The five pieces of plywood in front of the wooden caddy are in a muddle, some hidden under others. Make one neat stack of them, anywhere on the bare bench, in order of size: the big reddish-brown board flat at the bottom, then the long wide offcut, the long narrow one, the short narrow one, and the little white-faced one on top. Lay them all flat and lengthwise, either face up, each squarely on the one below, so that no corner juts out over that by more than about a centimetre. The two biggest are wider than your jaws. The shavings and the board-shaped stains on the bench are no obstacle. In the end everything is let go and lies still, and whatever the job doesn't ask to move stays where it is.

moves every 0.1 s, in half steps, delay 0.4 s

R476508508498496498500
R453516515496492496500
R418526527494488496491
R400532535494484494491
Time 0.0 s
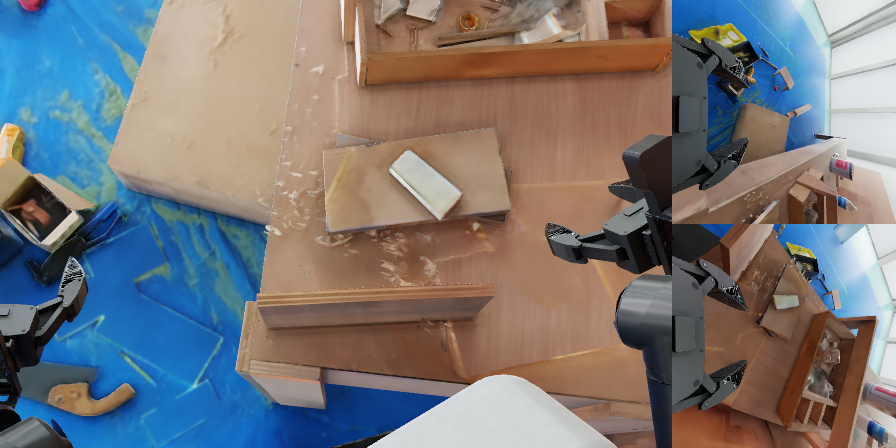C574 R569750330469582548585500553092e587711224 L398750314497557582600503501092e448712192

R384534538492482493487
R384536540492482493491
R382534542492480493489
R386534537492482493492
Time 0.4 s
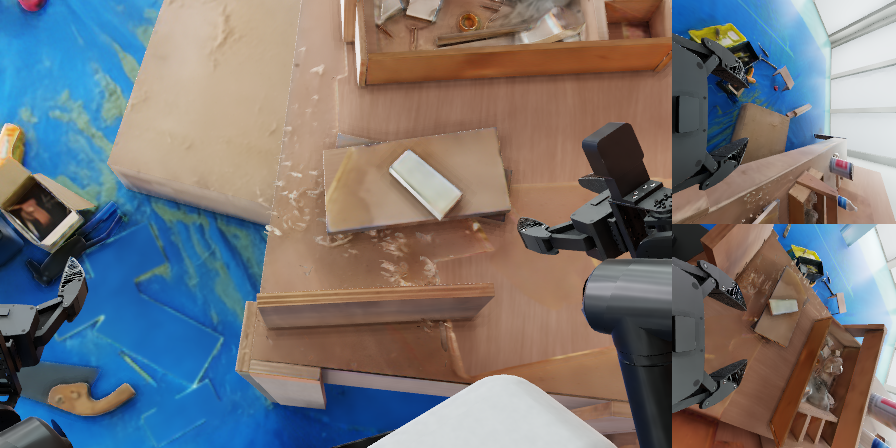C574 R555755334469585543581500559087e583711234 L398750314497557582600503501092e448712192

R410526532494486494491
R429518525496490496494
R467510514498494498500
R484502503e503496512
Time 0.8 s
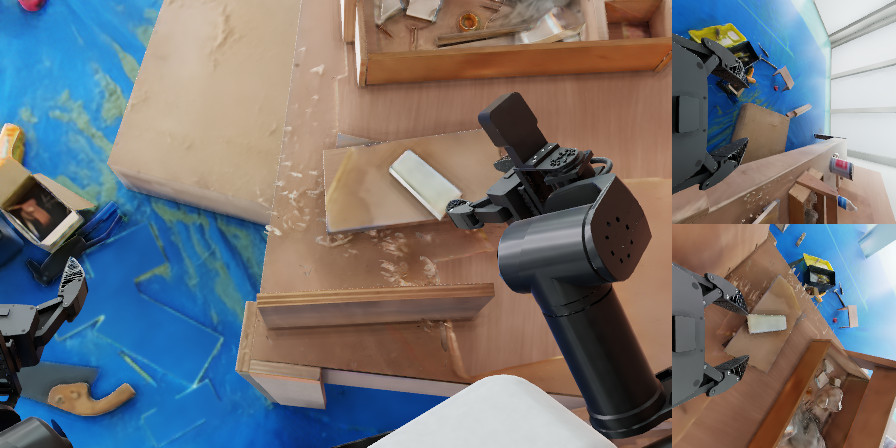C574 R536762341469589534574500567076e576711247 L398750314497557582600503501092e448712192

hold
hold
hold
hold
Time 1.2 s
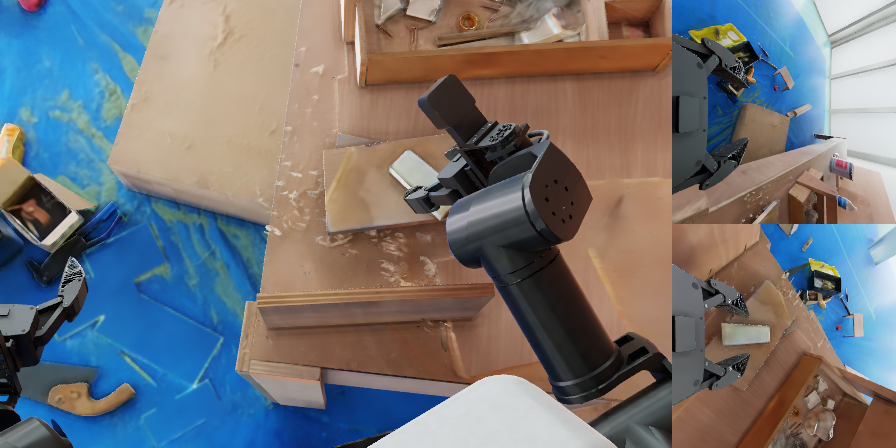C574 R524766345469590530570500572069e568709255 L398750314497557582600503501092e448712192

hold
R498516500
R496532498500502500500
R497540492
R500536494
R502522498500500500462e508500499
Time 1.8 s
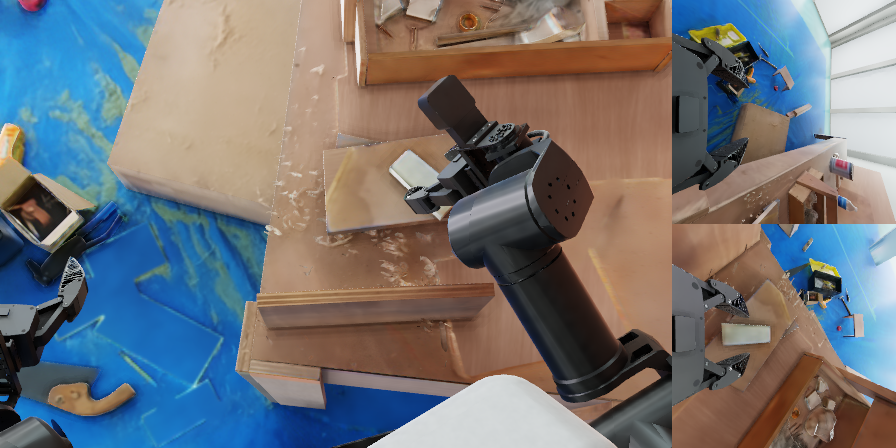C574 R524766346469590530569500572069e569709255 L398750314497557582600503501092e448712192

R502510496500500500462e512500503
R504502498500500498470
R500502498498500500487
R500502498498500500488
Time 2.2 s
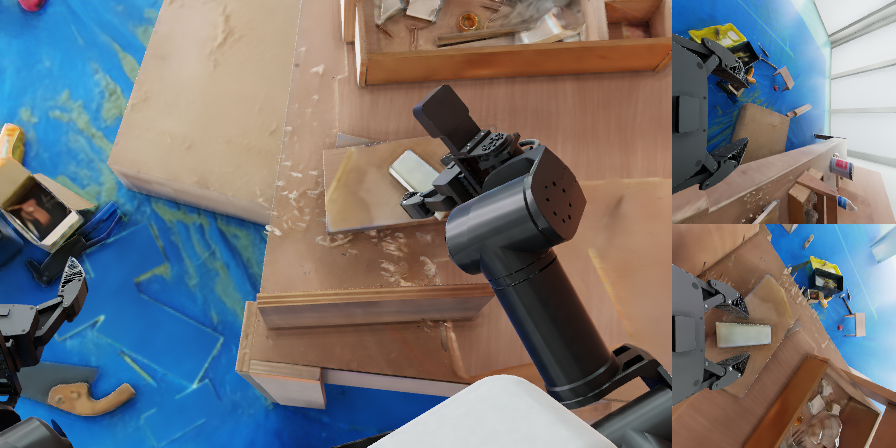C574 R523772345469590530570500571065e567709253 L398750314497557582600503501092e448712192

R502502498500500500488
hold
hold
hold
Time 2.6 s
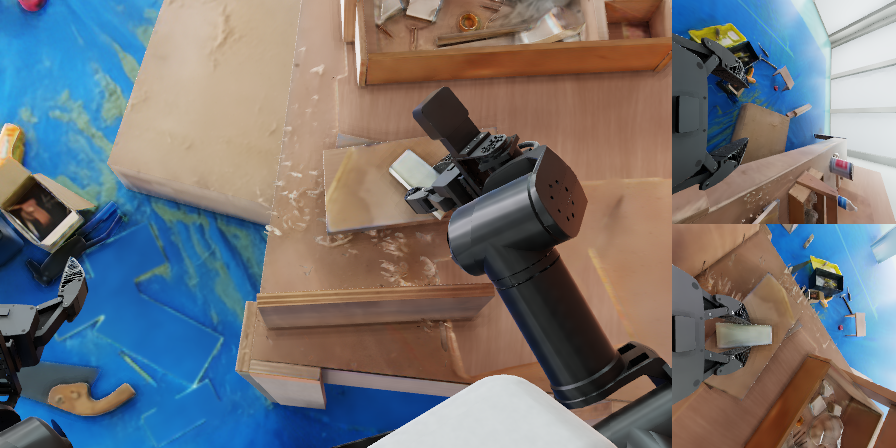C574 R523773345469590530570500571043e569709253 L398750314497557582600503501092e448712192

hold
R508482505
R515462509
R545462541502490500490
R568476564502482500490
R603490578502482498490
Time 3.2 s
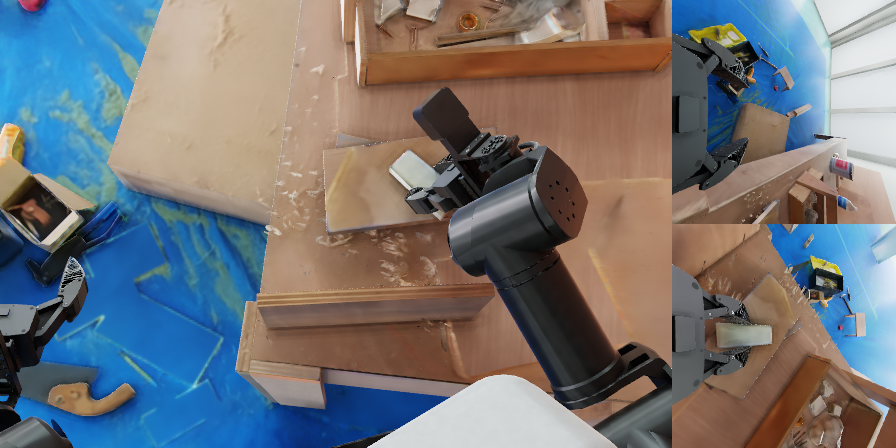C574 R524772344469591529570501571043e571709255 L398750314497557582600503501092e448712192

R605494581502482498490
R612498583502482498490
R608498583502482500490e554446563
R597504572502486498490
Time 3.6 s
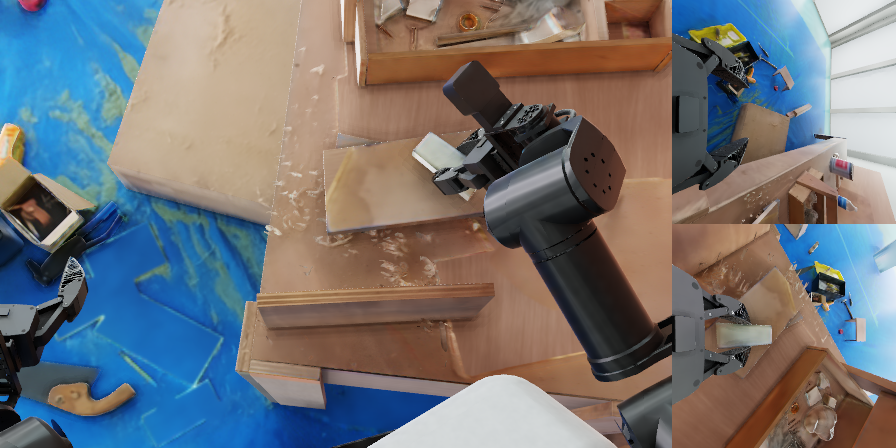C574 R534768352466590526563501578043e579706261 L398750314497557582600503501092e448712192

R584506563502488498490
R540524531498492500490
R517538513
R494546500
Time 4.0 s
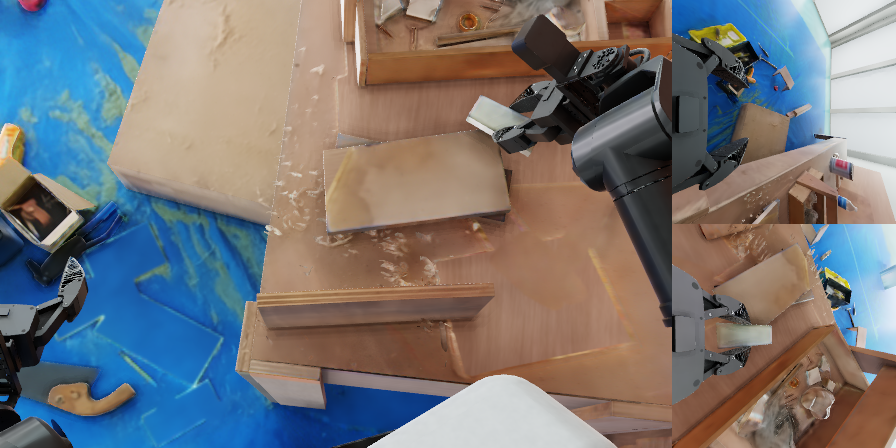C574 R557769369463590522550499586043e590697273 L398750314497557582600503501092e448712192

R494544498
R496538502
R494534502
R494526502
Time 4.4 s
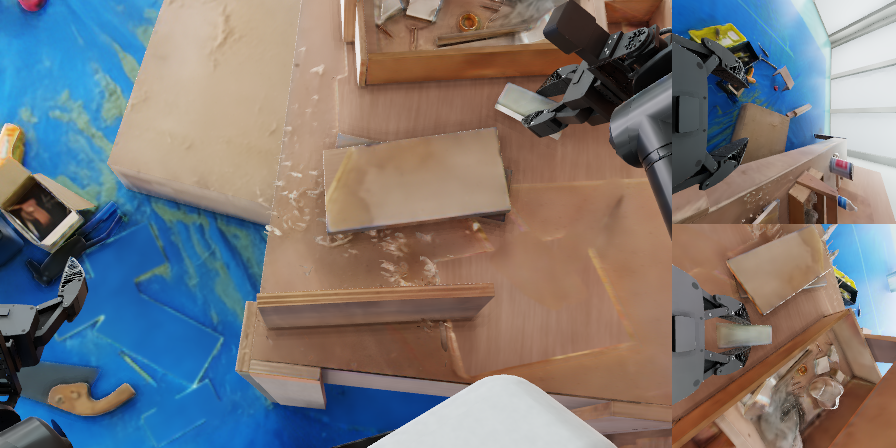C574 R563775373462590520547500588043e591692279 L398750314497557582600503501092e448712192

R494518502
R496506504502500500522
R496502502502500500522
R496500500500498500518
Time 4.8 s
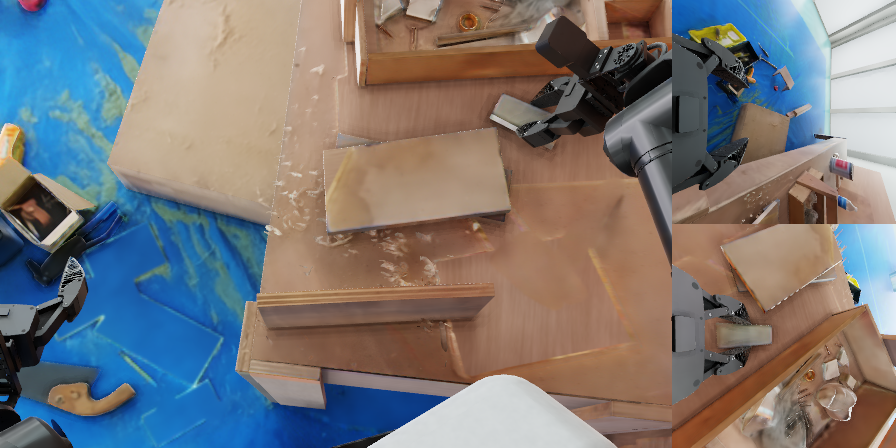C574 R563784373462591520547501588043e587691281 L398750314497557582600503501092e448712192

R496498500500500500508
R494498502
R494498502
hold
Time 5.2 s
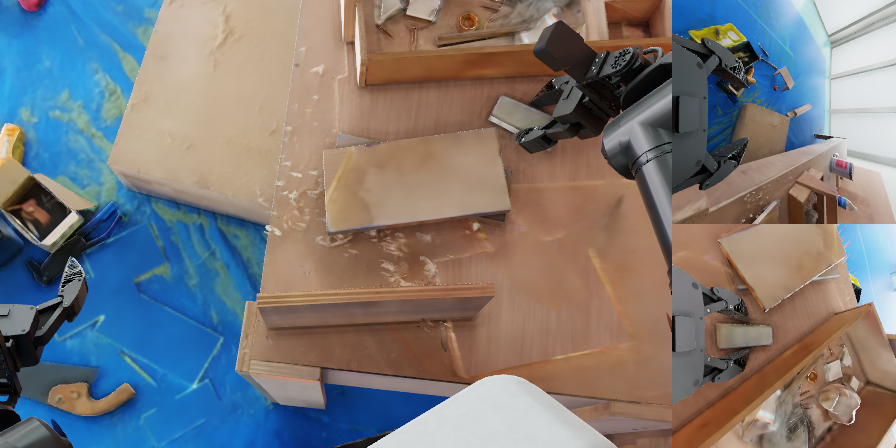C574 R563785373462590520547500588060e586691282 L398750314497557582600503501092e448712192

hold
hold
hold
R500480500 L502474500
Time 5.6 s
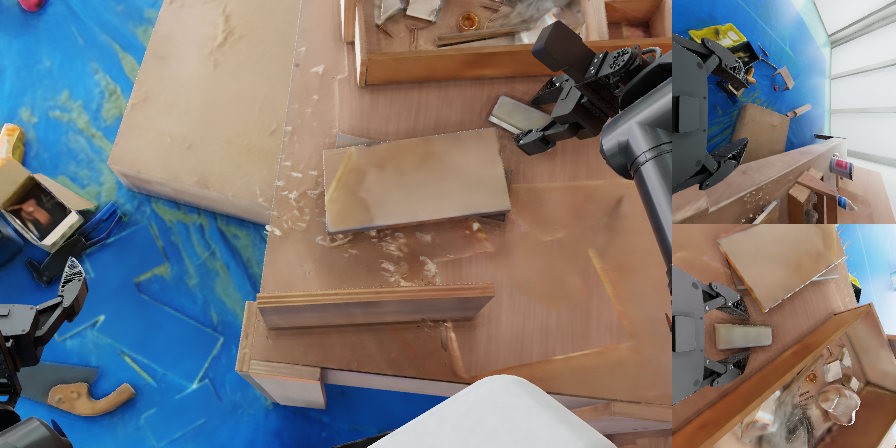C574 R562784373462590520547500588065e587691281 L398750314497557582600503501092e447712192

R500462500 L506450500
R502444502 L542442499496516506500
R504434500 L580450495491534511500e430480466
R502440502 L614474489485546515493e415472461
R502452504 L625492482481550519493
R502476500 L639500481481550515490
R502494500 L635498481483550515493
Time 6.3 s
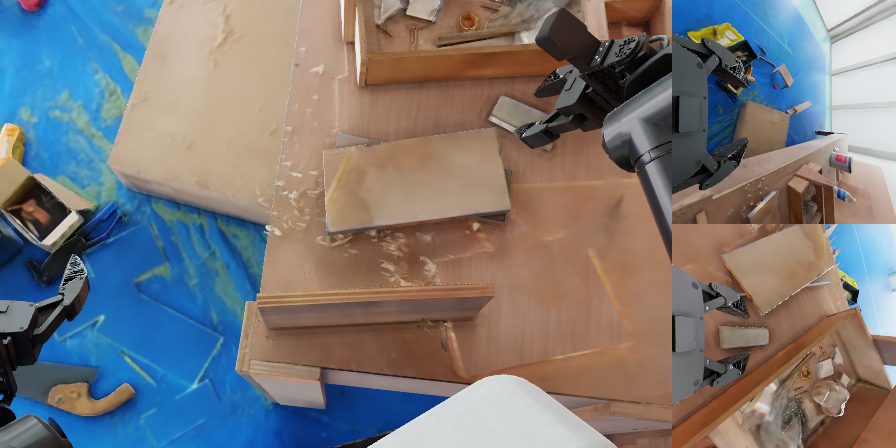C574 R562776373462591520548501588065e589692279 L404742313502559581600504494092e444711191

R502502498 L635496485485548515493
R502502498 L633498485485544515495
L633498485485544513493
L629498486487544513495
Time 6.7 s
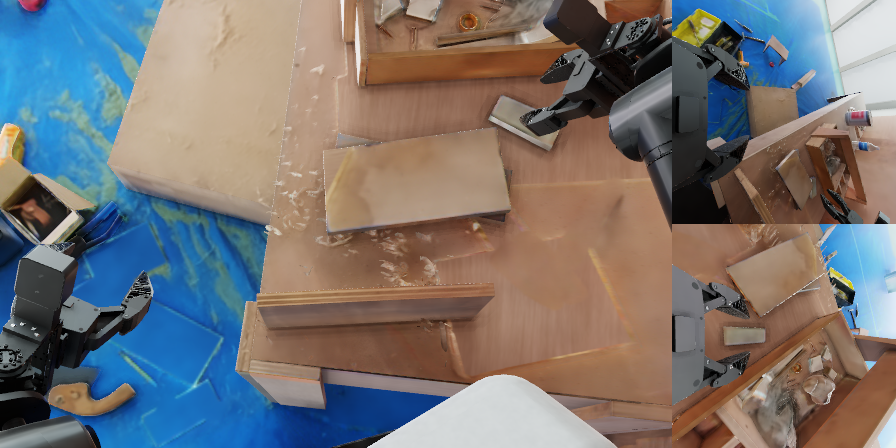C574 R562768374462590521547500588065e592692278 L429740309521570568591512460085e429706188

L619498486485548515492
L617500484483554517494
L614502489483554519492
L617504486481554519494
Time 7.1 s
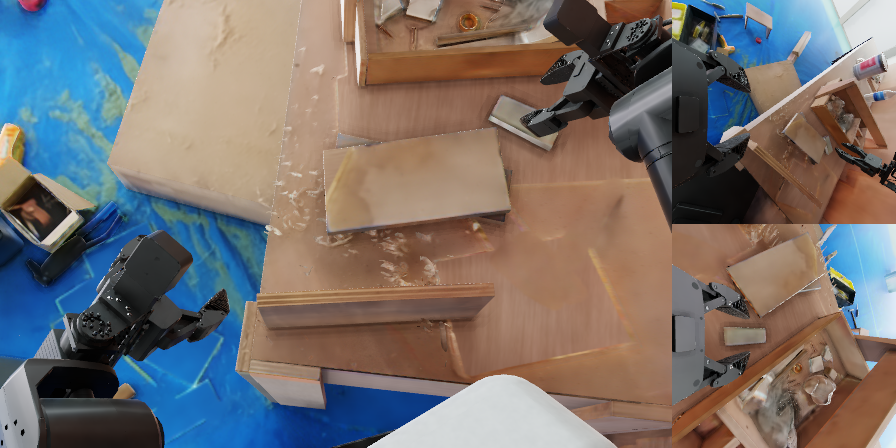C574 R562768374462590520547500588065e592692278 L458740306533580549571513430077e418700202

L621502488483554519492
L623502488485552517494e560462628
L604502489487542515493e564472598
L582504491489534511500
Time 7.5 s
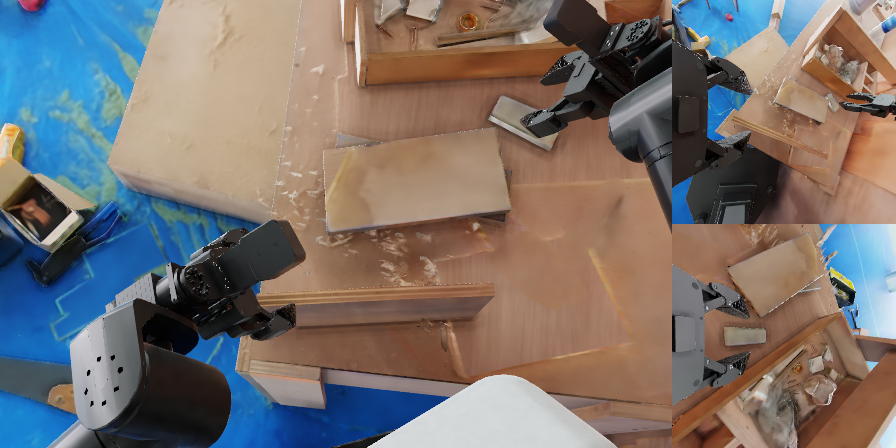C574 R562768373462590520547500588065e592692278 L479740302538588527543509410070e414694223

L542502497494518506500
L512500501
hold
hold
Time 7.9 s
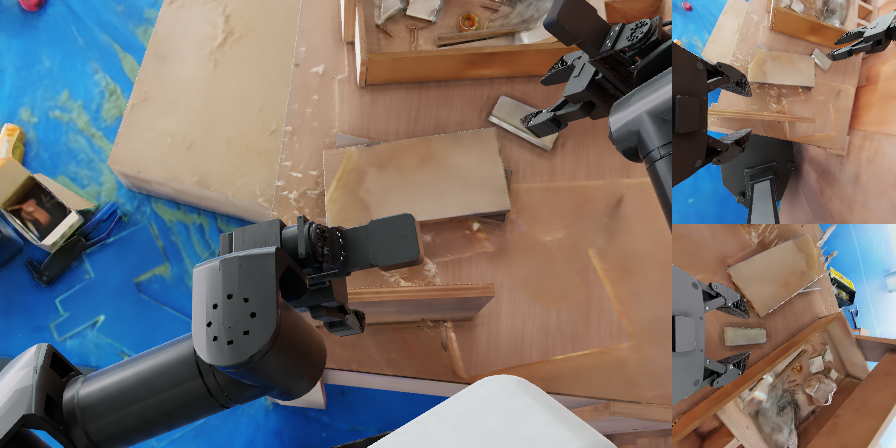C574 R562768373462590520547500588065e592692278 L502741299534594504510501401062e423687245

hold
L500516498
L498530494
L497536492
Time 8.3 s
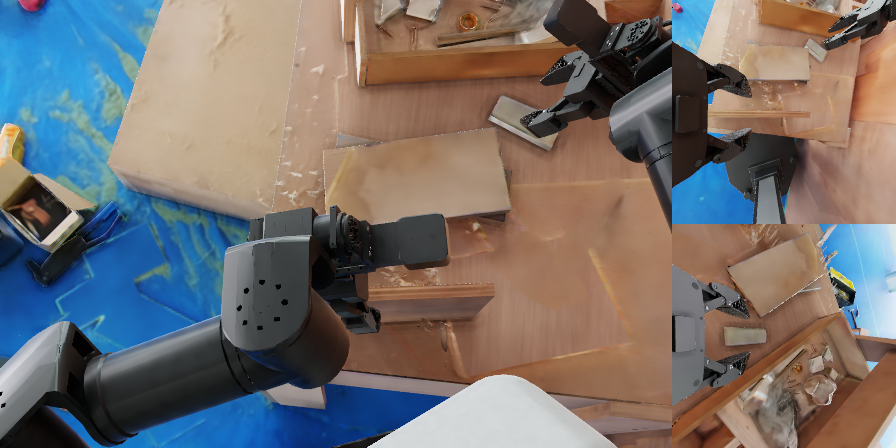C574 R562768373462590520547500588065e592692278 L505741299532595501505500400060e427686249

L498534496
L498532498
L498530498
L498530500
L498530500
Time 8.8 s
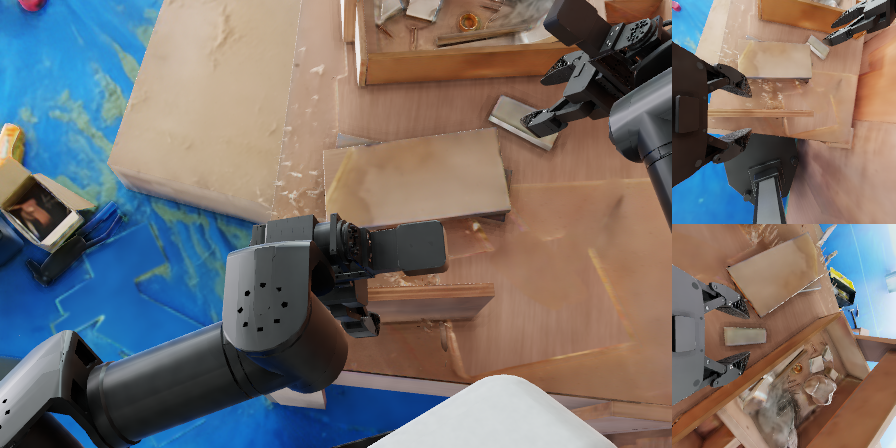C574 R562768373462590520547500588065e592692278 L505746298532595501505500400060e427688247

L500520498500498500460e507516486
L500508498500498500460e505512490
L504502498500500498460
L502500500500500498474
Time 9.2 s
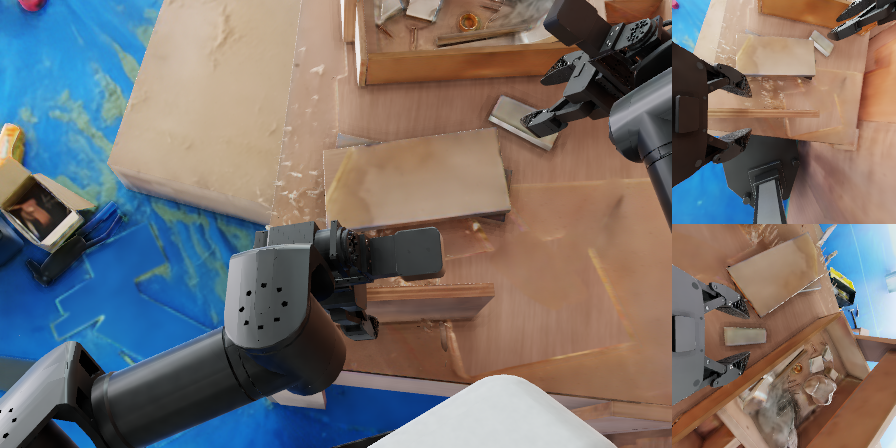C574 R562768373462590520547500588065e592692278 L505753298532595501505500400060e428690245

L500500500500500500485
L500500500500500500490
L500500500500500500490
L500500500500500500490
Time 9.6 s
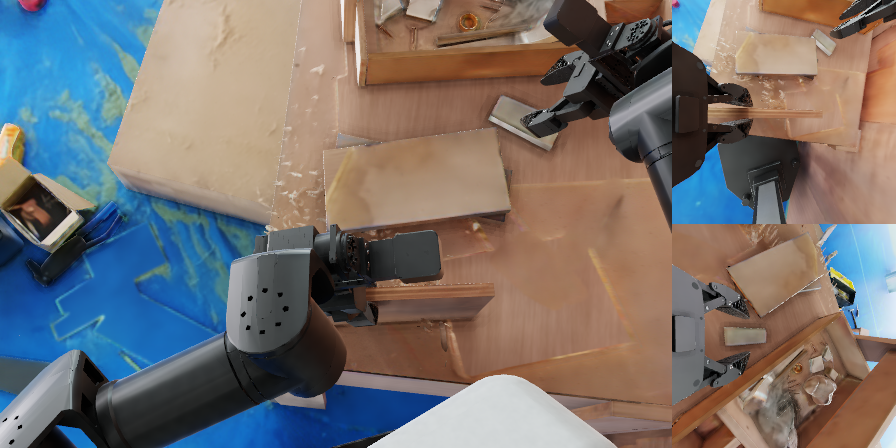C574 R562768373462590520547500588065e592692278 L505754298532595502505500400019e428692244

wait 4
L500484500502500500490
L502468500506500500490
L506468502524506500490
L508480501538510500490
L507500488540510499490
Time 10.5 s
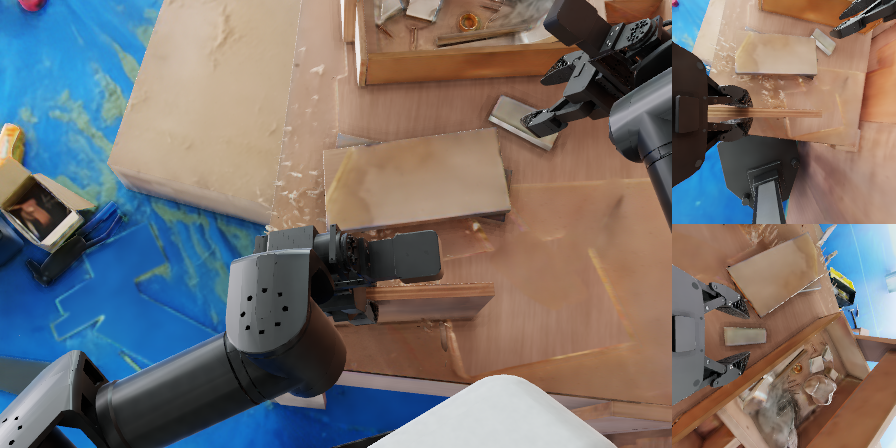C574 R562768373462590520547500588065e592692278 L505753298532595501506500400017e428692243

L509510483538510500490
L507516488538510500490
L507518490540510499490
L503524490540508497490e476520415
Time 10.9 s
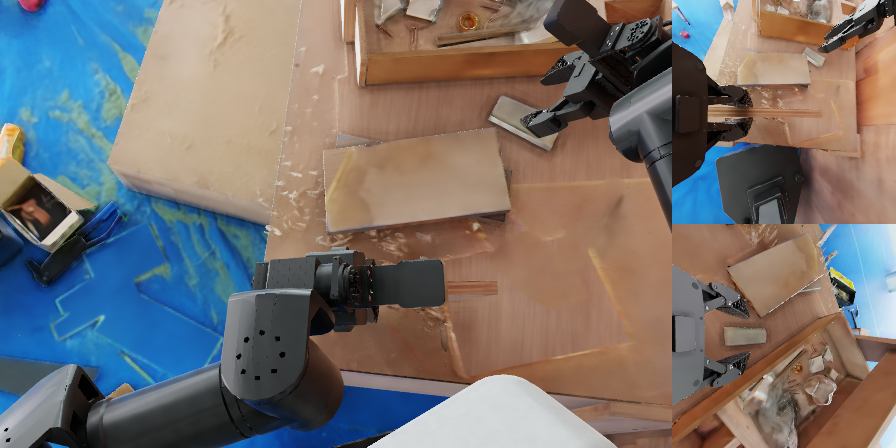C574 R562768373462590520547500588065e592692278 L505749300532593519503520402017e425693239

L503526488540510497490e476516415
L499528490532508498490
L498524494528506498490
L500512498516502499490
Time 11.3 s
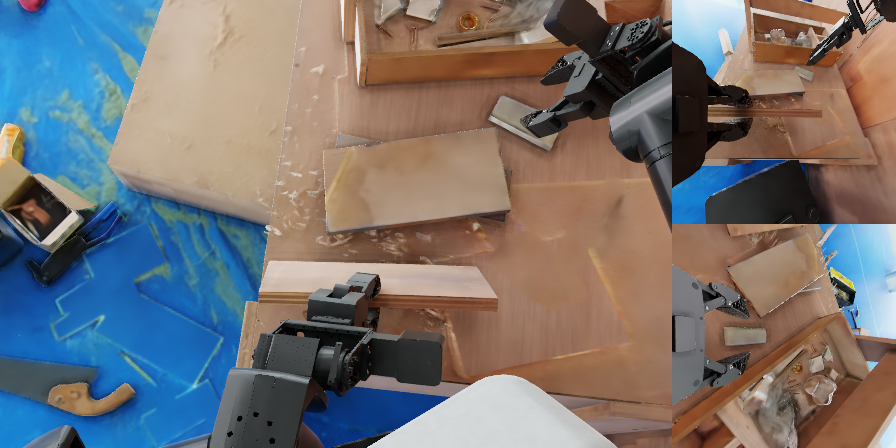C574 R562768373462590520547500588065e592692278 L506752299534583545497548413017e419697226

hold
L502492504
L504490506
L504490506
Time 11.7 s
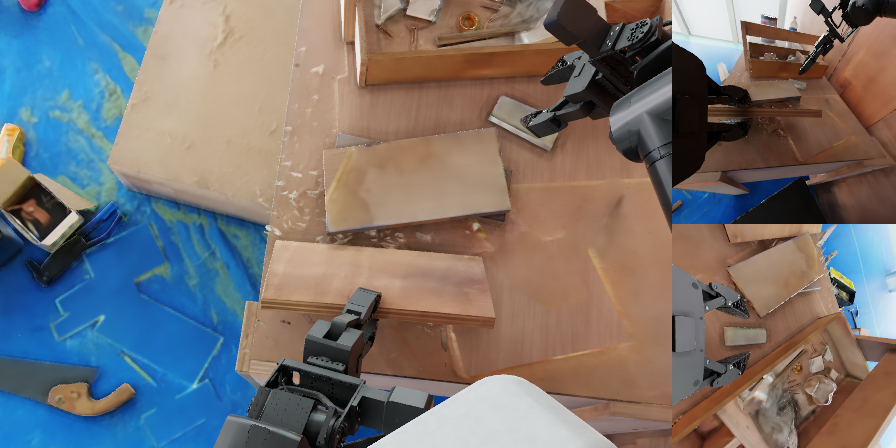C574 R562768373462590520547500588065e592692278 L506757298537571560494567426017e416698214

L504492504
L502492504
L502496502
hold
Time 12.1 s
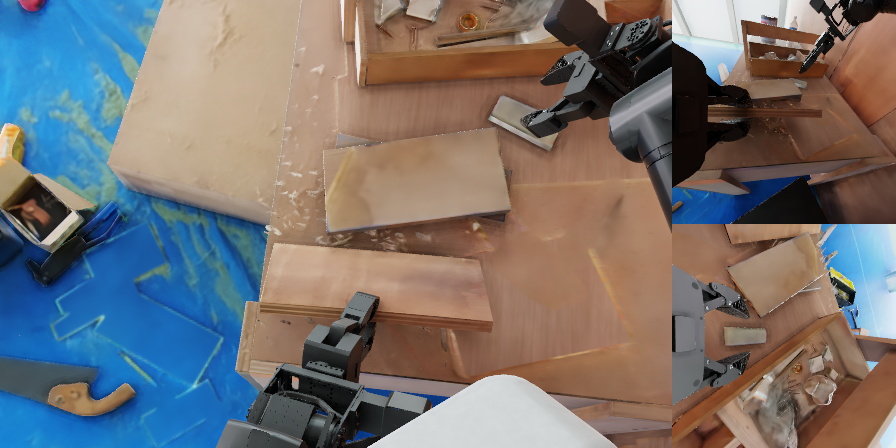C574 R562768373462590520547500588065e592692278 L506758298537570560494567426017e416698213

hold
hold
hold
L501508508
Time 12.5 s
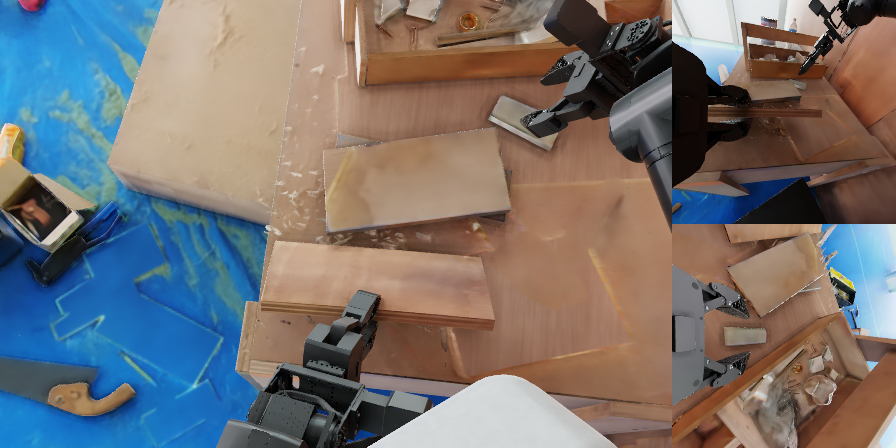C574 R562768373462590520547500588065e592692278 L506757298537570561494567426017e416698213

L501516516
L499518514
L497514510
L499508508500500500516
L501504508500500500516
L500512502498500500533
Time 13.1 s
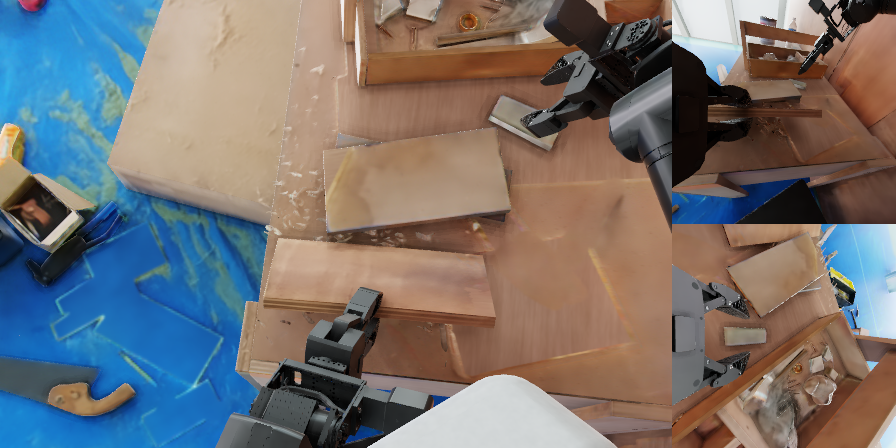C574 R562768373462590520547500588065e592692278 L507759300538570561494568427017e417699213

L499526490498500502525
L497544480498500502528
L496560470496500502518
L494576462494500502510
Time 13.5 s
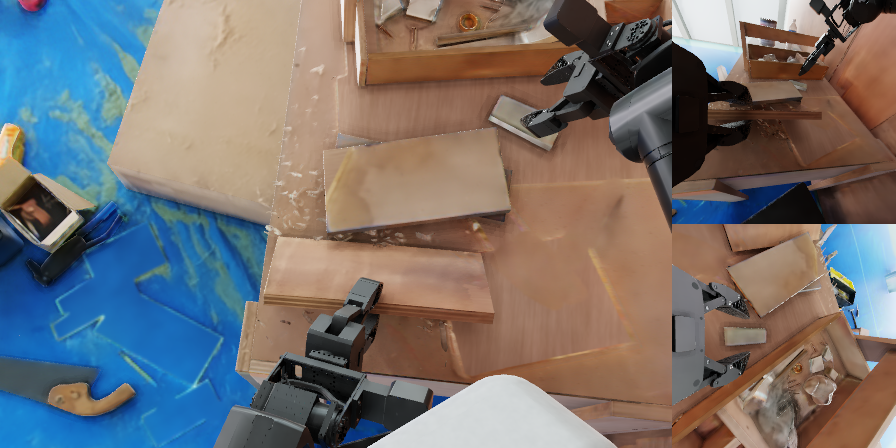C574 R562768373462590520547500588065e592692278 L507760302538569562494568427031e417699214

L493580460
L492574466
L492566474
L494540470
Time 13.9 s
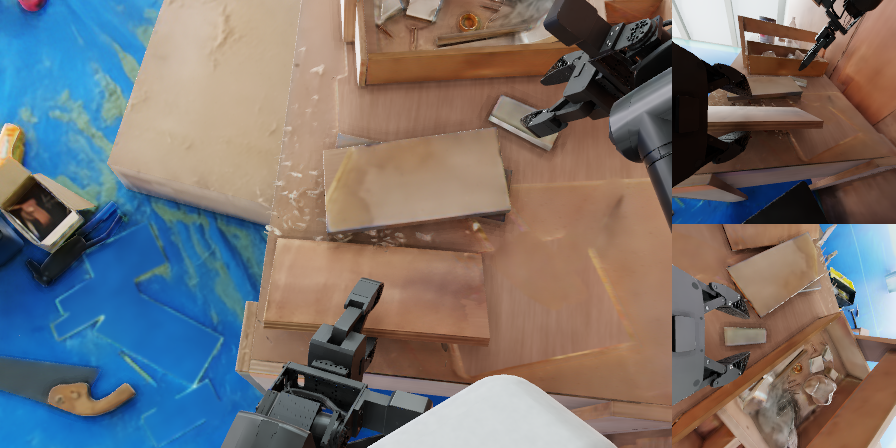C574 R562768373462590520547500588065e592692278 L507767299538568562494569428062e418700212

L494520462
L495510456
L493512450
L494510466
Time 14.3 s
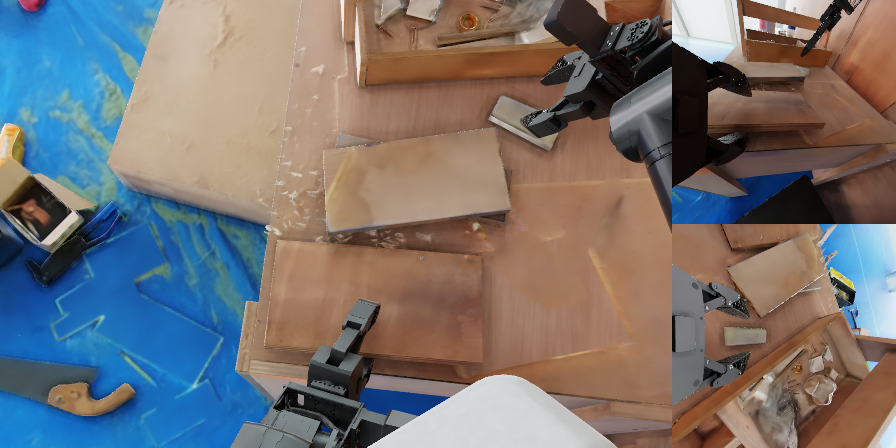C574 R562768373462590520547500588065e592692278 L507778294538569562493569428064e420702208

L495510480
L493508492
L491512491
L491512491
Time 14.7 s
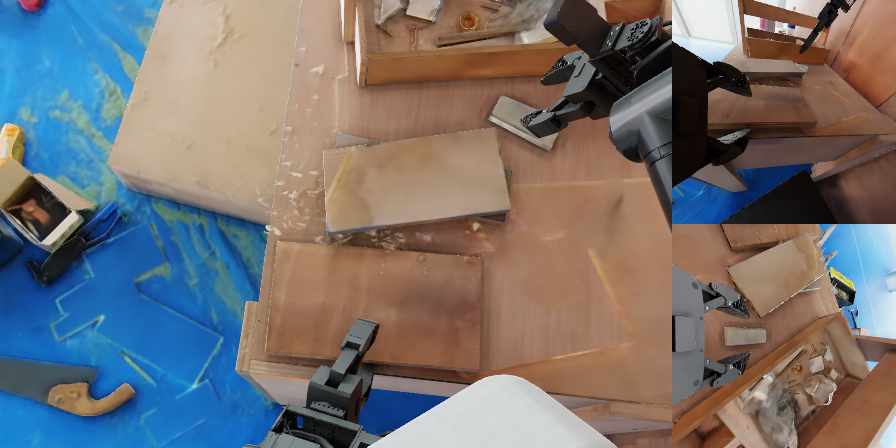C574 R562768373462590520547500588065e592692278 L507779287538569562493568427064e419702205

L491512491
L495510492
L497508492
L498506496
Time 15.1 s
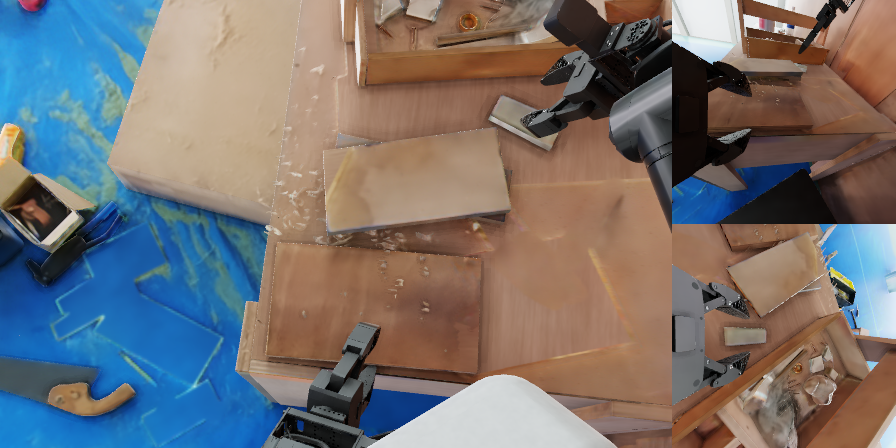C574 R562768373462590520547500588065e592692278 L507779287538569562494569428064e418701204

L498504498
hold
hold
hold
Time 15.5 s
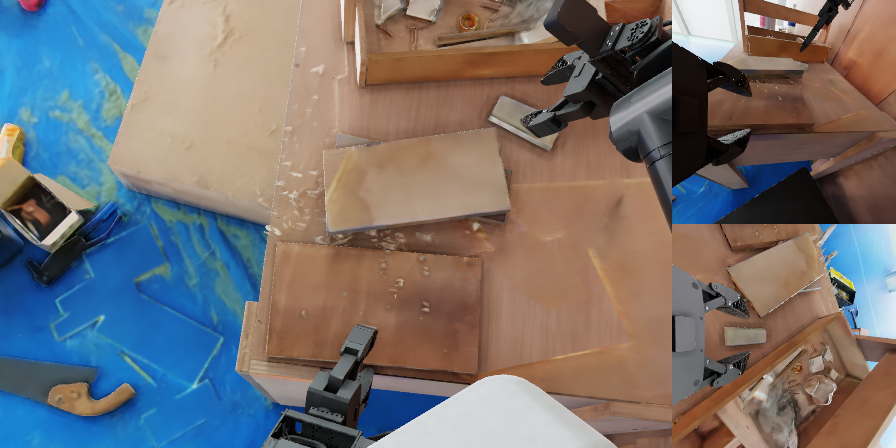C574 R562768373462590520547500588065e592692278 L506780287538570561493568427064e418701204

R495500492498500502500 L502474500
R489500485494502504500 L502450500
R480500473490504507507 L503422510
R472500468488506507507 L499412516
R465500460487506509512 L497432542503518510506
R461500454485508511509 L494462565501536520506
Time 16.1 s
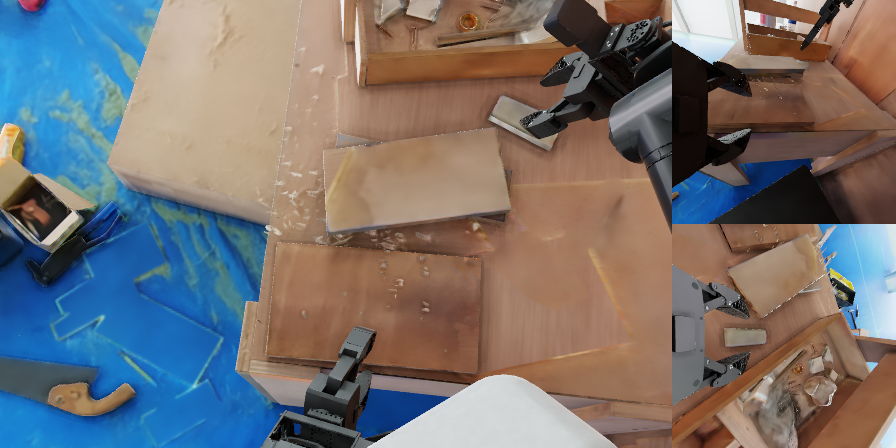C574 R562768372462590519548502588065e592692277 L506776286537571560493567426064e417700205

R461500452483508511513 L480482595504544528509
R459502453483508511510 L479494606504546530507
R463500460487506509511 L475500616504544530509
R468500464488506507507 L478502622504544530507e519462601
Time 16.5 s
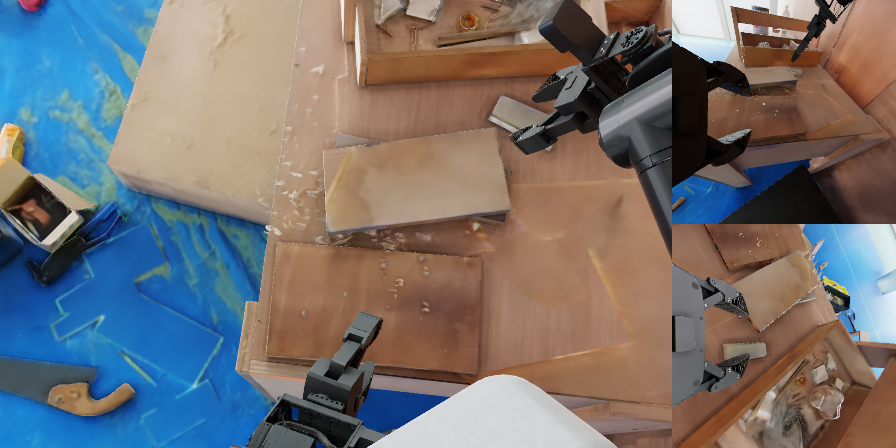C574 R556768364457590512552514584076e591694275 L506764291540574554479565427067e413696213

R476500471490506507507 L479502612504544530510e530462598
R478500477492504507505 L482500599504544528508
R489500487 L484504593504546530510
R494500496 L482508595502546532507
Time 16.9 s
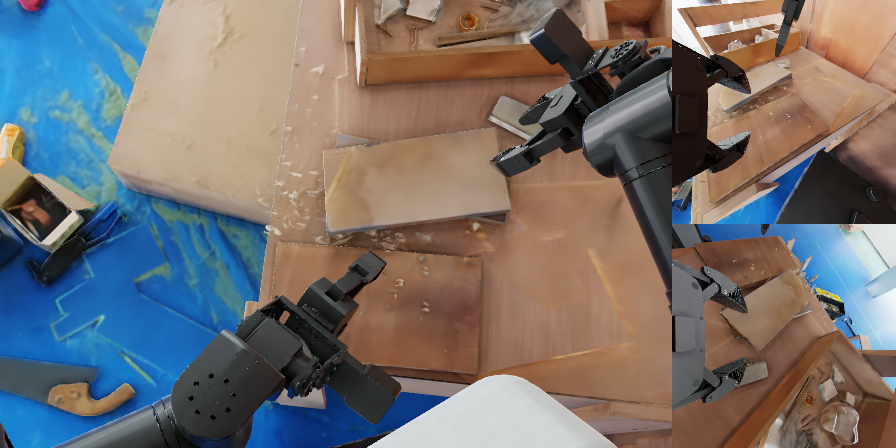C574 R550768356453588505555525579087e590696274 L503766308541582541446558438075e412688230

L486506587502538526508
L487502577501530522505
L491502543501516512500
L497496520502504504500
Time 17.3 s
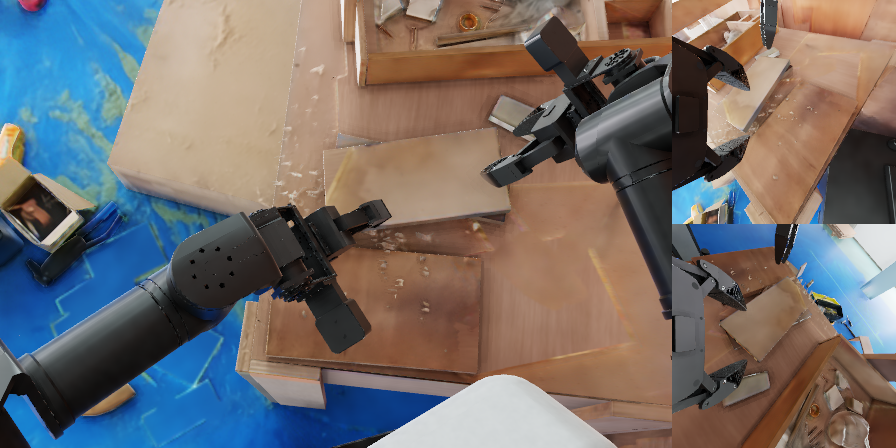C574 R547768352450587503556530577092e589697272 L500768325535589529418544463086e420679249

hold
hold
hold
hold
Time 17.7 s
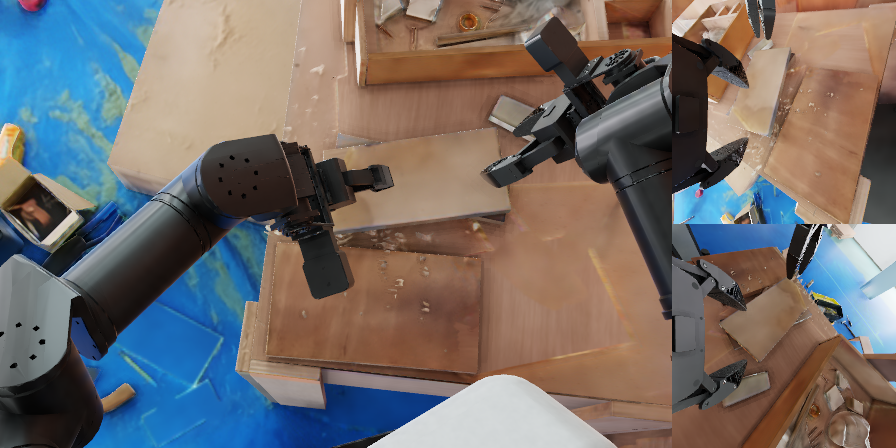C574 R547768352450587503556530577092e589697272 L498769337529593523409534478092e432672262

hold
R498514498500498500500 L504514498
R498530496 L506530494500498500500
R500536494 L501538490
R502534496498498500500 L501538492
R502532496 L500534498
R502530500 L500534496
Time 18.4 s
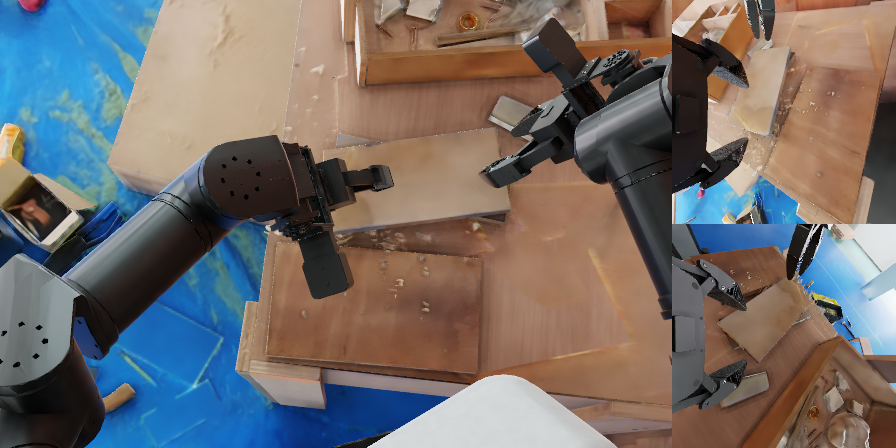C574 R546771352450586503556530578092e588697272 L498771337529593524409534478092e433673262

R490518497 L510522497
R480506495 L520510499
R474500494 L528498502500500498500
R473498490498498502500 L526496502502500496500
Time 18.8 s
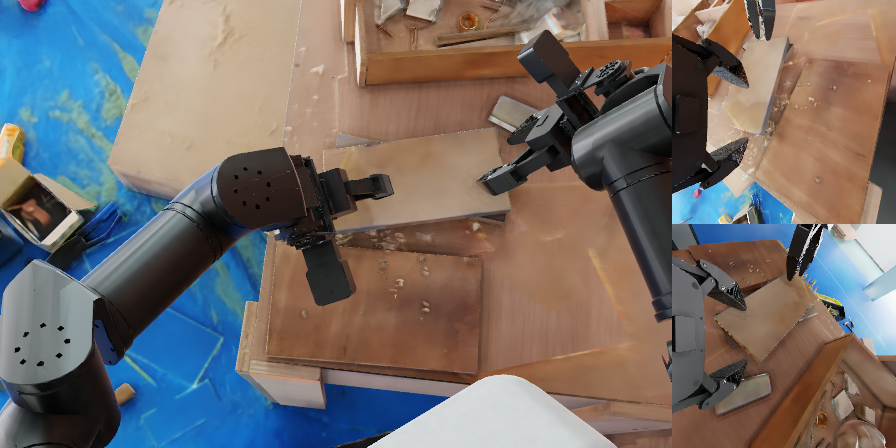C574 R546777352450586502555530578092e587698273 L499777337529593524409534478092e436675262

R469498484496496506500 L530494502502500494500
R461496479497494508500 L540490503501502492500
R463496480497494508500 L538488502501502492500
R465498480497494508500 L538488500501502490500
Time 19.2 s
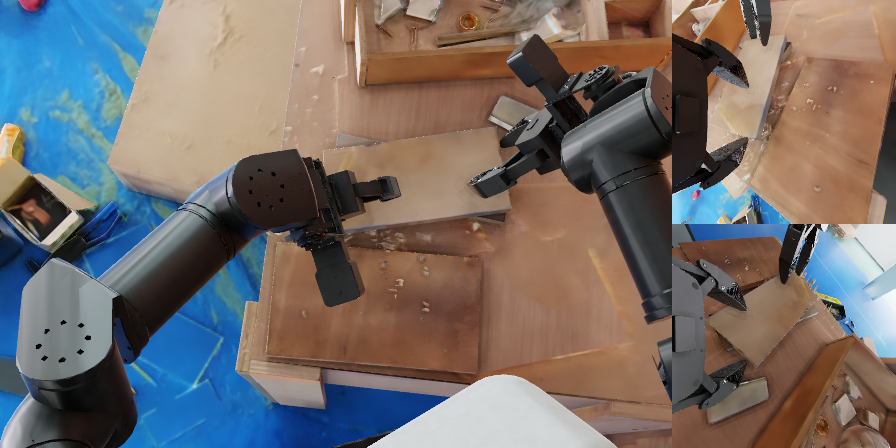C574 R544778352450587502556530578093e585698273 L501778337528593524409534478092e439676263

R465498480497494508500 L538486500501502490500
R465500480495494508500 L538486500501502490500
R465500478495494508500 L538486500501502490500
R465498478496494506500 L538486500501502490500
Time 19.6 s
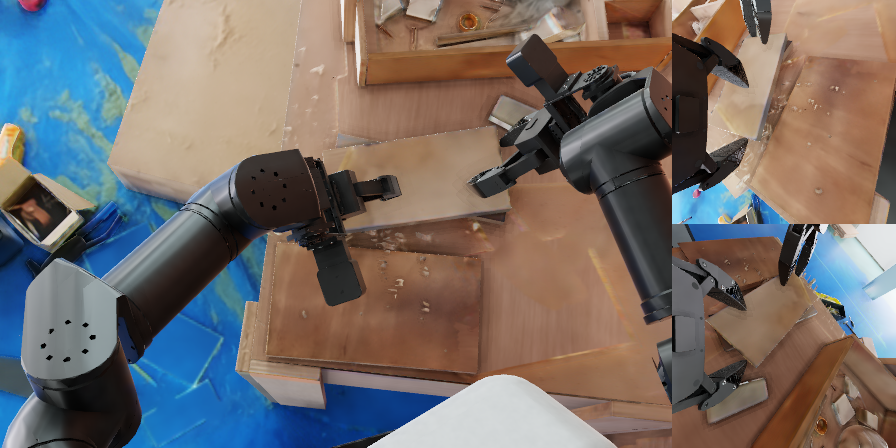C574 R543778352450587502555530578093e585698272 L501779337528593524408533477093e440676263

R465498478496494506500 L538486500501502490500
R465500478497494508500 L538486500501502490500
R465500480495494508500 L538486500501502490500
R465500480495494508500 L538486500501502490500
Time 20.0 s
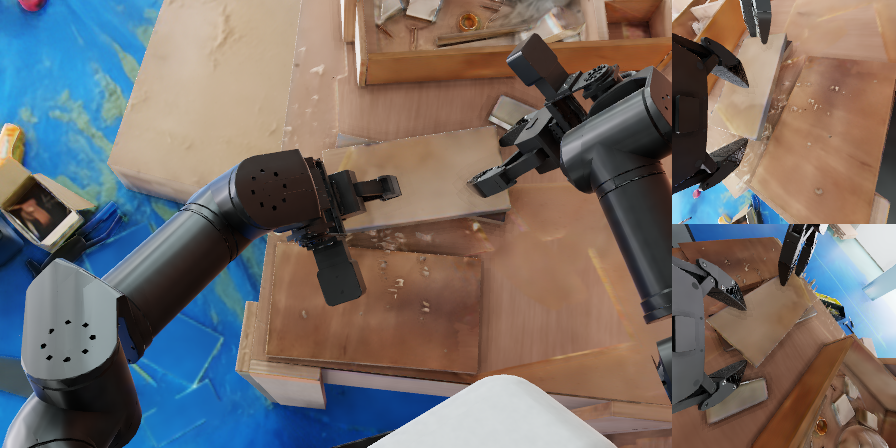C574 R543778352450586502555530578093e585698273 L501779337528593524408533477093e440676263

R465500478496494506500 L538486500501502490500
R462480474496494506500 L538466496501502490500
R462460470496494506500 L536446492501502492500
R456462443497498508500 L528444470501506490500
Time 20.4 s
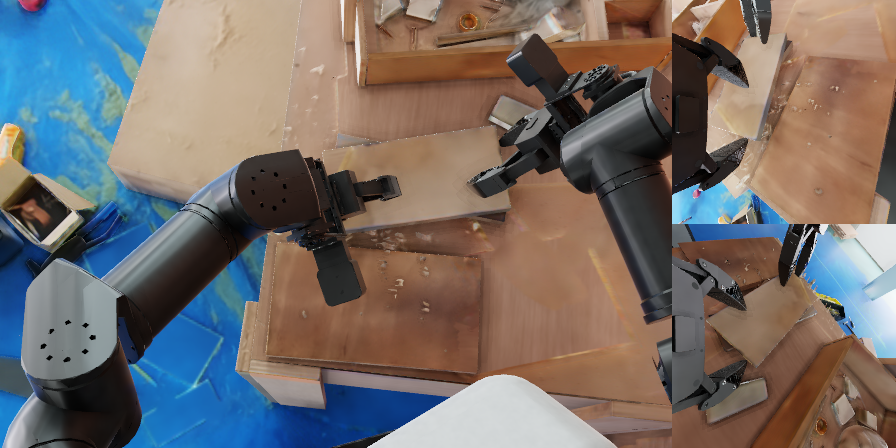C574 R543778352450586502555530578093e585699272 L501779337528593524409533477093e439676263

R450474413497504508500 L519450451503512488500
R445492389495504508500 L508466433501514490500
R441496388497504508500 L505474430501514492500
R440498384497504508500 L507480425501514490500
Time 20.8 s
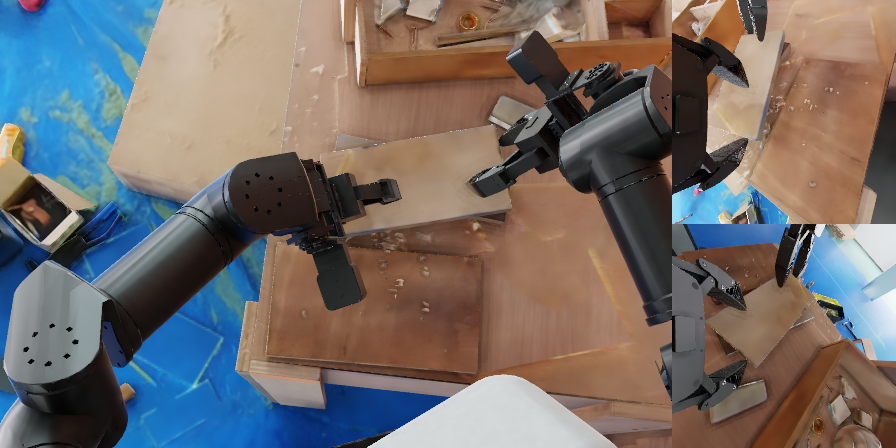C574 R542773350450587503556530577093e586700270 L501776334527593523408532477093e435676261

R438500384497504508500 L507484421501514490500
R438500384497504508500 L507486421501514490500
R440500384495506508500 L509486421501514490500
R440500384495506510500 L509486421501514490500e459506453
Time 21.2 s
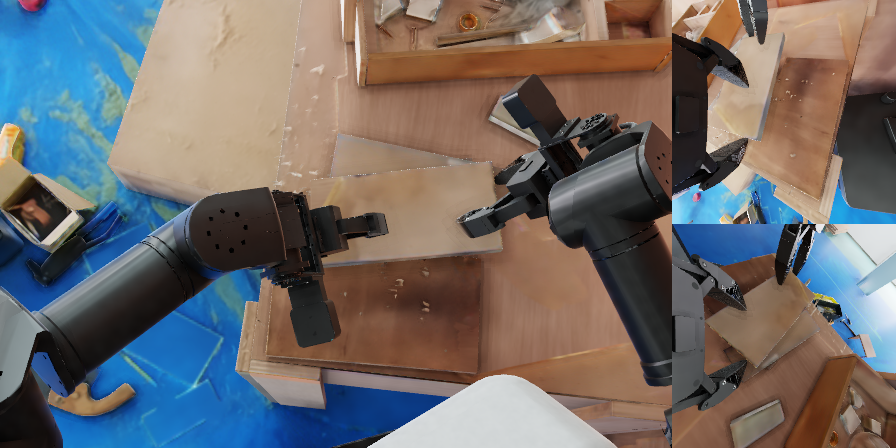C574 R538771334451587507562530572093e588706255 L496773321530593521407533485093e422675255

R439500386497504510500 L509486421501514490500e461506450
R446512409497502510500 L516498443499510490500
R452524433495498508500 L524512464499508490500
R459512459495496508500e490498475 L531504484501504490500
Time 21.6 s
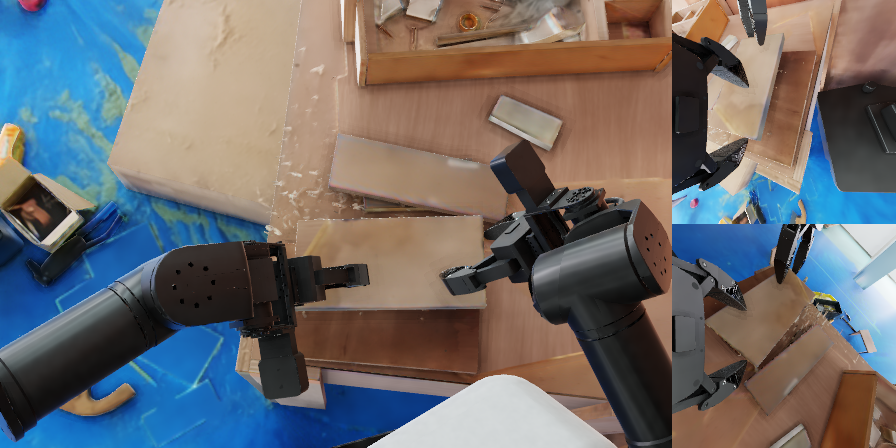C574 R533772315452587512568529567093e585711237 L490774306531593519406533493093e412674246

R458498473495494510500 L532492492501502490500
R461490479497492510500 L534482498501502490500
R463490480497492510500 L536482500501502490500
R463490480497492510500 L536482500501502490500
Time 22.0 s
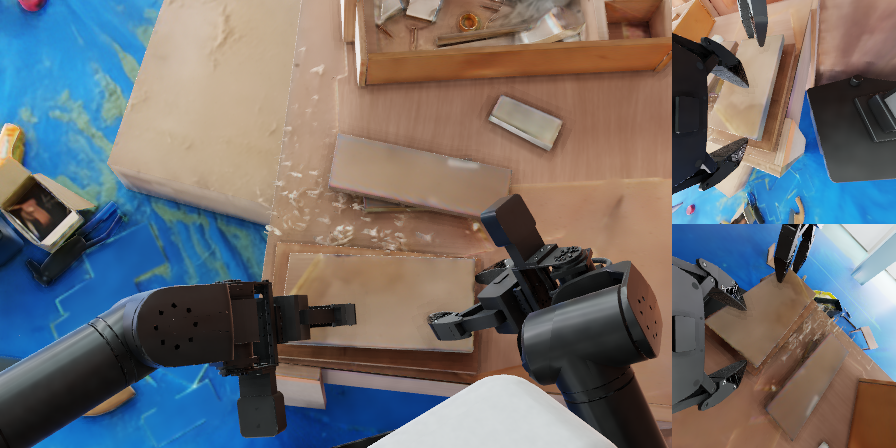C574 R530777302453587514572529563093e581712222 L486777295532593517406533498093e407675240

R461492480497494510500 L534482500499502490500
R461492480497494510500 L534482500499502492500
R461490480497494510500 L534482502501502492500
R463490480497494510500 L534482502501504492500
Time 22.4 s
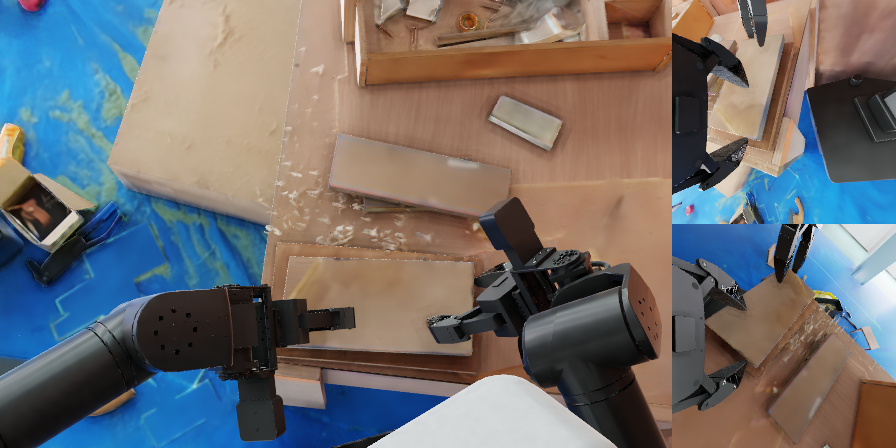C574 R530777302453587514572529563093e582712222 L486778295532593517406533497093e407676239

R463490480497494510500 L534482502501504490500
R463490480497492510500 L536482502501502490500
R461490482497492510500 L534482502501502492500
R461490480497494510500 L534482502501502492500
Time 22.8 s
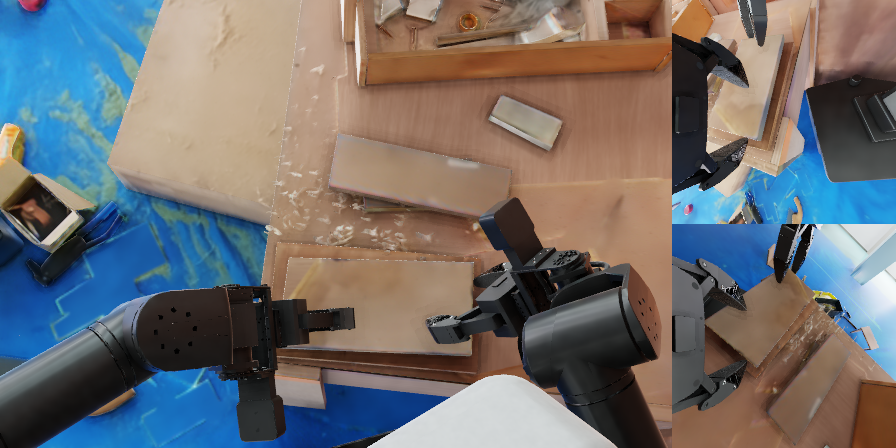C574 R530777302452587514572529563093e581712222 L486778295532593516406533497093e407676239

R461490480497494510500 L534484500501502492500
R463490480497494510500 L534484502501502490500
R463490482497494508500 L536482500501504490500
R463490482497492508500 L536482500501504490500
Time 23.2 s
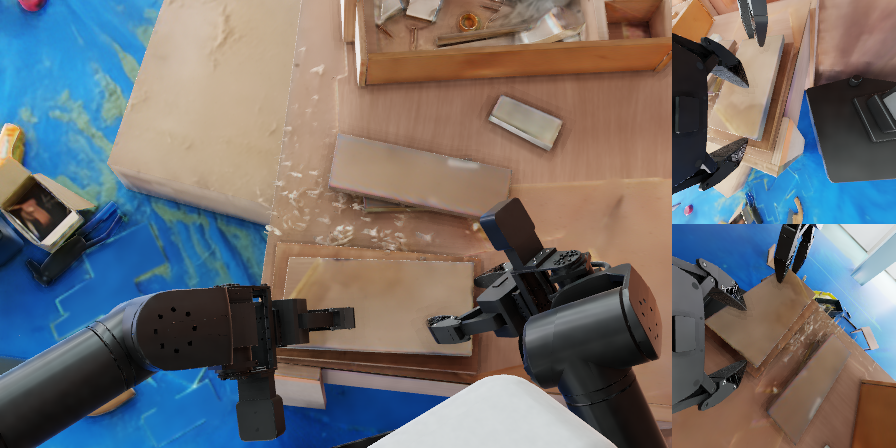C574 R530777302452587514572529563093e582712222 L486777295532593516406533497093e407676239

R461490482497492510500 L534484500501502492500
R461492480497492510500 L534484500501502492500
R461492480497494510500 L534484500501502492500
R461492480497494510500 L534482500501504492500
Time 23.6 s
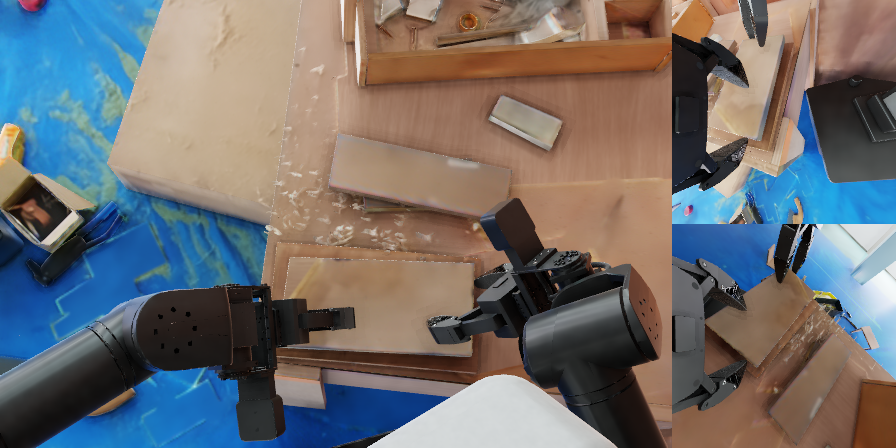C574 R530777302452587514572529563093e582712222 L486777295533593516406534497093e407676239

R461492480497494510500 L534482500501504490500
R463490480497492510500 L536482500501502490500
R463490480497492510500 L534482500501502490500
R461490480497494510500 L534484500501502492500
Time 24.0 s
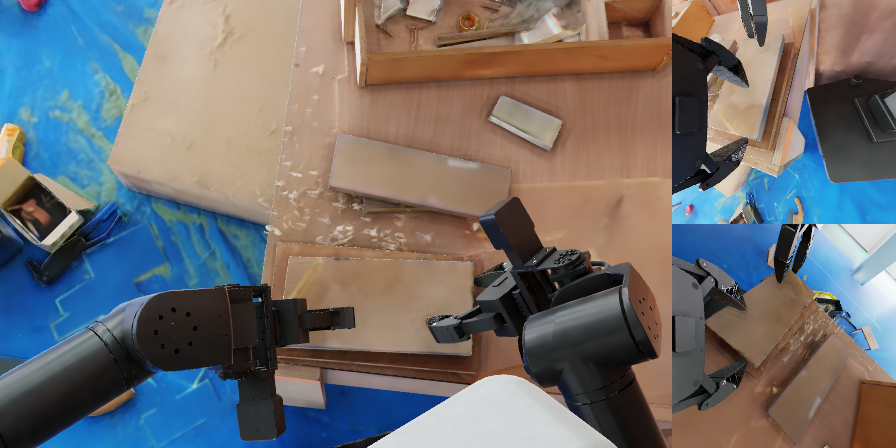C574 R530777302452587514572529563093e582712222 L486778295532593517406533497093e407676239

R461490480497494510500 L534484500501502492500
R461490480497494510500 L534484500499502492500
R463490480497494508500 L536482498499504490500
R463490480497494508500 L536482500501504490500
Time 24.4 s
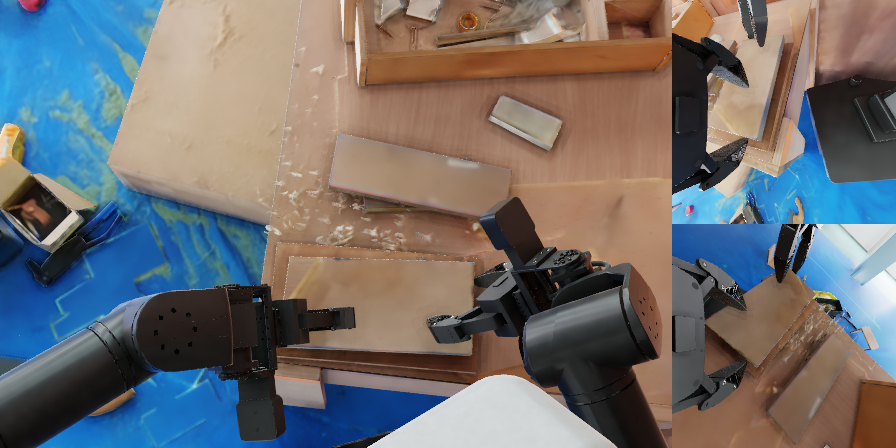C574 R530777302452587514572529563093e582712222 L486777295533593517406533497093e407676239

R461490482499492510500 L534482502501502490500
R461492482499492510500 L534482502501502492500
R461492480497492510500 L534482502501502492500
R463492480497494508500 L534482502501502490500
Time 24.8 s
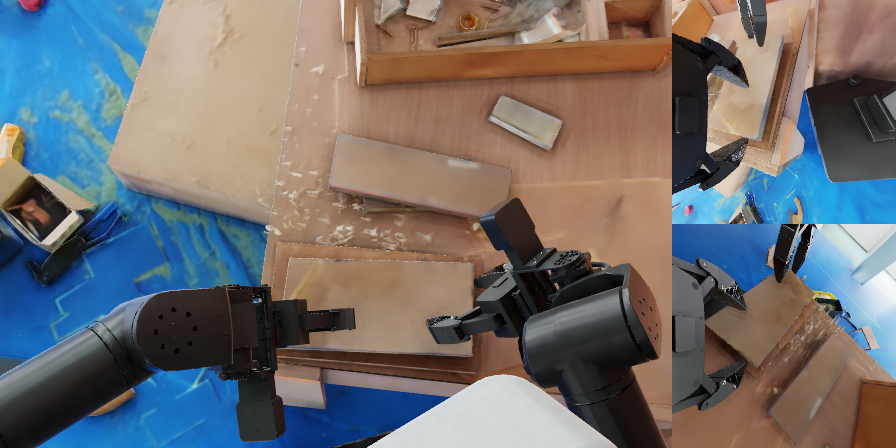C574 R530777302452587514572530563093e582712222 L486778295533593516406533498093e407676239

R463490480497494508500 L534482502501502490500
R461490480497494510500 L534484502501502492500
R461490480497492510500 L534484502501502492500
R461490480497492510500 L534484500501502492500
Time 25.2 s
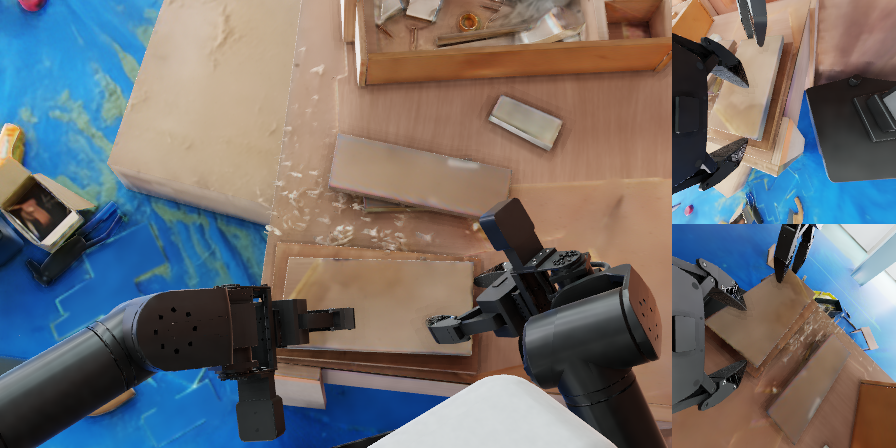C574 R530777302452587514572529563093e582712221 L486778295532593516406533498093e407676239

R463492480497494510500 L534482500501502490500
R461492480497494510500 L534482500501502490500
R461500480497498510500 L534494506501508490500
R463508480497504508500 L535506512501514492500
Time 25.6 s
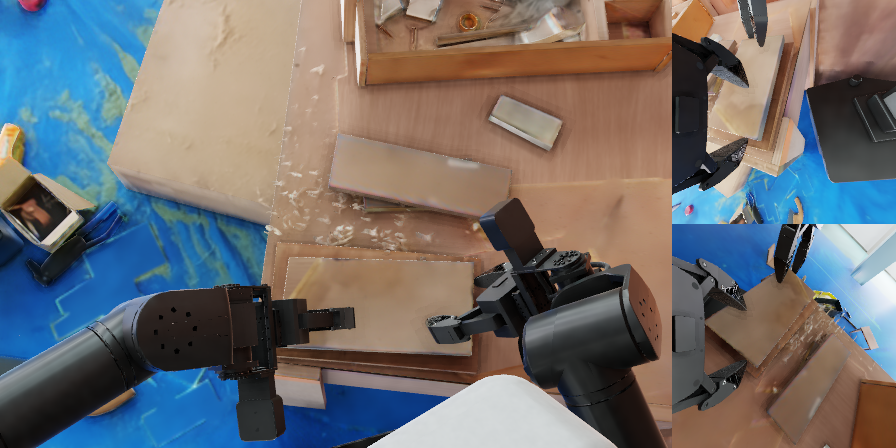C574 R530777302452587514572529563093e581712221 L486777295532593517406533497093e407676239

R463510478497502510500 L533506510499512492500
R463506480497496510500 L534500506499506492500
R475502486496496506500e510500503 L526496502502502494500
R484500495498498504500e516500507 L518496501502500496500
R494496498500500502500 L508498499500500498500
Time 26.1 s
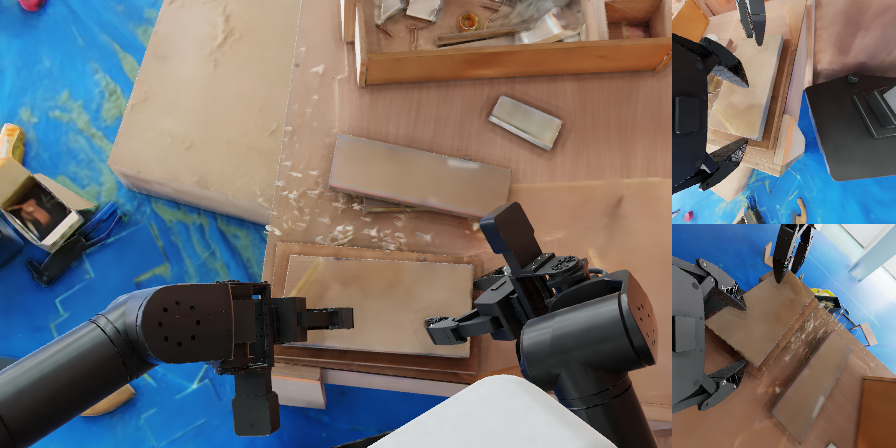C574 R530779302453587516574529560093e579712220 L486780296533593515406533501093e408676241

R502498500500500500500 L498502498
R510498499 L490502501
R518500497 L482500501
R516500499 L482500501
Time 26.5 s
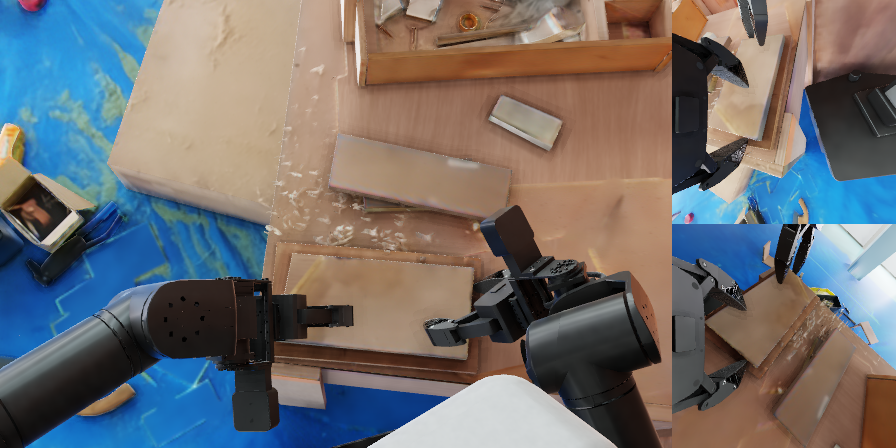C574 R530781302453587516575530559093e581711219 L486782297533593515406533502093e409676242

R508500497e516498499 L490500501
Re512498501
hold
hold
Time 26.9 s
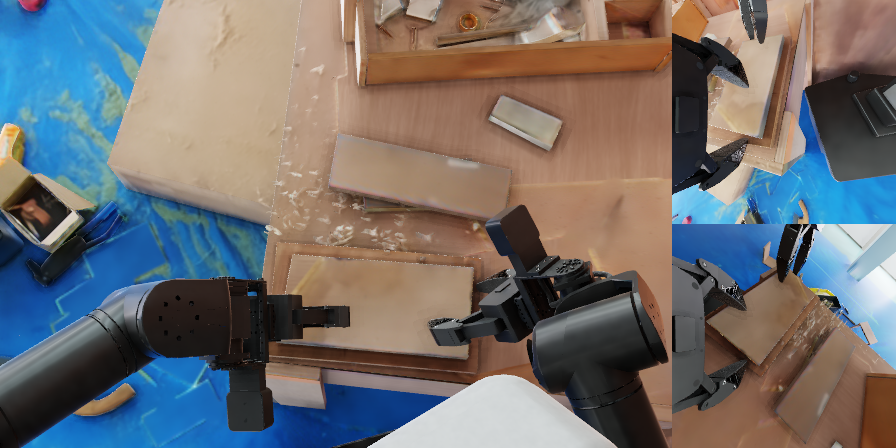C574 R532780302453587516575530559093e582711219 L484782297534593515406534503093e409676242

hold
hold
hold
hold
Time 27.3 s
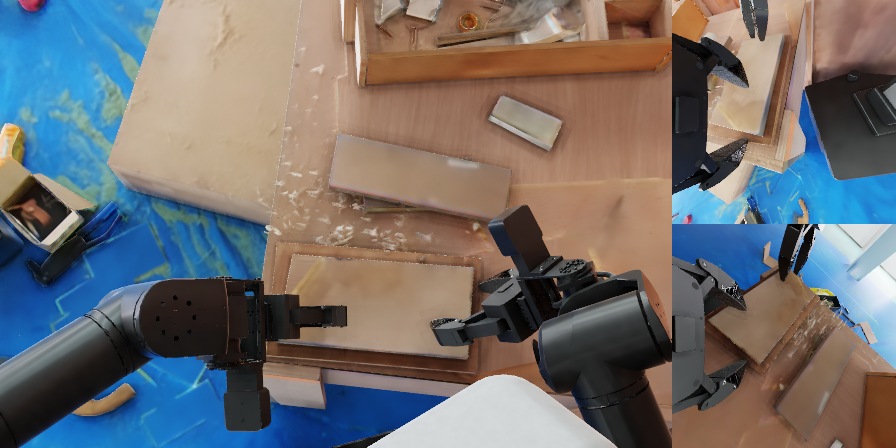C574 R532780302452586516575530560093e583711219 L484782297534593515406534503093e408675241

hold
R498478502 L498476500
R498456504 L496450502
R489452545508484495500 L463438512502498500500
R483464577513470491500 L429442519
R479484606515462487500 L391462523502494502500
R474502618515458485500 L380474528502494502500
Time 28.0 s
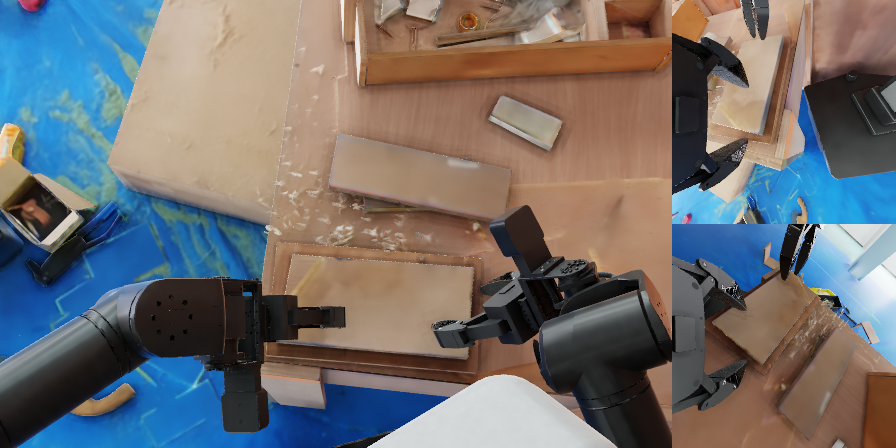C574 R532776301453587515575530559093e585711224 L483777296534593514406534502093e406673240

R476508620515458485500 L369482526500494502500
R479508612513458485500 L374482528502494502500
R481510607515456483500 L397486525502494502500
R481512607515456483500 L421490517
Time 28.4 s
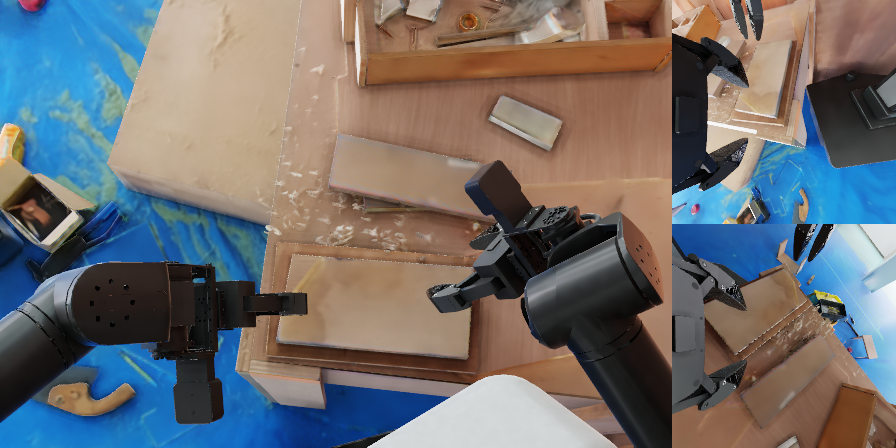C574 R529773316456589512562521576093e590709240 L468769299534593515406534501093e400666237

R486510589511466487500 L461494511
R493506573509476489500 L484498505e500506494
R496504538506488494500 Le500508496
R497500512
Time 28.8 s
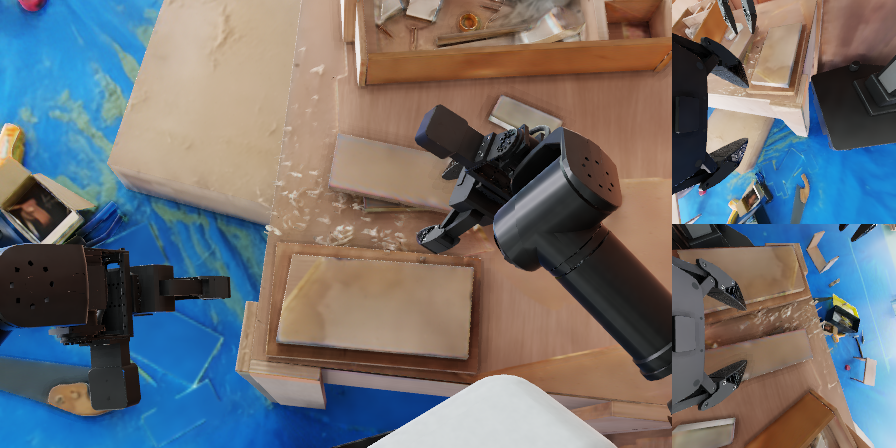C574 R524775338462592508536507593093e589702264 L446766303533593516406534498093e395661233

hold
hold
hold
hold
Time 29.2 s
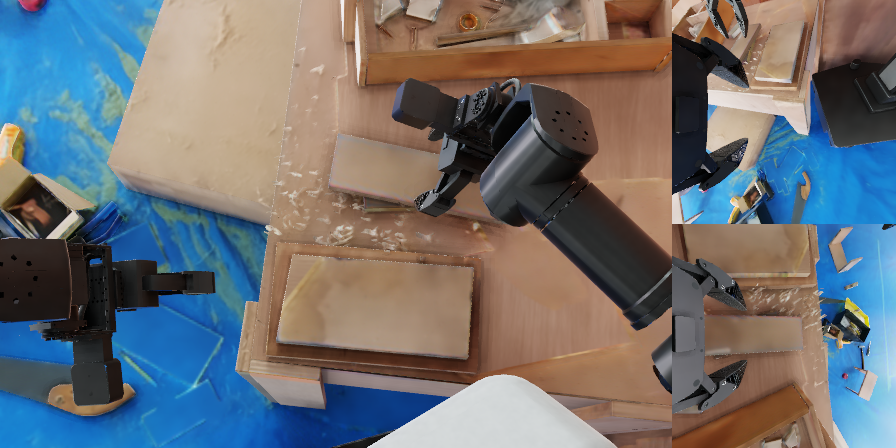C574 R522777349466594508522500598093e584697275 L443766304533593517406534498093e395661232

R500516500
R502530498500498500500
R502536494
R502534496
R500518496498500500476
R502506498498500500476
R498500500500500502480
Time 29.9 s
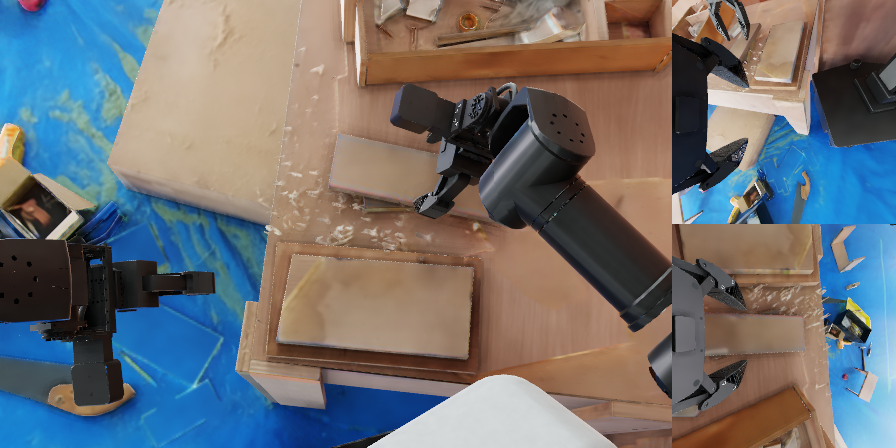C574 R522780349466594508521499598093e583697275 L443766304533593517406534498093e395661232

R498500500500500502488
R500500500500500500487
R500500498500500500487
hold
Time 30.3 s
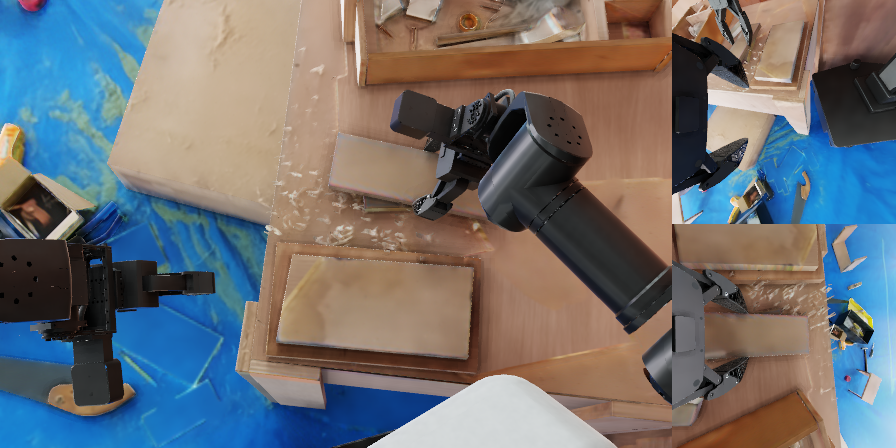C574 R523784349466594507521500598082e582698274 L443766304533593517406534498093e395661232

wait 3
R500476500
R500454500
R491446485
R482450463502496500490
R467474420500490502490
R461490396502490502490
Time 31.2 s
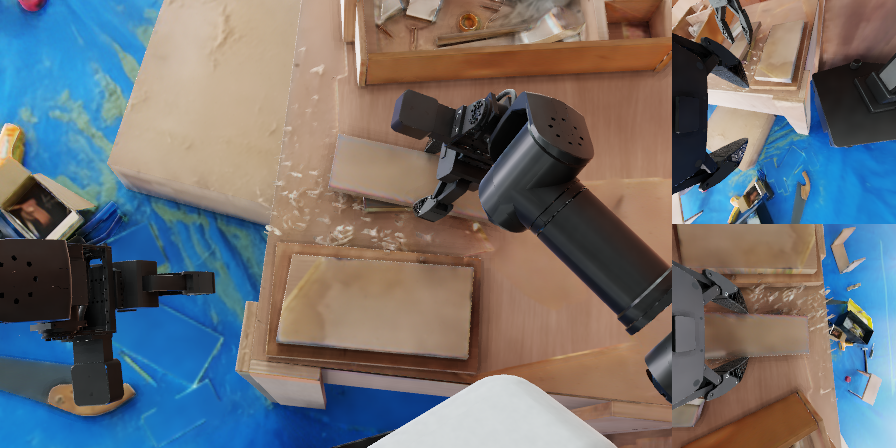C574 R523781348466594506521501598082e583698274 L443766304533593517406534498093e395661232

R458504376500490500490
R456504375500490500490
R456504381500488500490
R456506385500488500490
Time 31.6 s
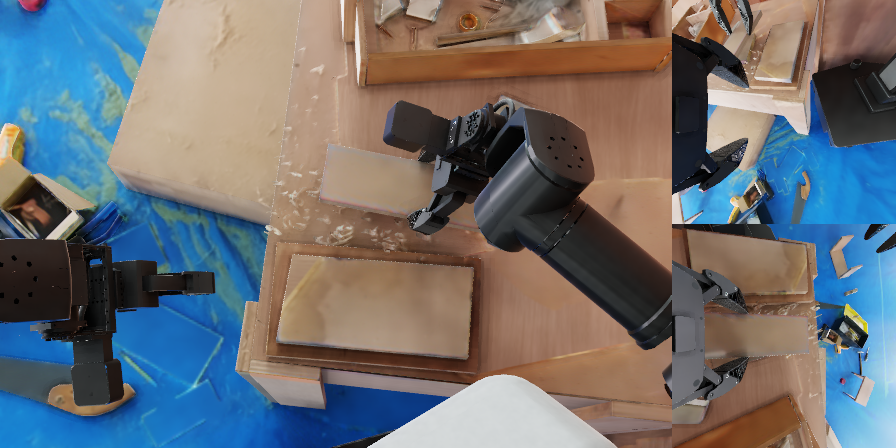C574 R519773338466594507518500598082e588699270 L443766304533593517406534498093e395661232

R464506408500490502490
R471504426498492502490
R488500465
R491498489e493506488
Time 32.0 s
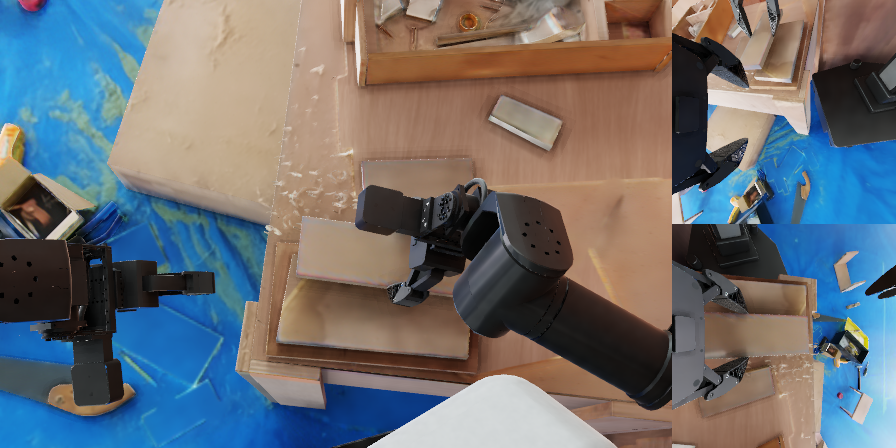C574 R510775311466594504511499599082e590704259 L443766304533593517406534498093e395661232

R498498504e495504490
hold
R500498504
R498498504
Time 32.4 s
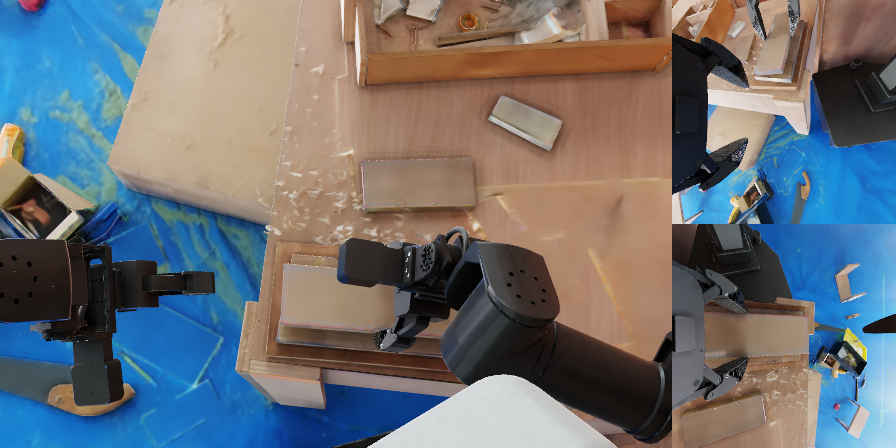C574 R506775301466594502508501600082e590706254 L443766304533593517406534498093e395661232

R498498504
hold
hold
hold
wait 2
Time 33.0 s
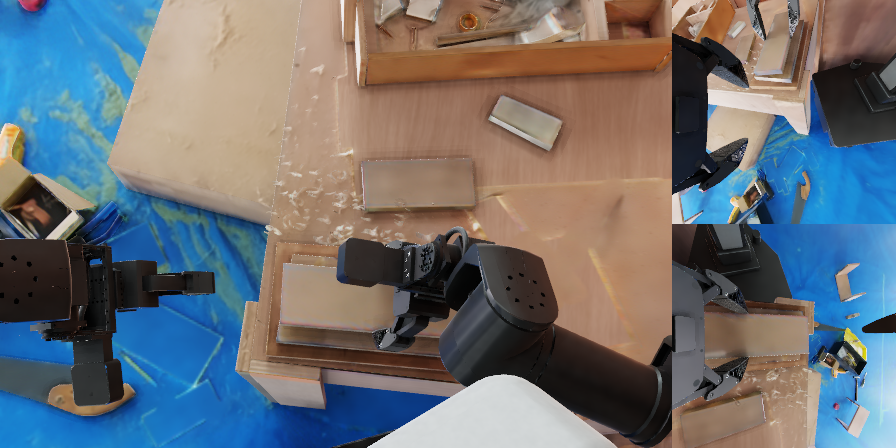C574 R506775301465594502508501600082e590707253 L443766304533593517406534498093e395661232

R500510500
R500518500
R502520496
R502518496
R502510496500502500514
R502506496500502500511
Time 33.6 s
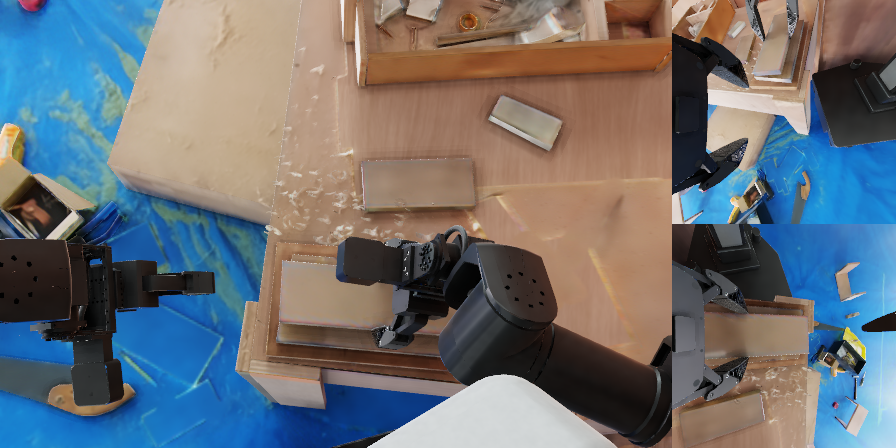C574 R506776302465594503508500600082e589707253 L443766304533593517406534498093e395661232

R500502496500500500510
R502502498500500500505
hold
R502502498
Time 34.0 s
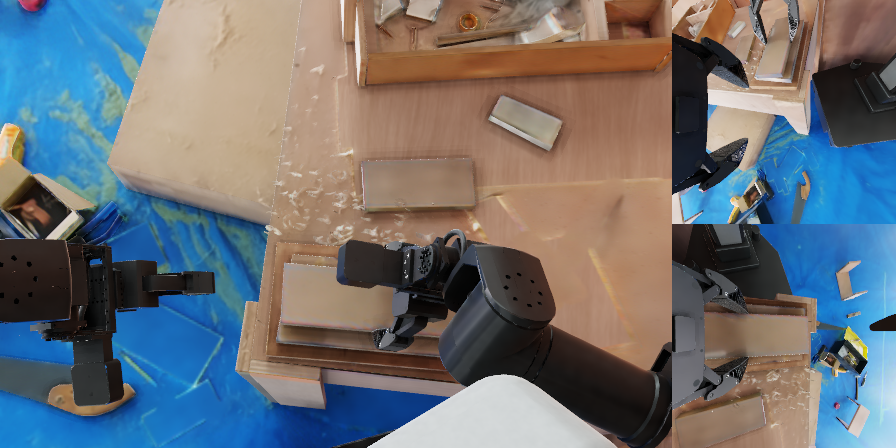C574 R506779302465594503508500600085e589707252 L443766304533593517406534498093e395661232

hold
hold
R502480504
R505458508
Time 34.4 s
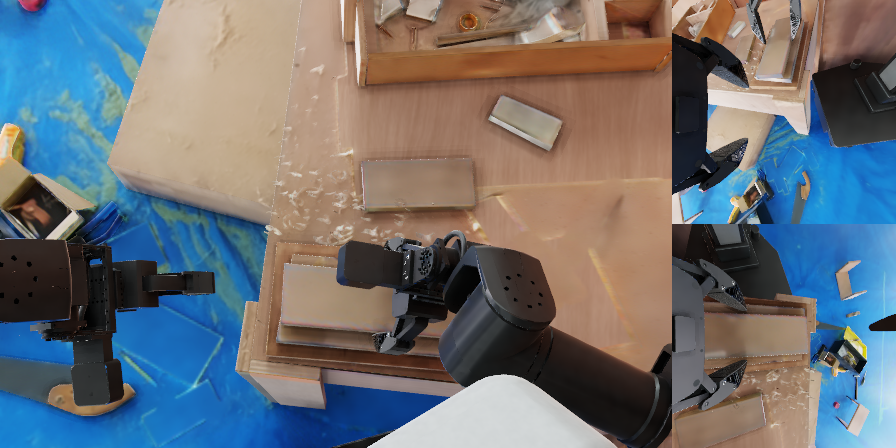C574 R506779302465594503508500600092e589707252 L443766304533593517406534498093e395661232

R513456551502496500500
R524470587502492500500
R540484620502492498500
R542494626502492498500
R546500629502494498500
R544502625500494498500
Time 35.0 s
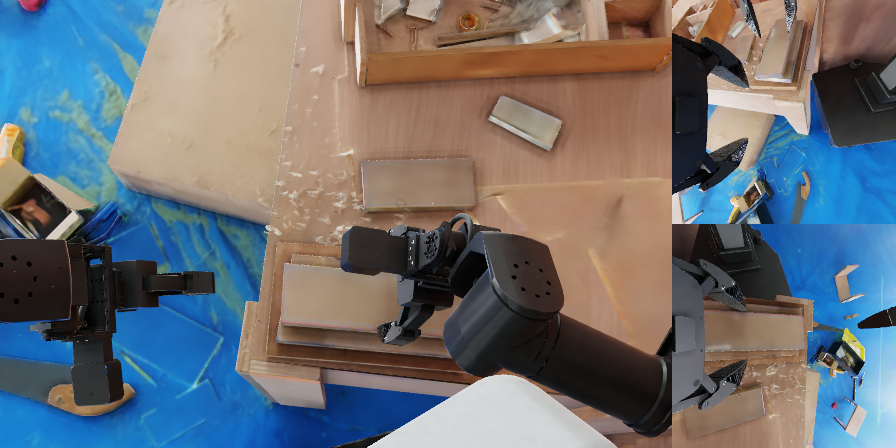C574 R508773307465594501506501600092e590705257 L443766304533593517406534498093e395661232

R544514617500494498500
R539524612502494498500
R524538569
R512546531
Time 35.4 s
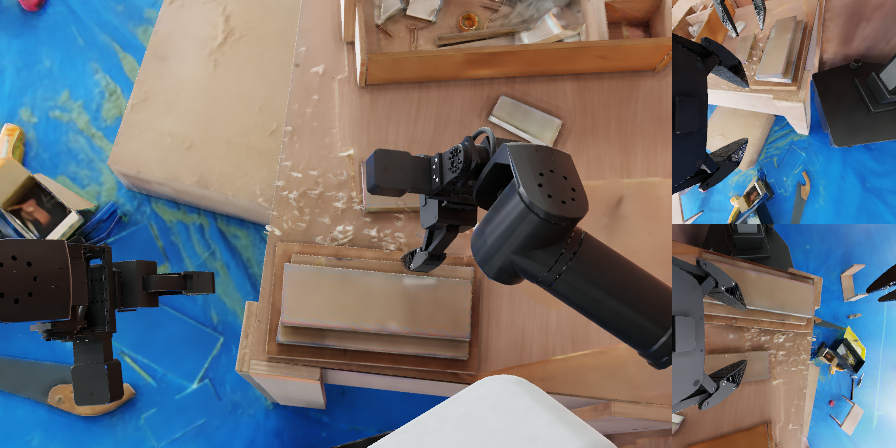C574 R515772330465594499498500600092e590699269 L443766304533593517406534498093e395661232

R500534502
R500512500
hold
hold
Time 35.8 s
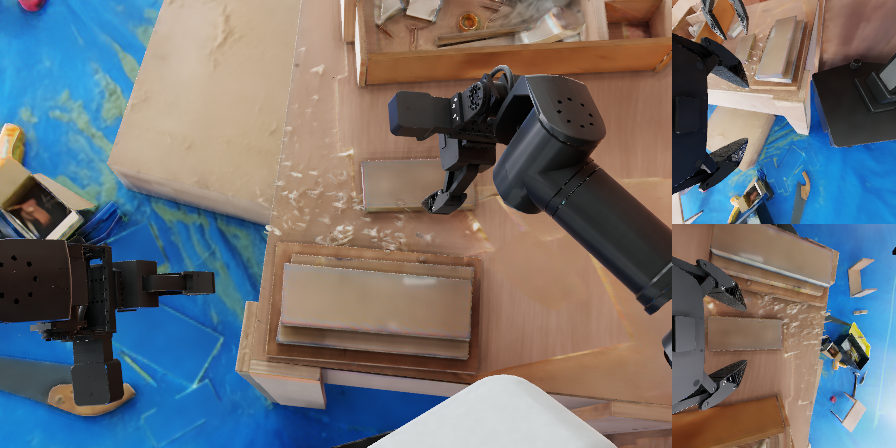C574 R521778348466594499495499600092e586694278 L443766304533593517406534498093e395661232

hold
hold
hold
hold
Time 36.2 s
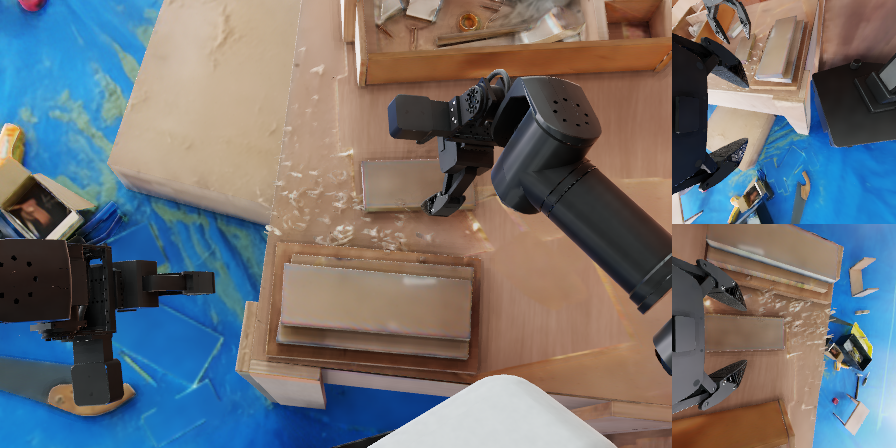C574 R522781349466594499495500600092e584694279 L443766304533593517406534498093e395661232

hold
R504514496
R508528493500502500500
R507534492
R504532494
R502518498498502500468
R502506498498502500468
R500498500500500500473
R500498502500500500488
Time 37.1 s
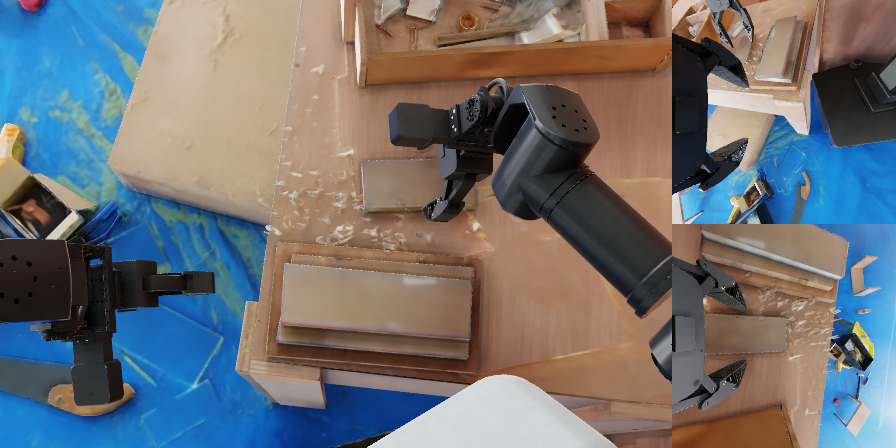C574 R522786348466594499495499600092e583695278 L443766304533593517406534498093e395661232

R502500500500500500487
R502500500500500500487
hold
hold
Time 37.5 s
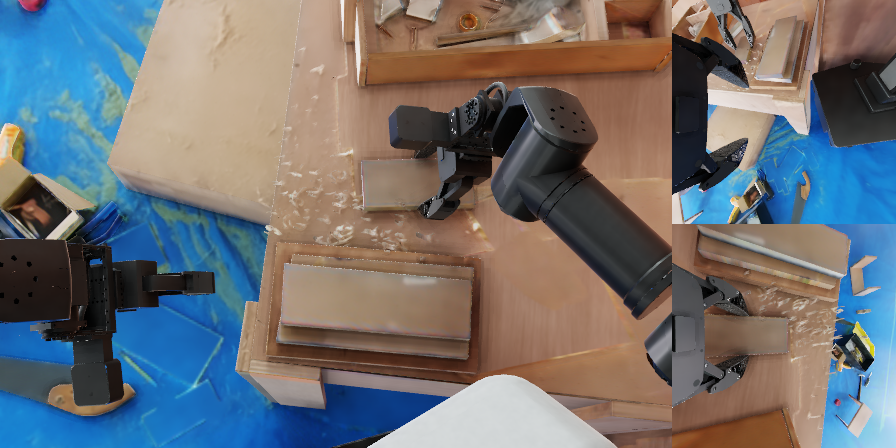C574 R522787348466594499496500600074e582695278 L443766304533593517406534498093e395661232

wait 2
R500476500
R500452500
R498436506
R498432504
R493440484
R486448465502504502490
R471474424500506502490
R461492396500506500490
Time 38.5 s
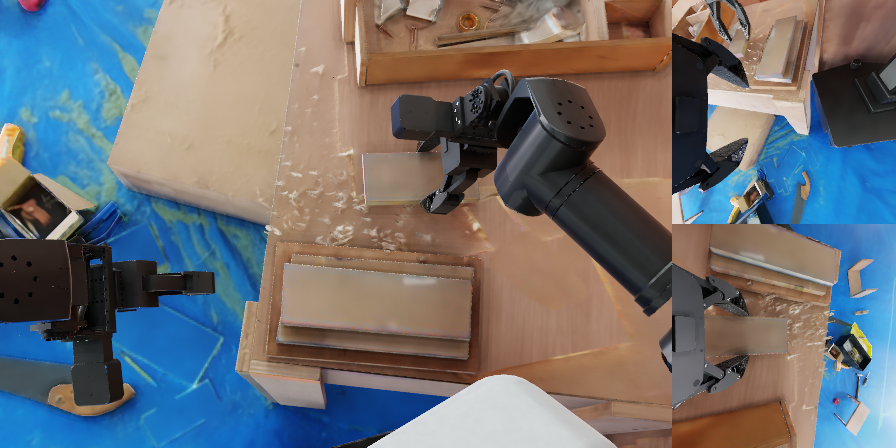C574 R523776347466594498496501600074e587694277 L443766304533593517406534498093e395661232

R454504377500504500490
R452506373500504500490
R452508373498506502490
R454508379498506502490
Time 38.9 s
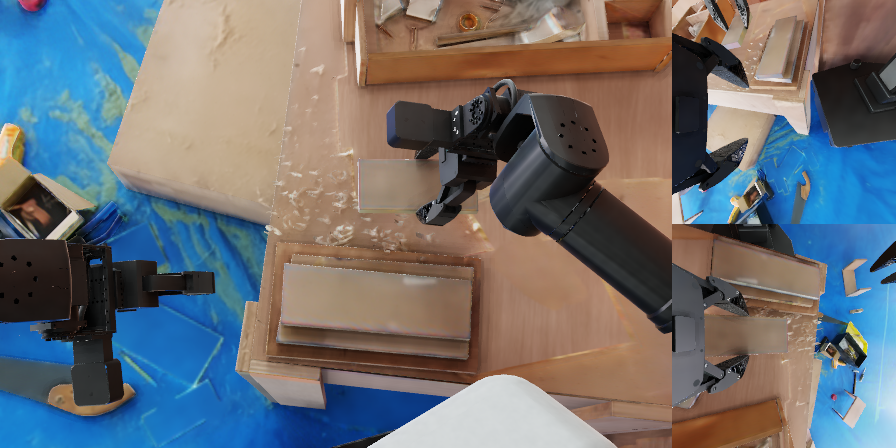C574 R518769335466594501501500600074e591697272 L443766304533593517406534498093e395661232

R464508402498504502490
R469506424498502502490e481524453
R485504461e486516469
R493502480
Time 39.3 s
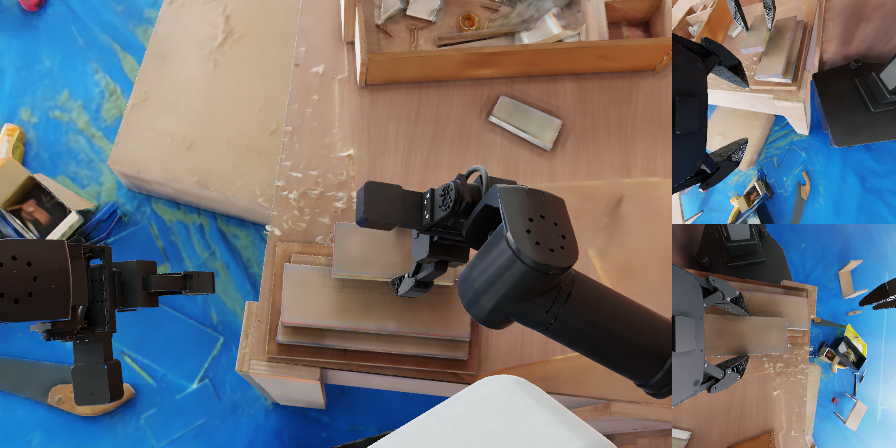C574 R511770314466594503506499600074e591703262 L443766304533593517406534498093e395661232

hold
hold
hold
hold
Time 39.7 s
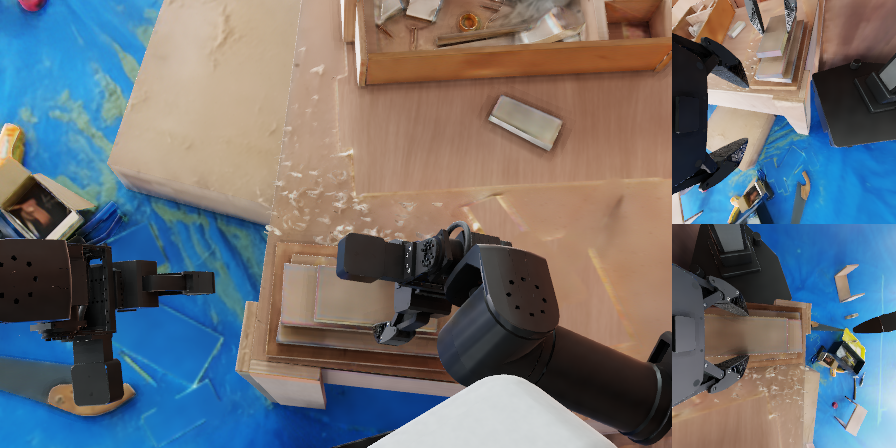C574 R506771302466594502507500600074e589707254 L443766304533593517406534498093e395661232

R500510502
R500520502
R500522498
R500518496
R498510498500502500520
R500504498500502500520
R500502500500500500517
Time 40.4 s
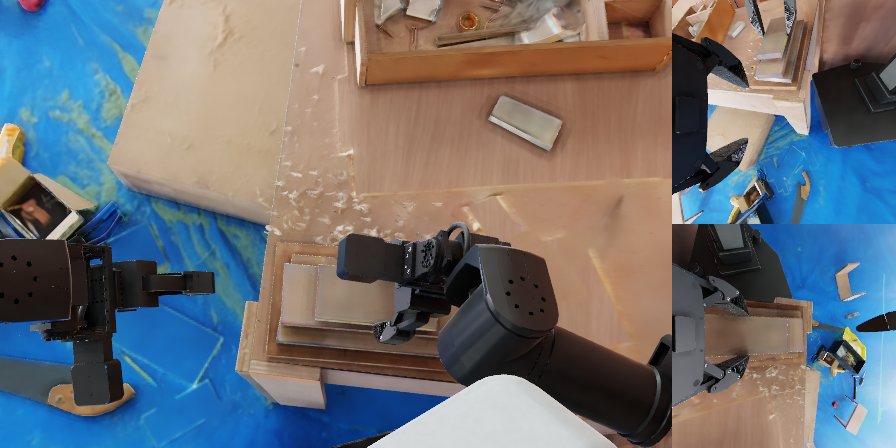C574 R506773302466594503507500600074e589707253 L443766304533593517406534498093e395661232

R500502500500500500508
Re493504492
hold
R500502496
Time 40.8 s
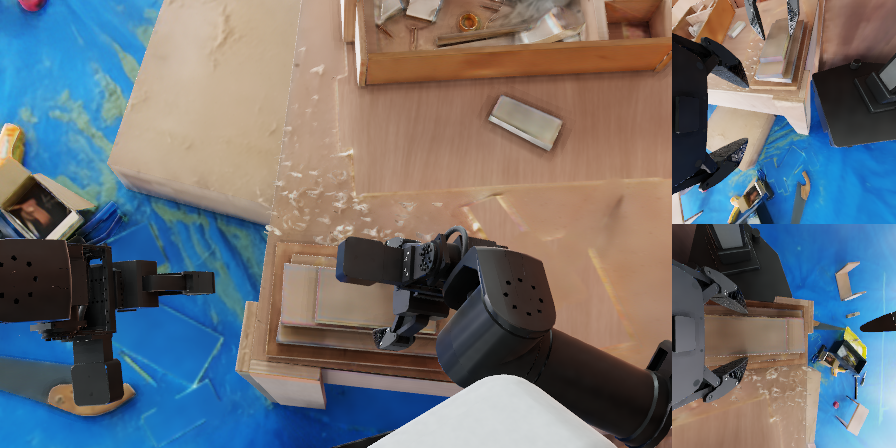C574 R506774302466594503508500600088e588707252 L443766304533593517406534498093e395661232

hold
hold
hold
R506478506
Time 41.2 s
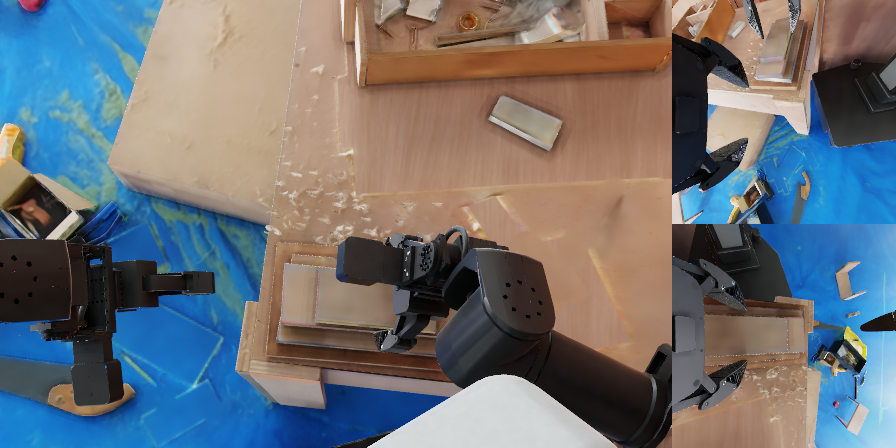C574 R506774302466594503508500600093e588708251 L443766304533593517406534498093e395661232

R511454513
R536456554502508498500
R559472582502514498500
R581486603500518496493
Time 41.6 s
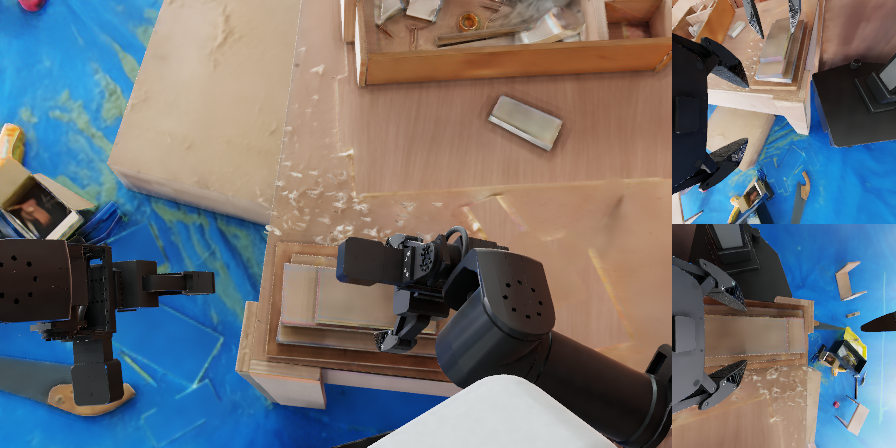C574 R506774302466594503508500600093e589707252 L443766304533593517406534498093e395661232

R583492609500518496493
R583494611502518498490e508486524
R585494607500518498493e504486524
R587496605500520496493
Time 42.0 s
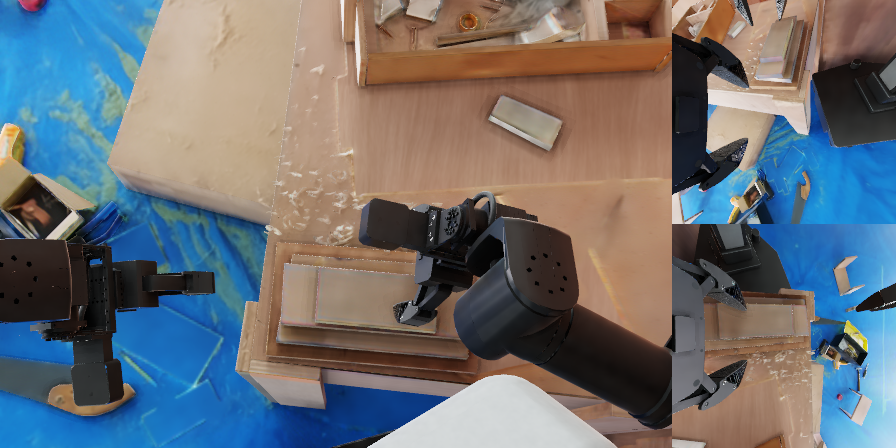C574 R515767312467594504514501599092e592705257 L443766304533593517406534498093e395661232

R585494609500518496495
R583496609500518498494
R585496609500518498495
R585498607500518498493
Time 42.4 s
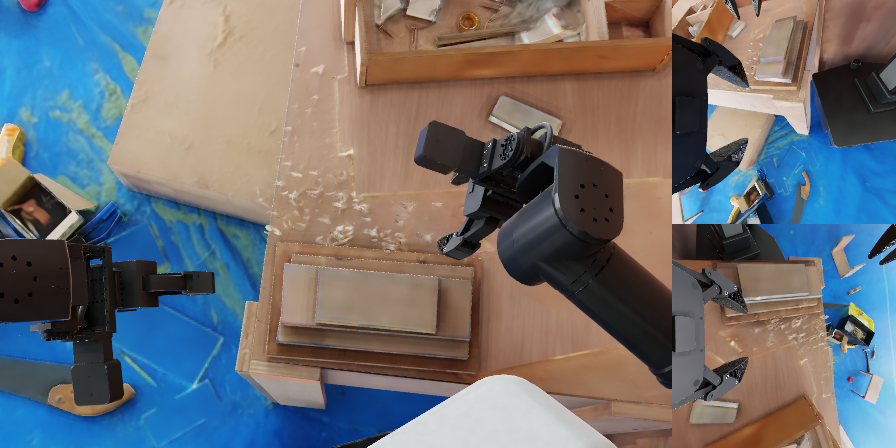C574 R532767333470595507526501597083e594701263 L443766304533593517406534498093e395661232

R585496607500520496495
R576518595500518496494
R564538584500514498500
R537556544498508500500
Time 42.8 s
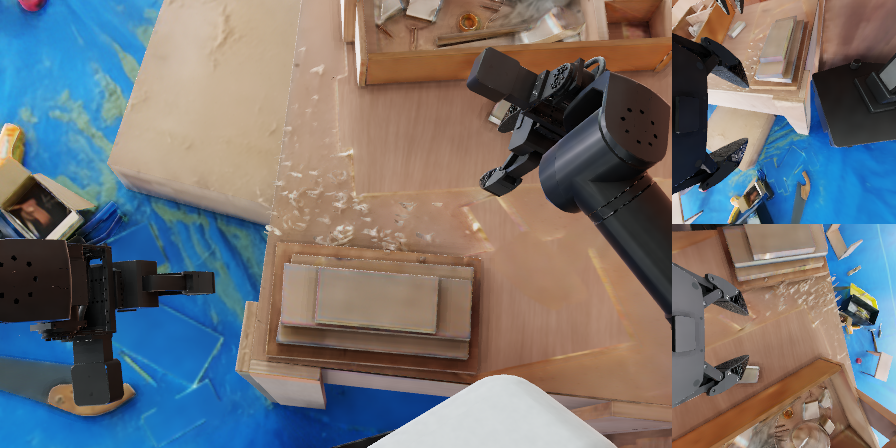C574 R548767355472596510537501593076e593696272 L443766304533593517406534498093e395661232

R513558515
R500536498
R500510498
R498498502
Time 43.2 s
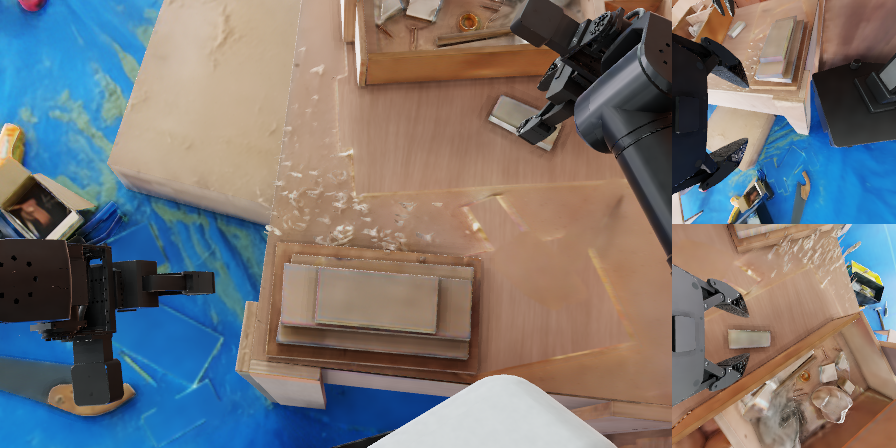C574 R563772373476596513546499589070e587689283 L443766304533593517406534498093e395661232

hold
hold
hold
hold
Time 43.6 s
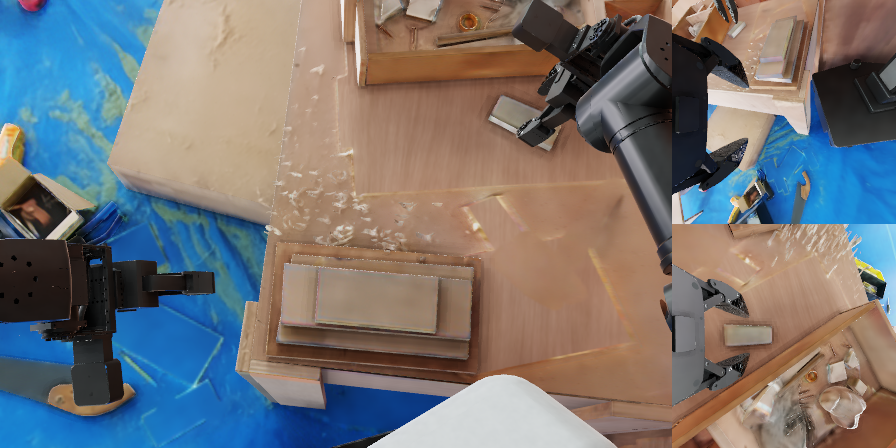C574 R563778373475596513547500588070e584687286 L443766304533593517406534498093e395661232

R498516498500498500500
R498532498500494500500
R500536496
R502530498
R500516500500500500461
R500504500500500500461
R500498502500500500470
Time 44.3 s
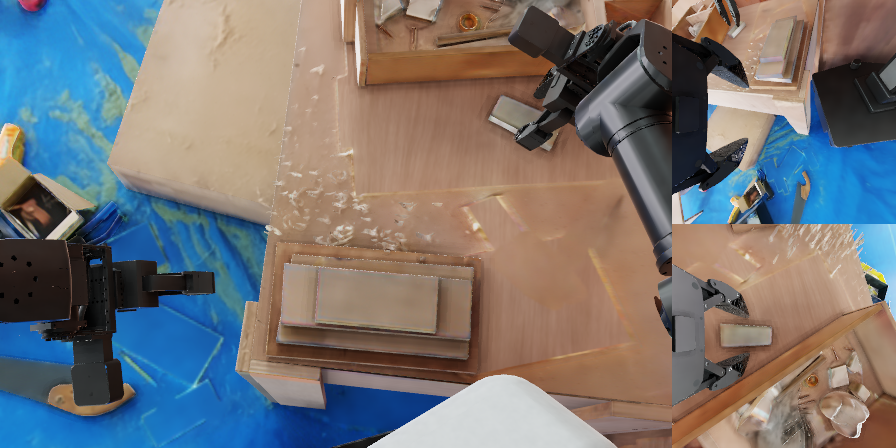C574 R563782373475596513545500590070e582687286 L443766304533593517406534498093e395661232

R500498502500500500487
R500498502500500500488
R498498502500500500488
hold
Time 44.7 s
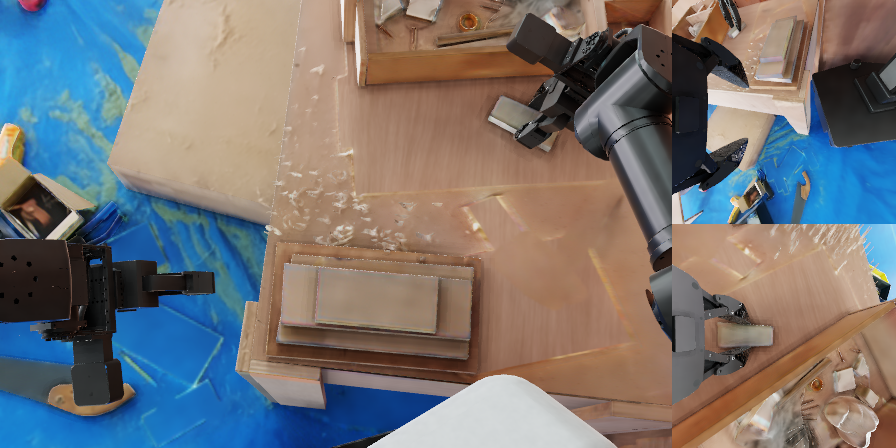C574 R563785373475596512545500590044e580686288 L443766304533593517406534498093e395661232

hold
hold
hold
R500478500
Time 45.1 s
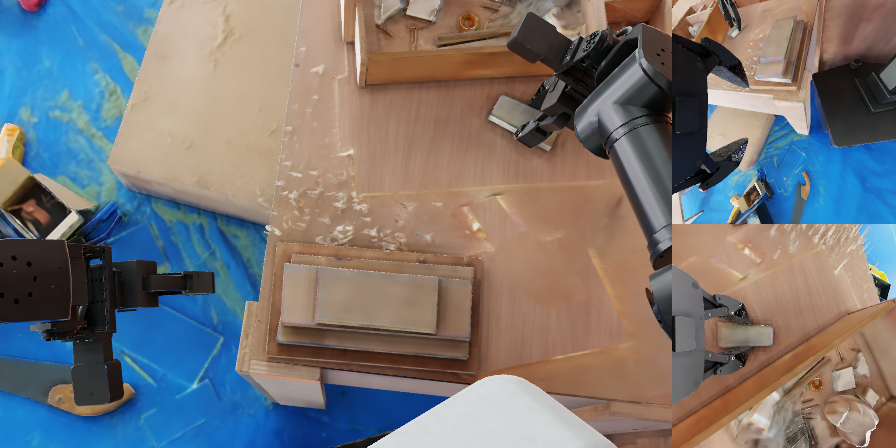C574 R563785373475596512545500589044e580686288 L443766304533593517406534498093e395661232

R500454500
R502440502
R502436502
R500434500
R500434498
R480452473502494500490
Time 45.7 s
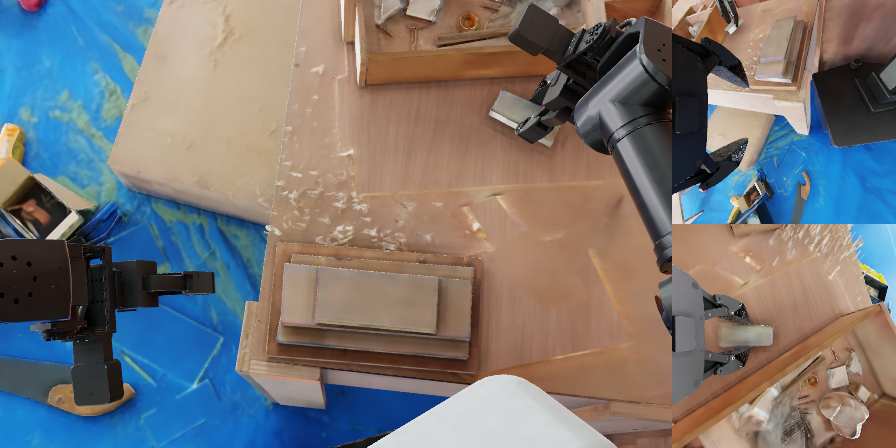C574 R563779373475596512545501589044e583687286 L443766304533593517406534498093e395661232

R461470448502490500490
R439492418500486500490
R428500404500484498490
R423504399500484498490
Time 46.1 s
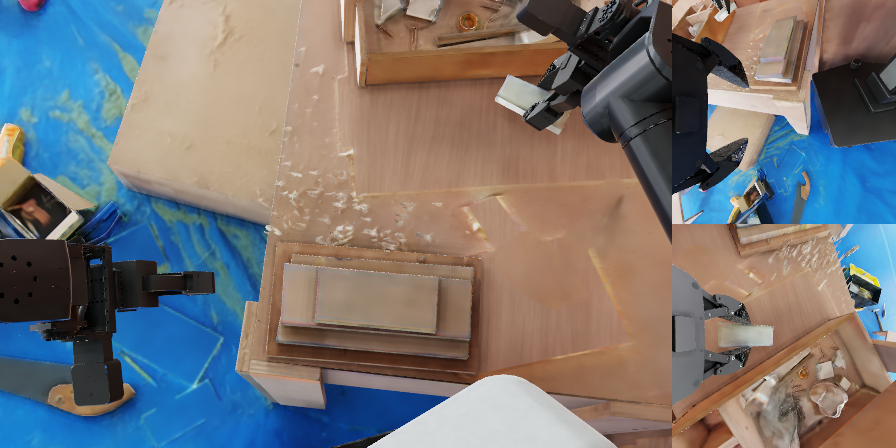C574 R562766372475596512544500590044e589688283 L443766304533593517406534498093e395661232

R423504399500486500490
R423504399500486500490
R419504397498486500490
R419504397498484500490
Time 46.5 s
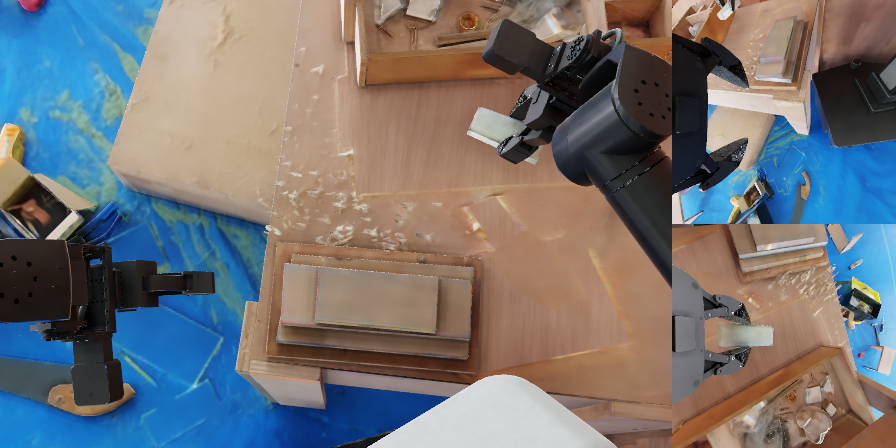C574 R549763356474596510536500593044e594694274 L443766304533593517406534498093e395661232

R421506399500482500490e484526463
R421506399500482502490e478526463
R419508395498484502490
R423506401498484500490
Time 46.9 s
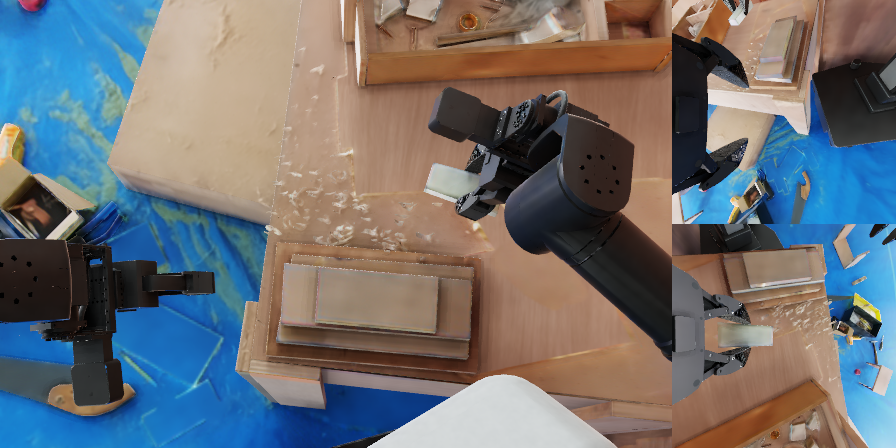C574 R532763334474596507526500597044e593700266 L443766304533593517406534498093e395661232

R424504403500484500490
R439504422500486500490
R452504437498488500490
R478502469e483512481
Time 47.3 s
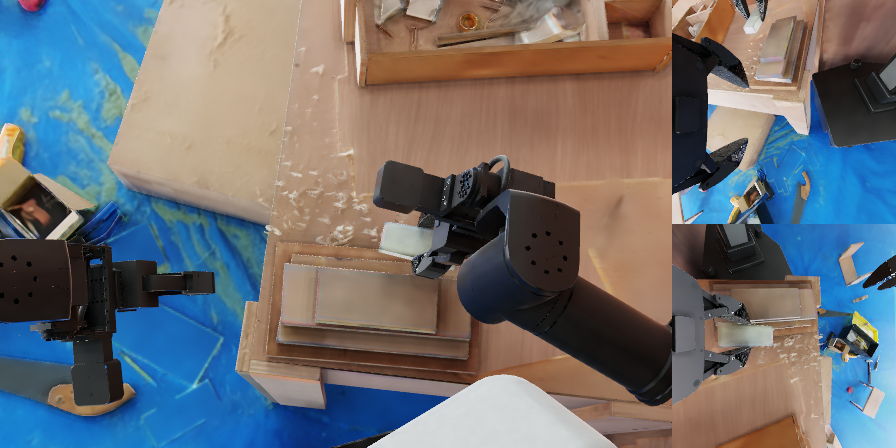C574 R518764317473596505516500599044e590704260 L443766304533593517406534498093e395661232

R491498491e489508483
hold
hold
hold
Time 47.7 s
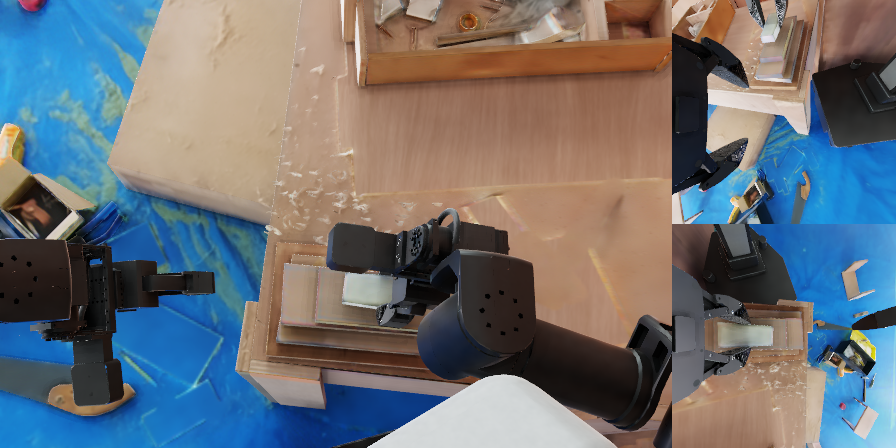C574 R507765302473596502507500600044e585706258 L443766304533593517406534498093e395661232

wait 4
R500508502
R500518502
R500520500
R500516498
R500508500500502500522
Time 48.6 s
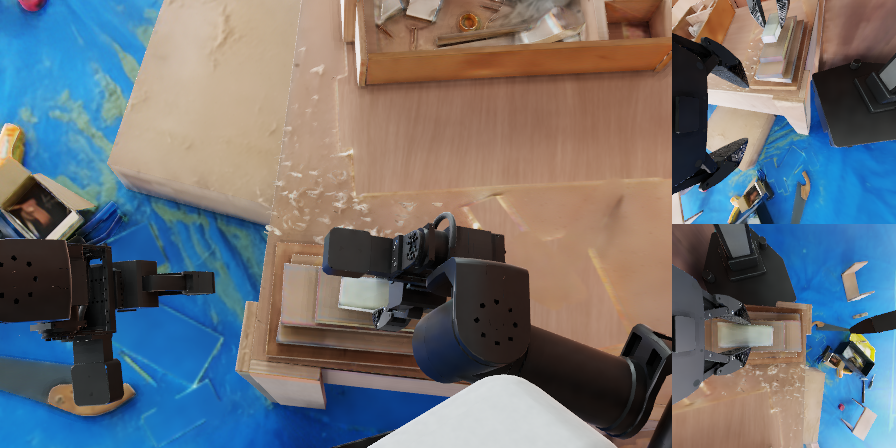C574 R506765302473596502507500600044e584707256 L443766304533593517406534498093e395661232

R500504500500500500522e495506486
R500500500500500500518e497504488
R502502498500502500507
hold
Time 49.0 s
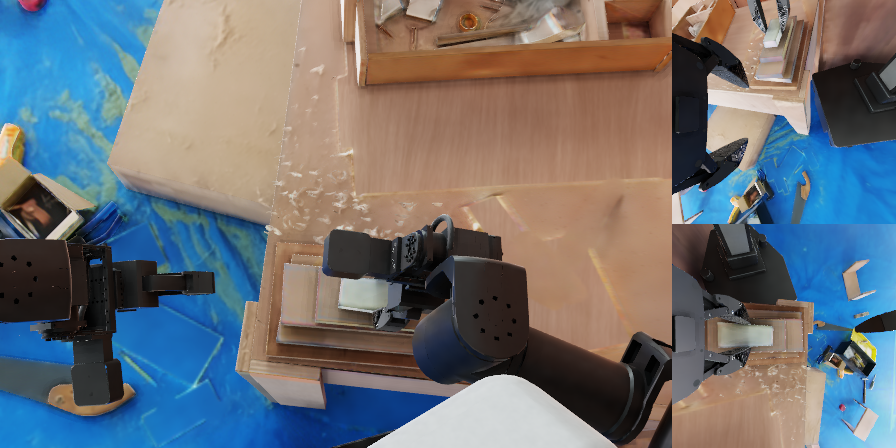C574 R506769302473596502507500600046e583708254 L443766304533593517406534498093e395661232

hold
hold
hold
R500480498500500500508
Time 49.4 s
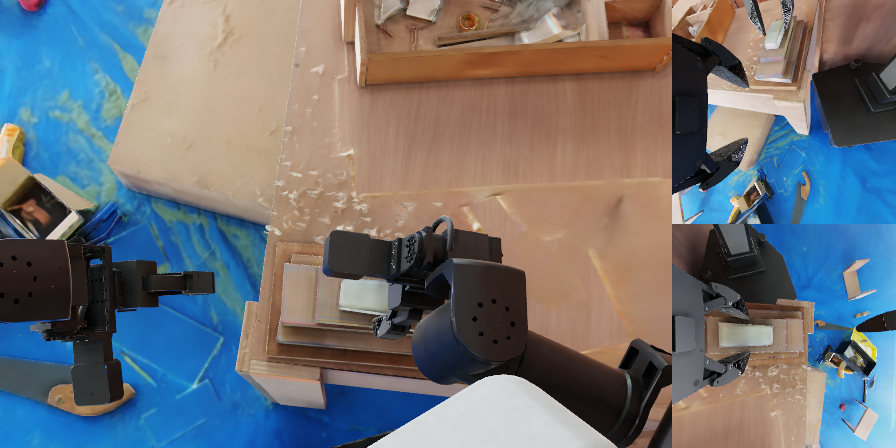C574 R507769302473596502508500600064e582708253 L443766304533593517406534498093e395661232

R500458500500500500508
R516436503502498502517
R534426502502498502513
R560430500502500500516
R572436497502500500510
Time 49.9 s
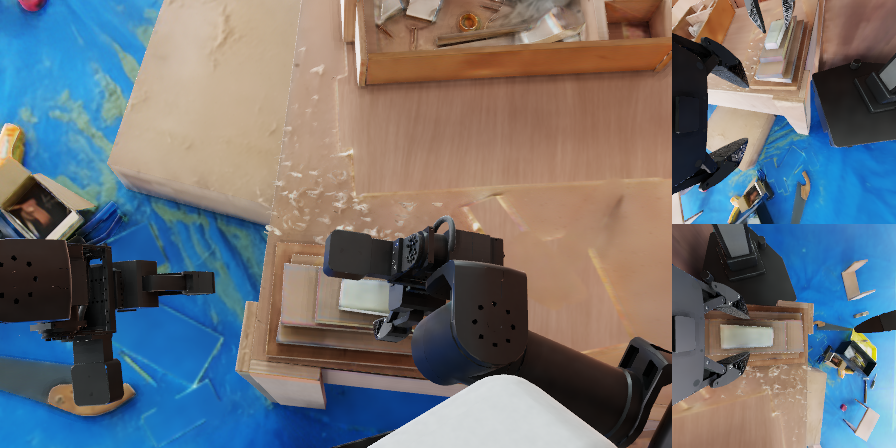C574 R507765301473596502508501600069e585707255 L443766304533593517406534498093e395661232

R566452498502500500510
R550460501502500500506
R526480500
R506492504
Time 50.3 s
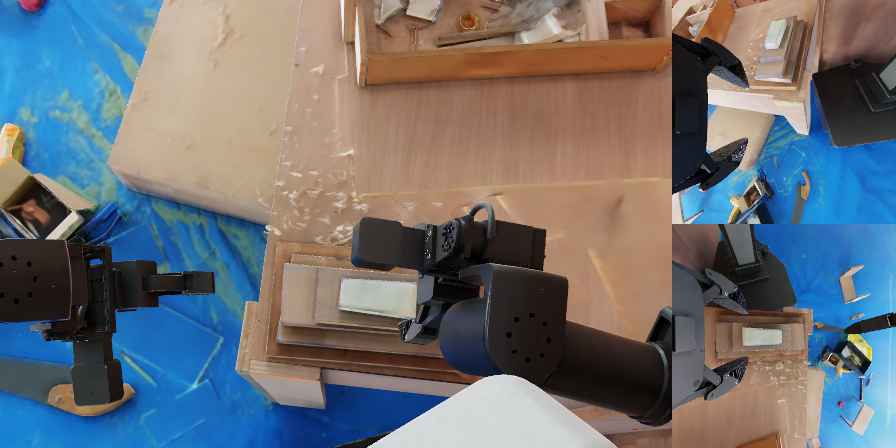C574 R515753300472596501508501600085e592703260 L443766304533593517406534498093e395661232

hold
hold
hold
hold
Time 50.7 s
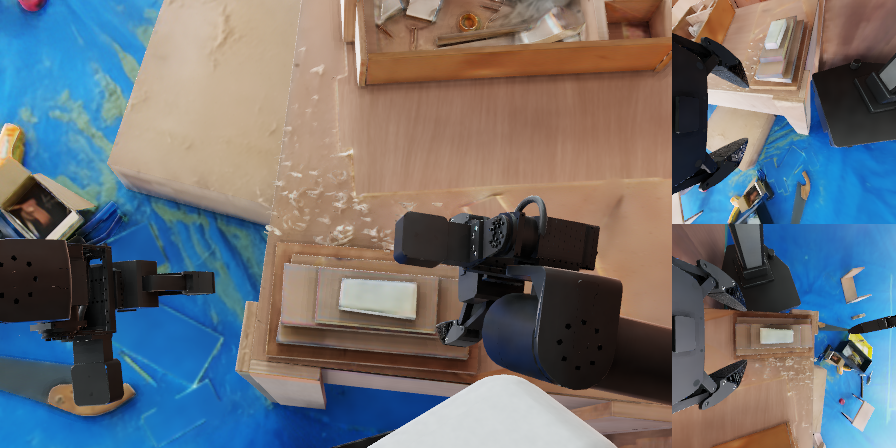C574 R524746300472596502508500600092e601699262 L443766304533593517406534498093e395661232

hold
hold
hold
hold
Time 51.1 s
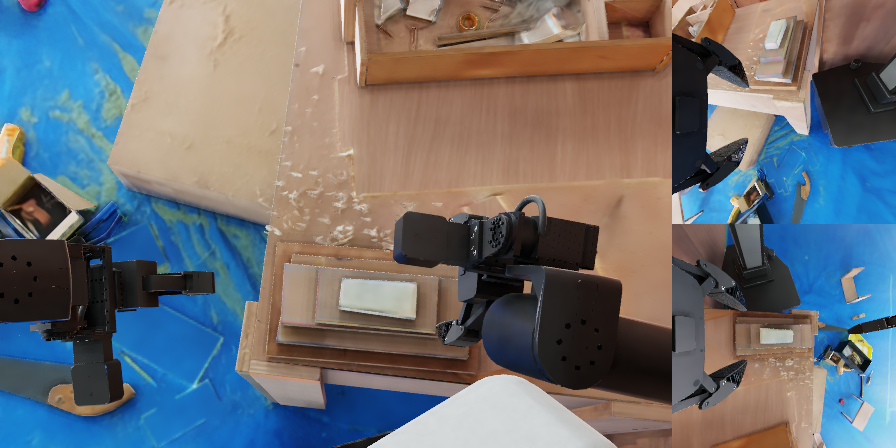C574 R524746300472596502508500600092e601699262 L443766304533593517406534498093e395661232

hold
hold
hold
hold
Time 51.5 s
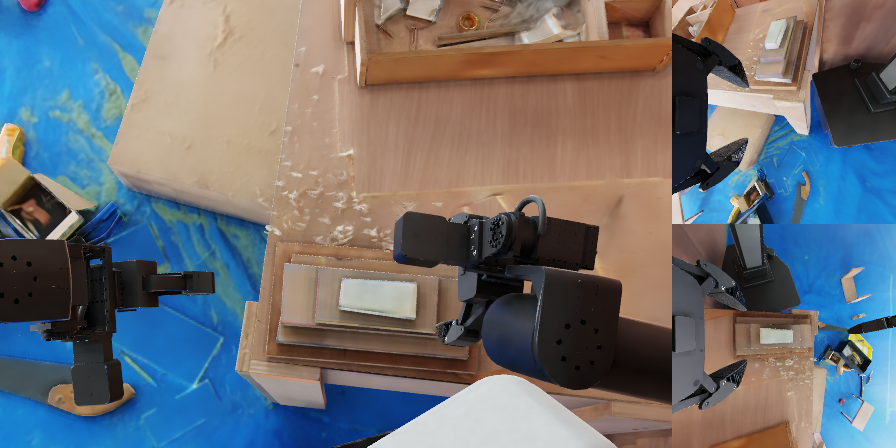C574 R524746300472596502508500600092e601699262 L443766304533593517406534498093e395661232

hold
hold
hold
hold
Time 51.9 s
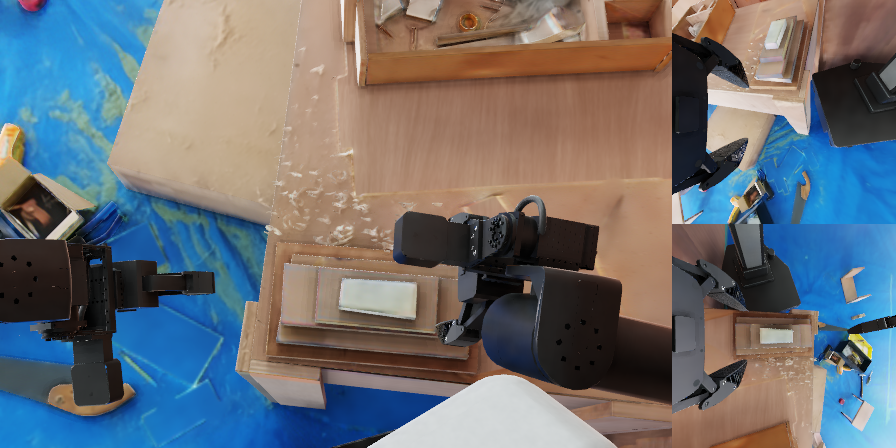C574 R524746300472596502508500600092e601699262 L443766304533593517406534498093e395661232

done
